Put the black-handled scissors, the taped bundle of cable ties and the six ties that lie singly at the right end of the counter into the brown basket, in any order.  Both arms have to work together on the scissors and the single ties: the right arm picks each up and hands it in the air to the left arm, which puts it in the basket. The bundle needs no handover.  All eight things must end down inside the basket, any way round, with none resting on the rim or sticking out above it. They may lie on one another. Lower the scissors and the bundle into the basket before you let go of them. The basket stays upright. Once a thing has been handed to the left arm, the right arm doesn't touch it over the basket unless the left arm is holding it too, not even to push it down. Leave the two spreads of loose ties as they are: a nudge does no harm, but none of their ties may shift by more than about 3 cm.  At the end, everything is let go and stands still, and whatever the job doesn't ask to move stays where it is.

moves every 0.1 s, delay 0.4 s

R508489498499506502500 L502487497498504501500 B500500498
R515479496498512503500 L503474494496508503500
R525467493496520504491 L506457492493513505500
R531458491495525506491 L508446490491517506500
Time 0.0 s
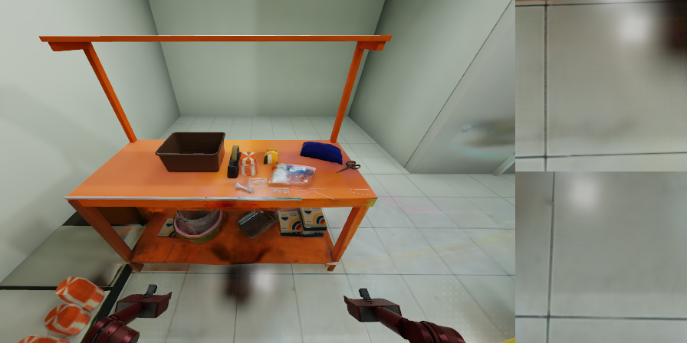C538 R598713310498586551600502501074e604640201 L400711314501585553600501497074e392640204 E500538

R535453491495527506490 L509439490491518506493
R537451490495529506492 L509436489491519506493
R537450490495529507490 L510435490491519506495
R537450491495529507492 L510435490490519506500
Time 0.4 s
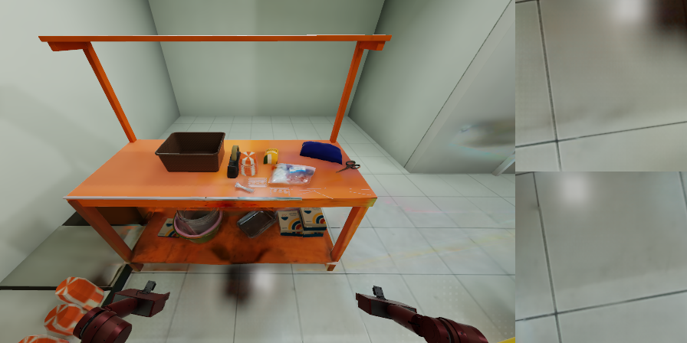C538 R608702307505588547597507477068e602640202 L403698311505589545598504482074e387639208 E500538

R537449491495529507490 L510434490490520506495
R537449492495529506492 L509434491491519506500
R538449492495530506490 L510434491491519506495
R538448492496530507492 L511434492491520506500
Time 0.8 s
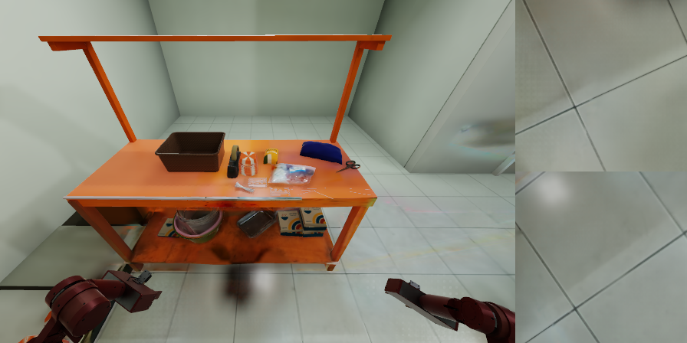C538 R624681302514592536577513438055e601640212 L408671305508595530589507454067e382636226 E500538

R536450492496528507491 L510436492492519506500
R535452492495527506493 L510439492492518505500
R528461495496522505493 L508451494494514504495e479449546
R521470497498516504495 L502463496496511504495
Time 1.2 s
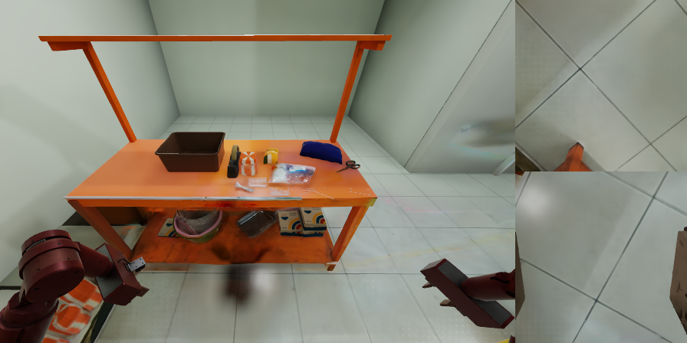C538 R640659298517596521541513410042e607636233 L412643300506599513571505429061e385626253 E500538

R510485498499508502500 L501481498498505502500
R503496500 L500495500e494492504
Le494497500
R498501502 L498501500
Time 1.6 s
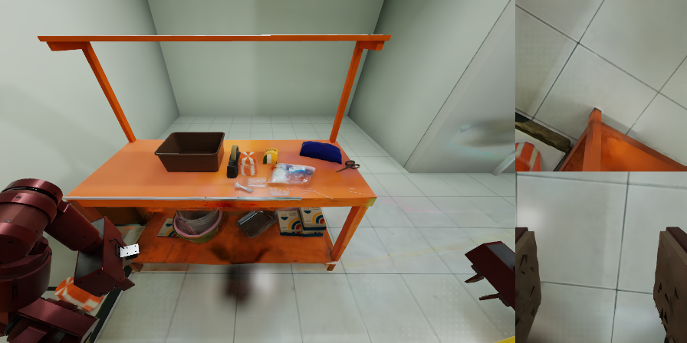C538 R658639296514598510505509401032e623625253 L421618298502600501552500415057e391608275 E500538

R498501502
hold
hold
hold
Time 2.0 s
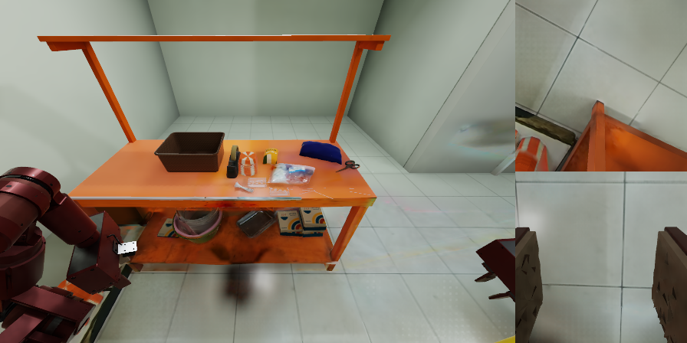C538 R660636296514599509500509400032e626622255 L422615298500600500550500413056e389603279 E500538

B505500500
B510499500
B515499500
B518499500
B519499500
B519498500
B519498500
B519498500
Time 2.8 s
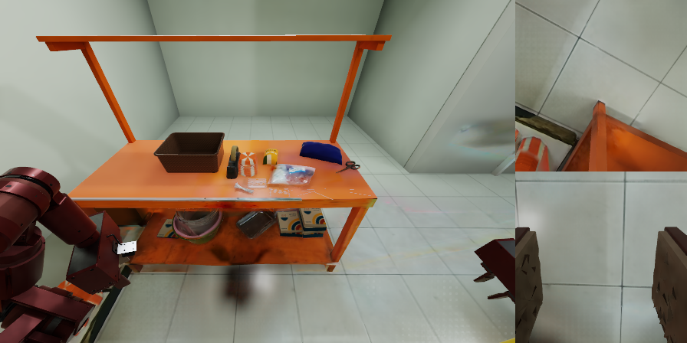C538 R660637297514599509500509400032e626623256 L421615298500600500550500413056e389603279 E500538

B519498500
B519498500
B519497500
B519497500
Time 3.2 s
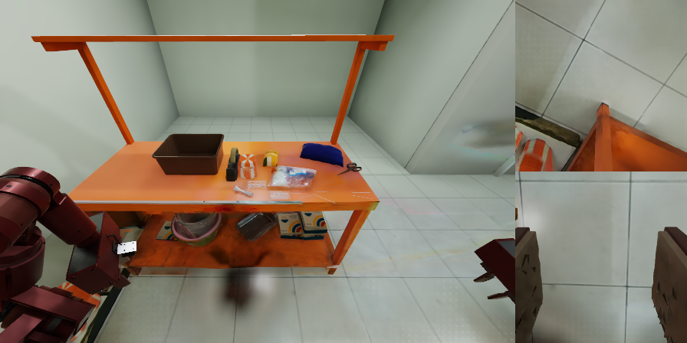C538 R651638296514599509500509400032e616624255 L412617299500600500549500413056e380604280 E500538

B519497500
B519498500
B520498500
B520498500
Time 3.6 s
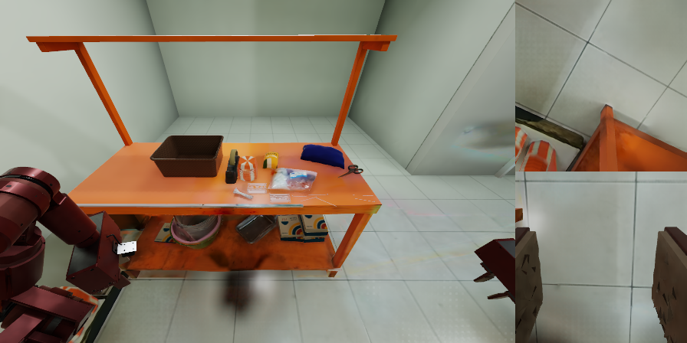C538 R653640296514599509500509400032e619626256 L415618300500600500549500413056e383606281 E500538

B520498500
B519497500
B519497500
B519497500
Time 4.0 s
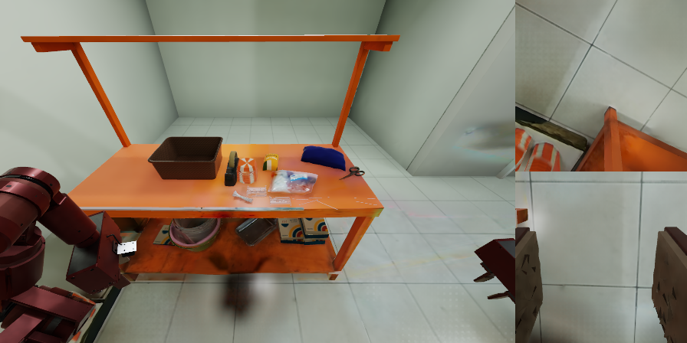C538 R655639295514599509500509400032e621625254 L416618298500600500550500413056e384605278 E500538

B519498500
B519498500
B519498500
B519498500
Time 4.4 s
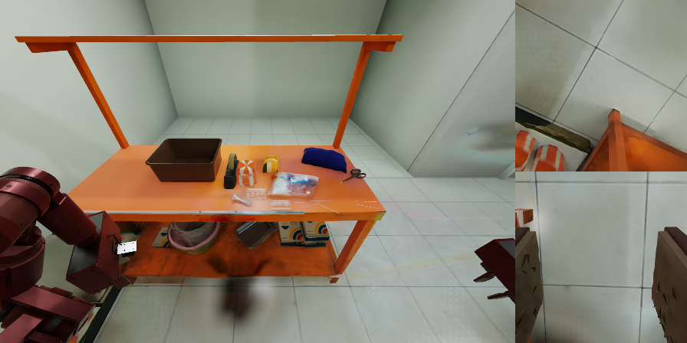C538 R655638296514599509500509400032e621624255 L417617299500600500549500413056e385605280 E500538

B519498500
B519498500
B519497500
B519497500
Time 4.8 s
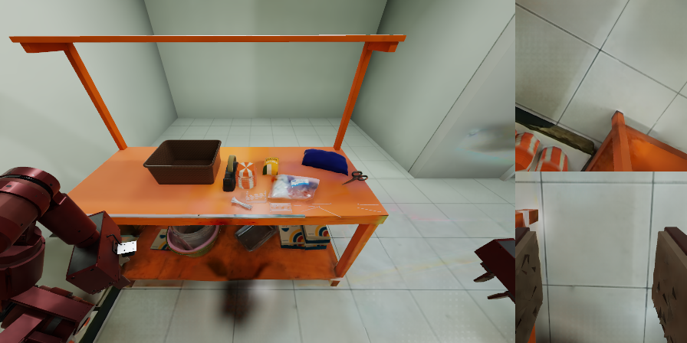C538 R654639295514599509501509400032e620625254 L416618296500600500550500413056e384605277 E500538

B519497500
B520498500
B520498500
B520498500
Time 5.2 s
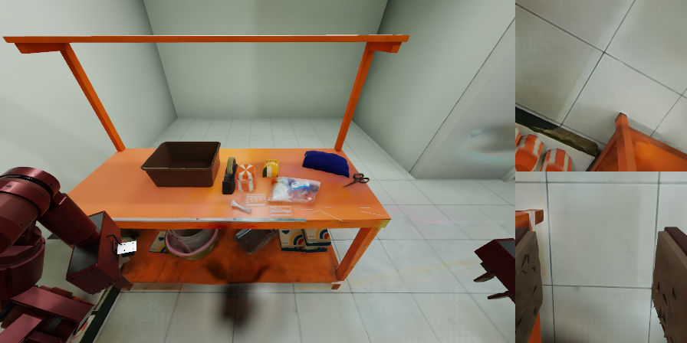C538 R654638294514599509500509400032e620624253 L415617296500600500550500413056e383604277 E500538

B519498500
B519497500
B519497500
B519497500
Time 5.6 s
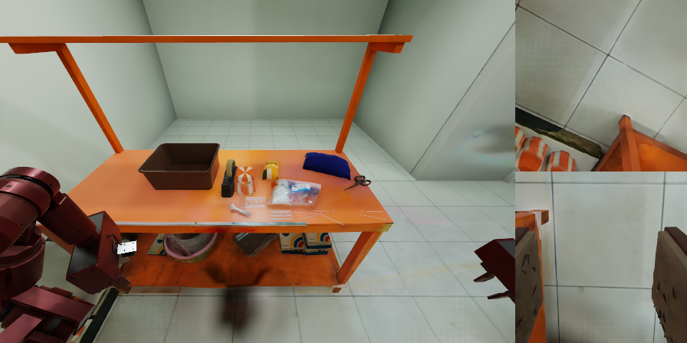C538 R656637296514599509501509400032e622622255 L418615297500600500550500413056e386603278 E500538

B519498500
B519498500
B519498500
B519498500
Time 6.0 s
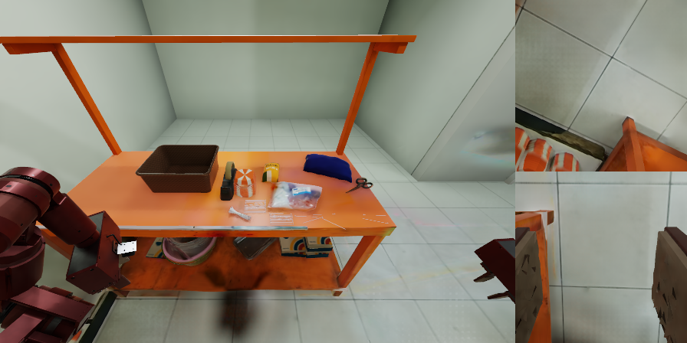C538 R657636295514599509500509400032e623621254 L419614298500600500550500413056e387602279 E500538

B520497500
B520497500
B520497500
B519498500
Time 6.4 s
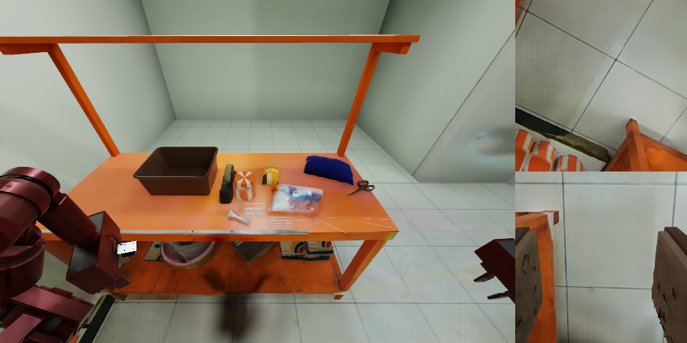C538 R652635298514599509500509400032e618621257 L413614300500600500550500413056e381601281 E500538

B519498500
B519498500
B519498500
B519497500
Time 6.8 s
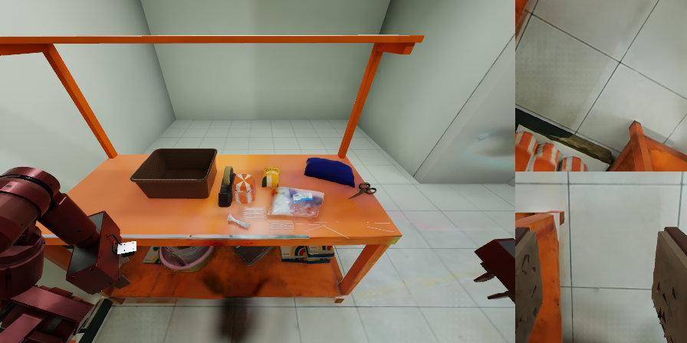C538 R652642294514599508499509400032e618628254 L414621299500600500549500413056e382609281 E500538

B519497500
B519497500
B519498500
B519498500
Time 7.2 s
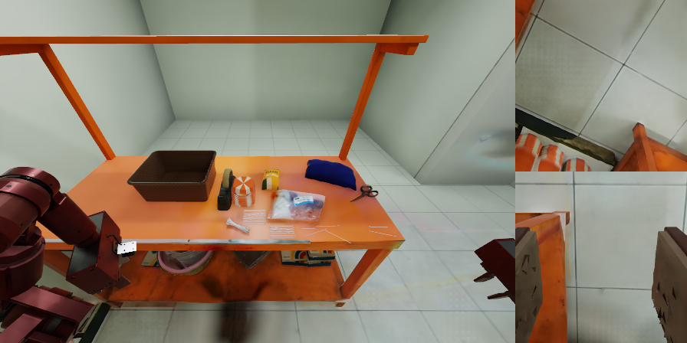C539 R655638294514599509501509400032e621623254 L417616296500600500550500413056e385604276 E500538

B519498500
B520498500
B520498500
B520498500
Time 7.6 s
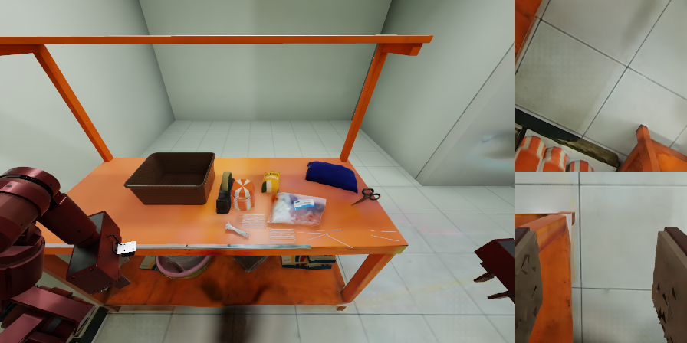C538 R651637291514599509500509400032e616623251 L413616295500600500549500413056e380604276 E500538

B519497500
B519497500
B519497500
B519498500
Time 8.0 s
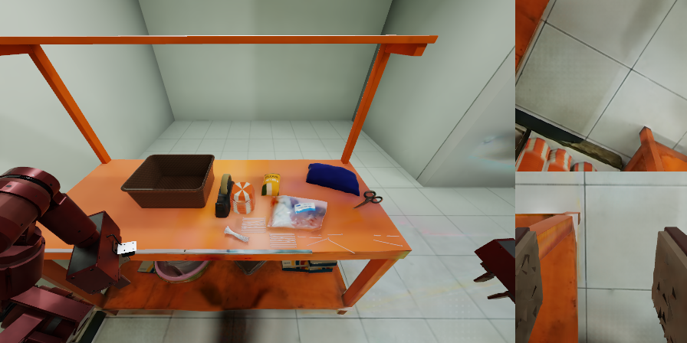C539 R653639295514599509501509400032e619625254 L415618296500600500550500413056e383605277 E500538

B519498500
B519498500
B519498500
B519497500
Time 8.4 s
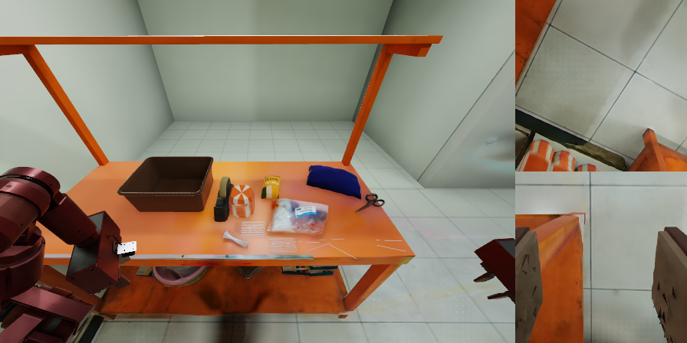C538 R656638295514599509500509400032e622624254 L418617298500600500550500413056e386604278 E500538

B519497500
B520497500
B520498500
B520498500
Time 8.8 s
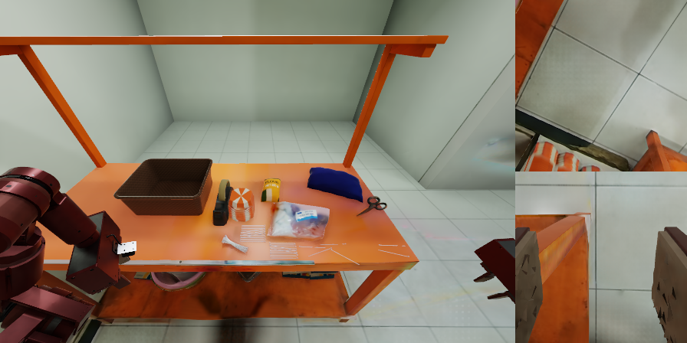C538 R654636299514599509500509400032e620621258 L416614301500600500550500413056e384602281 E500538

B519498500
B519498500
B519497500
B519497500
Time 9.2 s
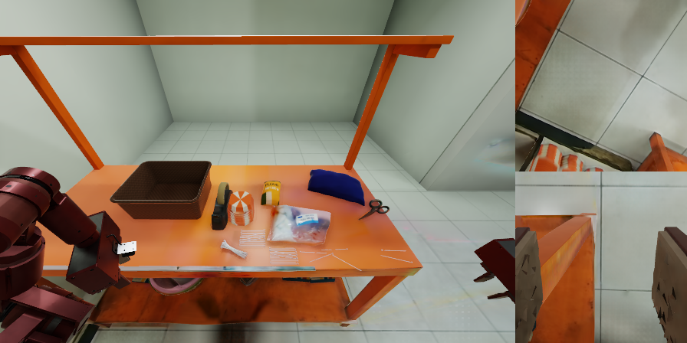C538 R651637296514599509500509400032e617623256 L413616298500600500550500413056e381603279 E500538

B519497500
B519498500
B519498500
B519498500
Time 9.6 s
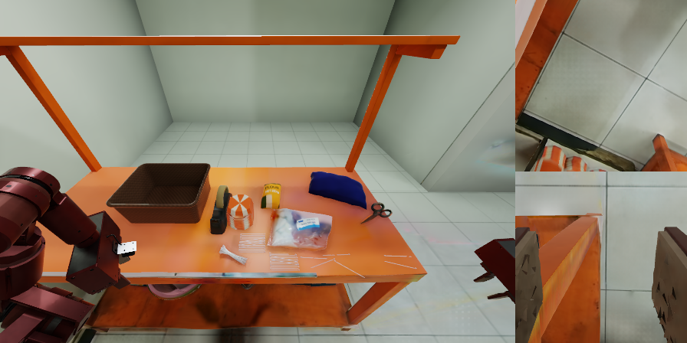C538 R655640295514599509500509400032e621625255 L417618298500600500549500413056e385606279 E500538

B519498500
B520498500
B519497500
B520497500
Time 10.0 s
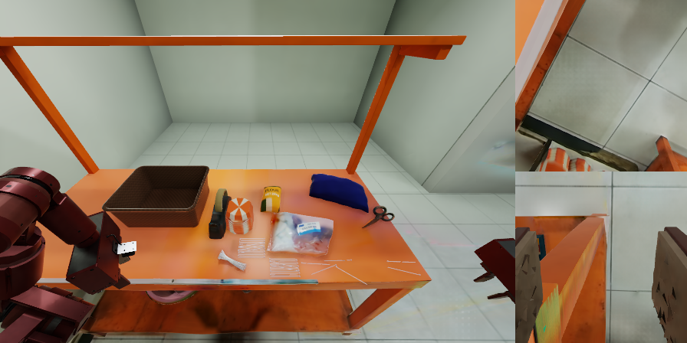C538 R657635293514599509500509400032e622621253 L418614296500600500549500413056e386601277 E500538

B519497500
B519498500
B519498500
B519498500
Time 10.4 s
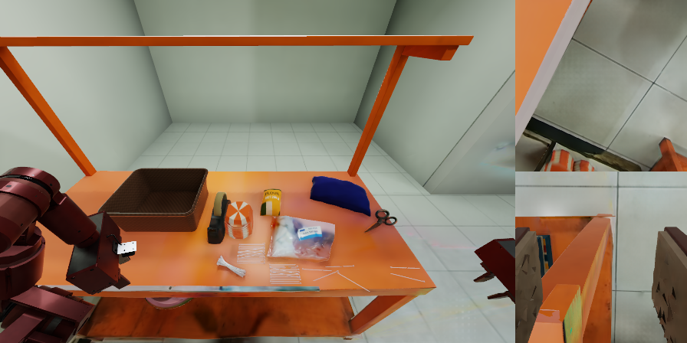C538 R655639298514599509502509400032e621624257 L417617296500600500551500414056e385605277 E500538

B519498500
B520498500
B515498500
B510498500
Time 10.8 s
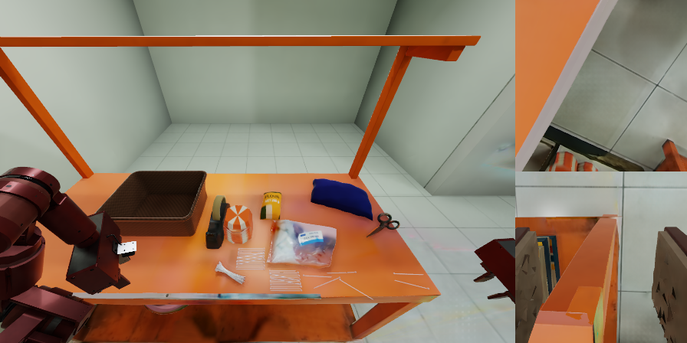C538 R654638296514599509500509400032e620624255 L416617297500600500550500413056e384604278 E500538

B505498500
hold
hold
hold
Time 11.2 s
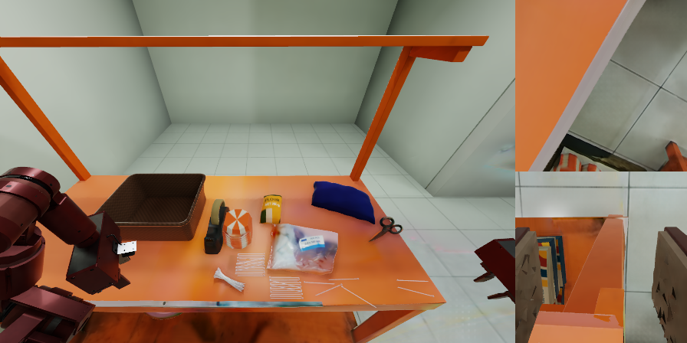C538 R657637296514599509501509400032e623623255 L419616297500600500550500414056e387603277 E500538

E500610
E500610
E500568
E500517
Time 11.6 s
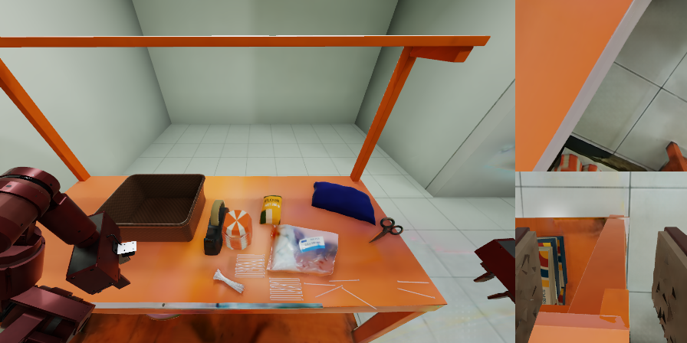C538 R655637296514599509500509400032e621623255 L417616297500600500550500413056e385603278 E500541

hold
hold
R495501502501500501500 L513500502501507500500
R491502504502500502500 L527501504501513499500
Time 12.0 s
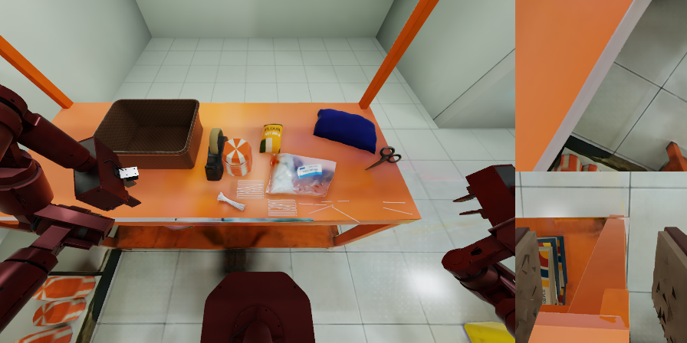C560 R655631293514599509500509400032e621617253 L417610296500600500550500413056e385597277 E500560

R486502506501500502500 L543502506502520498500e506486510
R483503508500500503500 L554502507504525497500e508481513
R478504510500501504500 L558505508504528497500
R475504511500501504500 L561508508504529497500
R475504511499500504500 L560518507504527497500
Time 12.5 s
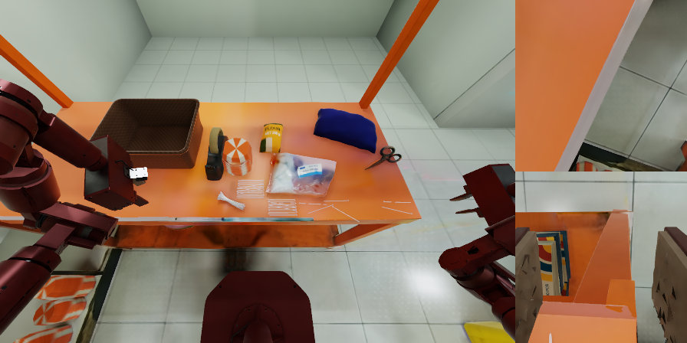C560 R653632294512599510500510400032e619617253 L425611297501600501537500407056e388596278 E500560

R475504511499501504500 L558526507504526497500
R477504510499501504504 L551535506503523497500
R480503508498500504500 L546540505503520498500
R484502507498500503500 L535535504502515499505
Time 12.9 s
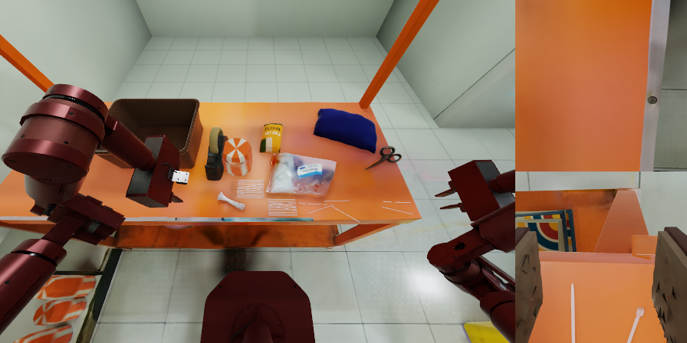C560 R644633299507599510498510401032e613617256 L450614300507600505496505400056e396591282 E500560

R487502506498501502500 L526527503501511499505
R493501503 L513513501501506499500
L503503500
hold
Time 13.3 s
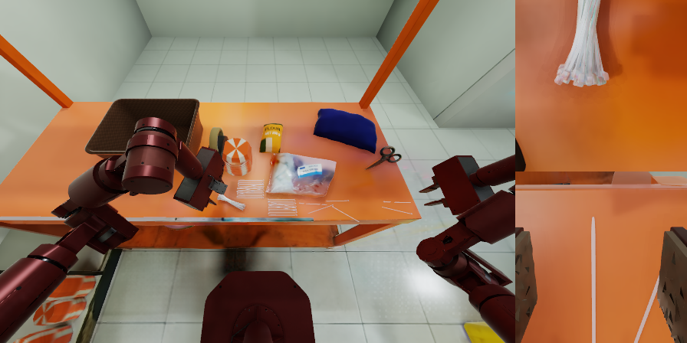C560 R635635302501600507497507400035e608617259 L470628303513599506464511407057e403594281 E500560

hold
hold
R497510501498500500490 L500510502500498500479
R494519501497499500490 L501519504499497500479
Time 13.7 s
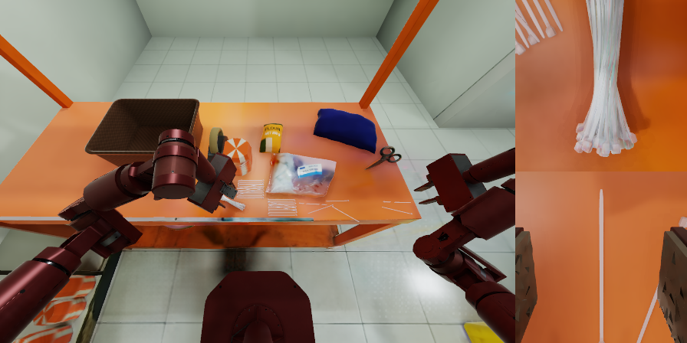C560 R632635303500600506496506400035e606616260 L475633303514599506457512411060e406595280 E500560

R493520500496499500487 L500520502499498500487
R493519500496500500490 L500518501500500500492
R496515500 L500518500500500500490
R498512500 L500517500500500500492
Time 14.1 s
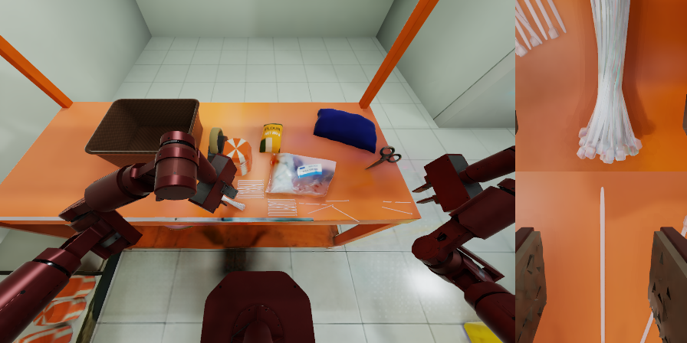C560 R631638304500600504496504400028e605617260 L476636304514599507458512410044e405596279 E500560

R500506500 L500510500
L499503500
hold
hold
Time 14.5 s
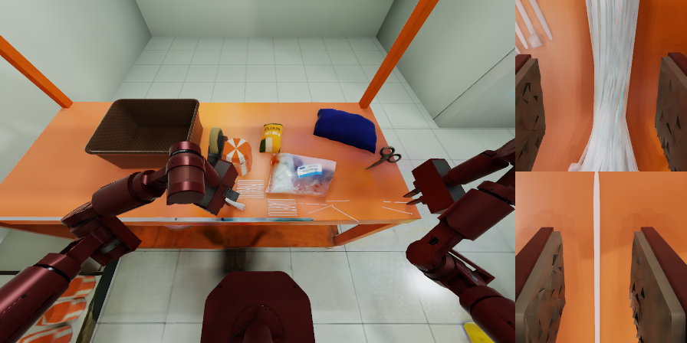C560 R629645304500600500496500400018e602619257 L476643305514599506459512410030e404599277 E500560

hold
R500501500 L500501500
R499502500 L500502500
R500503501 L500502500
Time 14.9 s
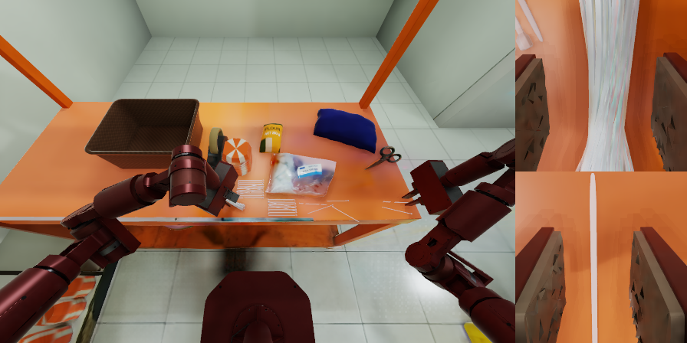C560 R629646304500600500496500400018e602619257 L476645305514599506459512410028e404600276 E500560

R500503501 L500502500
R500502500 L500503500
R500502500 L500503499
R500503500 L500503499
R500503500 L500503500
R500503500 L500502500
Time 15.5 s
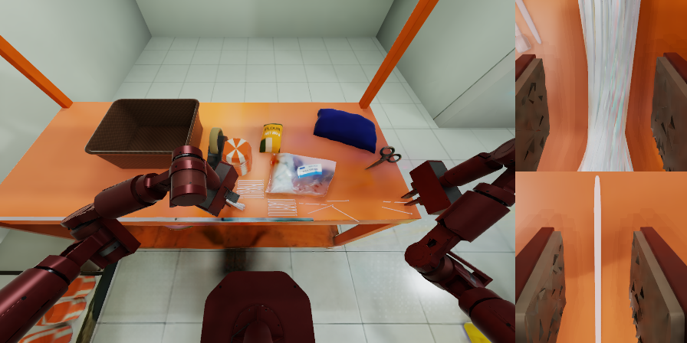C560 R630647304500600500496500400018e601619256 L476646305515599506459512410028e404600276 E500560

R500502500 L500502500
R499502500 L500503500
R499503500 L500503500
R500503500 L500503500
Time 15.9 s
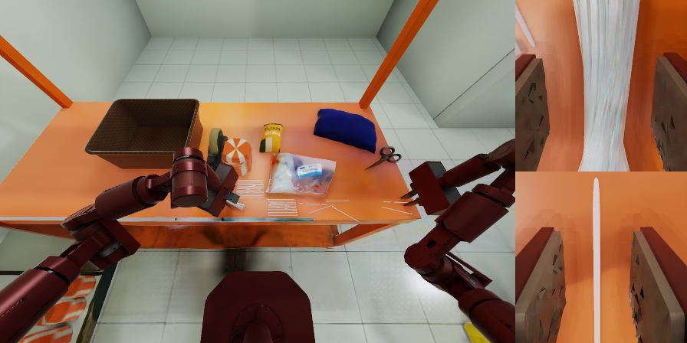C560 R630648304500600500496500400018e601620256 L476647305514599506459512410028e404601275 E500560

R500503500 L500503500
R500502500e505502497 L500503500
R500502500e505502497 L500502500
R500500500 L500500500
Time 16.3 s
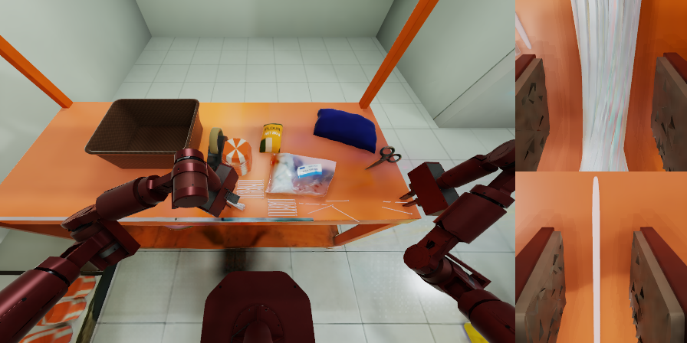C560 R629649304500600500496500400018e601620255 L476648305515599506459512410028e404601275 E500560

R500500500
L500500500
hold
R500501500
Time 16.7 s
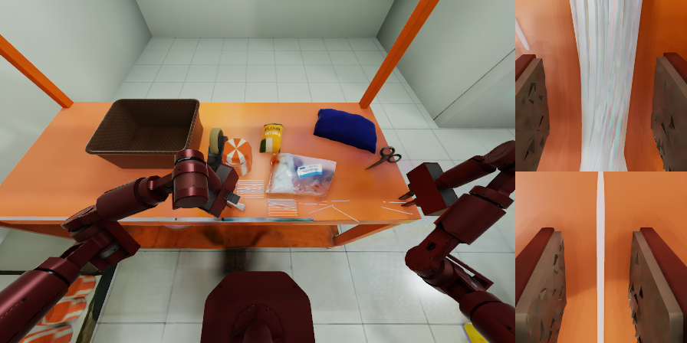C560 R629650304500600500496500400018e602621254 L476648305515599506459512410028e404601275 E500560

R500503500
R500503500
R500500500
R500500500
R501499500
hold
R500501500500500500484 L500500500500500500472
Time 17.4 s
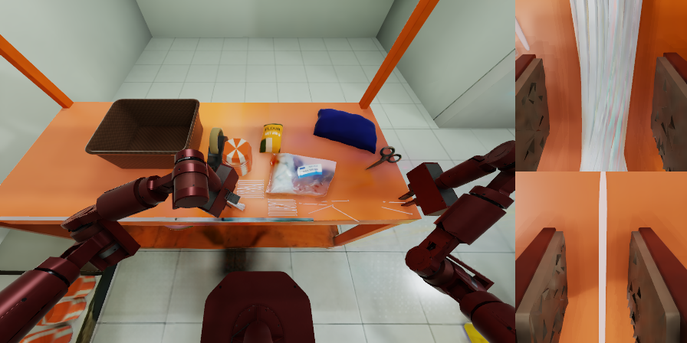C560 R629650304500600500497500400017e602621254 L476648305515599506459512410028e404601275 E500560

R500501499500500500484 L500499500500500500472
L500500499500500500494
L500500500500500500494
R499488500 L500486500500500500494
R499475500 L500472500
R485471500502500500500 L500455500
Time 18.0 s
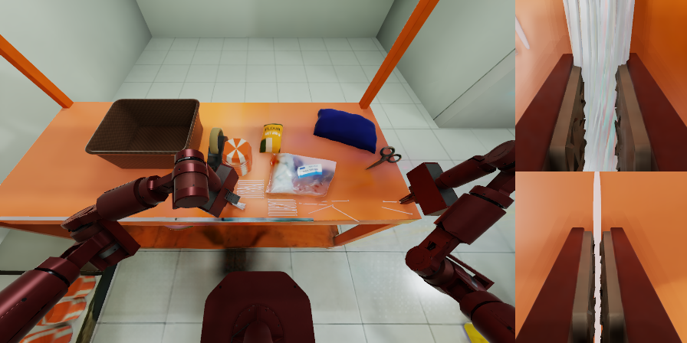C560 R629650304500600500496500400001e602620255 L476648305515599506459512410007e404601276 E500560

R472473500505500500500 L500442500
R458484499507499500500 L499435502
R448493498508499500500 L497432503
R444496498508499500500 L486444510500493499494
R445496498507499500500 L476457517500485498494
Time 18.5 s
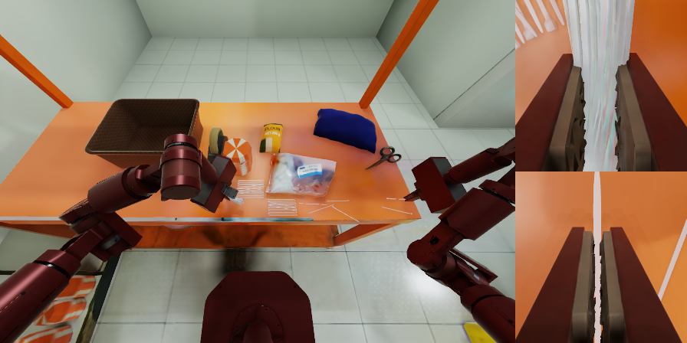C560 R625640304500600502496502400001e601619257 L475634305514599507460512409007e405595280 E500560

R445496498505499500500 L466475522500477497494
R445496497504499500500 L462487525501471496494
R445496497 L457495528500470496494
R445496497500499500500 L454498530500470496494
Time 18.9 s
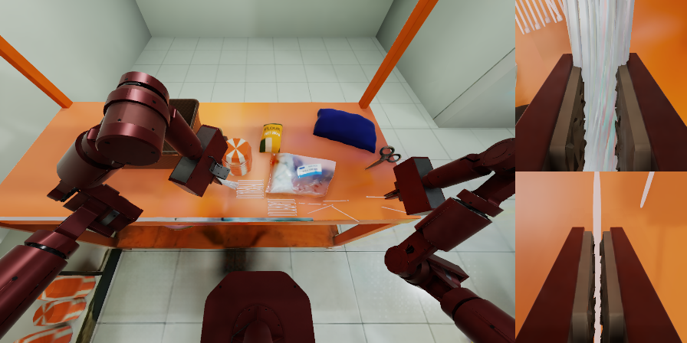C560 R604636303500599514497514401001e587621254 L471609308515599507466512407007e407583287 E500560

R446495498501498500500 L453499530500469496494
R447495498503498500500 L453499530500469496494
R457496498503499500500 L453499530500470497494
R466498498502499501500e494501494 L454500530500470497494
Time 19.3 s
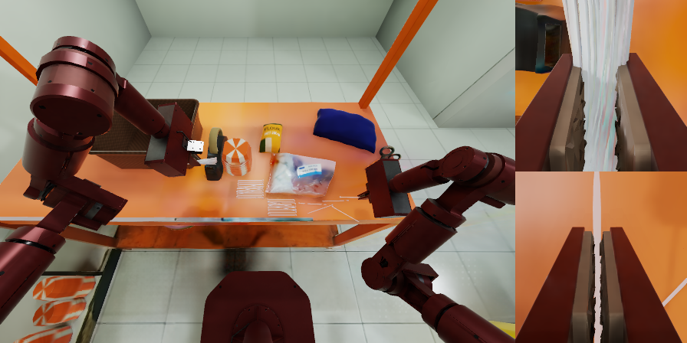C560 R581634302500598518498518402001e571620248 L455604318516598514508513401007e397582287 E500560

R483499499e508504501 L454500530500470496494
R497500500 L453500529500470496494
L453500529500469496494
L453500530500469496494
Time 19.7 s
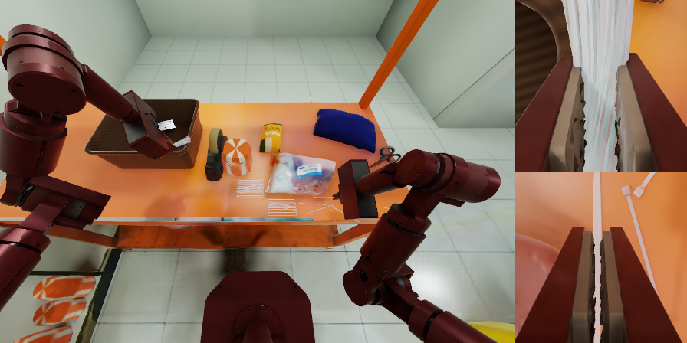C560 R561632302500598522499522402001e559618244 L436603331513597521552511415007e387583285 E500560

Re512504504 L454500529500470496494
Re514504505 L455500529500470496494
L461508525500471496494
L467516521500472497494
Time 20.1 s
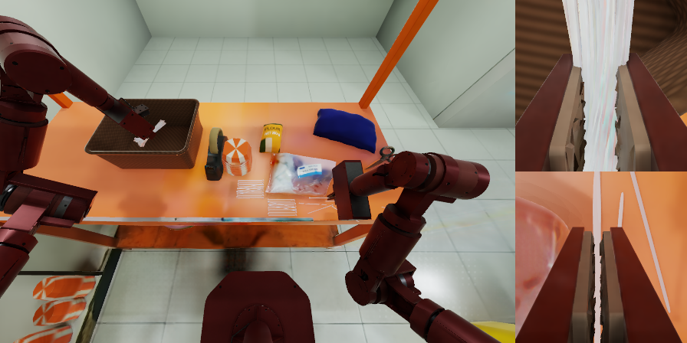C560 R558632301499598522499522402001e561619244 L416604343508596525585506447007e379582283 E500560

L477534514499484498494
L485548509500497499494
Re511503504 L492556504
Re511503504 L497558500e505531484
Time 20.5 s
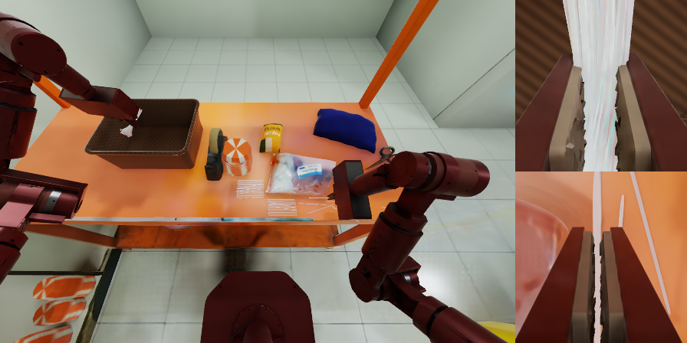C560 R559632301499598522500522402001e564620245 L399606355502596528599501489007e376580283 E500560

L500550499e507526487
L501542499
L500531499
L500525499
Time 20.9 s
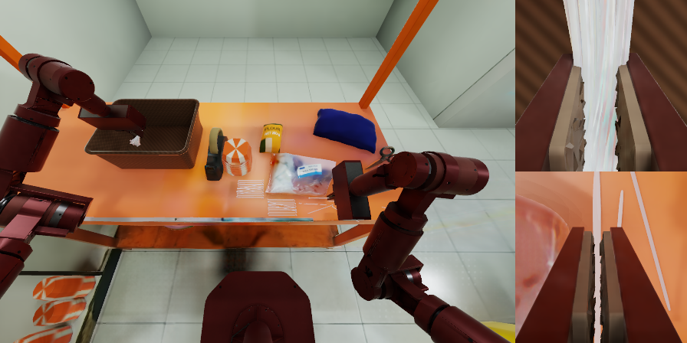C560 R558632301499598522499522402001e565620246 L393625359501596528600499498007e375588278 E500560

L500513500
L501504499
hold
hold
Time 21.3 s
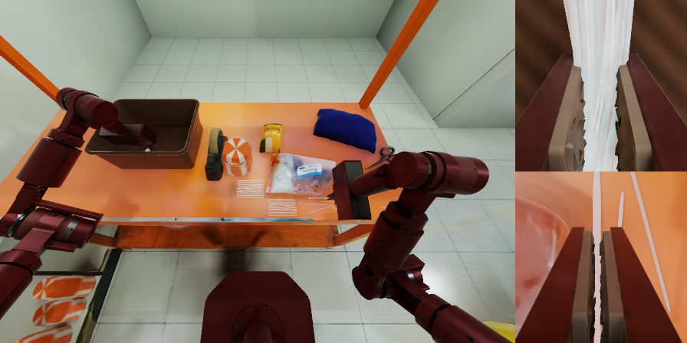C560 R558632301499598522499522402001e566620246 L393641359502596528600499498007e376596274 E500560

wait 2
L500500500500500500534
L500500500500500500534
L500500500500500500515
hold
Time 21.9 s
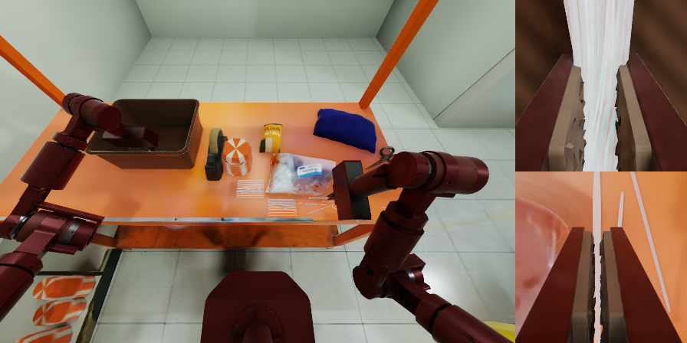C560 R558632301499598522499522402001e566620246 L393644358501596528600499498007e376597273 E500560

L500490500
L500481500
L499470501
L499463501
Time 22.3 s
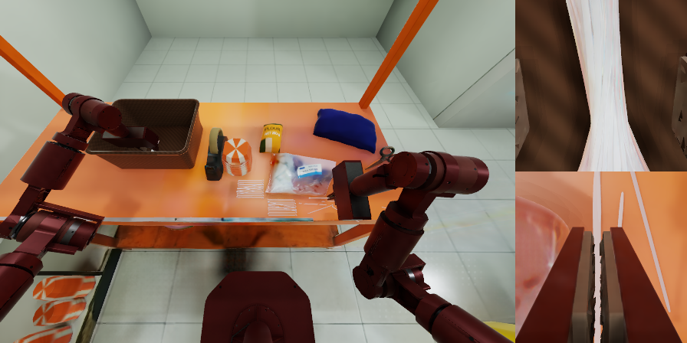C560 R558632301499598522499522402001e566620246 L393644359502596528600499498040e376597273 E500560

L500448501
L500437500
L517440494502505500500
L535448487504510499500
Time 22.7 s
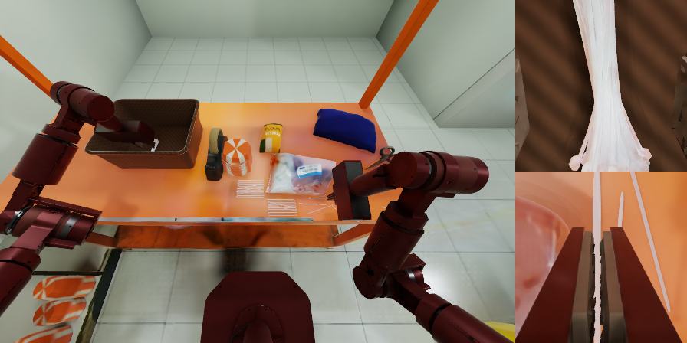C560 R558632301499598522499522402001e566620246 L393635358501596528600500498040e376593276 E500560

L552473479506516497500
L561493475507520497500
L564503472507521497494
L566502472507521497494e524525492
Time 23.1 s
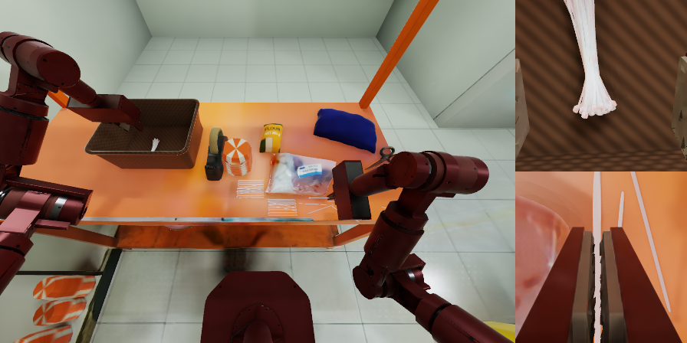C560 R558632301499598522499522402001e566620246 L397611357502596529600500493040e377585281 E500560

L565503471507521497500e526523493
L566503471507521497500
L565504472507520497495
L566504472507520497495
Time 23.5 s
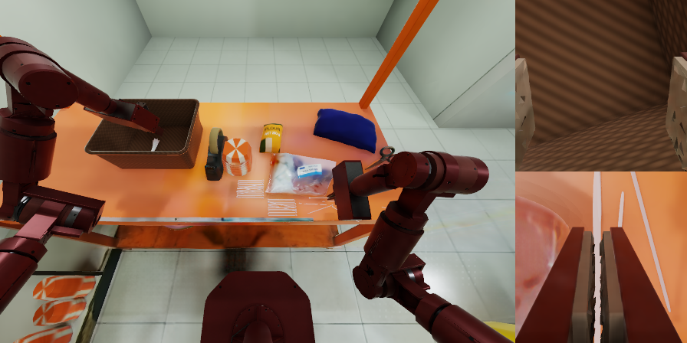C560 R558632301499598522499522402001e566620246 L423606346516592537594498465036e383591280 E500560

L566505471507521497500
L565506471507521497500
L565508472507520497500
L565509472507520497500
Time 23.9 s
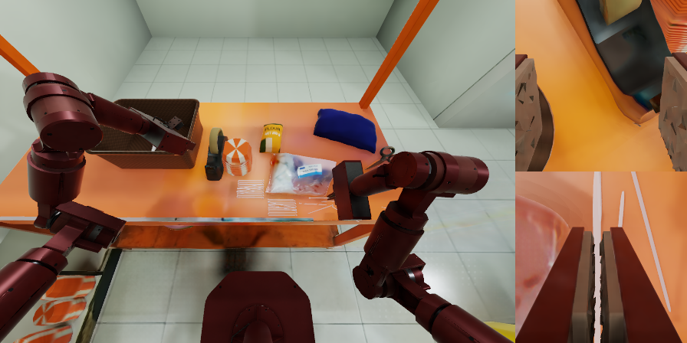C560 R558632301499598522499522402001e566620246 L451607334532586539578499438032e393599277 E500560

L564511471507520497500
L564512471507520497500
L565514472507520497500
L564514472507520497500
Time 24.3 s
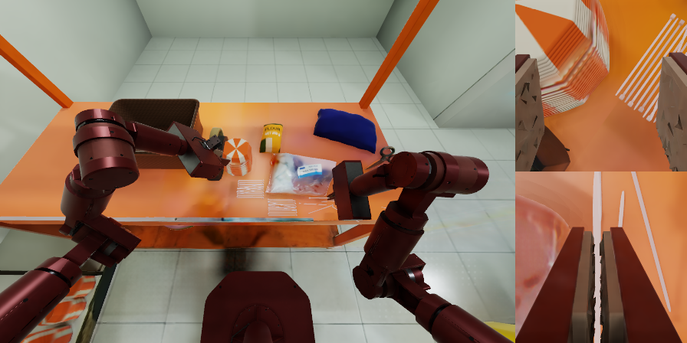C560 R558632301499598522499522402001e566620246 L478610323547581536556504417031e403604273 E500560

L564514471507520497500
L564514471507520497500e518494502
L559519478506517497500e517491504
L554523486505513498500
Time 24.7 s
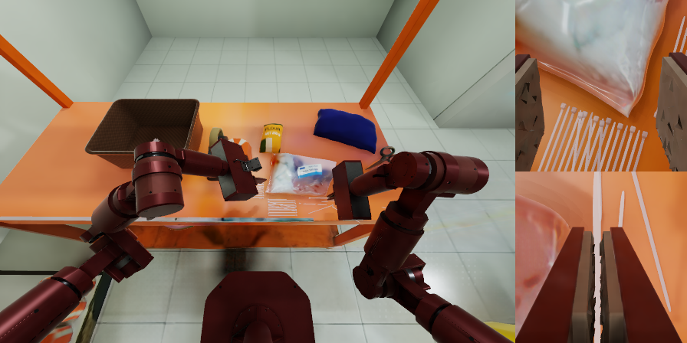C560 R558632301499598522499522402001e566620246 L506615311560575528529513405031e412607270 E500560

L544527496502506499500
L535529503
L526525504e513490504
L521519503e508487509
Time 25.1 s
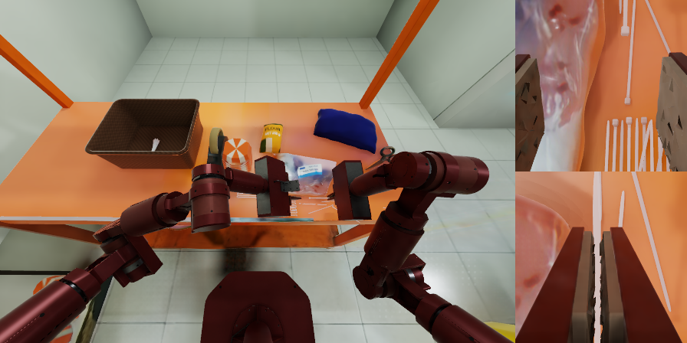C560 R558632301499598522499522402001e566620246 L531622301569570518503522403031e421605269 E500560

L510509504
L502502501
hold
hold
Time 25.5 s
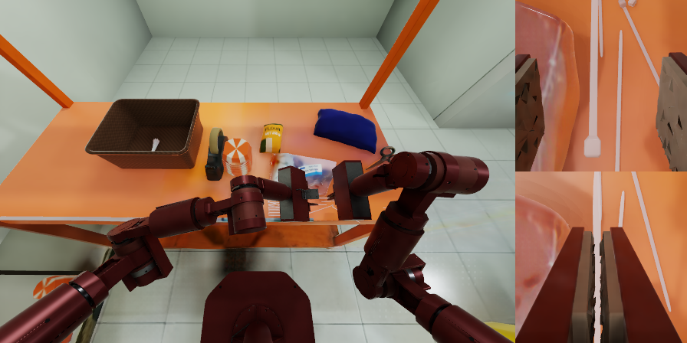C560 R558632301499598522499522402001e566620246 L545633302570569517501523403031e429603268 E500560

hold
L500500499500500500469
L500500498500500500469
L500501499500500500494
Le498495506
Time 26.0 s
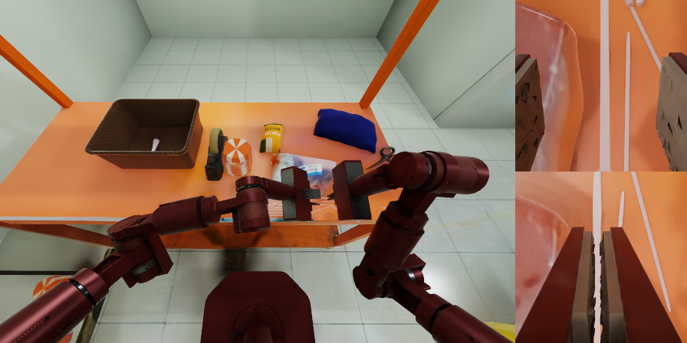C560 R558632301499598522499522402001e566620246 L547635302570569517501523403031e429602269 E500560

R500500500500500499514 Le498495506
R500500500500500500510
hold
hold
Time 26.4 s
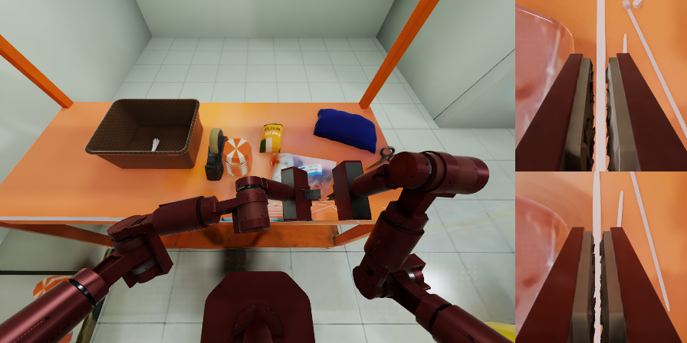C560 R558632301499598522499522402001e566620246 L547635302570569517501523403003e429602270 E500560

hold
hold
R507501499500501500519 L490490497
R514501498500502500519 L479479495
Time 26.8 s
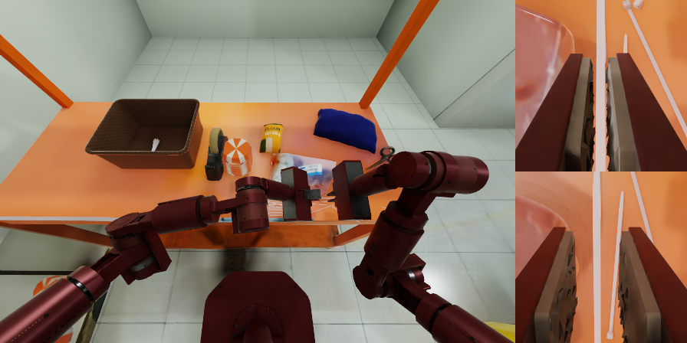C560 R558632301499598522499522402011e566620246 L547635302570569517501523403003e428601271 E500560

R522502497500502500505 L464471499499499500498
R527503497499502500500 L453465502499498500498e461491518
R530503497499503500500 L445469515498489501498e459493514
R531502497500504500500 L440475528496480501498
R531502497502504499500 L440480534495478501498
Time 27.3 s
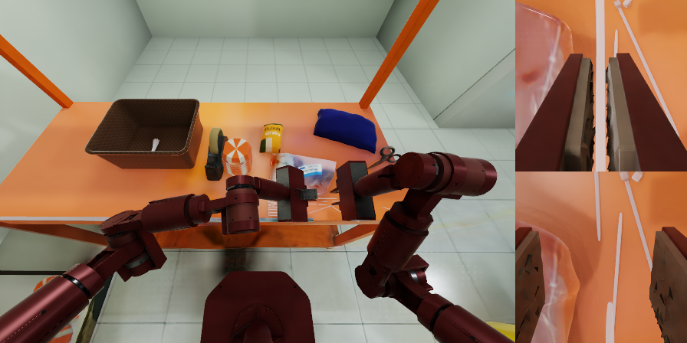C560 R562633301500598522498522403030e569621247 L541629300570569516501522403003e423601273 E500560

R531502497503503499500 L441482535495479500498
R531503496503503500500 L441484536495479500498
R531503497502503500500 L440485536495479501498
R531503497501503500500 L440487536495479501498
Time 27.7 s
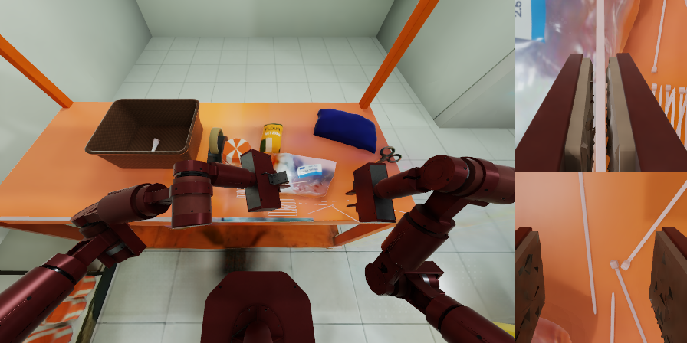C560 R575633300501598522494522403030e576623247 L518616307566571526520517403003e408599277 E500560

R531502497502503500500 L440487536495478501498
R531502496501503500500 L439490536495478501498
R531503496500504500500 L440492536495479500498e484497500
R531503496499504499500e513501499 L439494536495478500498e486497500
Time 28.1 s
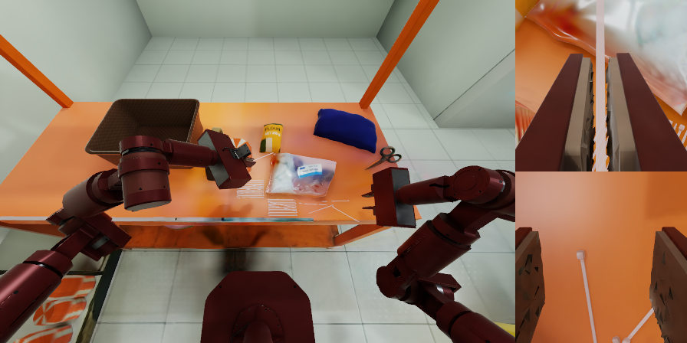C560 R588634298502597525490525404030e584626245 L493610322555574540549510413003e397597278 E500560

R531502496499503500500 L439496536495477501498
R531502497499503500500 L439498536495478501498
R531502497498503500500 L439499536495478500498
R531503496497503500500 L438500536494478500498
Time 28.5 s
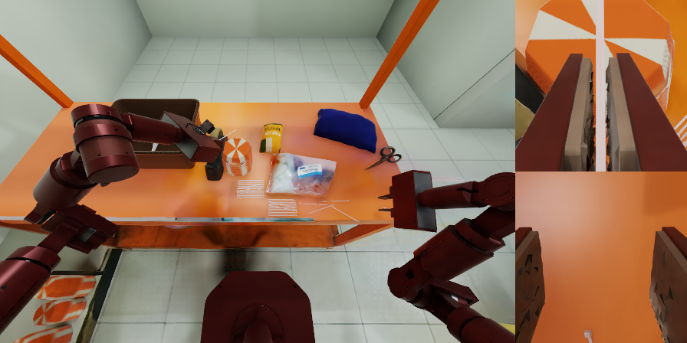C560 R600635297504596526485526405030e591627243 L468605337540577549574504433003e389594279 E500560

R531502496497503501500 L439500535494478501498
R530502496497503501500 L440504535495477501498
R528502497497503500500 L441508535495476500498
R523502497497503500500 L456526525496484500498
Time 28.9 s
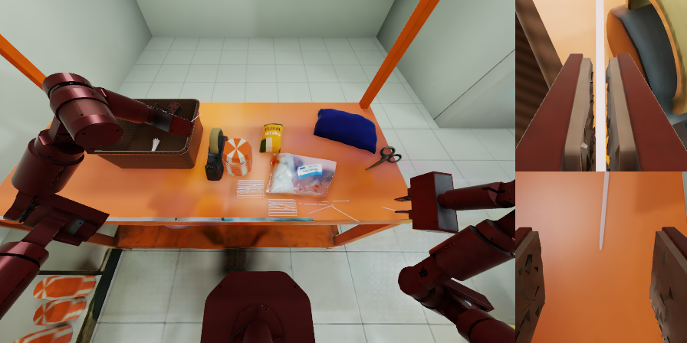C560 R614636296505597524481524405030e598627244 L442605353522582553592500461003e383590280 E500560

R519501497497502501500 L472543516498492500498e500517491
R510501499 L486555507499497500498e502527485
R503500500 L496558502
L500552499
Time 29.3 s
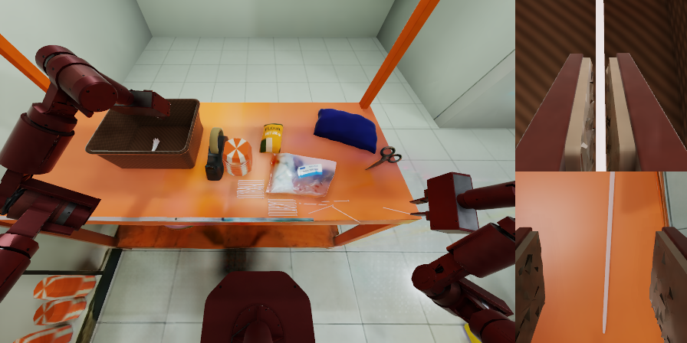C560 R626637294505598519477520405030e606625244 L417608367504586551600499493003e380586281 E500560

L499544499
L500533499
L500526499
Re506501497 L500514500
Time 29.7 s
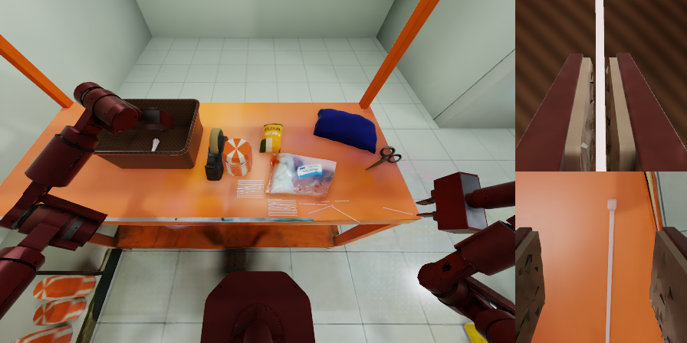C560 R629637293504598517476518405030e609625245 L412629370502586550600499498003e379594276 E500560

Re506501497 L500505500
hold
hold
hold
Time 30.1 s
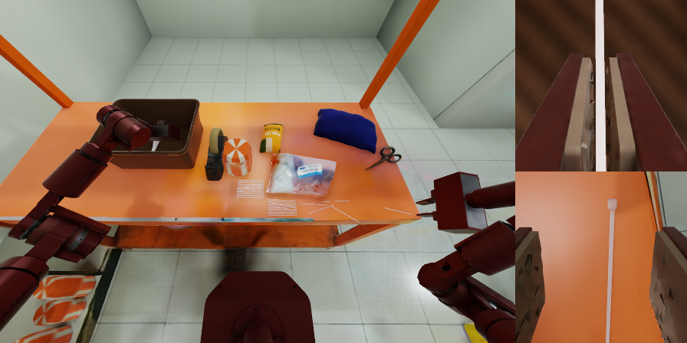C560 R629637294504598517476518405030e609625245 L412642370502587550600499498003e380600273 E500560

hold
R496510501495501501495 L500499500500500500514
R492521502490502502495 L500498500500500500510
R492523503489501503490 L500488500500500500510
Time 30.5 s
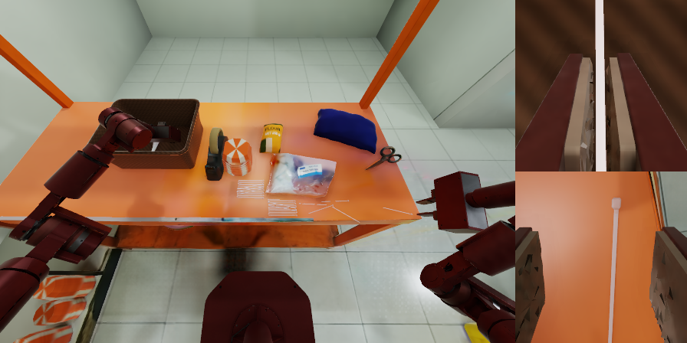C560 R629637294505598517476518405030e610625245 L412643370502587550600499498003e380600272 E500560

R492522503490501503491 L500478500500500500507
R495515502494501501495 L500463500
R498510500 L499453500
R499508500 L500443501
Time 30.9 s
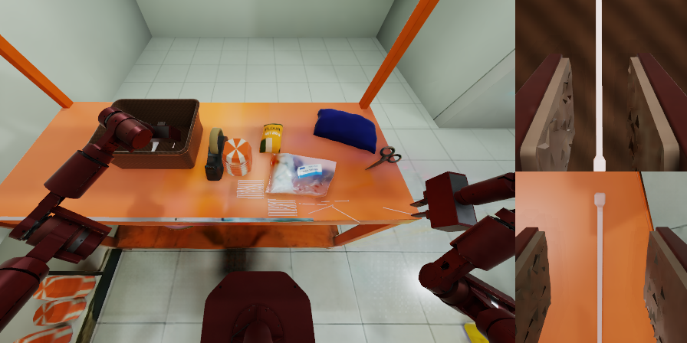C560 R628643294502600508474508404024e609625245 L412642370502587550600499498016e380599273 E500560

R500507500 L500437501
R500504500 L500448501
L500460501
L501480501
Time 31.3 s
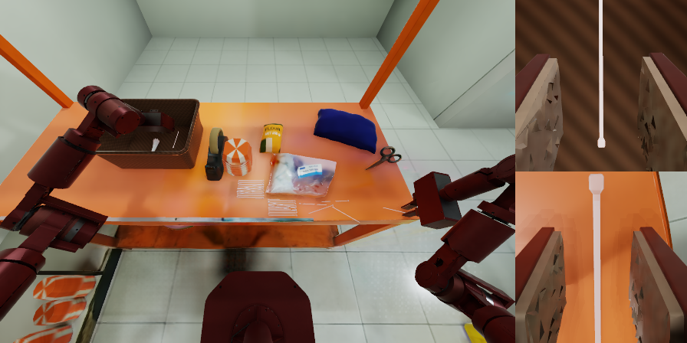C560 R626648295501600501473501404018e607625246 L411626370502587550600499498021e379593277 E500560

L501494501e505498503
hold
hold
hold
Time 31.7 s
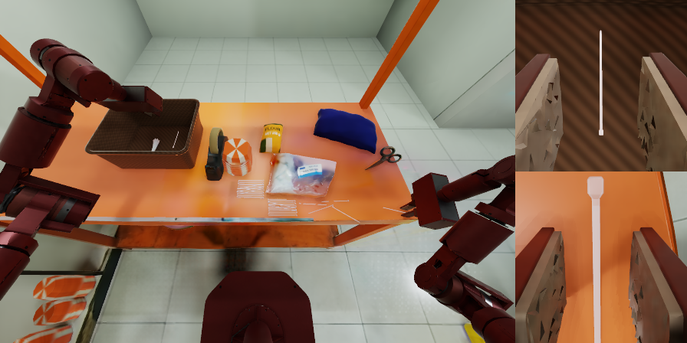C560 R626650295501600501473501404018e607625245 L411606370502586550600499498021e380584283 E500560

hold
R500500500499500501483 L512500493501504500500
R500499500499500501483 L524500486502509500500
R500499500 L539502477503514500500
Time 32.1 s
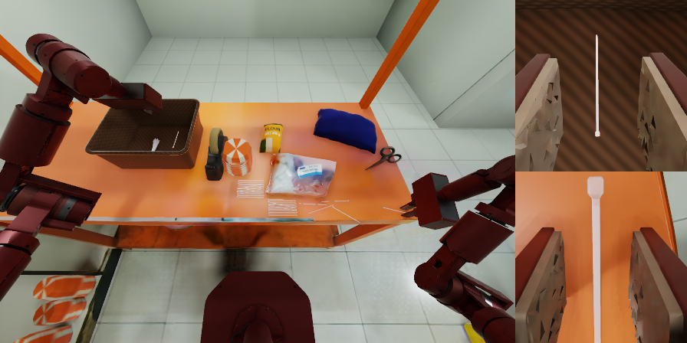C560 R626650295501600501473501404018e607625245 L412605370502586550600499497021e381583283 E500560

L549502471504518500500
R499485500506500498500 L555502467505520500500
R498471501511500497500 L558502466505521500500
R480471503511498497500 L559503465505522500500
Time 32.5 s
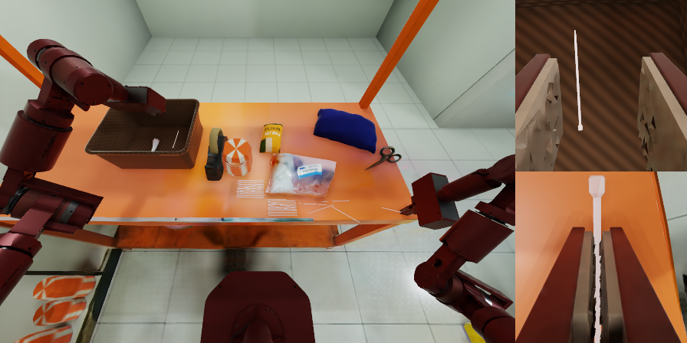C560 R625649295500600500473500404001e607625246 L419605366506585552599499489021e381586282 E500560

R463476504511495497500 L558502465505521499500
R449485506509494499500 L558503465505521499500e520516493
R442493506506493500500 L559504465505521500500e523515494
R440495506503493500500 L559506465504521500500
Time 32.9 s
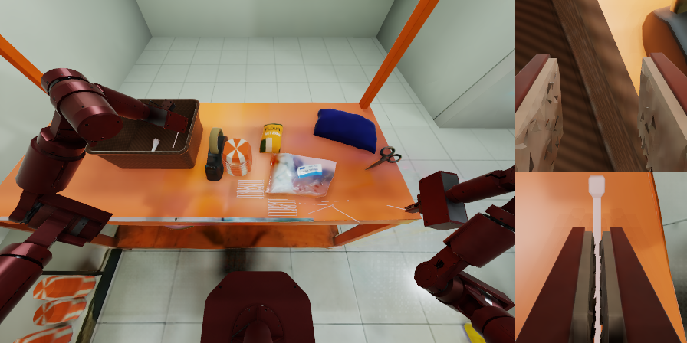C560 R624642295503600509474510404001e605625246 L442606353522581554592502460021e385593279 E500560

R440494506502493500500 L558506466505521499500
R440494506500493500500 L558508466505521499500
R440494506498493500500e457491504 L558510465505521500500
R440494506499493500500e457490502 L558511465505521500500
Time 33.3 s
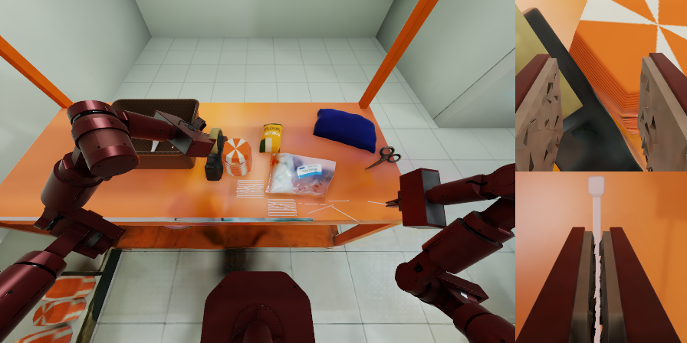C560 R603636297503598521483521404001e593625246 L467607338539577550574505433021e393599276 E500560

R441494506500493501500 L558512465505521499500
R452495505501494500500 L557513465504520499500
R462496504501496500500 L557514465504520499500
R480498502 L557515465505521500500
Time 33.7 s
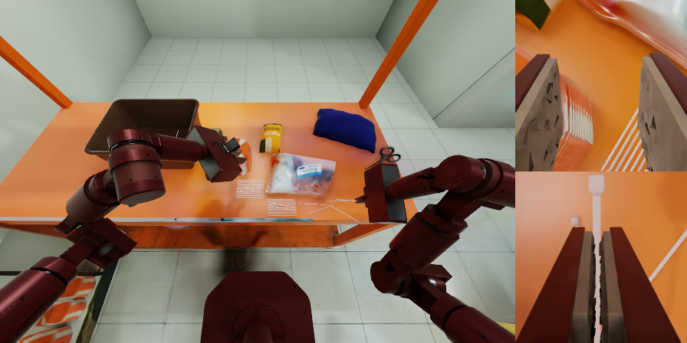C560 R577634300501598521492521402001e577623247 L491611324554574541550512414021e401602274 E500560

R494500500 L556515466505521500500
L553519475504516499500
L549525485502511499500
Re507502503 L540527495501505500500e522493500
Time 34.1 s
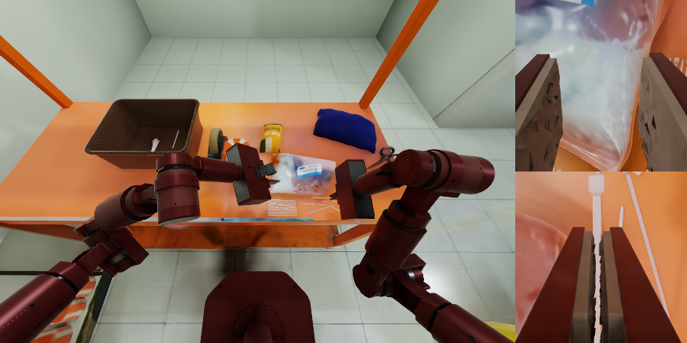C560 R559632301499598521499521402001e566620247 L516616309565571528521518404021e411604273 E500560

Re508502503 L532526503e518491502
L524522506
L519517504
L510508501
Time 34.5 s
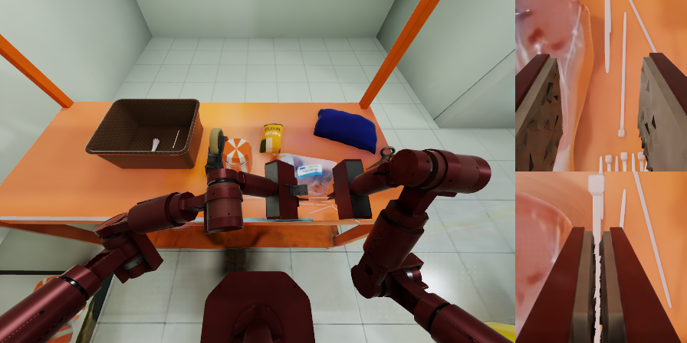C560 R558632302499598521499521402001e565620247 L537626300570569517501523403021e422603271 E500560

L503502500e500496503
Le498496504
hold
hold
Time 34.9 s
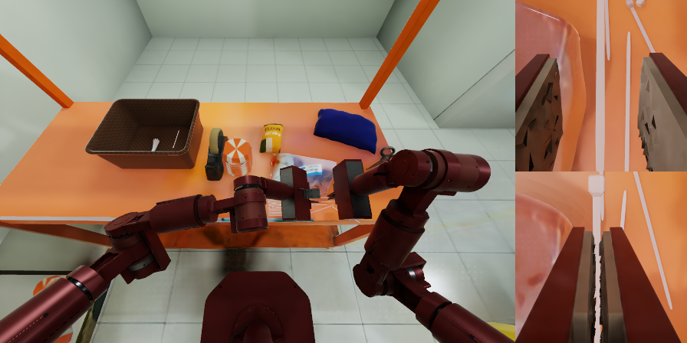C560 R558632302499598522499522402001e566620247 L546634302570569517501523403021e428601271 E500560

hold
L500500500500500500479
L500500501500500500479
hold
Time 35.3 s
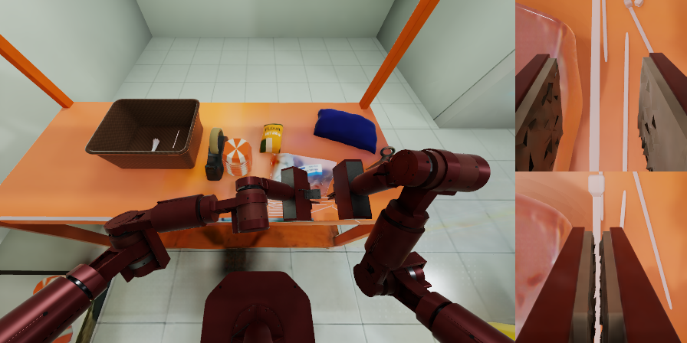C560 R558632302499598522499522402001e567620247 L547635302570569517500523403021e428600272 E500560

Le498495505
R501500500500500500514 Le498495505
R500500500500499500510
hold
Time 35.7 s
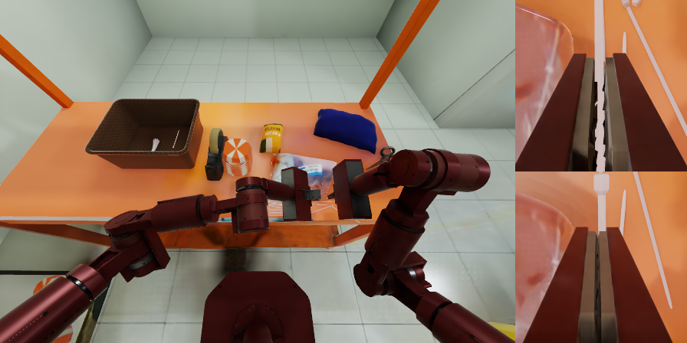C560 R558632302499598522499522402000e567620248 L547635302570570516500523403001e428600272 E500560

hold
hold
hold
R500500500500500500519 L489490498
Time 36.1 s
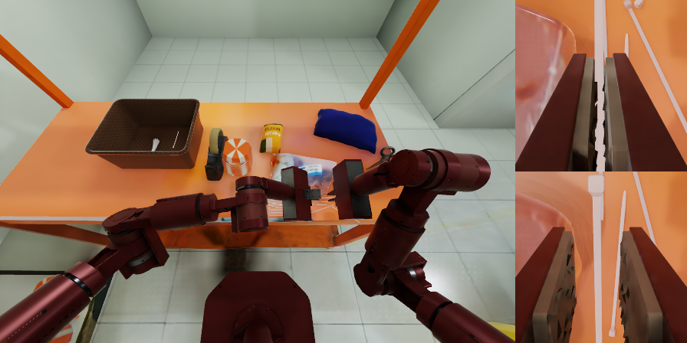C560 R558632302499598522499522402012e567620248 L547635302570569516500523403001e428599273 E500560

R500500500500500500519 L479479495
R500500500500500500505 L464470499500499500500
L453464502499498500500
R503501501 L445470515497489500500e459494512
R505502501 L441476527496480501500e462496507
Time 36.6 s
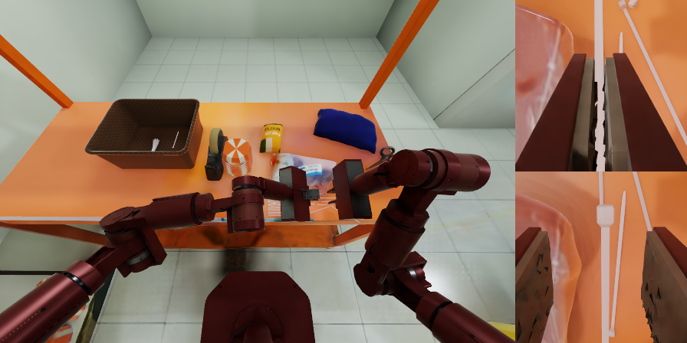C560 R558632302499598522500522402028e567620248 L544632301570569516500522403001e425598274 E500560

R506502501498500500500 L439480534496478501500
R507502501e509500507 L441482535495479500500
R509502502498500500500 L441484535495479501500
R510503502498499499500 L441484535495479501500
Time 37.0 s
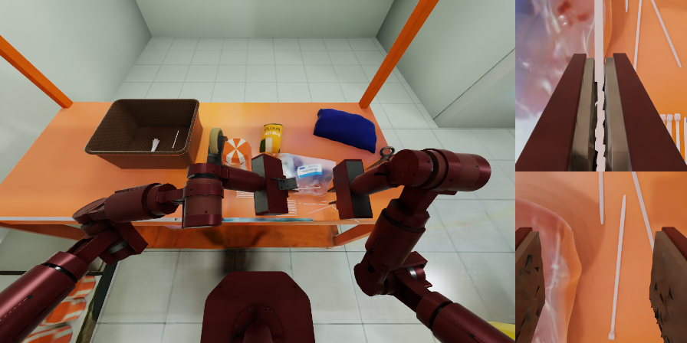C560 R559632302499598521500521402030e568620248 L524619304568570522512519402001e410597278 E500560

R510503502497499500500 L440486536495479500500
R511503502497500500500 L439488536495479500500e479498499
R512503502497500500500 L439491535495478501500e482498499
R512504502497499500500 L440492535495478501500
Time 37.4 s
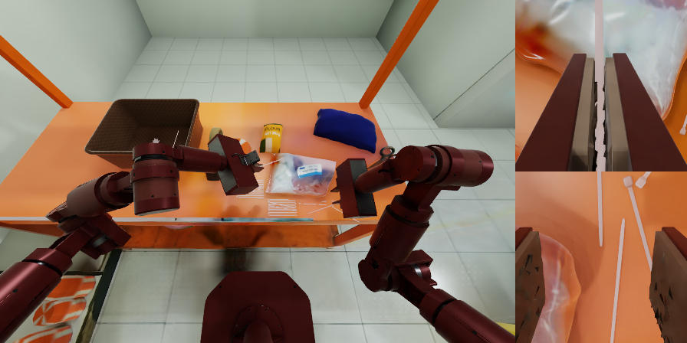C560 R562633302499598519500519402030e571620250 L499611319558573537542512410001e398596279 E500560

R513504503497499500500 L439494536495478501500
R513504503497500500500 L439496536495478500500
R512503502497500500500e502499503 L439498535495478500500
R512503502497499500500e501499502 L438499535495478501500
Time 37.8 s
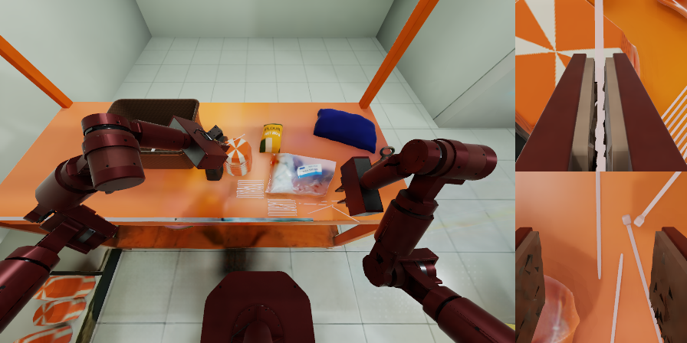C560 R567634303499599514501514401030e574620252 L473606333544576547568506427001e389594279 E500560

R510503502 L439500535495478501500
R510503502498500499500 L438500536494478500500e494490504
R509503502 L439504535494477500500e498490505
R508502502498500500500 L441508534494476501500
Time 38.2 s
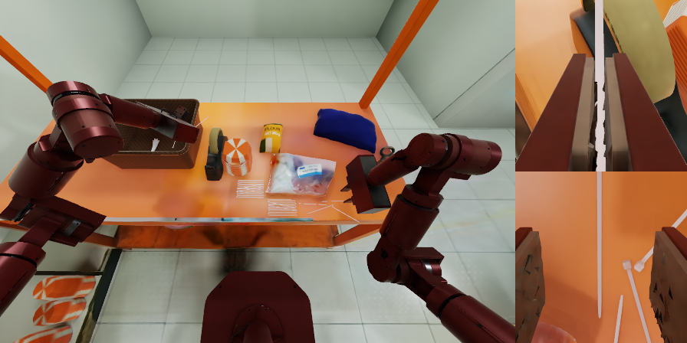C560 R572636304499599510503510401030e577620254 L448605349527581553588501453001e381590280 E500560

R507502501 L456526525496484501500
R506502501e497499500 L472542516499492500500
R503501500e494499499 L486555507499497500500
L496559502
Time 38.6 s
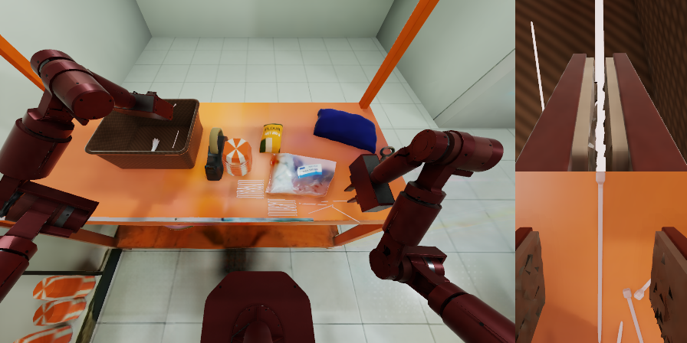C560 R576637305500600507503507400030e578619255 L421606364508585551599499486001e378586281 E500560

L500552499
L500544498
L500533499
L500527499e506514492
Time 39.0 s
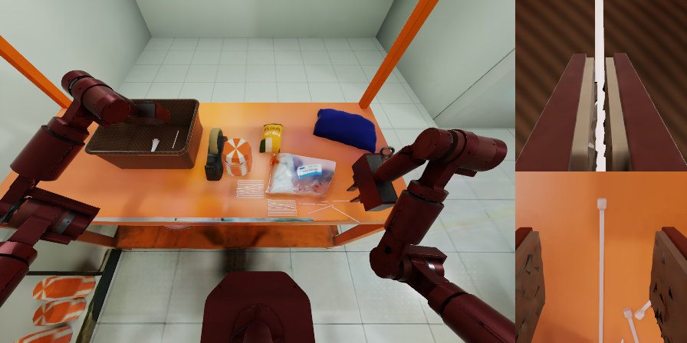C560 R578637305500600506503506400030e578619255 L411624370502586550600499498001e377590278 E500560

L501513500e505509496
Re494498500 L501504499
Re495498500
hold
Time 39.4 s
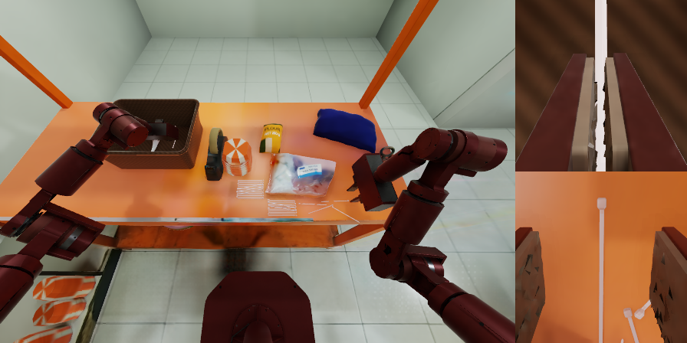C560 R578637305500600506503506400030e578619255 L411641370502587550600499498001e378597273 E500560

hold
hold
hold
R497511501498500500494 L500500500500500500514
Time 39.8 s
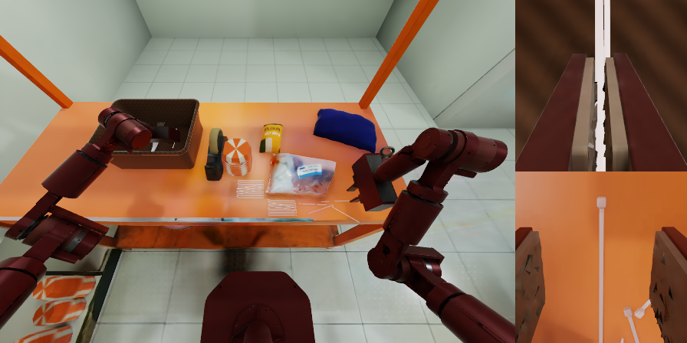C560 R578637305499600506503506400030e577619255 L411643370501587549600500498001e379599272 E500560

R494521501496500500494 L500499500500500500512
R492523500495500500490 L500488500500500500512
R492523500495500500492 L500478500500500500508
R495516500 L500463501
R498509499 L500453501
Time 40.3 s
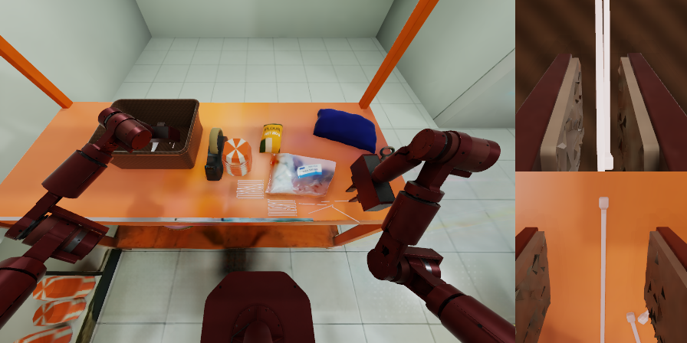C560 R577640306500600505503505400026e576619254 L411643370501587549600500498011e379599273 E500560

R500507499 L501443502
R500507500 L500438501
R500505500 L499448501
L501460501
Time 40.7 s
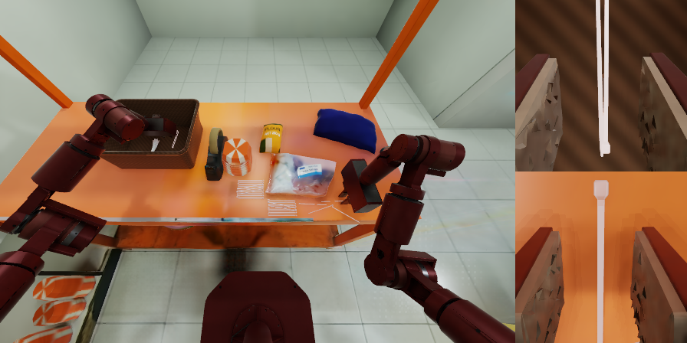C560 R575648306500600499503499400019e575620251 L411631370501587550600500498021e378594276 E500560

L501480500
L500494501
hold
hold
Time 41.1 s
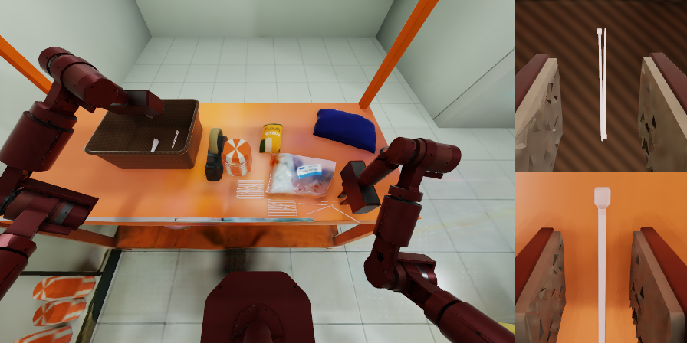C560 R575650306500600500503500400018e574621250 L411609370501587550600500498021e379584282 E500560

hold
R500500500500500500482 L512501492501504500500
R500499500500500500482 L524501485502509500500
L539502477503514500500
L549502471504518499500
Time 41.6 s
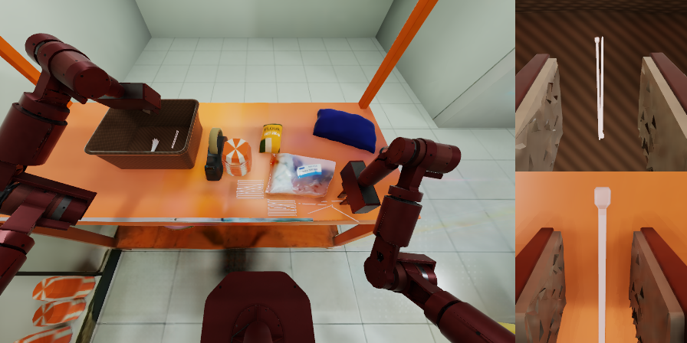C560 R575650306500600500503500400018e574621250 L411605371501586550600500498021e379582283 E500560

R500490500 L555503468505520499500
R499480500 L557503466505521500500
R492473499503501500500 L559503465505521500500
R485470497506501500500 L559502466505521499500
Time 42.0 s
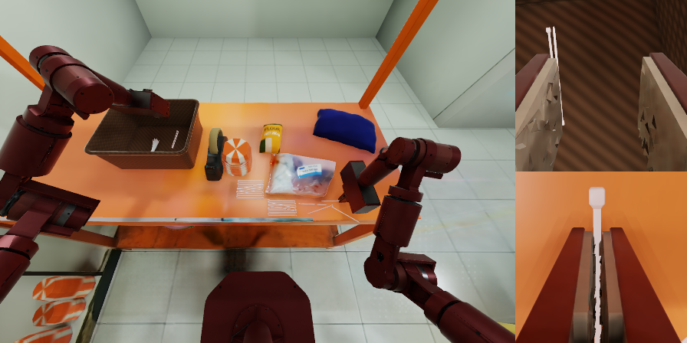C560 R575650306500600500503500400001e574621250 L423605363509584553598500482021e380586281 E500560

R474475494510501500500 L558503466505521499500
R466480492514502500500 L558504465505521500500e522516495
R469487492512501500500 L559506465504522500500e525515494
R475491493509501500500 L559507465504521499500
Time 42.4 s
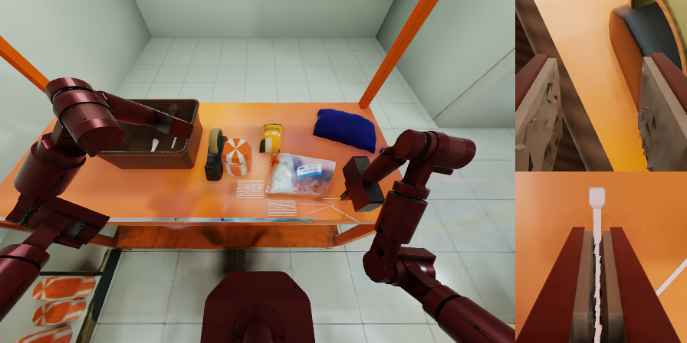C560 R573641305499600502502502400001e573619252 L447606349526580554588502453021e384593278 E500560

R487496496505501500500 L558508465505521499500
R496499499e506503501 L558509465505521499500
Re510502505 L558511465505521499500
L558513465505521500500
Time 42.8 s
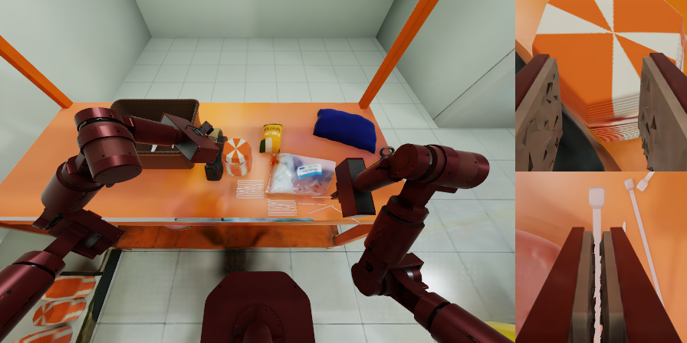C560 R561633302500598519500519402001e565619248 L472608335543576548569507428021e392599276 E500560

L557514465504520500500
L557514465504520499500
L557514465505521499500
L557515465505521500500
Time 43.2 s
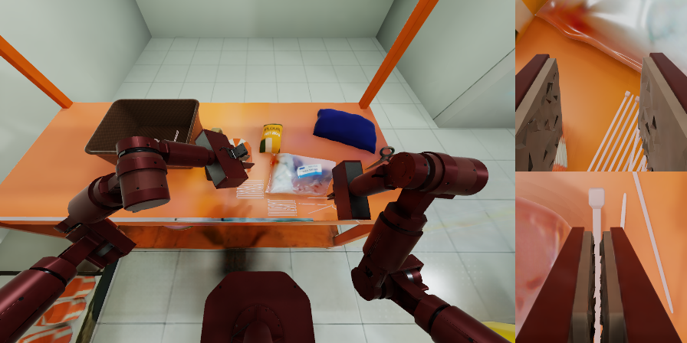C560 R558632302500597523499523403001e565620246 L497612320558572538543513410021e401602275 E500560

Re507501504 L553520475503515500500
Re508501504 L549525485502511499500
L539527496501506499500
L531527503e519494500
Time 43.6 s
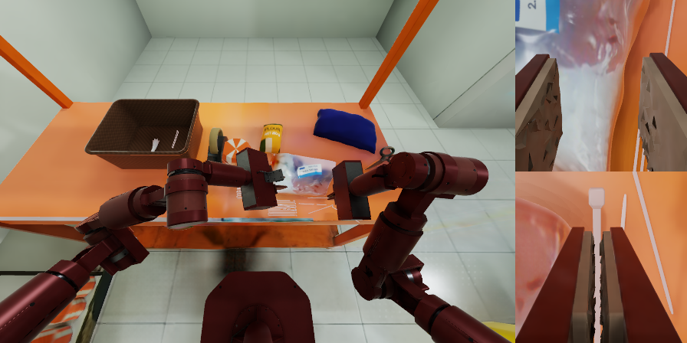C560 R558632302500597523499523403001e565620246 L521618305568570524513520403021e412603274 E500560

L524523504e515491503
L518518504
L510509502
L503502500
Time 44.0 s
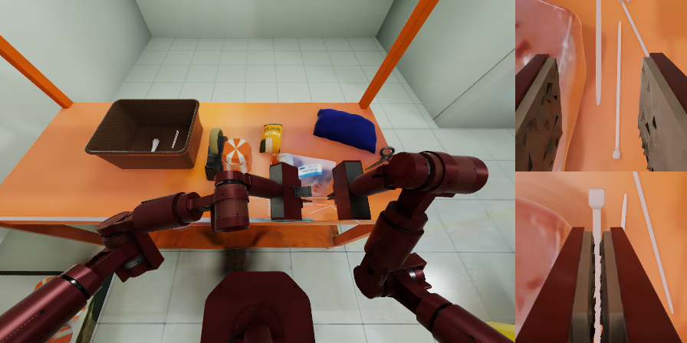C560 R558632302500597523499523403001e567621247 L540629301571569516500522403021e423602272 E500560

hold
hold
L500500500500500501479
L500500500500500500479
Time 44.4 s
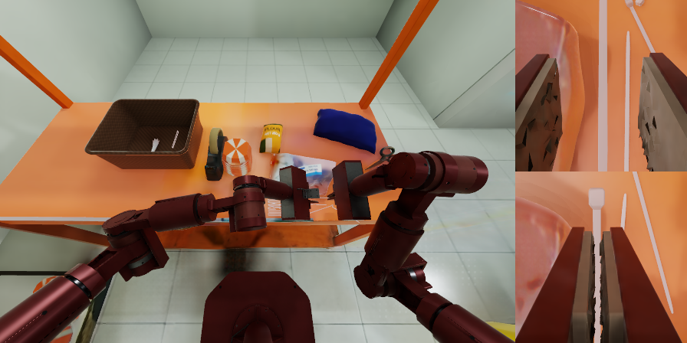C560 R558632302500597523499523403001e567621247 L546635302571569516500523403021e427600272 E500560

hold
Le499496504
R500500500500500500514 Le499495504
R500500500500500500510
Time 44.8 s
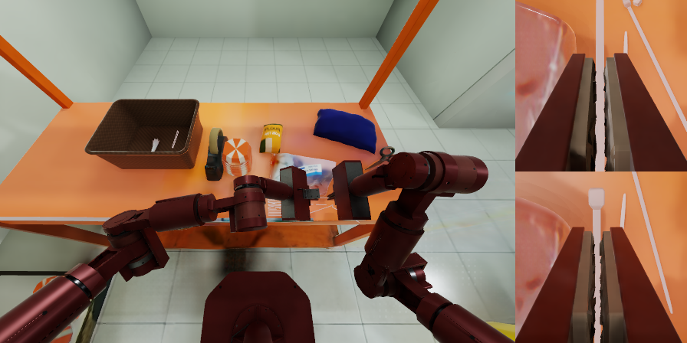C560 R558632302500597522499522403001e567621247 L546635302570569516500523403001e427600272 E500560

hold
hold
hold
hold
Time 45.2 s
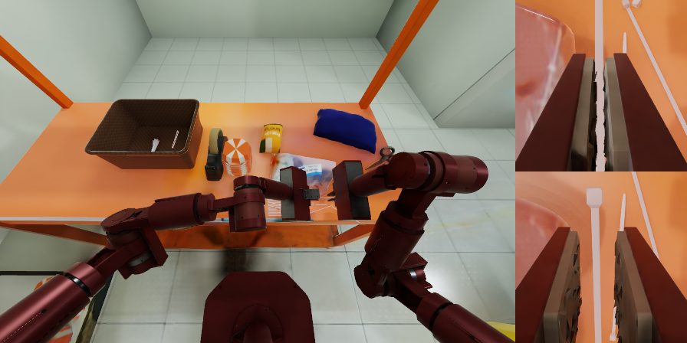C560 R558632302500597522499522403011e567621247 L546635302571569516500522403001e427599273 E500560

R502501498500502500519 L490490497
R504502497500503500519 L479480495
R506502496500504500506 L463471499500498501500
R508502496500505500500 L452465502e461491516
R508502495500506500500 L445470516497489500500e459493512
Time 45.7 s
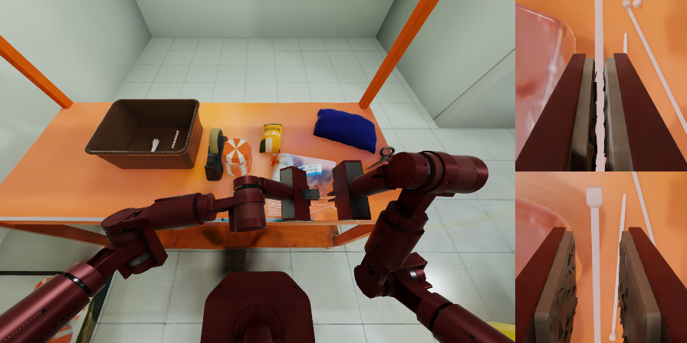C560 R558632302500597523499523403018e567621247 L545634302571569516500522403001e425599273 E500560

R509502495501506499500 L441476528495480500500
R510503494501507499500 L440481533495478501500
R511503493501507500500 L441483535495479501500
R511503493501508500500 L441484536495479501500
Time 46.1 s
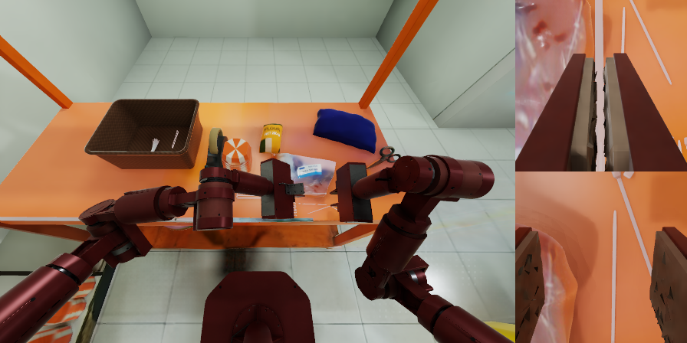C560 R561633300501597523493523403030e568622246 L529621302570569518504521402001e414597277 E500560

R512504493500508500500 L441484536495479501500
R512503493500508500500e508505495 L440486536495479501500e479498499
R512503493501508499500 L440488536495478501500e481499499
R512503492502508499500 L440491535495478501500
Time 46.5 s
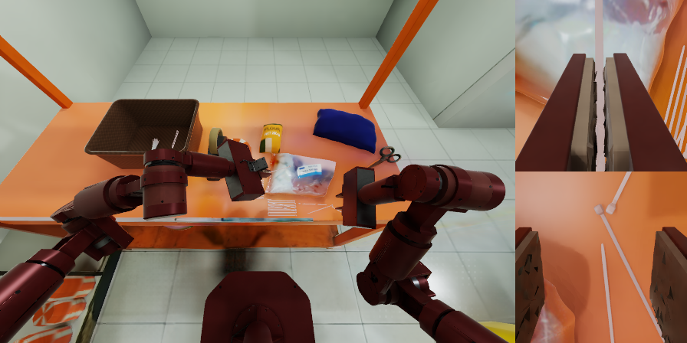C560 R565634297504597524483525405030e569623243 L504613315561572533535513407001e400596279 E500560

R512503492503508499500 L440492535495478501500
R512503493502508499505 L439495536495478500500
R512503493501508500505 L439497536495478500500
R511503493500508500500 L438498536494478501500
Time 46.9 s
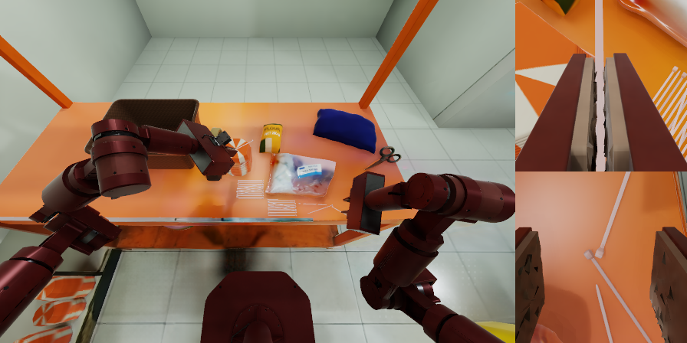C560 R570635295508597525472526408030e571625240 L479607330547576545562507422001e391594279 E500560

R511504493500508500500 L439499536495478501500
R510503494500508500500 L439500536495478501500e492492503
R510502494500507500500 L439501535494478501500e495490504
R509502494500506500500 L440504534494477500500
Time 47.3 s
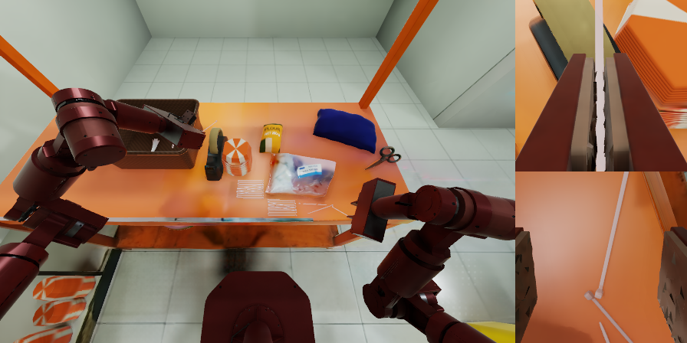C560 R575636292512596526461529412035e572627237 L454605345531580552584502446001e383590280 E500560

R508503495500505500500 L441508535495476500500
R506502496500504500500 L456527526496483501500
R505502496500504500500 L472543517498492501500
R504501498 L487555507499497500500
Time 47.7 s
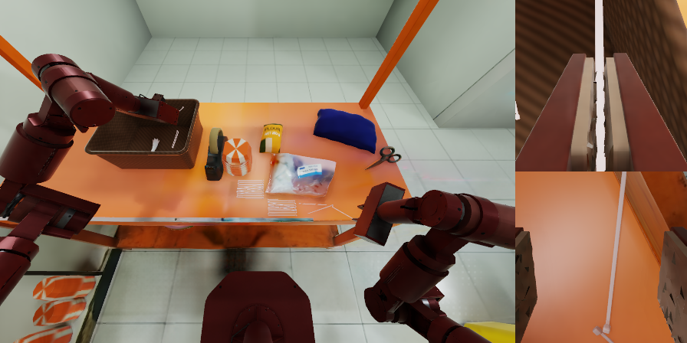C560 R579636289514596525452529417035e574628235 L428605360512585552597500477001e379586281 E500560

R502500500 L496559501
L500553499
L500544499
L500533499e506517490
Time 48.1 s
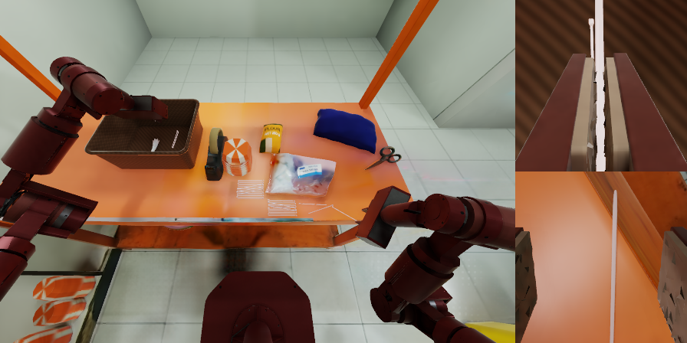C560 R582637287516596524446529421035e578629234 L411617370501587550600500498001e378587280 E500560

L500527499e506514492
L501515500
L500505500
hold
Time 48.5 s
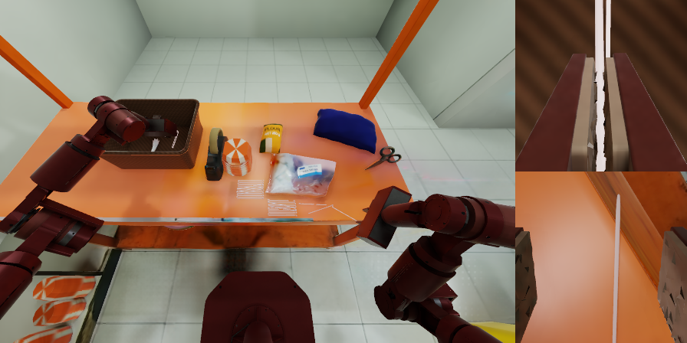C560 R582637287516596524446529421035e580629235 L411637370501587550600500498001e378595275 E500560

hold
R498511502493500505492 L500499500500500500514
R497521505486500510492 L500498500500500500512
R496523507484500511487 L501489500500500500512
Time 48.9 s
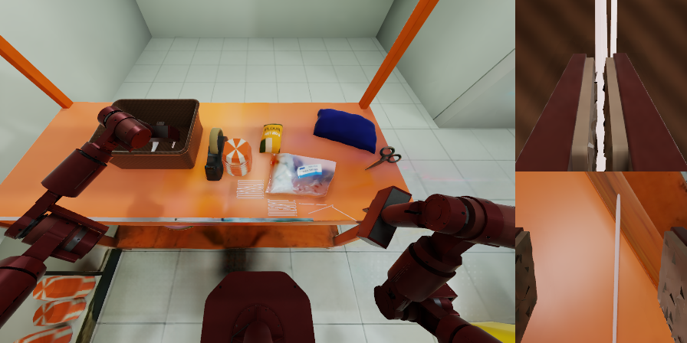C560 R582637287516596524446529421035e580629236 L410643370501587549600500499001e379599273 E500560

R495522507485500510489 L500479500500500500508
R497515504491500506494 L500464500
R499509502496500503500 L500453500
R500507500e494500496 L500444501
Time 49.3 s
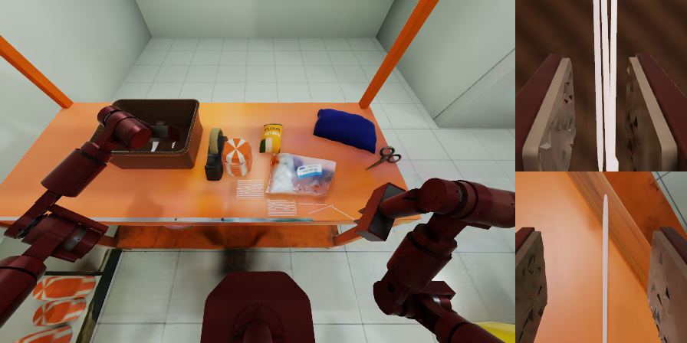C560 R582643289508599511444514418026e580628238 L410642370501587549600500499016e379598273 E500560

R500507500e493501494 L500438501
R500505499 L500448500
L500460500
L500480500
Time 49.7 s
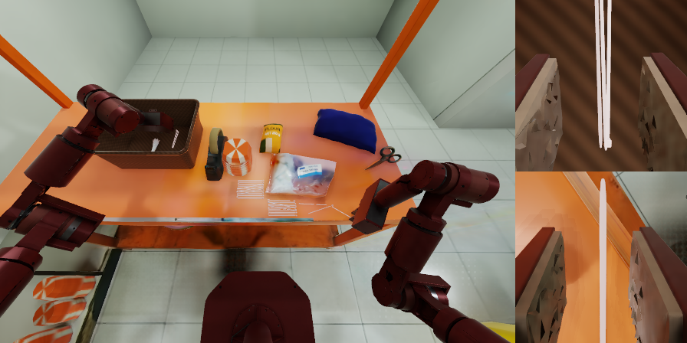C560 R580648290500600500444500417018e579626241 L410626370500587549600500499021e378592278 E500560

L500494501
hold
hold
hold
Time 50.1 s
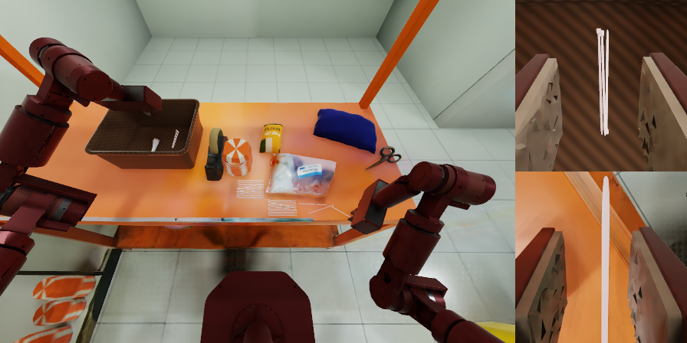C560 R580650290499600500444500417017e577627240 L410606370501587550600500499021e379582283 E500560

R500500500500500500490 L513501493501505500500
R500500500500500500491 L525501486502509500500
L539502477503514500500
L549502471504518500500
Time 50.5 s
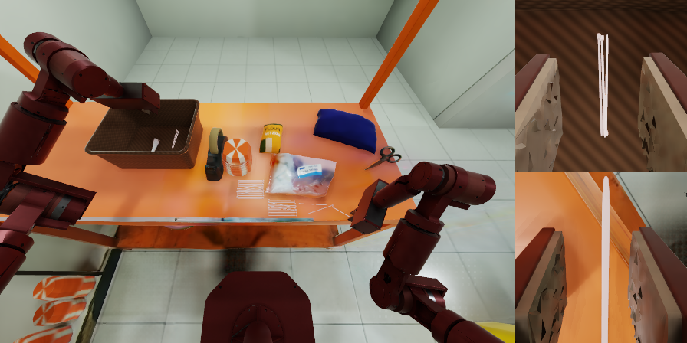C560 R580650290499600500444500417017e577627240 L410605370501587550600500499021e379582283 E500560

L556503467504520499500
L558503466505521499500
R500500500500500500494 L559502466505522499500
R500500500500500500494 L559502466505521500500
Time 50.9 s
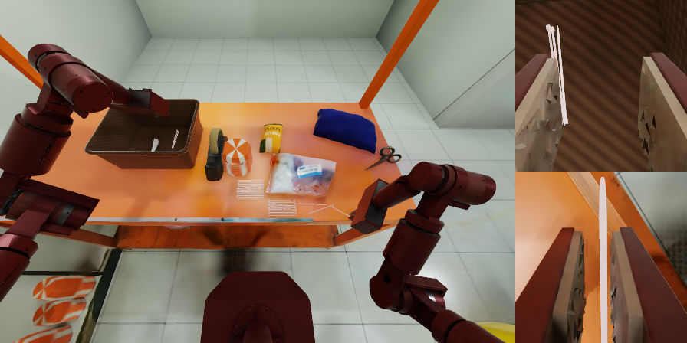C560 R580650291499600500444500417006e577627240 L423605363509585553598500483021e380586281 E500560

R499489500506500496500 L559503465505521500500e521516495
R500477501512500492500 L559504465505522499500e523516494
R493473505513495491500 L560506465505521499500
R487473508513490491500 L559507465505521499500
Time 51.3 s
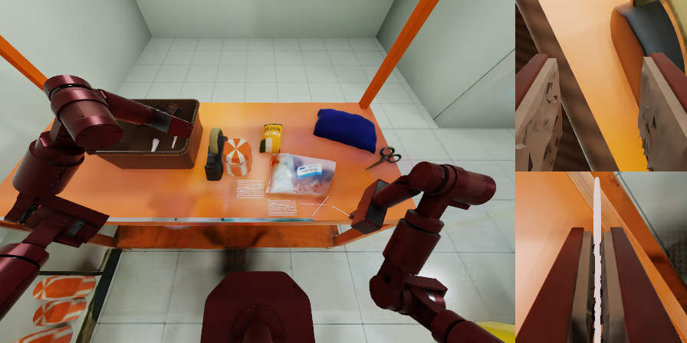C560 R580650291499600500444500417001e577627240 L447606349526581553588502453021e384593279 E500560

R477479513508482496500 L559508465504521499500
R468486516501475500500 L558510465504521500500
R466488517499474500500 L558511465505521500500
R466489517500475500500e486489515 L558513466505521499500
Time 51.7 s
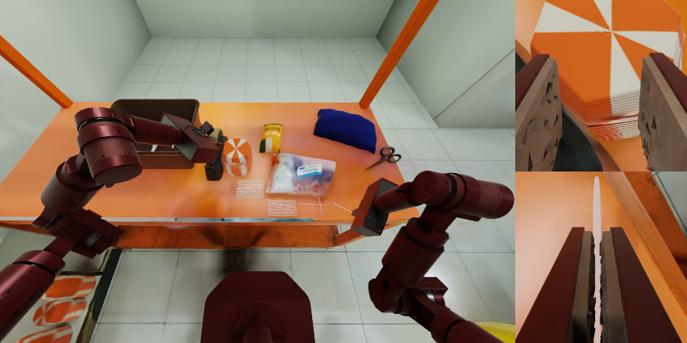C560 R578641292509598516449518416001e576627240 L472608334543576548569507428021e392598277 E500560

R472492514501480500500e487491510 L558514466505521499500
R478494511501484500500 L557515465504520499500
R489496506500492500500 L557515465504520499500
R497498502 L558515465505521500500
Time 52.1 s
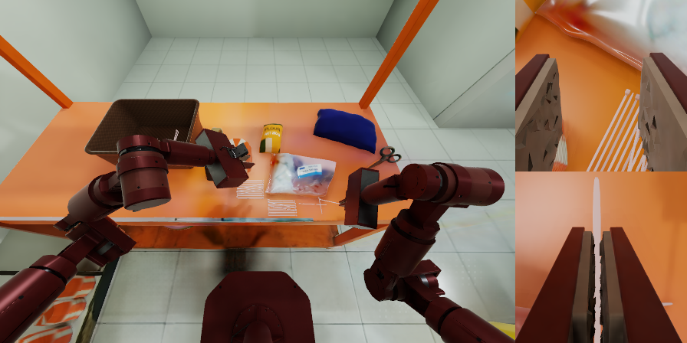C560 R566635298505598522481522404001e574624245 L497611320557573538543513410021e401601275 E500560

L554520475504516500500
L550525484502511499500
L540527495501506499500
L532527503e520493499
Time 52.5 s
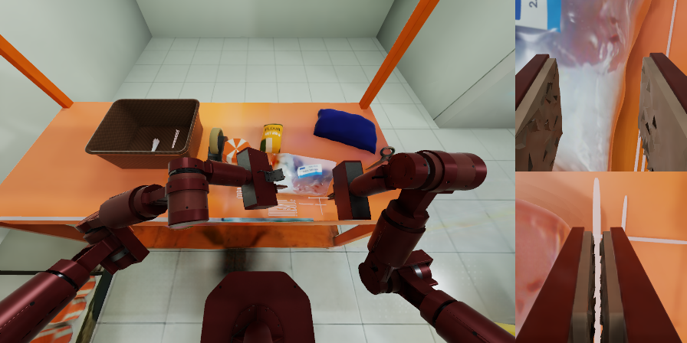C560 R559632302500597523499523403001e571621248 L521618306567570523513520403021e412602274 E500560

L524523504e515491503
L519518504
L510509502
L503502500
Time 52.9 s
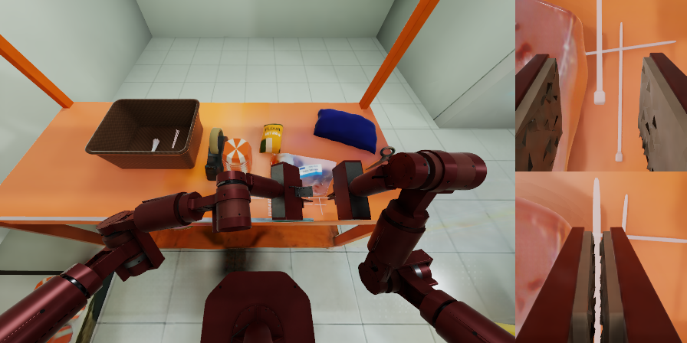C560 R558632302500597523499523403001e571621249 L541629301571569516499523403021e423601272 E500560

hold
hold
L500500500500500500479
L500500500500500500479
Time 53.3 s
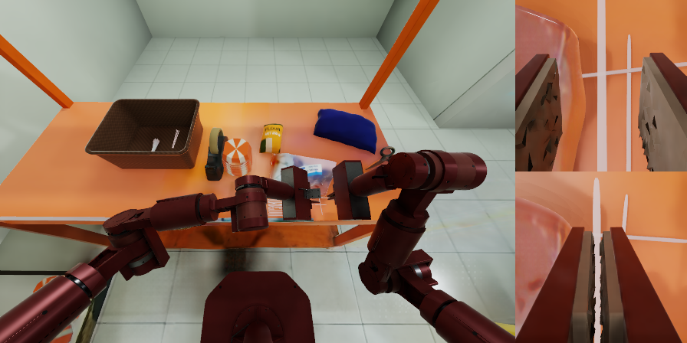C560 R558632302500597523499523403001e570621249 L547635302570569516500523403021e428599272 E500560

hold
hold
hold
hold
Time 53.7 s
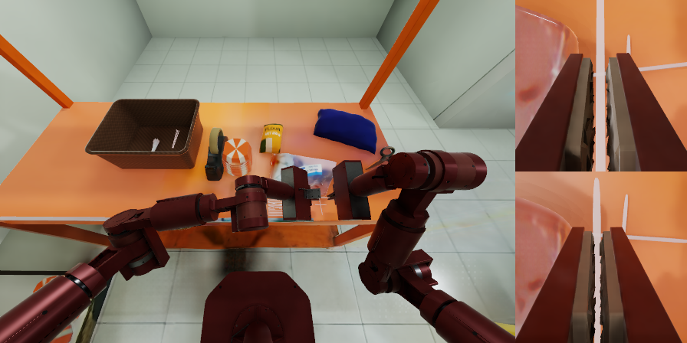C560 R558632302500597523499523403001e570621249 L547635302570569516500523403003e428599272 E500560

hold
R500501500500500500514
R500501500500500500510
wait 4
R500500500500500500519 L489491498
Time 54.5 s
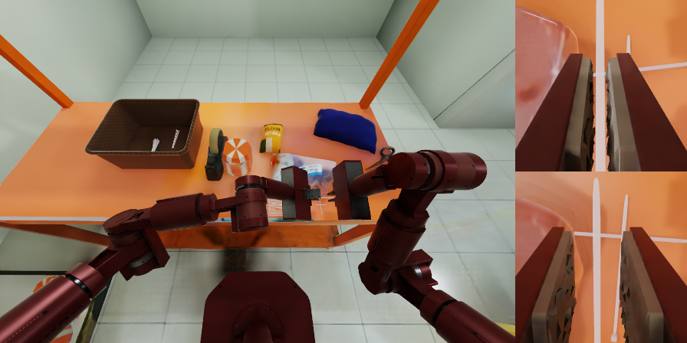C560 R558632302500597523499523403012e570621249 L547635302570569516500523403003e428599272 E500560

R500500500500500500519 L479480495
R500500500500500500505 L463470498499498501498
L452464502499497501498e460491517
R500501500 L444469516498489500498e458493513
R500502500498500500500 L440476528496481500498
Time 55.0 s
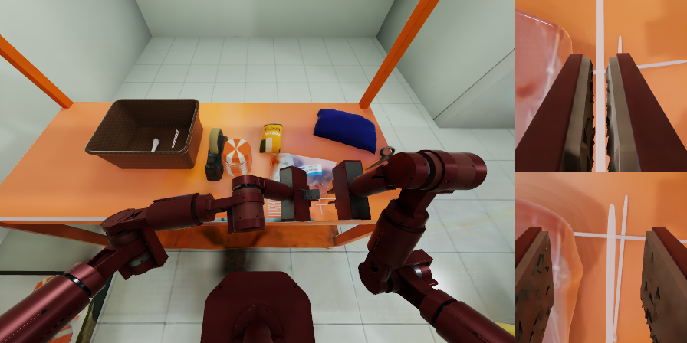C560 R558632302500597523499523403028e571621249 L544632301571569515499523403003e425599273 E500560

R500502500 L440481533495478501498
R500502500498501500500 L440483535495478501498
R500503499497501500500 L440484536495479501498
R500503500497501500500 L440484535495479500498
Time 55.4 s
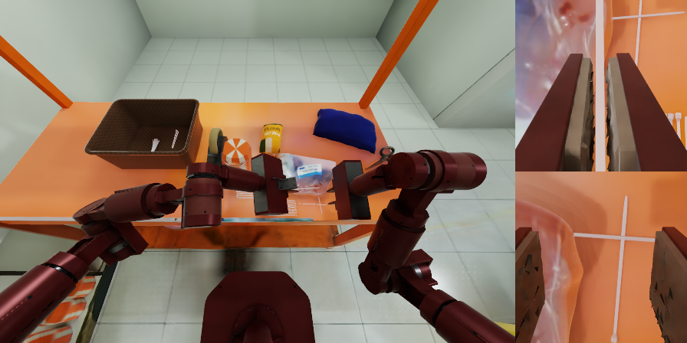C560 R558633302500598522499522402030e570621249 L524618304568570521511519402003e411597278 E500560

R500503500497501500500 L440486535495479500498
R499503500497501501500 L439488536495479501498e480498499
R499503500497501501500 L439490536495478501498e483497499
R500504500496501500500 L440492535495478500498
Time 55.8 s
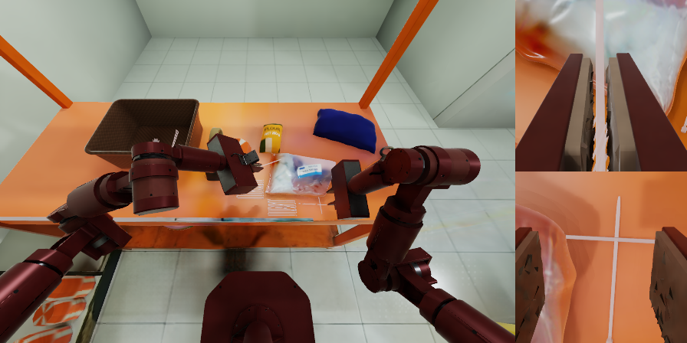C560 R558633302500598519498519402030e570621249 L498611319558573536542512410003e398596279 E500560

R500504500496501500500 L438495536495478501498
R500503500497501500500 L438497536494478501498
R499503500497501500500 L438498536494478500498
R499503500497501500500 L438499535495478500498
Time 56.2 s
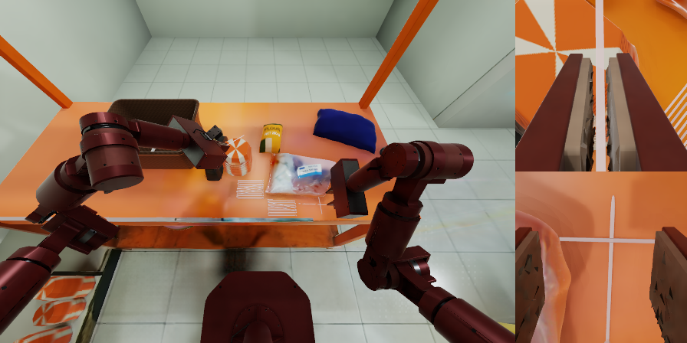C560 R558635302500599514496514401030e570620250 L473606333544576547568506427003e389594279 E500560

R500503500497501500500 L438500535495478501498
R500503500497501500500 L438500535495478501498e495489505
R500502500497501500500 L439504535494476501498e499490506
R500502500 L440508534494475500498
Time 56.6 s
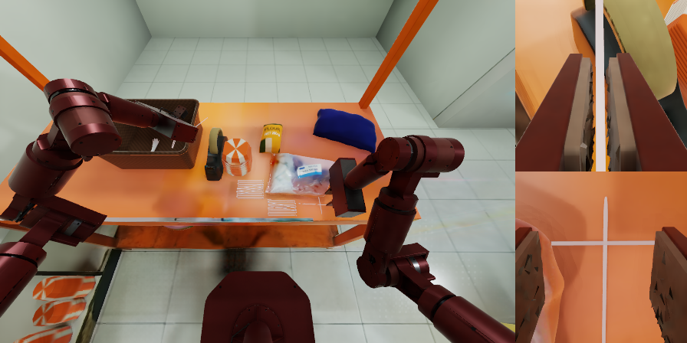C560 R558636302500600509495509401030e569619252 L447605349527581552588501453003e382590280 E500560

R500502500498500500500 L456526525496484500498
R500502500 L471543517498492500498
L486556507499497500498
L495559501
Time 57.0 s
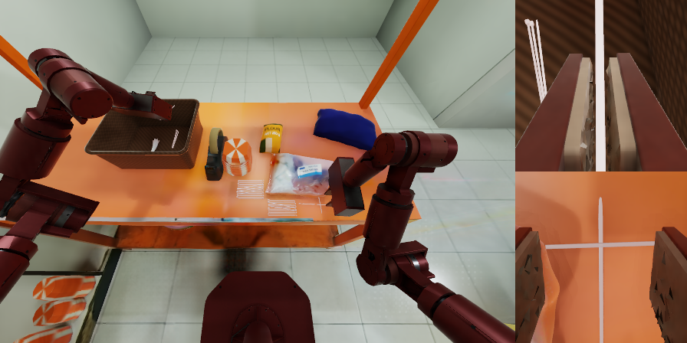C560 R558637302500600505494505400030e569618253 L421606364508586551599500486003e379586281 E500560

L499553499
L500545499
L500534499
L500527499
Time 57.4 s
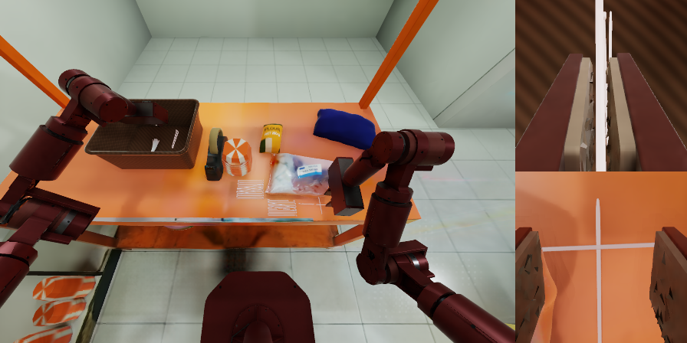C560 R558637302500600504494504400030e569618253 L410623370502587550600499498003e377590278 E500560

L500514499e506508496
L500504499e505504499
hold
hold
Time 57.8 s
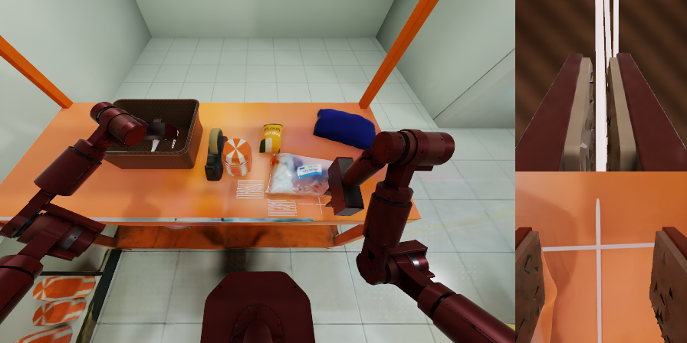C560 R558637302500600504494504400030e569618253 L410640370502587550600499498003e378598273 E500560

hold
R491509500498500501494 L500500500500500500514
R483518501498500501494 L500499500500500500510
R479522501498500500491 L500489500500500500510
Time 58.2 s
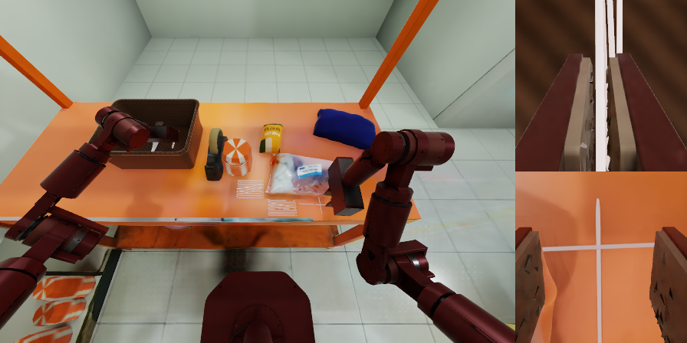C560 R558637302500600504494504400030e569618253 L410643370502587550600499498003e379599272 E500560

R478523501497500500492 L500479500500500500507
R485517501498499500495 L500463501
R492511500 L501453501
R497509500e507504500 L501443501
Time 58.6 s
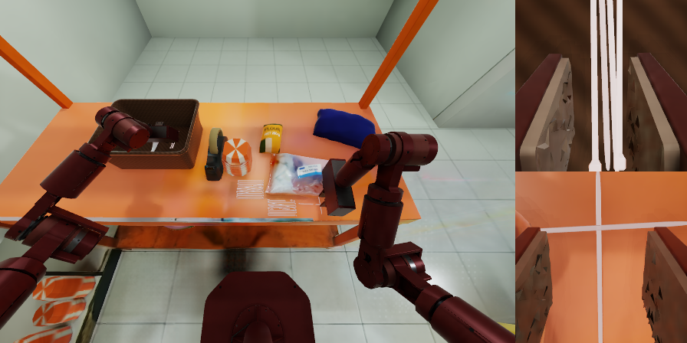C560 R553642302499600502493502400024e567618251 L410642370501587549600499498016e379599273 E500560

R500509500e510504501 L500438501
R501505500 L500448501
L501460501
L501480501
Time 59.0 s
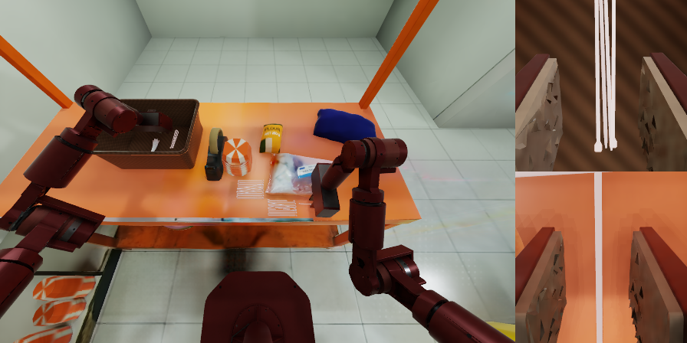C560 R548648302499600500494500400018e564619248 L410626370501587549600500498021e378592277 E500560

L500494501e505499503
hold
hold
hold
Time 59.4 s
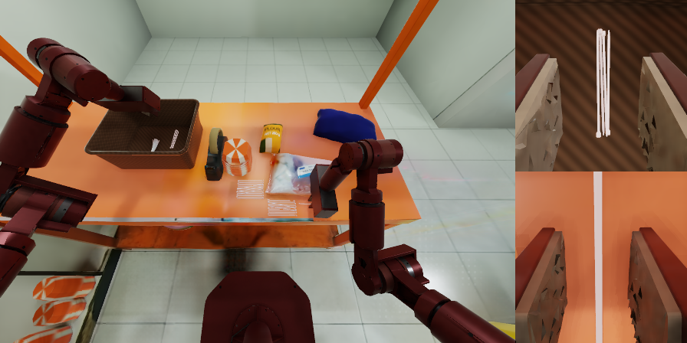C560 R548650303499600500494500400017e566619248 L410606370501587550600499498021e379583283 E500560

hold
R501500500499500500491 L513501493501504500500
R501500500499500500491 L526501486502509500500
L541502477503514500500
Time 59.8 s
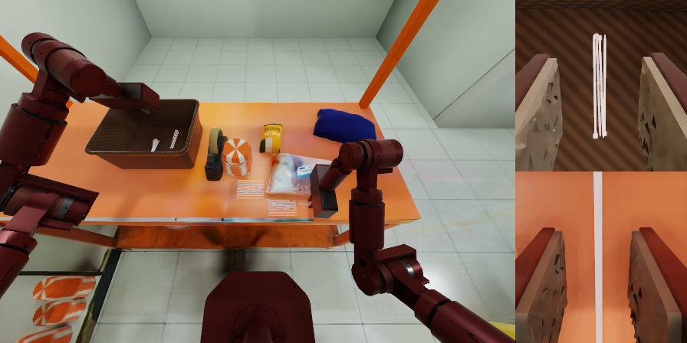C560 R548650303499600500494500400017e566619248 L410605370502587550600499498021e380583283 E500560

L551502471504518500500
L557502467504520500500
Re507502503 L559502466505521500500
R500500499500501500493e508502504 L560503466505521499500
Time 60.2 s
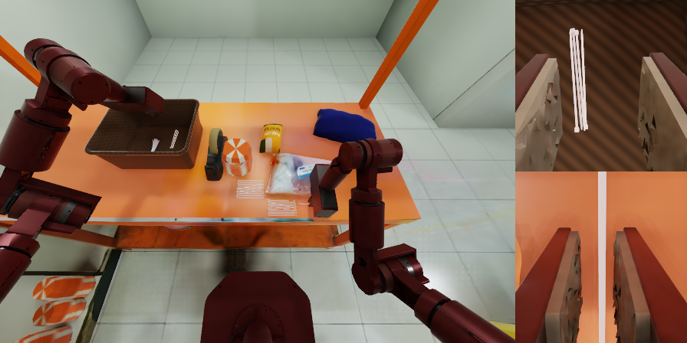C560 R548650303499600500494500400008e566619249 L417605366506585552599500489021e381586282 E500560

R500500500500500500493 L560503466505521499500
R501487500 L561503466505521500500
R502474500 L561504465505521500500e524515494
R510467500507499500500 L560505465505522499500e525515493
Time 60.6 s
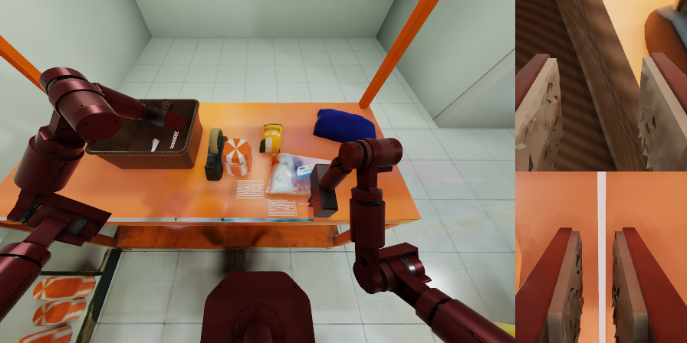C560 R548650303499600500494500400005e567619250 L441606353522582554592502460021e385593279 E500560

R519465499513497500500 L560506465505521499500
R525474498515497499500 L561508465505521499500
R526482499515497499500 L560510466505521500500
R515492499509498500500 L559511466504521500500
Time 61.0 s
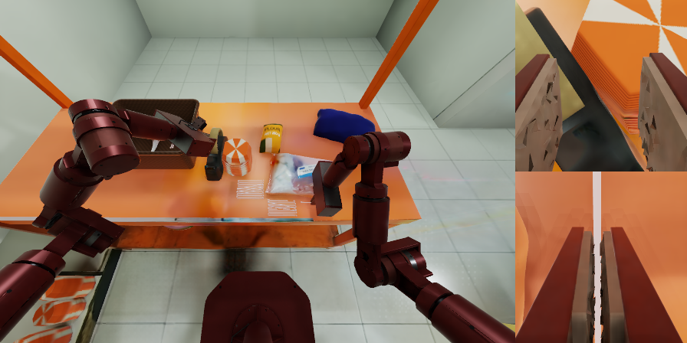C560 R549643302499600501494501400001e568618252 L467607338539578550575505434021e393598277 E500560

R504498499 L560512465504521499500
L560513465505520499500
Re494500498 L559514466505520499500
Re493499497 L558515466505521499500
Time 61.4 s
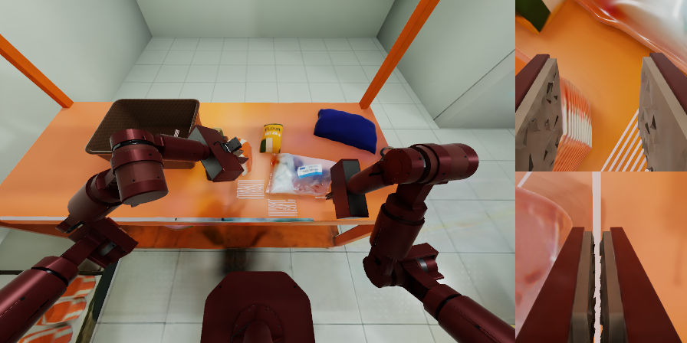C560 R558632302500598521499521402001e574621252 L492610324554574541550511414021e402602275 E500560

L558515465505521500500
L555519474503516500500
L552524483502512499500
L542527495501506500500e522490501
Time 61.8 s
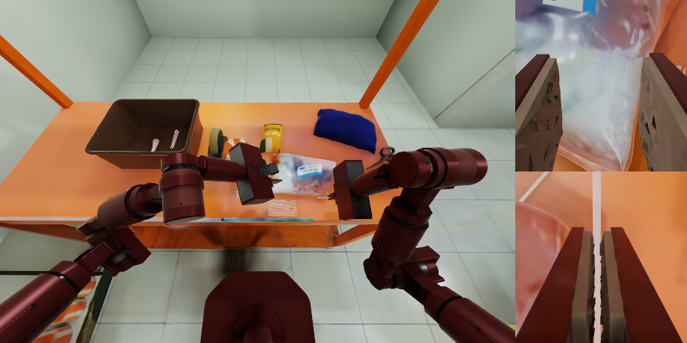C560 R559632302499598522499522402001e574621251 L517616309565570528522518404021e412603273 E500560

L533528503e519489503
L524522506
L520518503
L511509502
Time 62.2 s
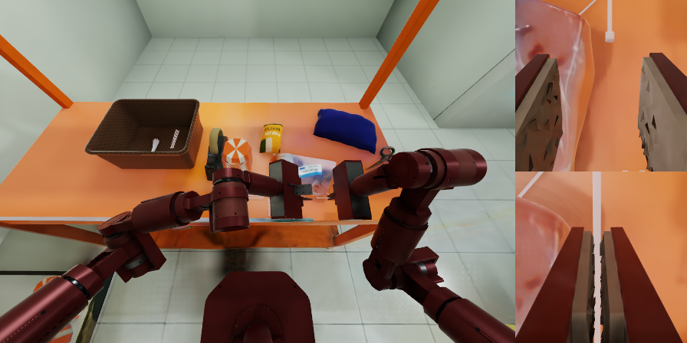C560 R558632302499598522499522402001e574621250 L540626300570569516500522403021e424602272 E500560

L503502500e499496504
Le497497505
hold
hold
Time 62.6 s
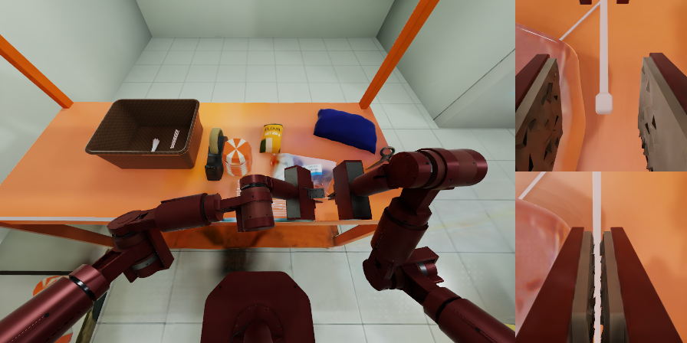C560 R559632302499598522499522402001e574621250 L549634302570570516500523403021e431599271 E500560

hold
L500500500500500500479
L500500500500500499479
hold
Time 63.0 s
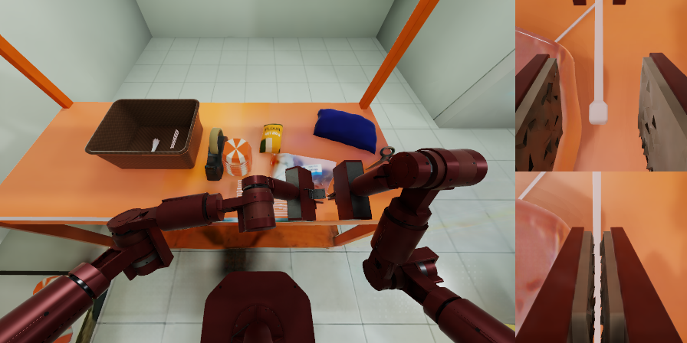C560 R559632302499598522499522402001e574621250 L550635302570570516500522403021e431598272 E500560

Le498495505
R500501500499500500514 Le498495505
R500501500499500500510
hold
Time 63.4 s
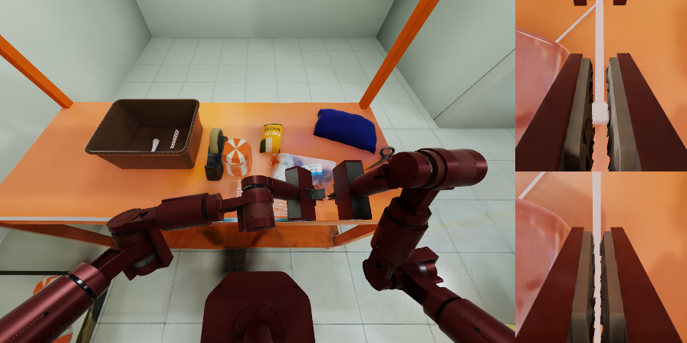C560 R559632302499598522499522402001e574621250 L550635302570569516500523403003e431598272 E500560

hold
hold
hold
R500500500500500500519 L490491498
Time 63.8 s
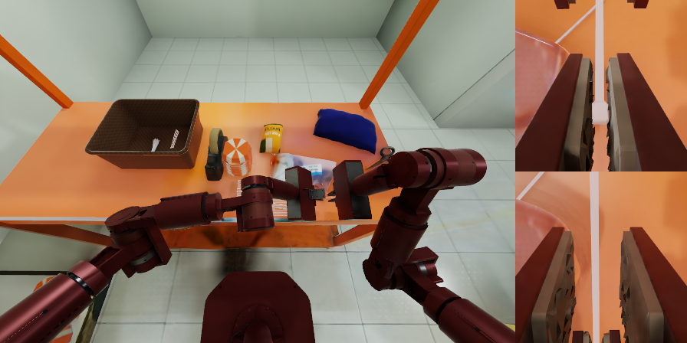C560 R559633302499598522499522402012e574621250 L550635302570569516500522402003e430597273 E500560

R500500500500500500519 L481481496
R500500500500500500505 L466472498
L456466500
R501501500500499500500 L448470513498490501498e460492514
R501502500499498499500 L444475523496481501498e463495509
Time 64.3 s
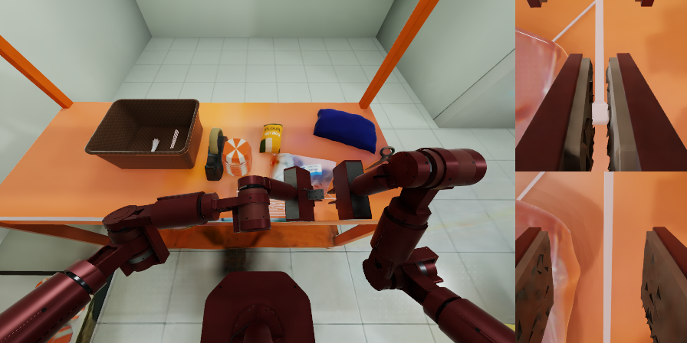C560 R559632302499598522499522402028e574621250 L547632301571569515500522402003e427597274 E500560

R501502499499498499500e496500499 L442480530496480501498
R502502499499497500500e496500498 L443484533496480501498
R502502499498496500500 L443485533496480500498
R502502500498496500500 L443485533496481500498
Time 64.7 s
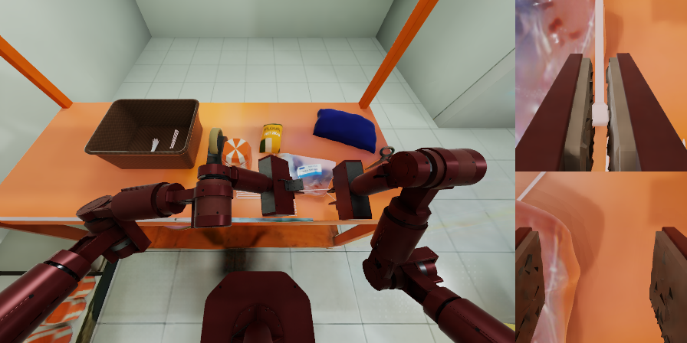C560 R559633302499598521500521402030e574621250 L528619303568570521510519402003e413595279 E500560

R502503500498496500500 L442487533495480501498
R502503499498496499500 L442487533495480501498
R503503499498495499500 L442489533496480500498e479499498
R503503500498495500500 L442491533496480500498e481500497
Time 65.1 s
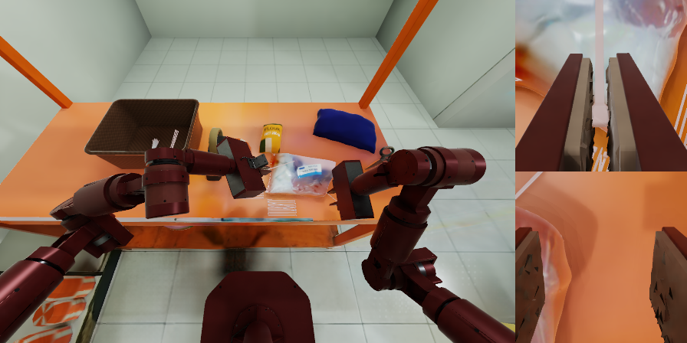C560 R559633301499598519505519402030e573621250 L504612317559572535538513409003e400594280 E500560

R503503499497495500500 L441495533495480501498
R503503499497495499500 L441495534495480501498
R503504500498495499500e498500500 L441496533495479500498
R503504500498495500500e497500499 L441498533495479500498
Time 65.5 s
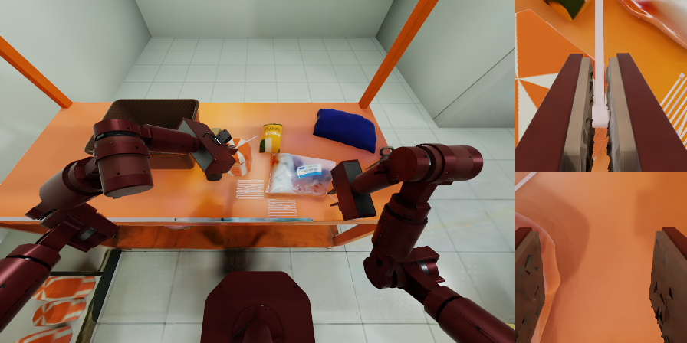C560 R560634301498599516511517402030e575621251 L480606331547575546564508423003e390592280 E500560

R503503499497495500500 L441500533495480500498
R503502499498495500500 L441500533495480500498
R502502499498496500500 L441500533495479501498e494492503
R502503499498496499500 L441499533495479501498e497491504
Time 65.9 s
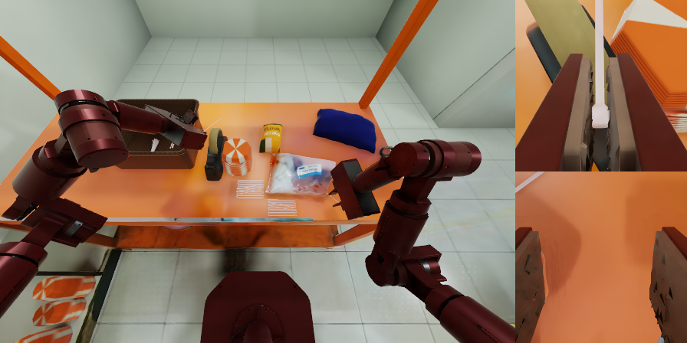C560 R562635301498599513519513403030e576621252 L455605345531579552584503446003e382590280 E500560

R502502500499496499500 L444507531495478500498
R502502500499497500500 L446514530495477500498
R502502500499498500500e496500498 L463531521497486501498
R502502499499497500500e495500497 L479545512499496500498
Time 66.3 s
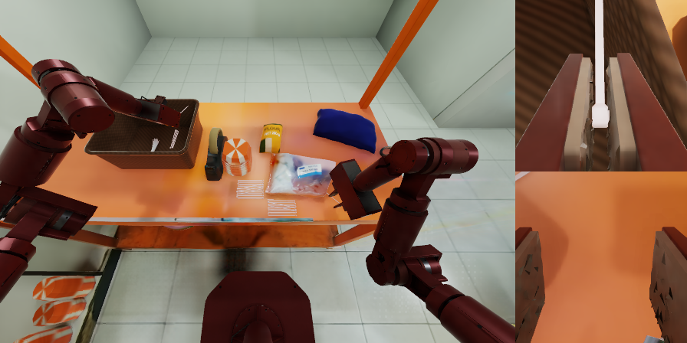C560 R562637300498600509525509404030e576621252 L430605359514584553596501474003e378586281 E500560

L491555504
L497556500
L500548499
L500540499
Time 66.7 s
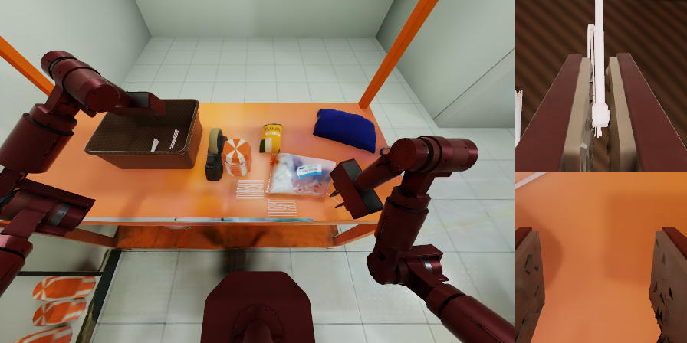C560 R564637301498600508530508405030e577621253 L411613370501586551600500498003e377585281 E500560

L500531500
L500525499e506513492
L500513500e505509496
Re495500498 L501505499
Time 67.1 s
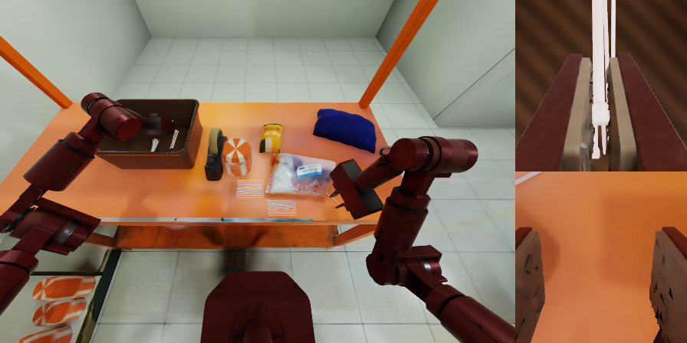C560 R564637300498600507531508405030e576621252 L410634370501587550600499499003e376594275 E500560

Re495500498
hold
hold
hold
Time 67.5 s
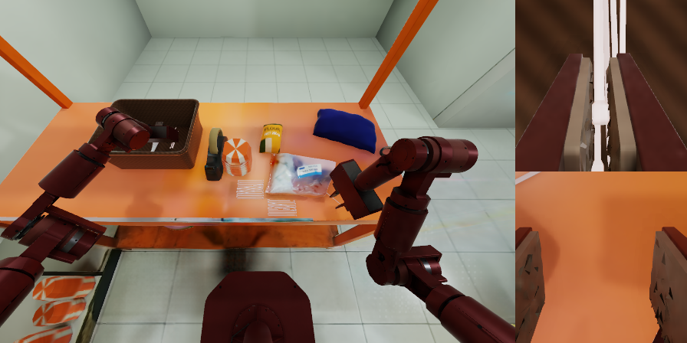C560 R564637300498600507531508405030e576621252 L409643370501587550600500499003e378599272 E500560

hold
R502500501500508500500
R504500502500516500500
R505500503500523500500
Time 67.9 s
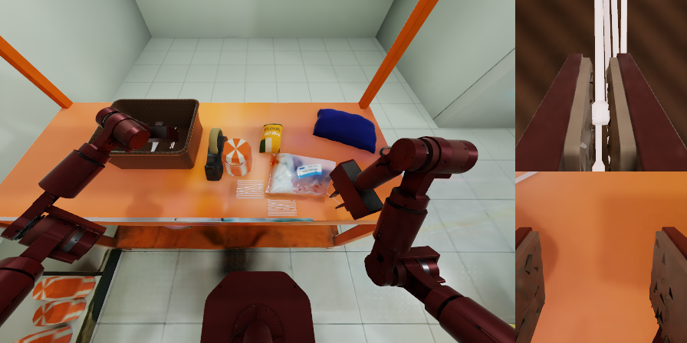C560 R564637300498600507531507405030e575620252 L409643370501587550600500499003e378599272 E500560

R506501503500527500500
R506501502500528500500
R506500502500528500500
R506500503500528501500
R507500503499528501500
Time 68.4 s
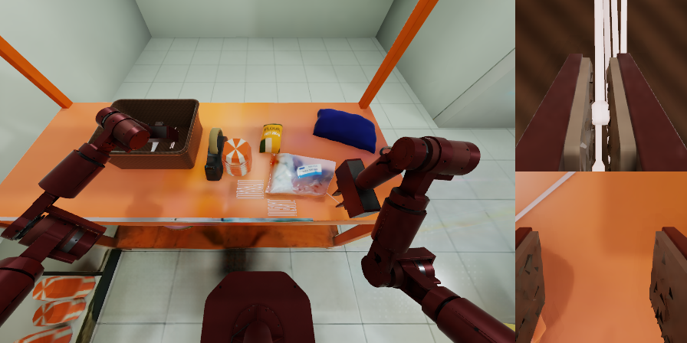C560 R566637301500600508504508400030e572620251 L409643370501587550600500499003e378599272 E500560

R506500502499527500500
R506500503500527500500
R505500502500524500500
R505500501499520500500
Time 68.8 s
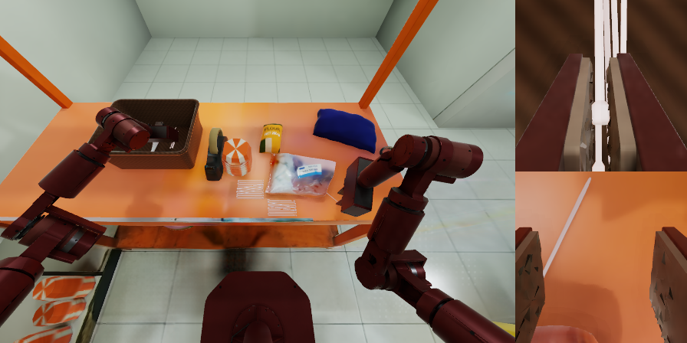C560 R568637302502600507462507408030e567618250 L409643370501587550600500499003e378599272 E500560

R502500501499510500500
Re505501502
Re506502501
hold
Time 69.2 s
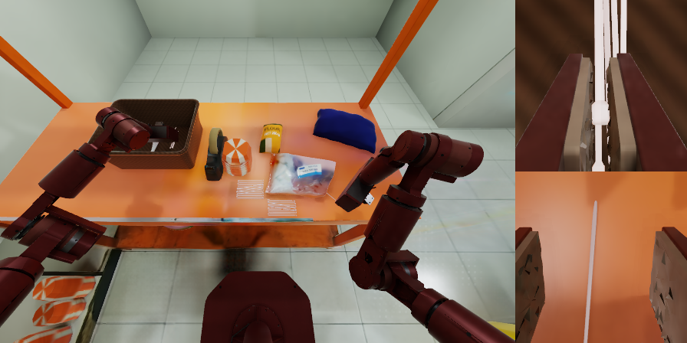C560 R571637303505600505430507429030e563616251 L409643370501587550600500499003e378599272 E500560

hold
hold
R498511503499500502494 L500499500500500500514
R496521506498500503494 L500498500500500500510
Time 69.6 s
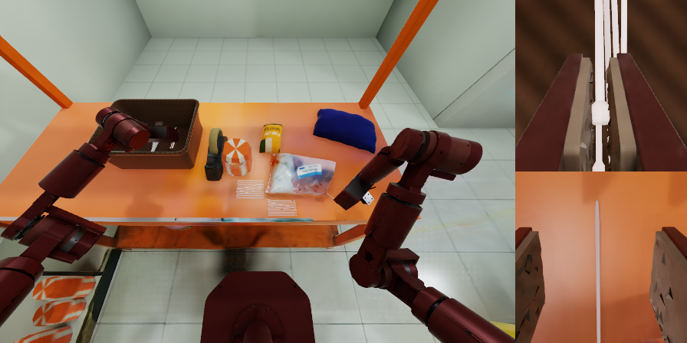C560 R571637304505600504426507433030e564616251 L409643370501587550600500499003e378599272 E500560

R496523507497500503490 L500488500500500500510
R495522507497499503491e510505500 L500479500500500500507
R497516504498499502500e513506500 L500464501
R500510502 L500453501
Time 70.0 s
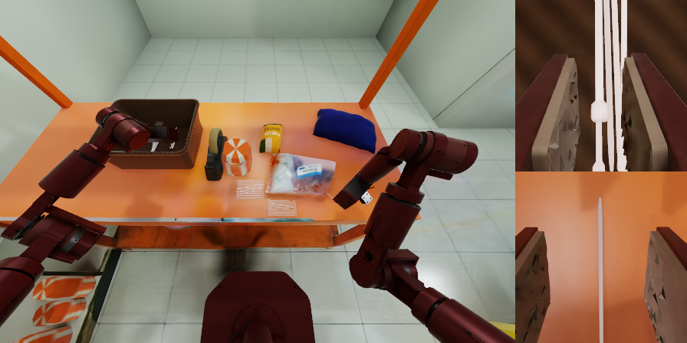C560 R571640305503600504426505433026e564616251 L409643370501587550600500499013e378598273 E500560

R500508501 L500443501
R500508500 L500438501
R500504499e511505500 L500448501
Re513505502 L500460501
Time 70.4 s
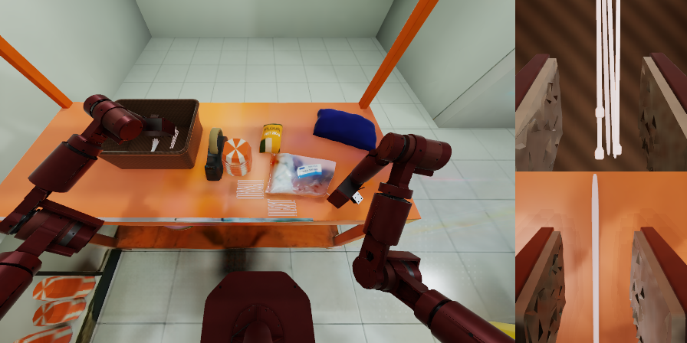C560 R569648307500600500427500432018e566618250 L409631370501587550600500499021e377594275 E500560

L500480500
L500494501e504500502
hold
hold
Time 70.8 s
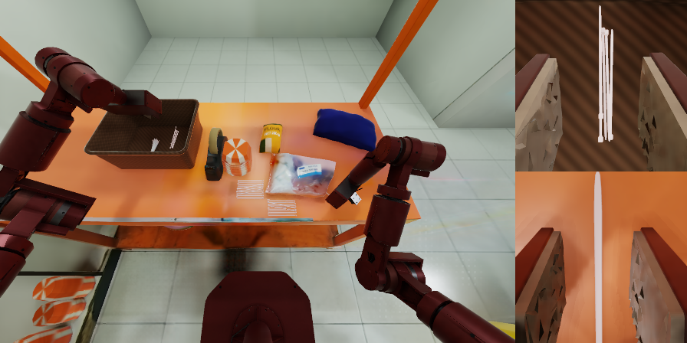C560 R569650307500600501427500432018e568619250 L409609370501586550600500499021e377584282 E500560

hold
hold
R500501500500500501483 L513501493501505500500
R500501500500500501483 L525501486502509500500
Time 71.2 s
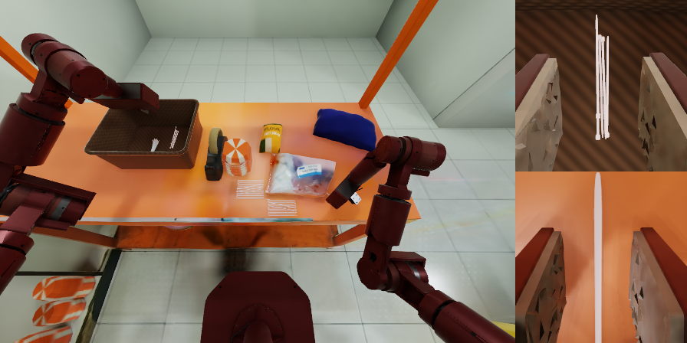C560 R569650307500600501427500432018e569619250 L410605370501586550600499498021e378582283 E500560

L539502477503514500500
L550502471504518500500
R506499492e512505498 L557502467505520500500
R513497485e516509495 L559502466505521500500
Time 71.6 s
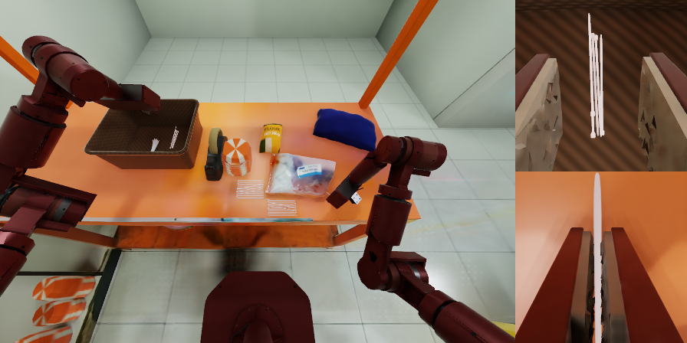C560 R569650308499600501427500432001e570620250 L413605369503586551600500494021e379584282 E500560

R518496483 L559503465505522499500
R517496483 L559502466505522499500
R513488487501501499500 L559503466505521500500e521516495
R509480491501500498500 L560504465505521500500e524516495
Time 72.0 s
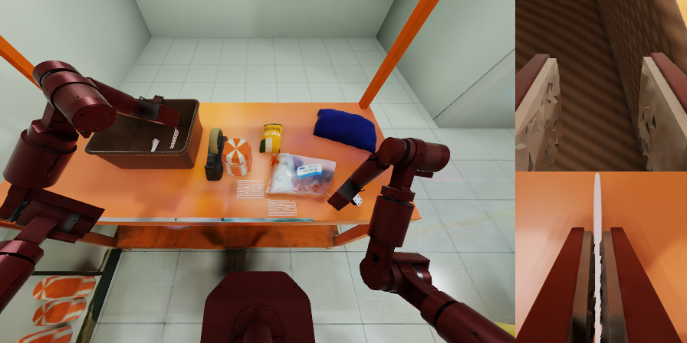C560 R570649305499600500427499432001e572621249 L434605356517582554595502468021e381590279 E500560

R499477497506494495500 L560506465505521499500
R492477502511488492500 L560507465505521499500
R484483504508480495500 L559508465504521499500
R480490504504475498500e492498501 L559509465504521500500
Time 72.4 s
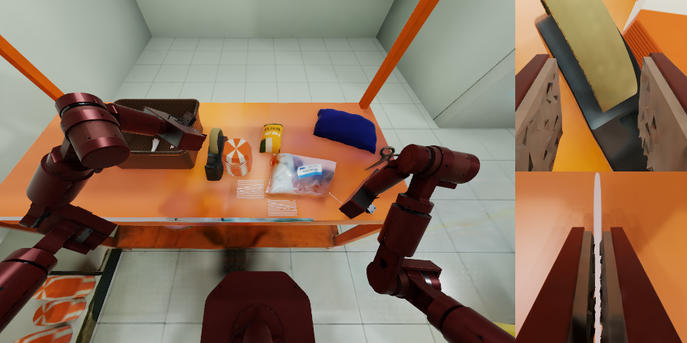C560 R576645299500600501427500432001e576623248 L459607342535578552579505439021e388596277 E500560

R479492504502474500500e491497501 L559511466505521500500
R477492504501474500500 L559512466505521499500
R478493504503474499500 L558514466505521499500
R479493504505474498500 L558515465505521500500
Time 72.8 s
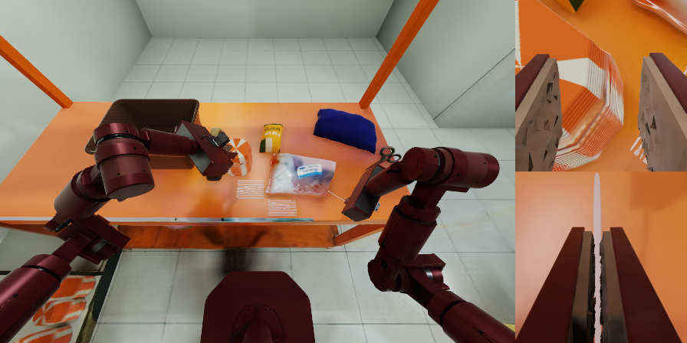C560 R573637299506599512444514418001e577622249 L484609327550574544557510418021e396601275 E500560

R483494504505479498500 L558515465504520500500
R486495503504484499500 L558514465504520499500
R493498502502492499500e494500497 L554519475503516499500
Re493500497 L550525484502512499500
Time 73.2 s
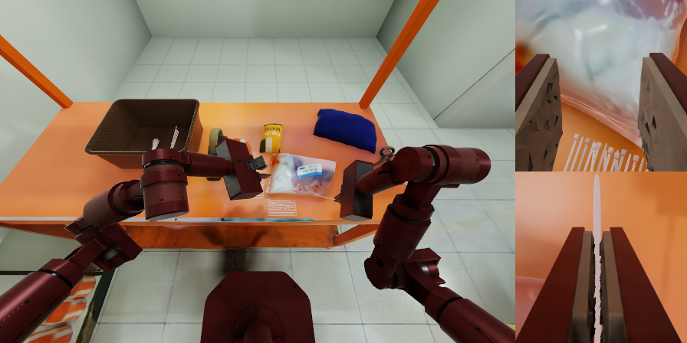C560 R563634301502599517480517403001e575621251 L509615313563571532528517406021e406603274 E500560

L541527495501506500500
L533527502e521493499
L525522504e514492502
L519517505
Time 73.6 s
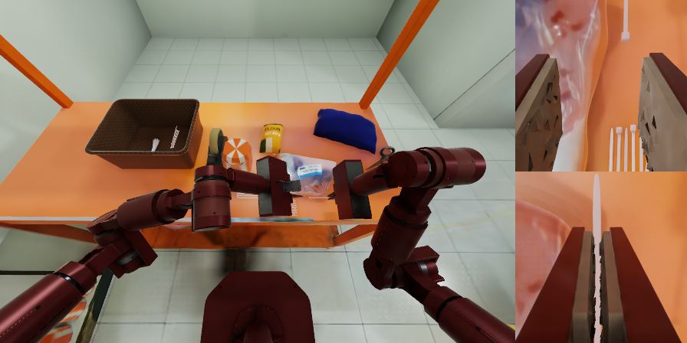C560 R559632302500598522500522402001e574621251 L532623301570569518503522403021e418602273 E500560

L510509502
L503502500
hold
hold
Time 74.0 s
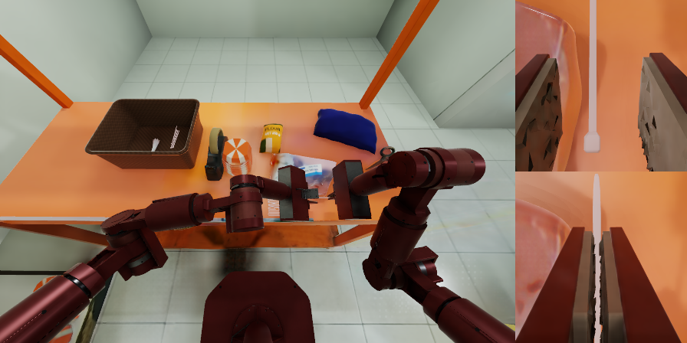C560 R559632302500598522499522402001e573621250 L545633302570569516500523403021e427600272 E500560

hold
L500500500501500500479
L500500500500500500479
hold
hold
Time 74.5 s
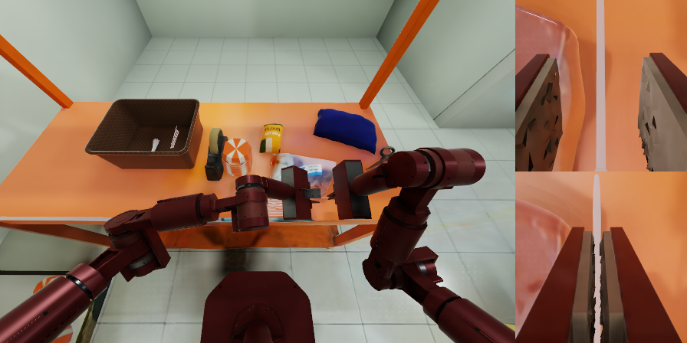C560 R559632302500598522499522402001e573621250 L547635302570569516500523403021e428600272 E500560

hold
hold
hold
R500500500500500500514
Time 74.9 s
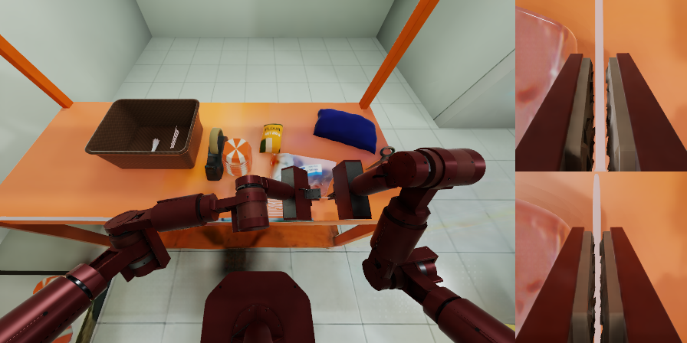C560 R559632302500598522500522402001e573621250 L547635302570569516500523403003e428600272 E500560

R500500499500500500510
hold
hold
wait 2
R506501503500499500520 L490491498
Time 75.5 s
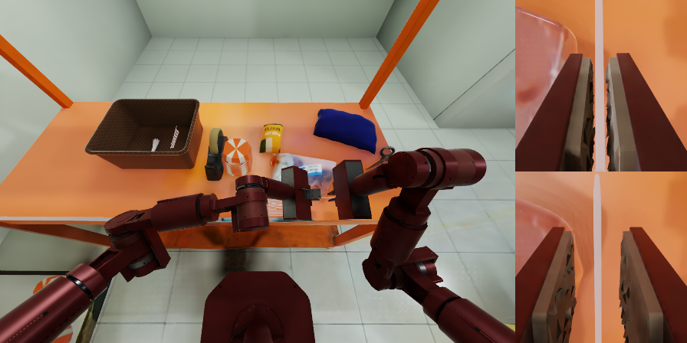C560 R559632302500598522500522402012e573621250 L547635302570569516500523403003e428600272 E500560

R512501505499497500520 L481482495
R519502508499496500507 L466473498
R523502510500495500500 L456466500e461491517
R526502511500495500500 L449470512498491500498e460493514
R527502511499495500500e513500505 L444476524496482500498
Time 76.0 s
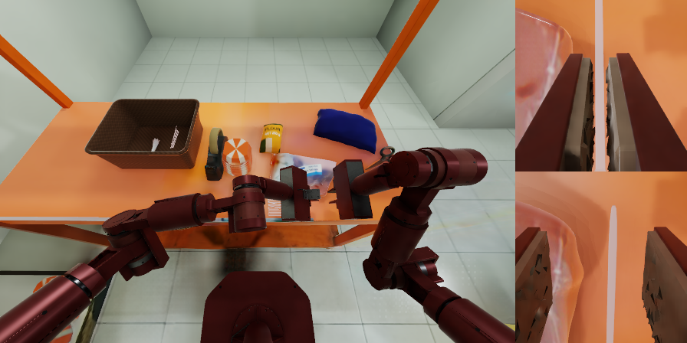C560 R560632302499598522501522402029e575621251 L544632301570569516499522403003e426599273 E500560

R527502511499494500500e512499504 L443481530496479501498
R526503511499494500500 L443483532496480501498
R527503511500495500506 L444484533496481501498
R527502511500495500506 L443485534495480501498
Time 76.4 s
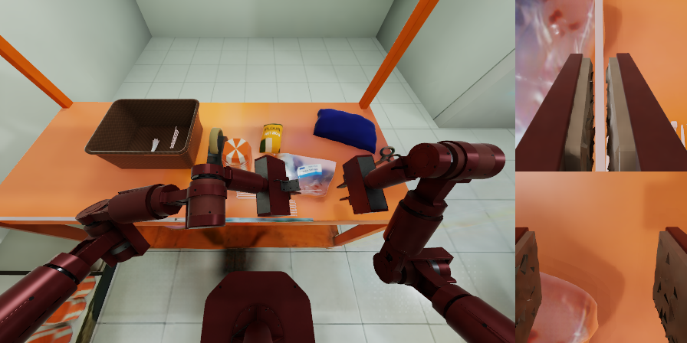C560 R569633306498598521509521403032e582621253 L526619303569570520509520402003e412598277 E500560

R527502511499494500500 L443486534495480500498
R528502512499494500500 L443488533496480500498e480499499
R528502512500495500500e514496506 L443490533496480501498e482499499
R527502511500495499500e513496505 L442491534495480501498
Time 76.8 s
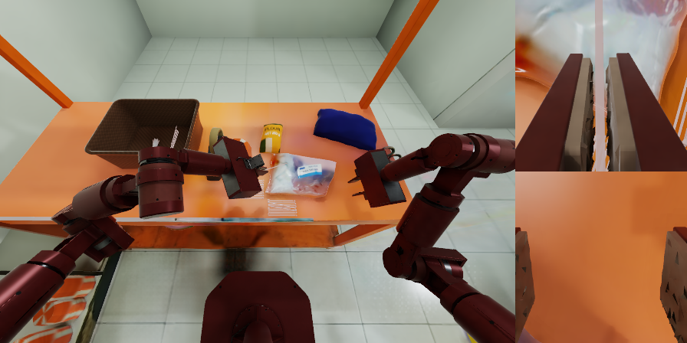C560 R581634311496598520517520404037e588621255 L502612316560572535537513408003e400597278 E500560

R526502511499494500506 L442493534495479500498
R527502512499494500506 L442494534495479500498
R527502512500495500500 L441496533495479501498
R527502511500494500500 L441498533495479501498
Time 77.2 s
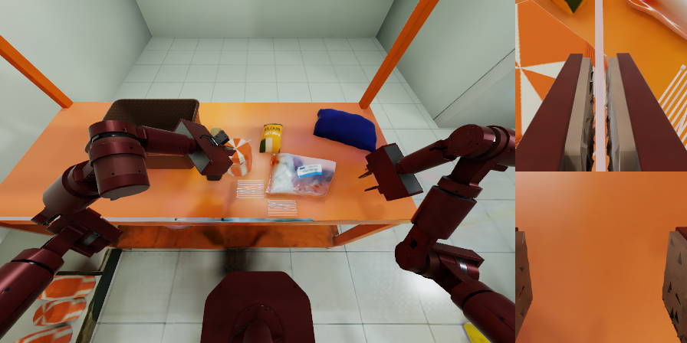C560 R592635316494598519526520406038e596619258 L478607330547575546563508423003e391596278 E500560

R528502511499494500500 L441499533495480500498
R528502511499495499500 L441500533495479500498
R527502511500495499506 L442500533495479501498e495491504
R527502511500494500506 L442500533495480501498e497490505
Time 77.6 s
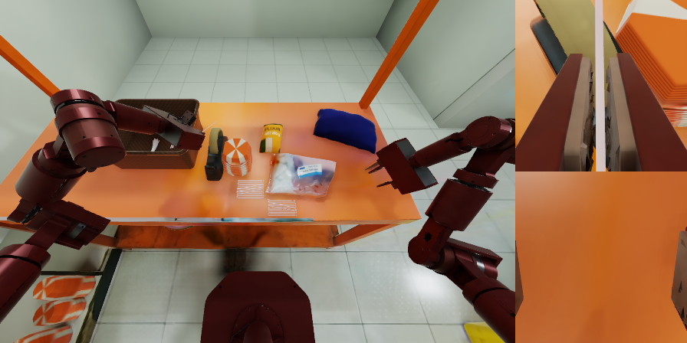C560 R603636321493598517535519408044e604617260 L454605344531579552584503445003e383592279 E500560

R526501511499494500500 L445508531495478500498
R525501511499495500500 L447515530495476500498
R520501509500496500500 L464532520497487501498
R516501507500497500500 L480545512
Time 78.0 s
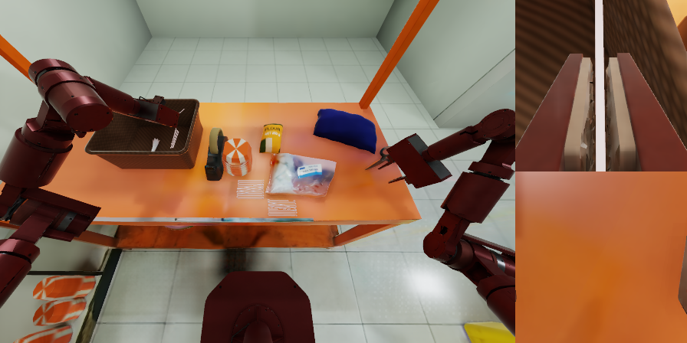C560 R615637326492598516543518412049e612614262 L429605359514584553596501473003e379588280 E500560

R509501503 L491554504
R503500501 L497556500
L500548499
L500540499
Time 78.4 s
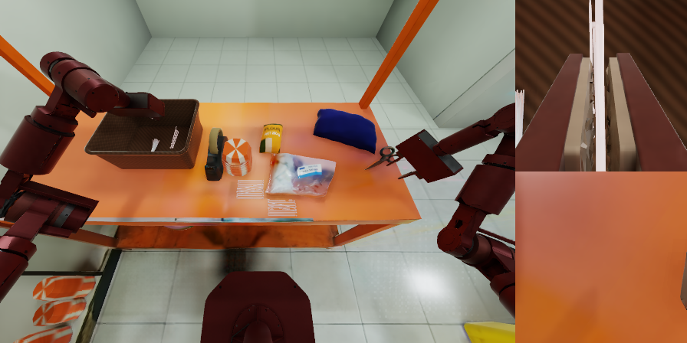C560 R624637330491599514549517415049e618610265 L411614370501586551600500497003e378587280 E500560

L500530499
L499525499
Re495501501 L500513500e505508496
Re495501501 L500504499e504505498
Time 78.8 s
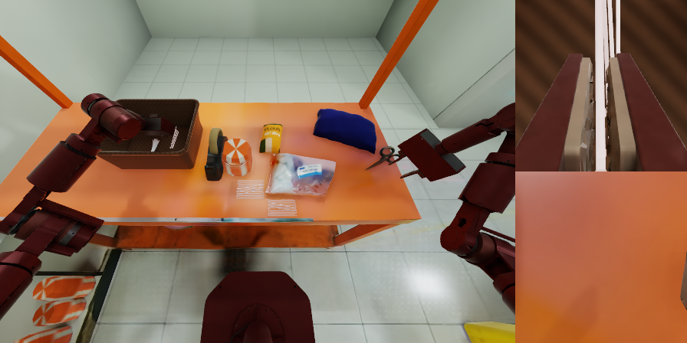C560 R625637330490599514550517415049e619609265 L409635370501586550600500497003e377596274 E500560

hold
hold
hold
hold
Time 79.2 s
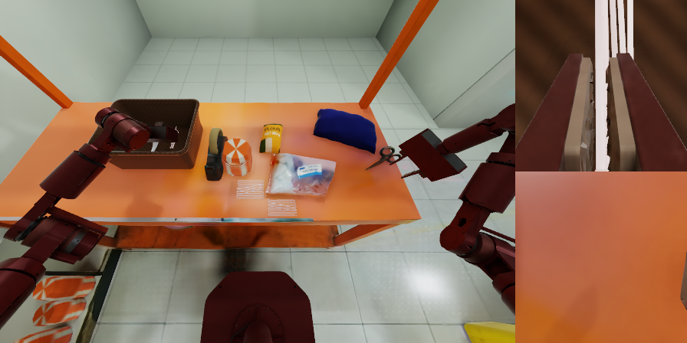C560 R626637330491599514550517415049e619609265 L409643370501587550600500498003e378600272 E500560

L500500500500500500514
L500499500500500500510
L500488500500500500510
L500479500500500500507
L500464501
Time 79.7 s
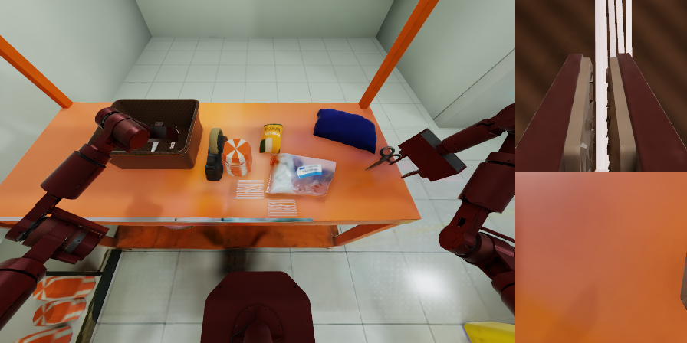C560 R626637330490599514550517415049e619609265 L409643370501587550600500498007e379600272 E500560

L499453501
L499443501
L500437501
L500448501
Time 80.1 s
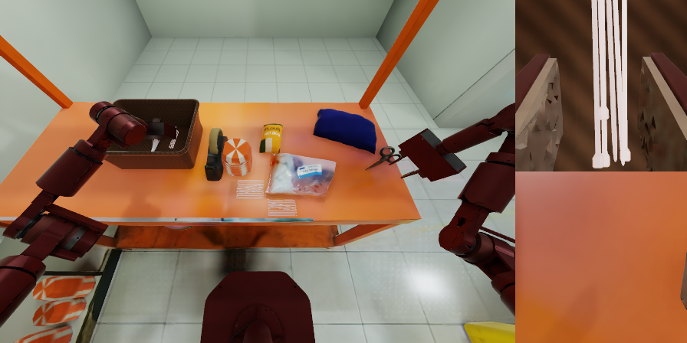C560 R626637330491599514550517415049e619609265 L409636370500587550600501498021e378597274 E500560

L500460501
L500480501
L500494501
hold
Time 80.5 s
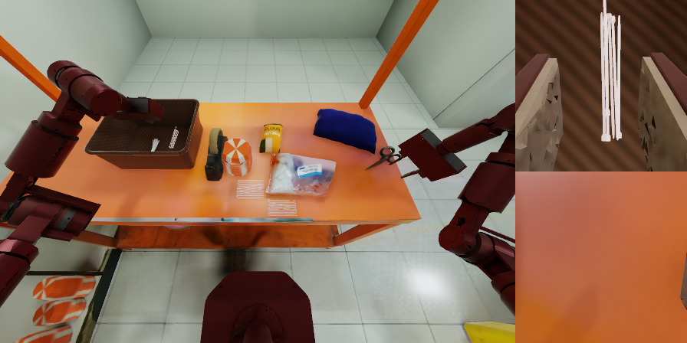C560 R626637330491599514550517415049e619609265 L408613370500586550600501498021e378588280 E500560

hold
hold
B505500500
B510500500
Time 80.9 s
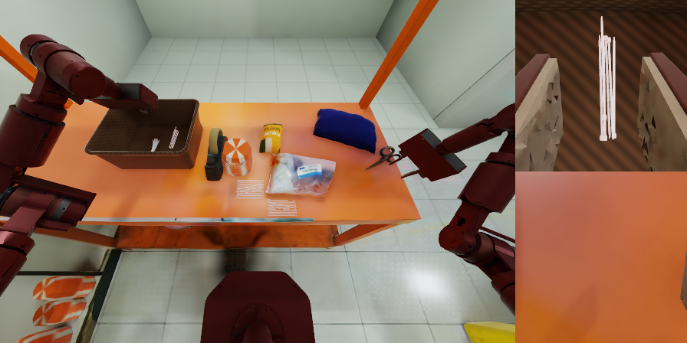C560 R626637330491599514550517415049e619609266 L409605370501586551600500498021e378583283 E500560

B514500500
B518500500
B519500500
B519500500
B519500500
B519500500
B519500500
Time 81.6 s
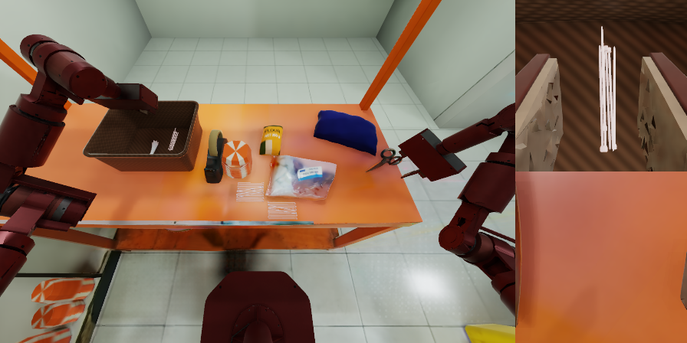C559 R627635333491599514549517415049e619607268 L410603374501586551600500497021e379580287 E500560

B519500500
B519500500
B519500500
B519500500
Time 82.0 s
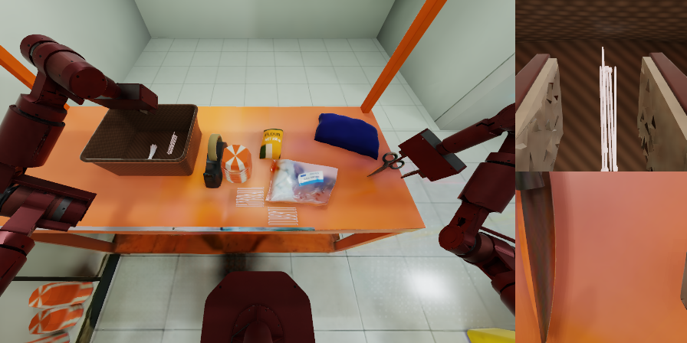C560 R623640335490599514551517416049e617612270 L405607372500586551600500499021e377585284 E500560

B519500500
B514500500
B509500500
hold
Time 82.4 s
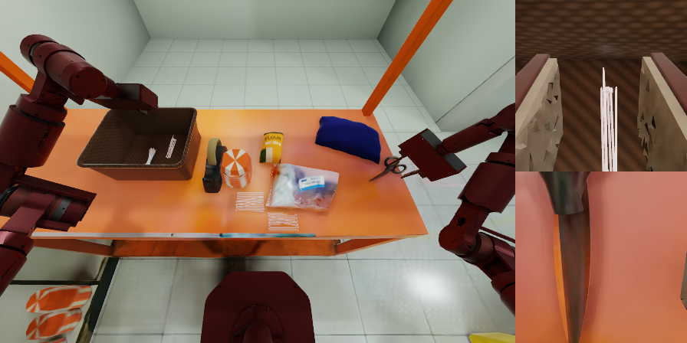C560 R622639334491599514550517415049e614611269 L405607375501586551600500498021e374585287 E500560

hold
hold
hold
R498511501498500498491
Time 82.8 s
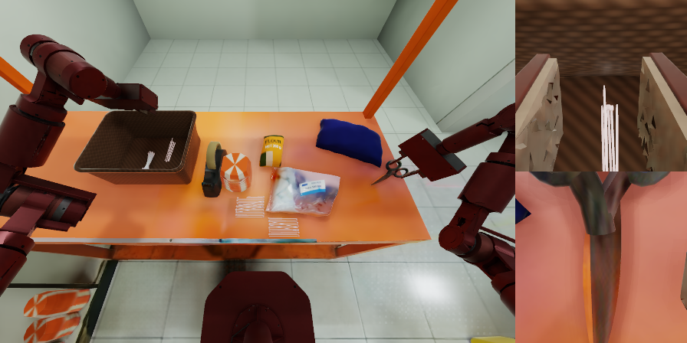C560 R625637328490599514550517415049e617609263 L407605367501586551600500498021e377582279 E500560

R496522502495500496491
R497521502494499496494
R498517501495499497500
R499515501496500498500
R500515500496500498500
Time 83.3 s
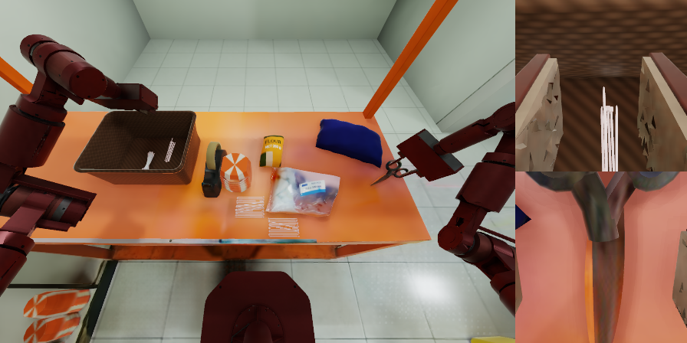C560 R624639328492599512550515415043e617609263 L407605367501586551600500498021e377582279 E500560

R500509500498500498500
R500502500
hold
hold
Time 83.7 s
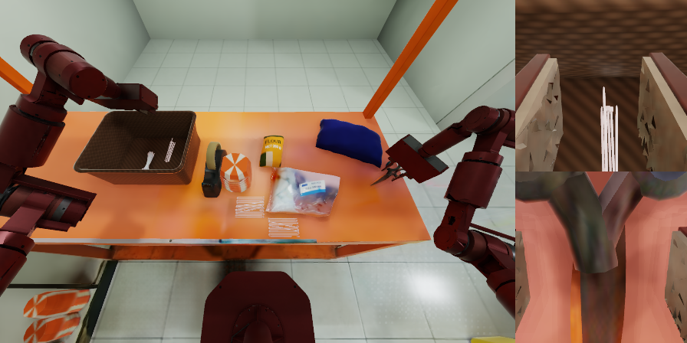C560 R624647328496600505551506414040e615609263 L407605367501586551600500498021e377582279 E500560

hold
R500501500499500500461 L513500493501504500500
R500500500500500500461 L526500487502509500500
R500500500500500500481 L541502479504514500505
R500501500500500500481 L551502473505518500505
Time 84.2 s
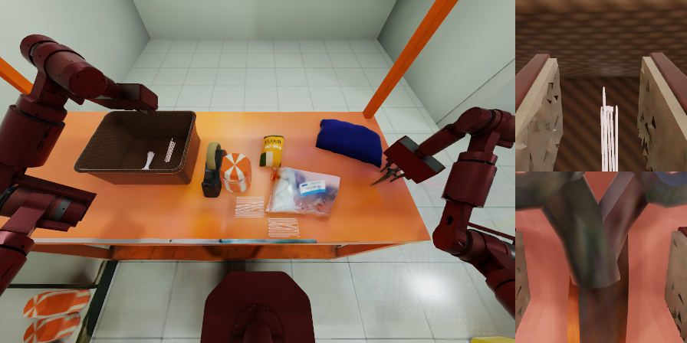C560 R624648328498600504552505414039e614609263 L407605367501586551600500498021e377583279 E500560

R500500500500500500481 L557503469505520500505
L560502469505520501500
R499486501504500503490 L561502468506521501500
R499473501509500506490 L561502468506521500500
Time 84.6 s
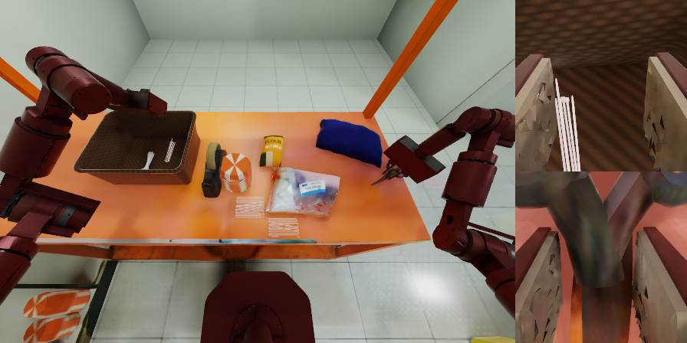C560 R624648328498600504552504414020e614609263 L420605361509584554598501482025e378587277 E500560

R496463499513500508490 L560503468505521500506e521516495
R492459497515501509490e497504495 L561503468505522500506e524514495
R474471490509506505490e481509496 L562503467506521500505
R456484483502511501490 L561503467506521500500
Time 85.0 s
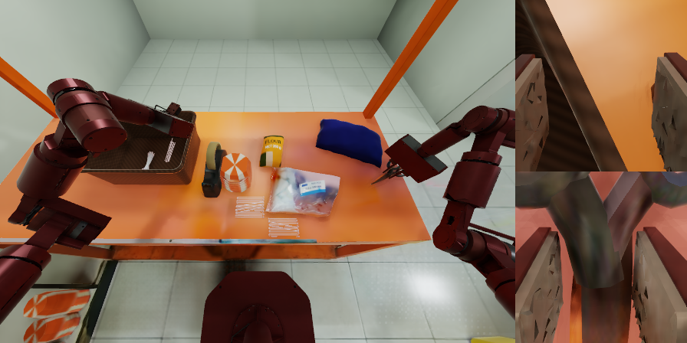C560 R623644329495600508551510415020e614609263 L445605347525579556588505454029e384593275 E500560

R447492481501512500490 L560504467506521501500
R445494480501512501490 L560505468505520501500
R444495479501512501490 L561505468505521500500
R445495480501512500490 L561505467506521500500
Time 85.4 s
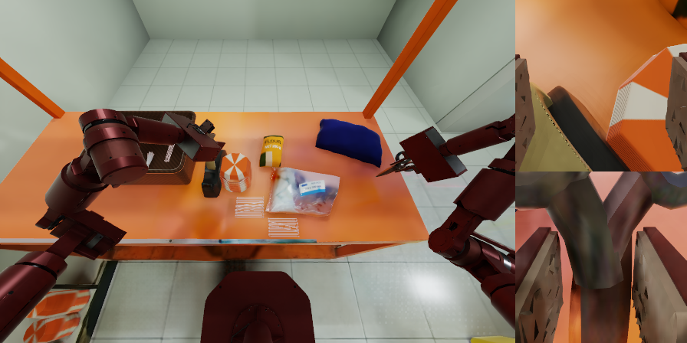C560 R616630326488596524543527414020e611612261 L471606334542575551569511429037e392598273 E500560

R444495479501512500490 L561506467506521500500
R445495479501512500490 L560506467505521500500
R446495479501512501490 L560506467505521500500
R446495480501511501490 L560506467506521500500
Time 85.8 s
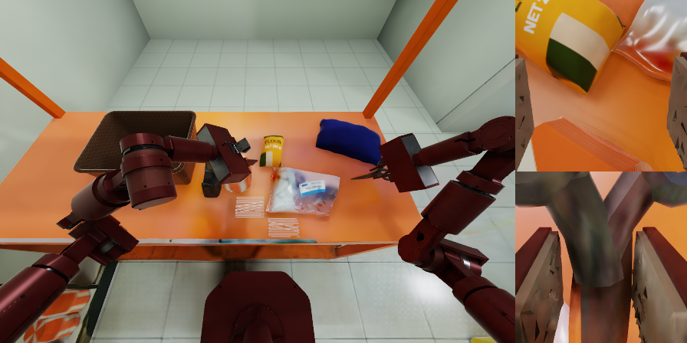C560 R593627317492596528526529408019e594616258 L497608320556571543544519412038e402599273 E500560

R456496483501509500490 L556513476504516500500
R465496486500507500490e469497488 L553520486503512500500
R482498493500503500490 L542524497502506500500e524489501
R494500498 L533526505e519489501
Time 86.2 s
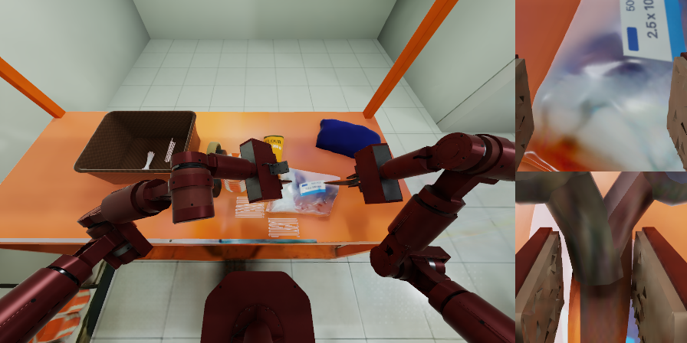C560 R570625309497595530507530405019e576618252 L523611307567568529514527405038e414598273 E500560

L524522508
L519518505
L510509502
L503502500e501494504
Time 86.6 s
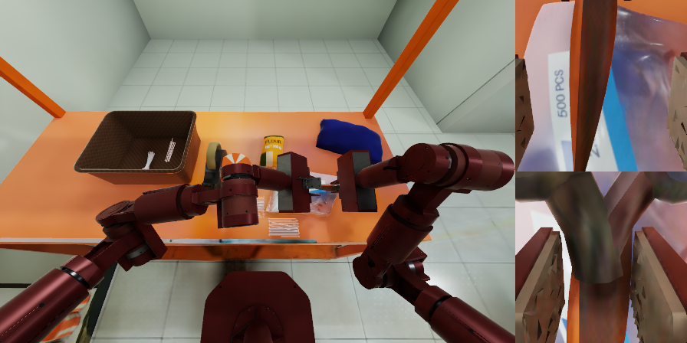C560 R558624304499595530500530405019e565617248 L543620303571567522500531405038e425595273 E500560

Le498494505
hold
hold
hold
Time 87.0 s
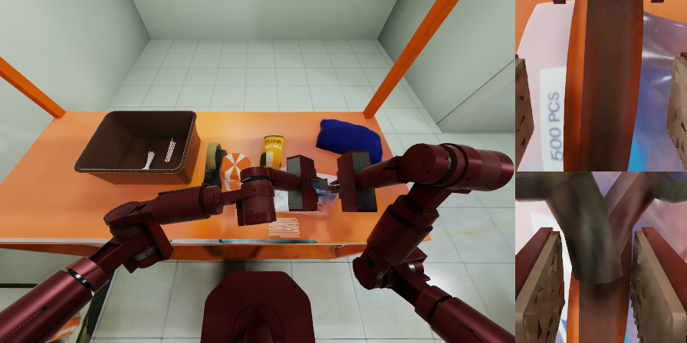C560 R558624304499595530500530405019e565617248 L549626305570568522500531405038e430593272 E500560

L500500500500500500463
L500501500500500500463
L500501500499500500485
L500500500499500500486
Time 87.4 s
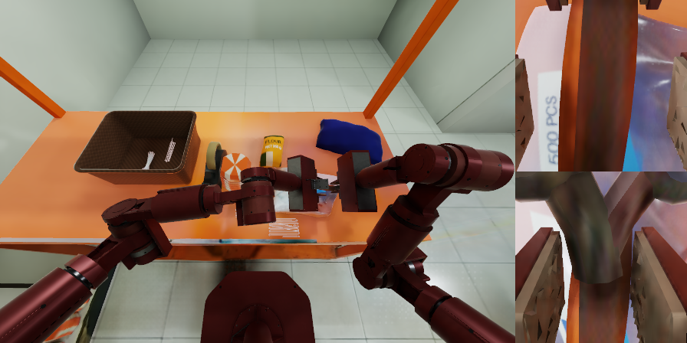C560 R558624304499595530500530405019e565617248 L549626305570568522500531405038e430592273 E500560

L500500500500500500486
L500500500500500500486
hold
hold
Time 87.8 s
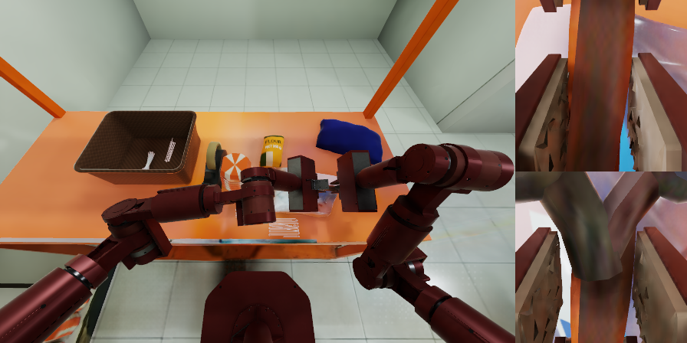C560 R558624304499595530500530405020e565617248 L549626304570568522500531405015e430592273 E500560

R500500500500501500514
R500500500500501500513
R501500500500500500506 L500501499500500500488
L500500500501500500488
L500500500500500500488
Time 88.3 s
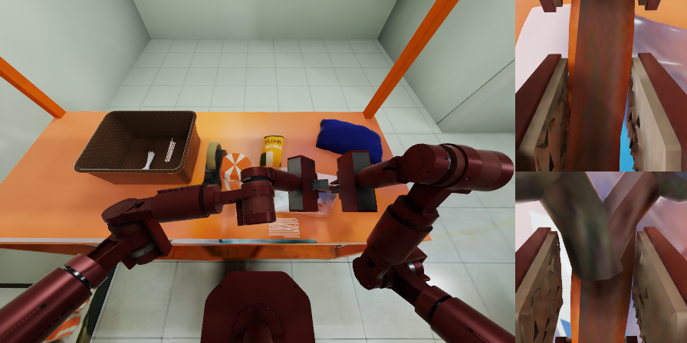C560 R558624304499595530500530405023e565617248 L549626304570568521500530405014e430592273 E500560

hold
R502488502500500500510
R505476504500500500510
R524479504503500500505 L486497500
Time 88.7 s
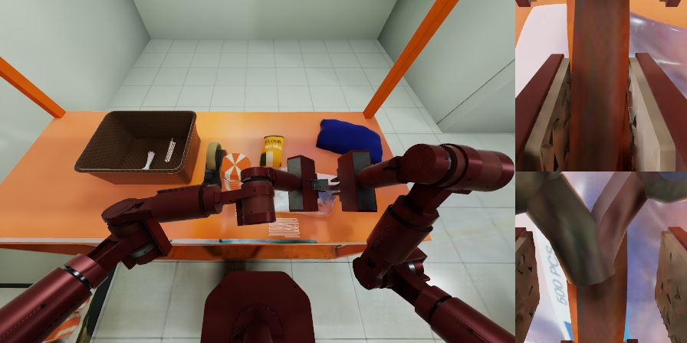C560 R558624304499595531499531405034e565617249 L549626305570568522500530405013e430592273 E500560

R541486503505500500500 L473494500e471497512
R540493502505501500500 L455491502e456498514
R533497501504501500500 L443487503
R518499500e504502499 L438483509498492500490
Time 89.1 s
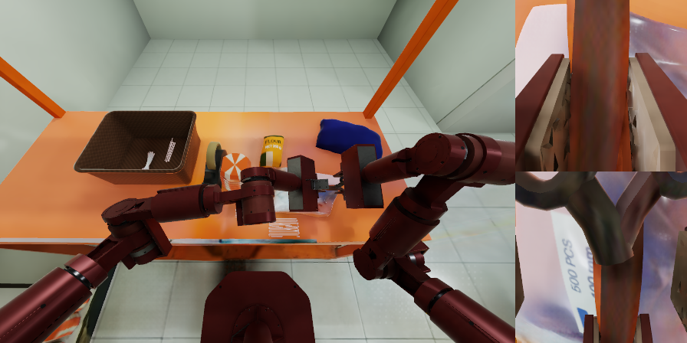C560 R561619305499595531500531405044e566615253 L548626304570568522500530405013e428592273 E500560

R505500500e494500498 L437478514495484500490
L438475517494480501490
L439474519494478501490
L440473519494478500490
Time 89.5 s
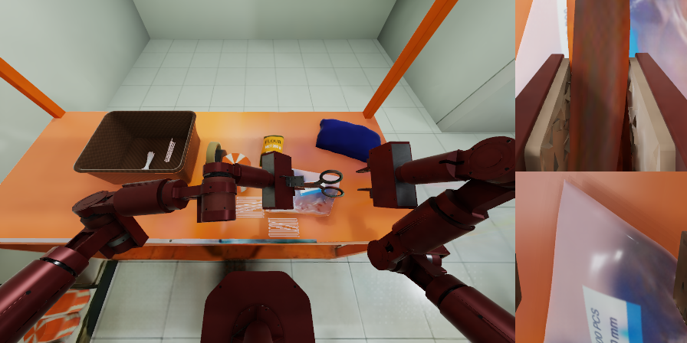C560 R575615306500593537499537407045e575615256 L529621305570568523502530405013e411592277 E500560

L439474519493478500490e480499499
L438477520493477500490e482499499
L438480519493477500490
L436483519493477501490
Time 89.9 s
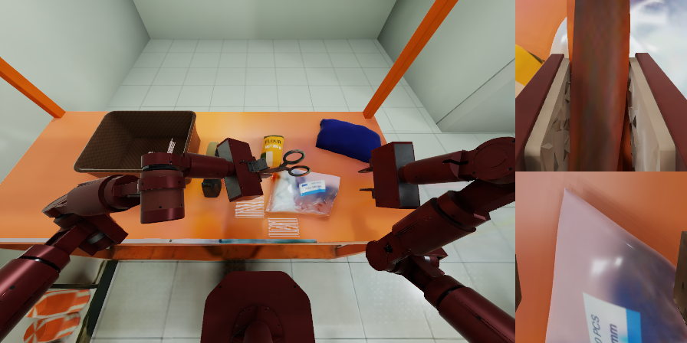C560 R576615306500593537499537407045e574615256 L503610311561571535531520407013e397592277 E500560

Re493499498 L436486519493476500490
Re492499498 L435490520493475500490e484498498
L434493520493475500490e487499497
L435497519492476500490
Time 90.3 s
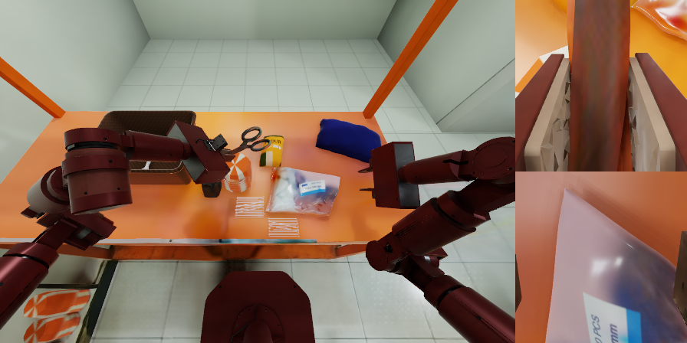C560 R576615306500593537499537407045e574615256 L476601319546576546561511421013e388591277 E500560

L434499519492476501490
L434499519493475501490
L434500519493475500490
L440510517492476500490
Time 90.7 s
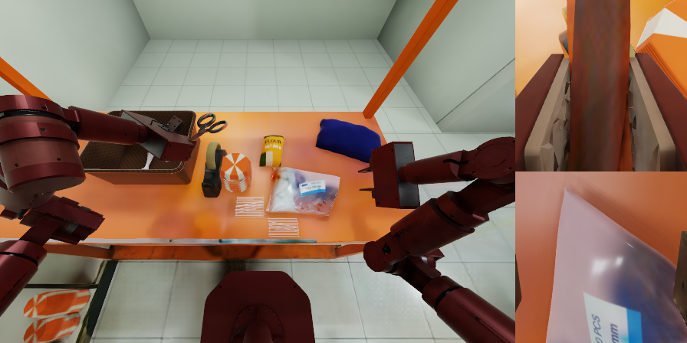C560 R576615306500593537499537407045e573615255 L449597327528581551585504447013e380589277 E500560

L445520515492476500490e492506494
L464536510496486500490e492520484
L482550505499496500490
L492557501
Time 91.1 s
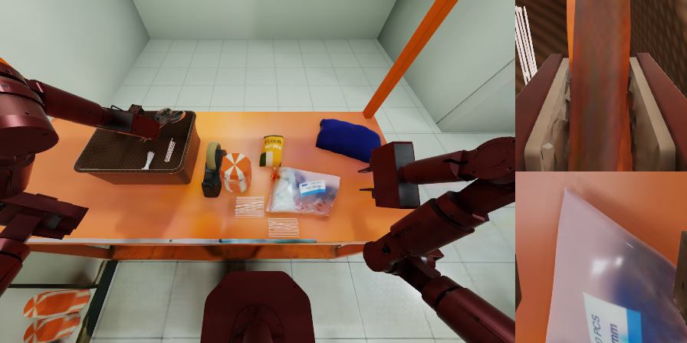C560 R576615306500593537499537407045e572615255 L422597335509587549598500481013e373586275 E500560

L497558499
Re494499498 L499549498
Re494499498 L499541498
L500531499
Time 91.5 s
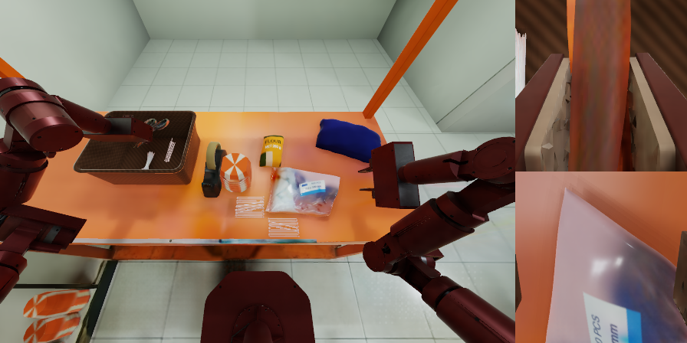C560 R576615306500593537499537407045e572615255 L409613339501589545600499498013e368593269 E500560

L500526499
L500514500
L500504499
hold
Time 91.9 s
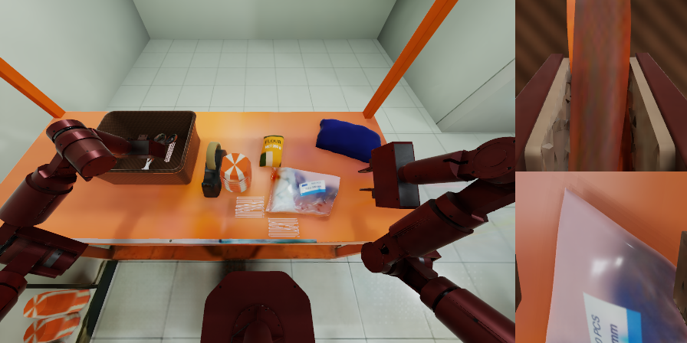C560 R576615306500593537499537407045e571615255 L408632339501589545600499499013e366602260 E500560

hold
hold
hold
L500500500500500500522
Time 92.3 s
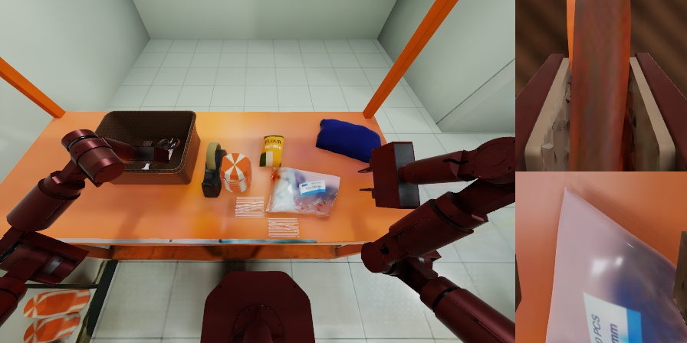C560 R576615306500593537499537407045e571615255 L408638339501590545600499499013e366604258 E500560

L500499500500500500522
L500499500500500500509
hold
L500491500
L500481500
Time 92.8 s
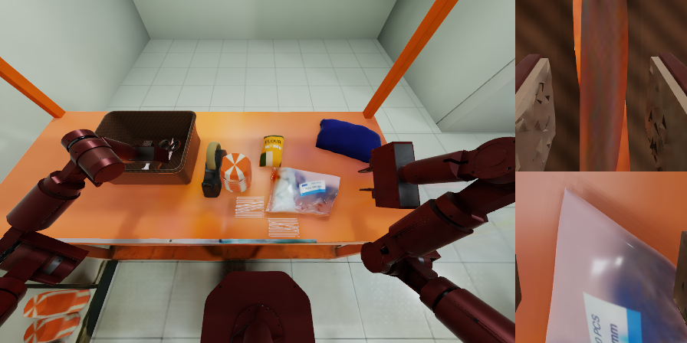C560 R576615306500593537499537407045e571615255 L408637339501589545600499499030e366604258 E500560

L500468501
L500460501
L500452501
L500447501
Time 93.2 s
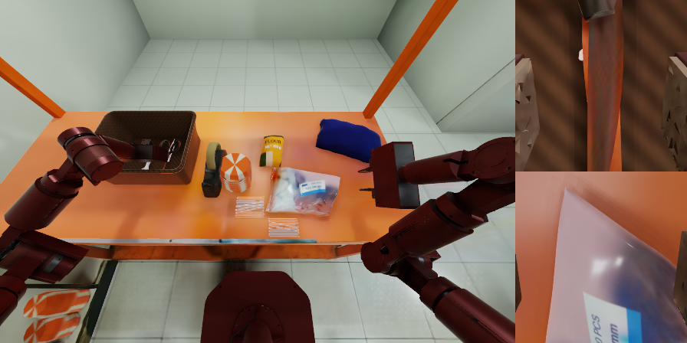C560 R576615306500593537499537407045e571615255 L408634339500589545600500499034e366603259 E500560

L500455501
L500465501
L500482500
L501495500
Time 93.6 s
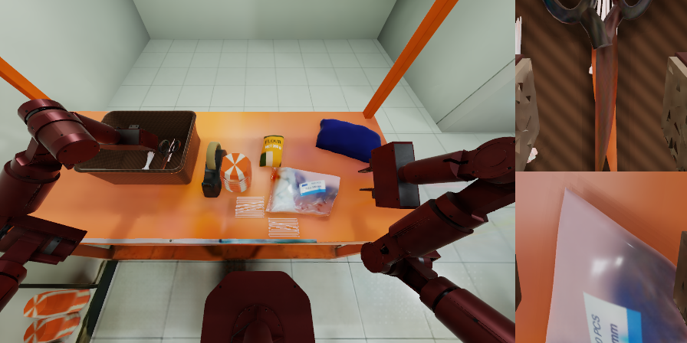C560 R576615306500593537499537407045e571615255 L407617339500589545600500499034e367596266 E500560

hold
hold
hold
hold
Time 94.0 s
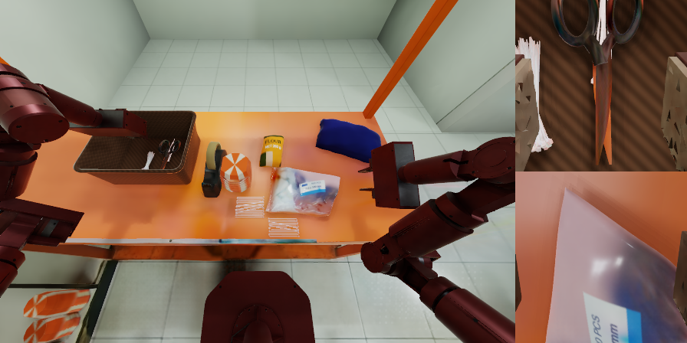C560 R576615306500593537499537407045e571615255 L408605339501589546600500499034e369589272 E500560

hold
hold
hold
hold
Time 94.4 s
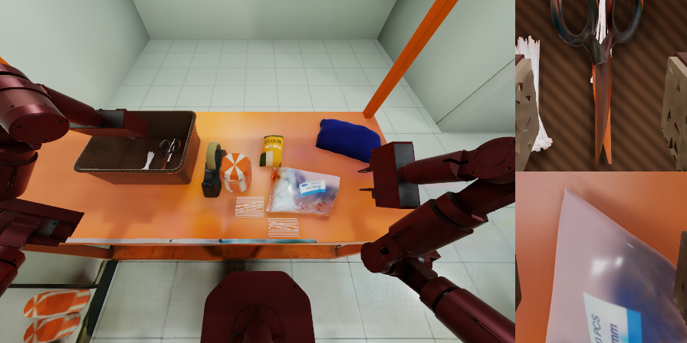C560 R576615306500593537499537407045e571615255 L408605339501589546600500499034e369589272 E500560

hold
hold
hold
hold
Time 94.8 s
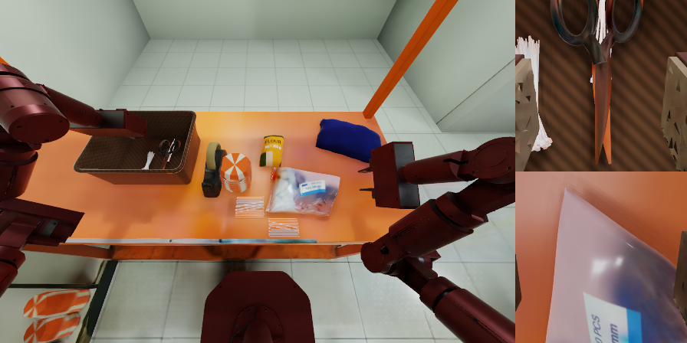C560 R576615306500593537499537407045e571615255 L408605339501589546600500499034e369589272 E500560

done
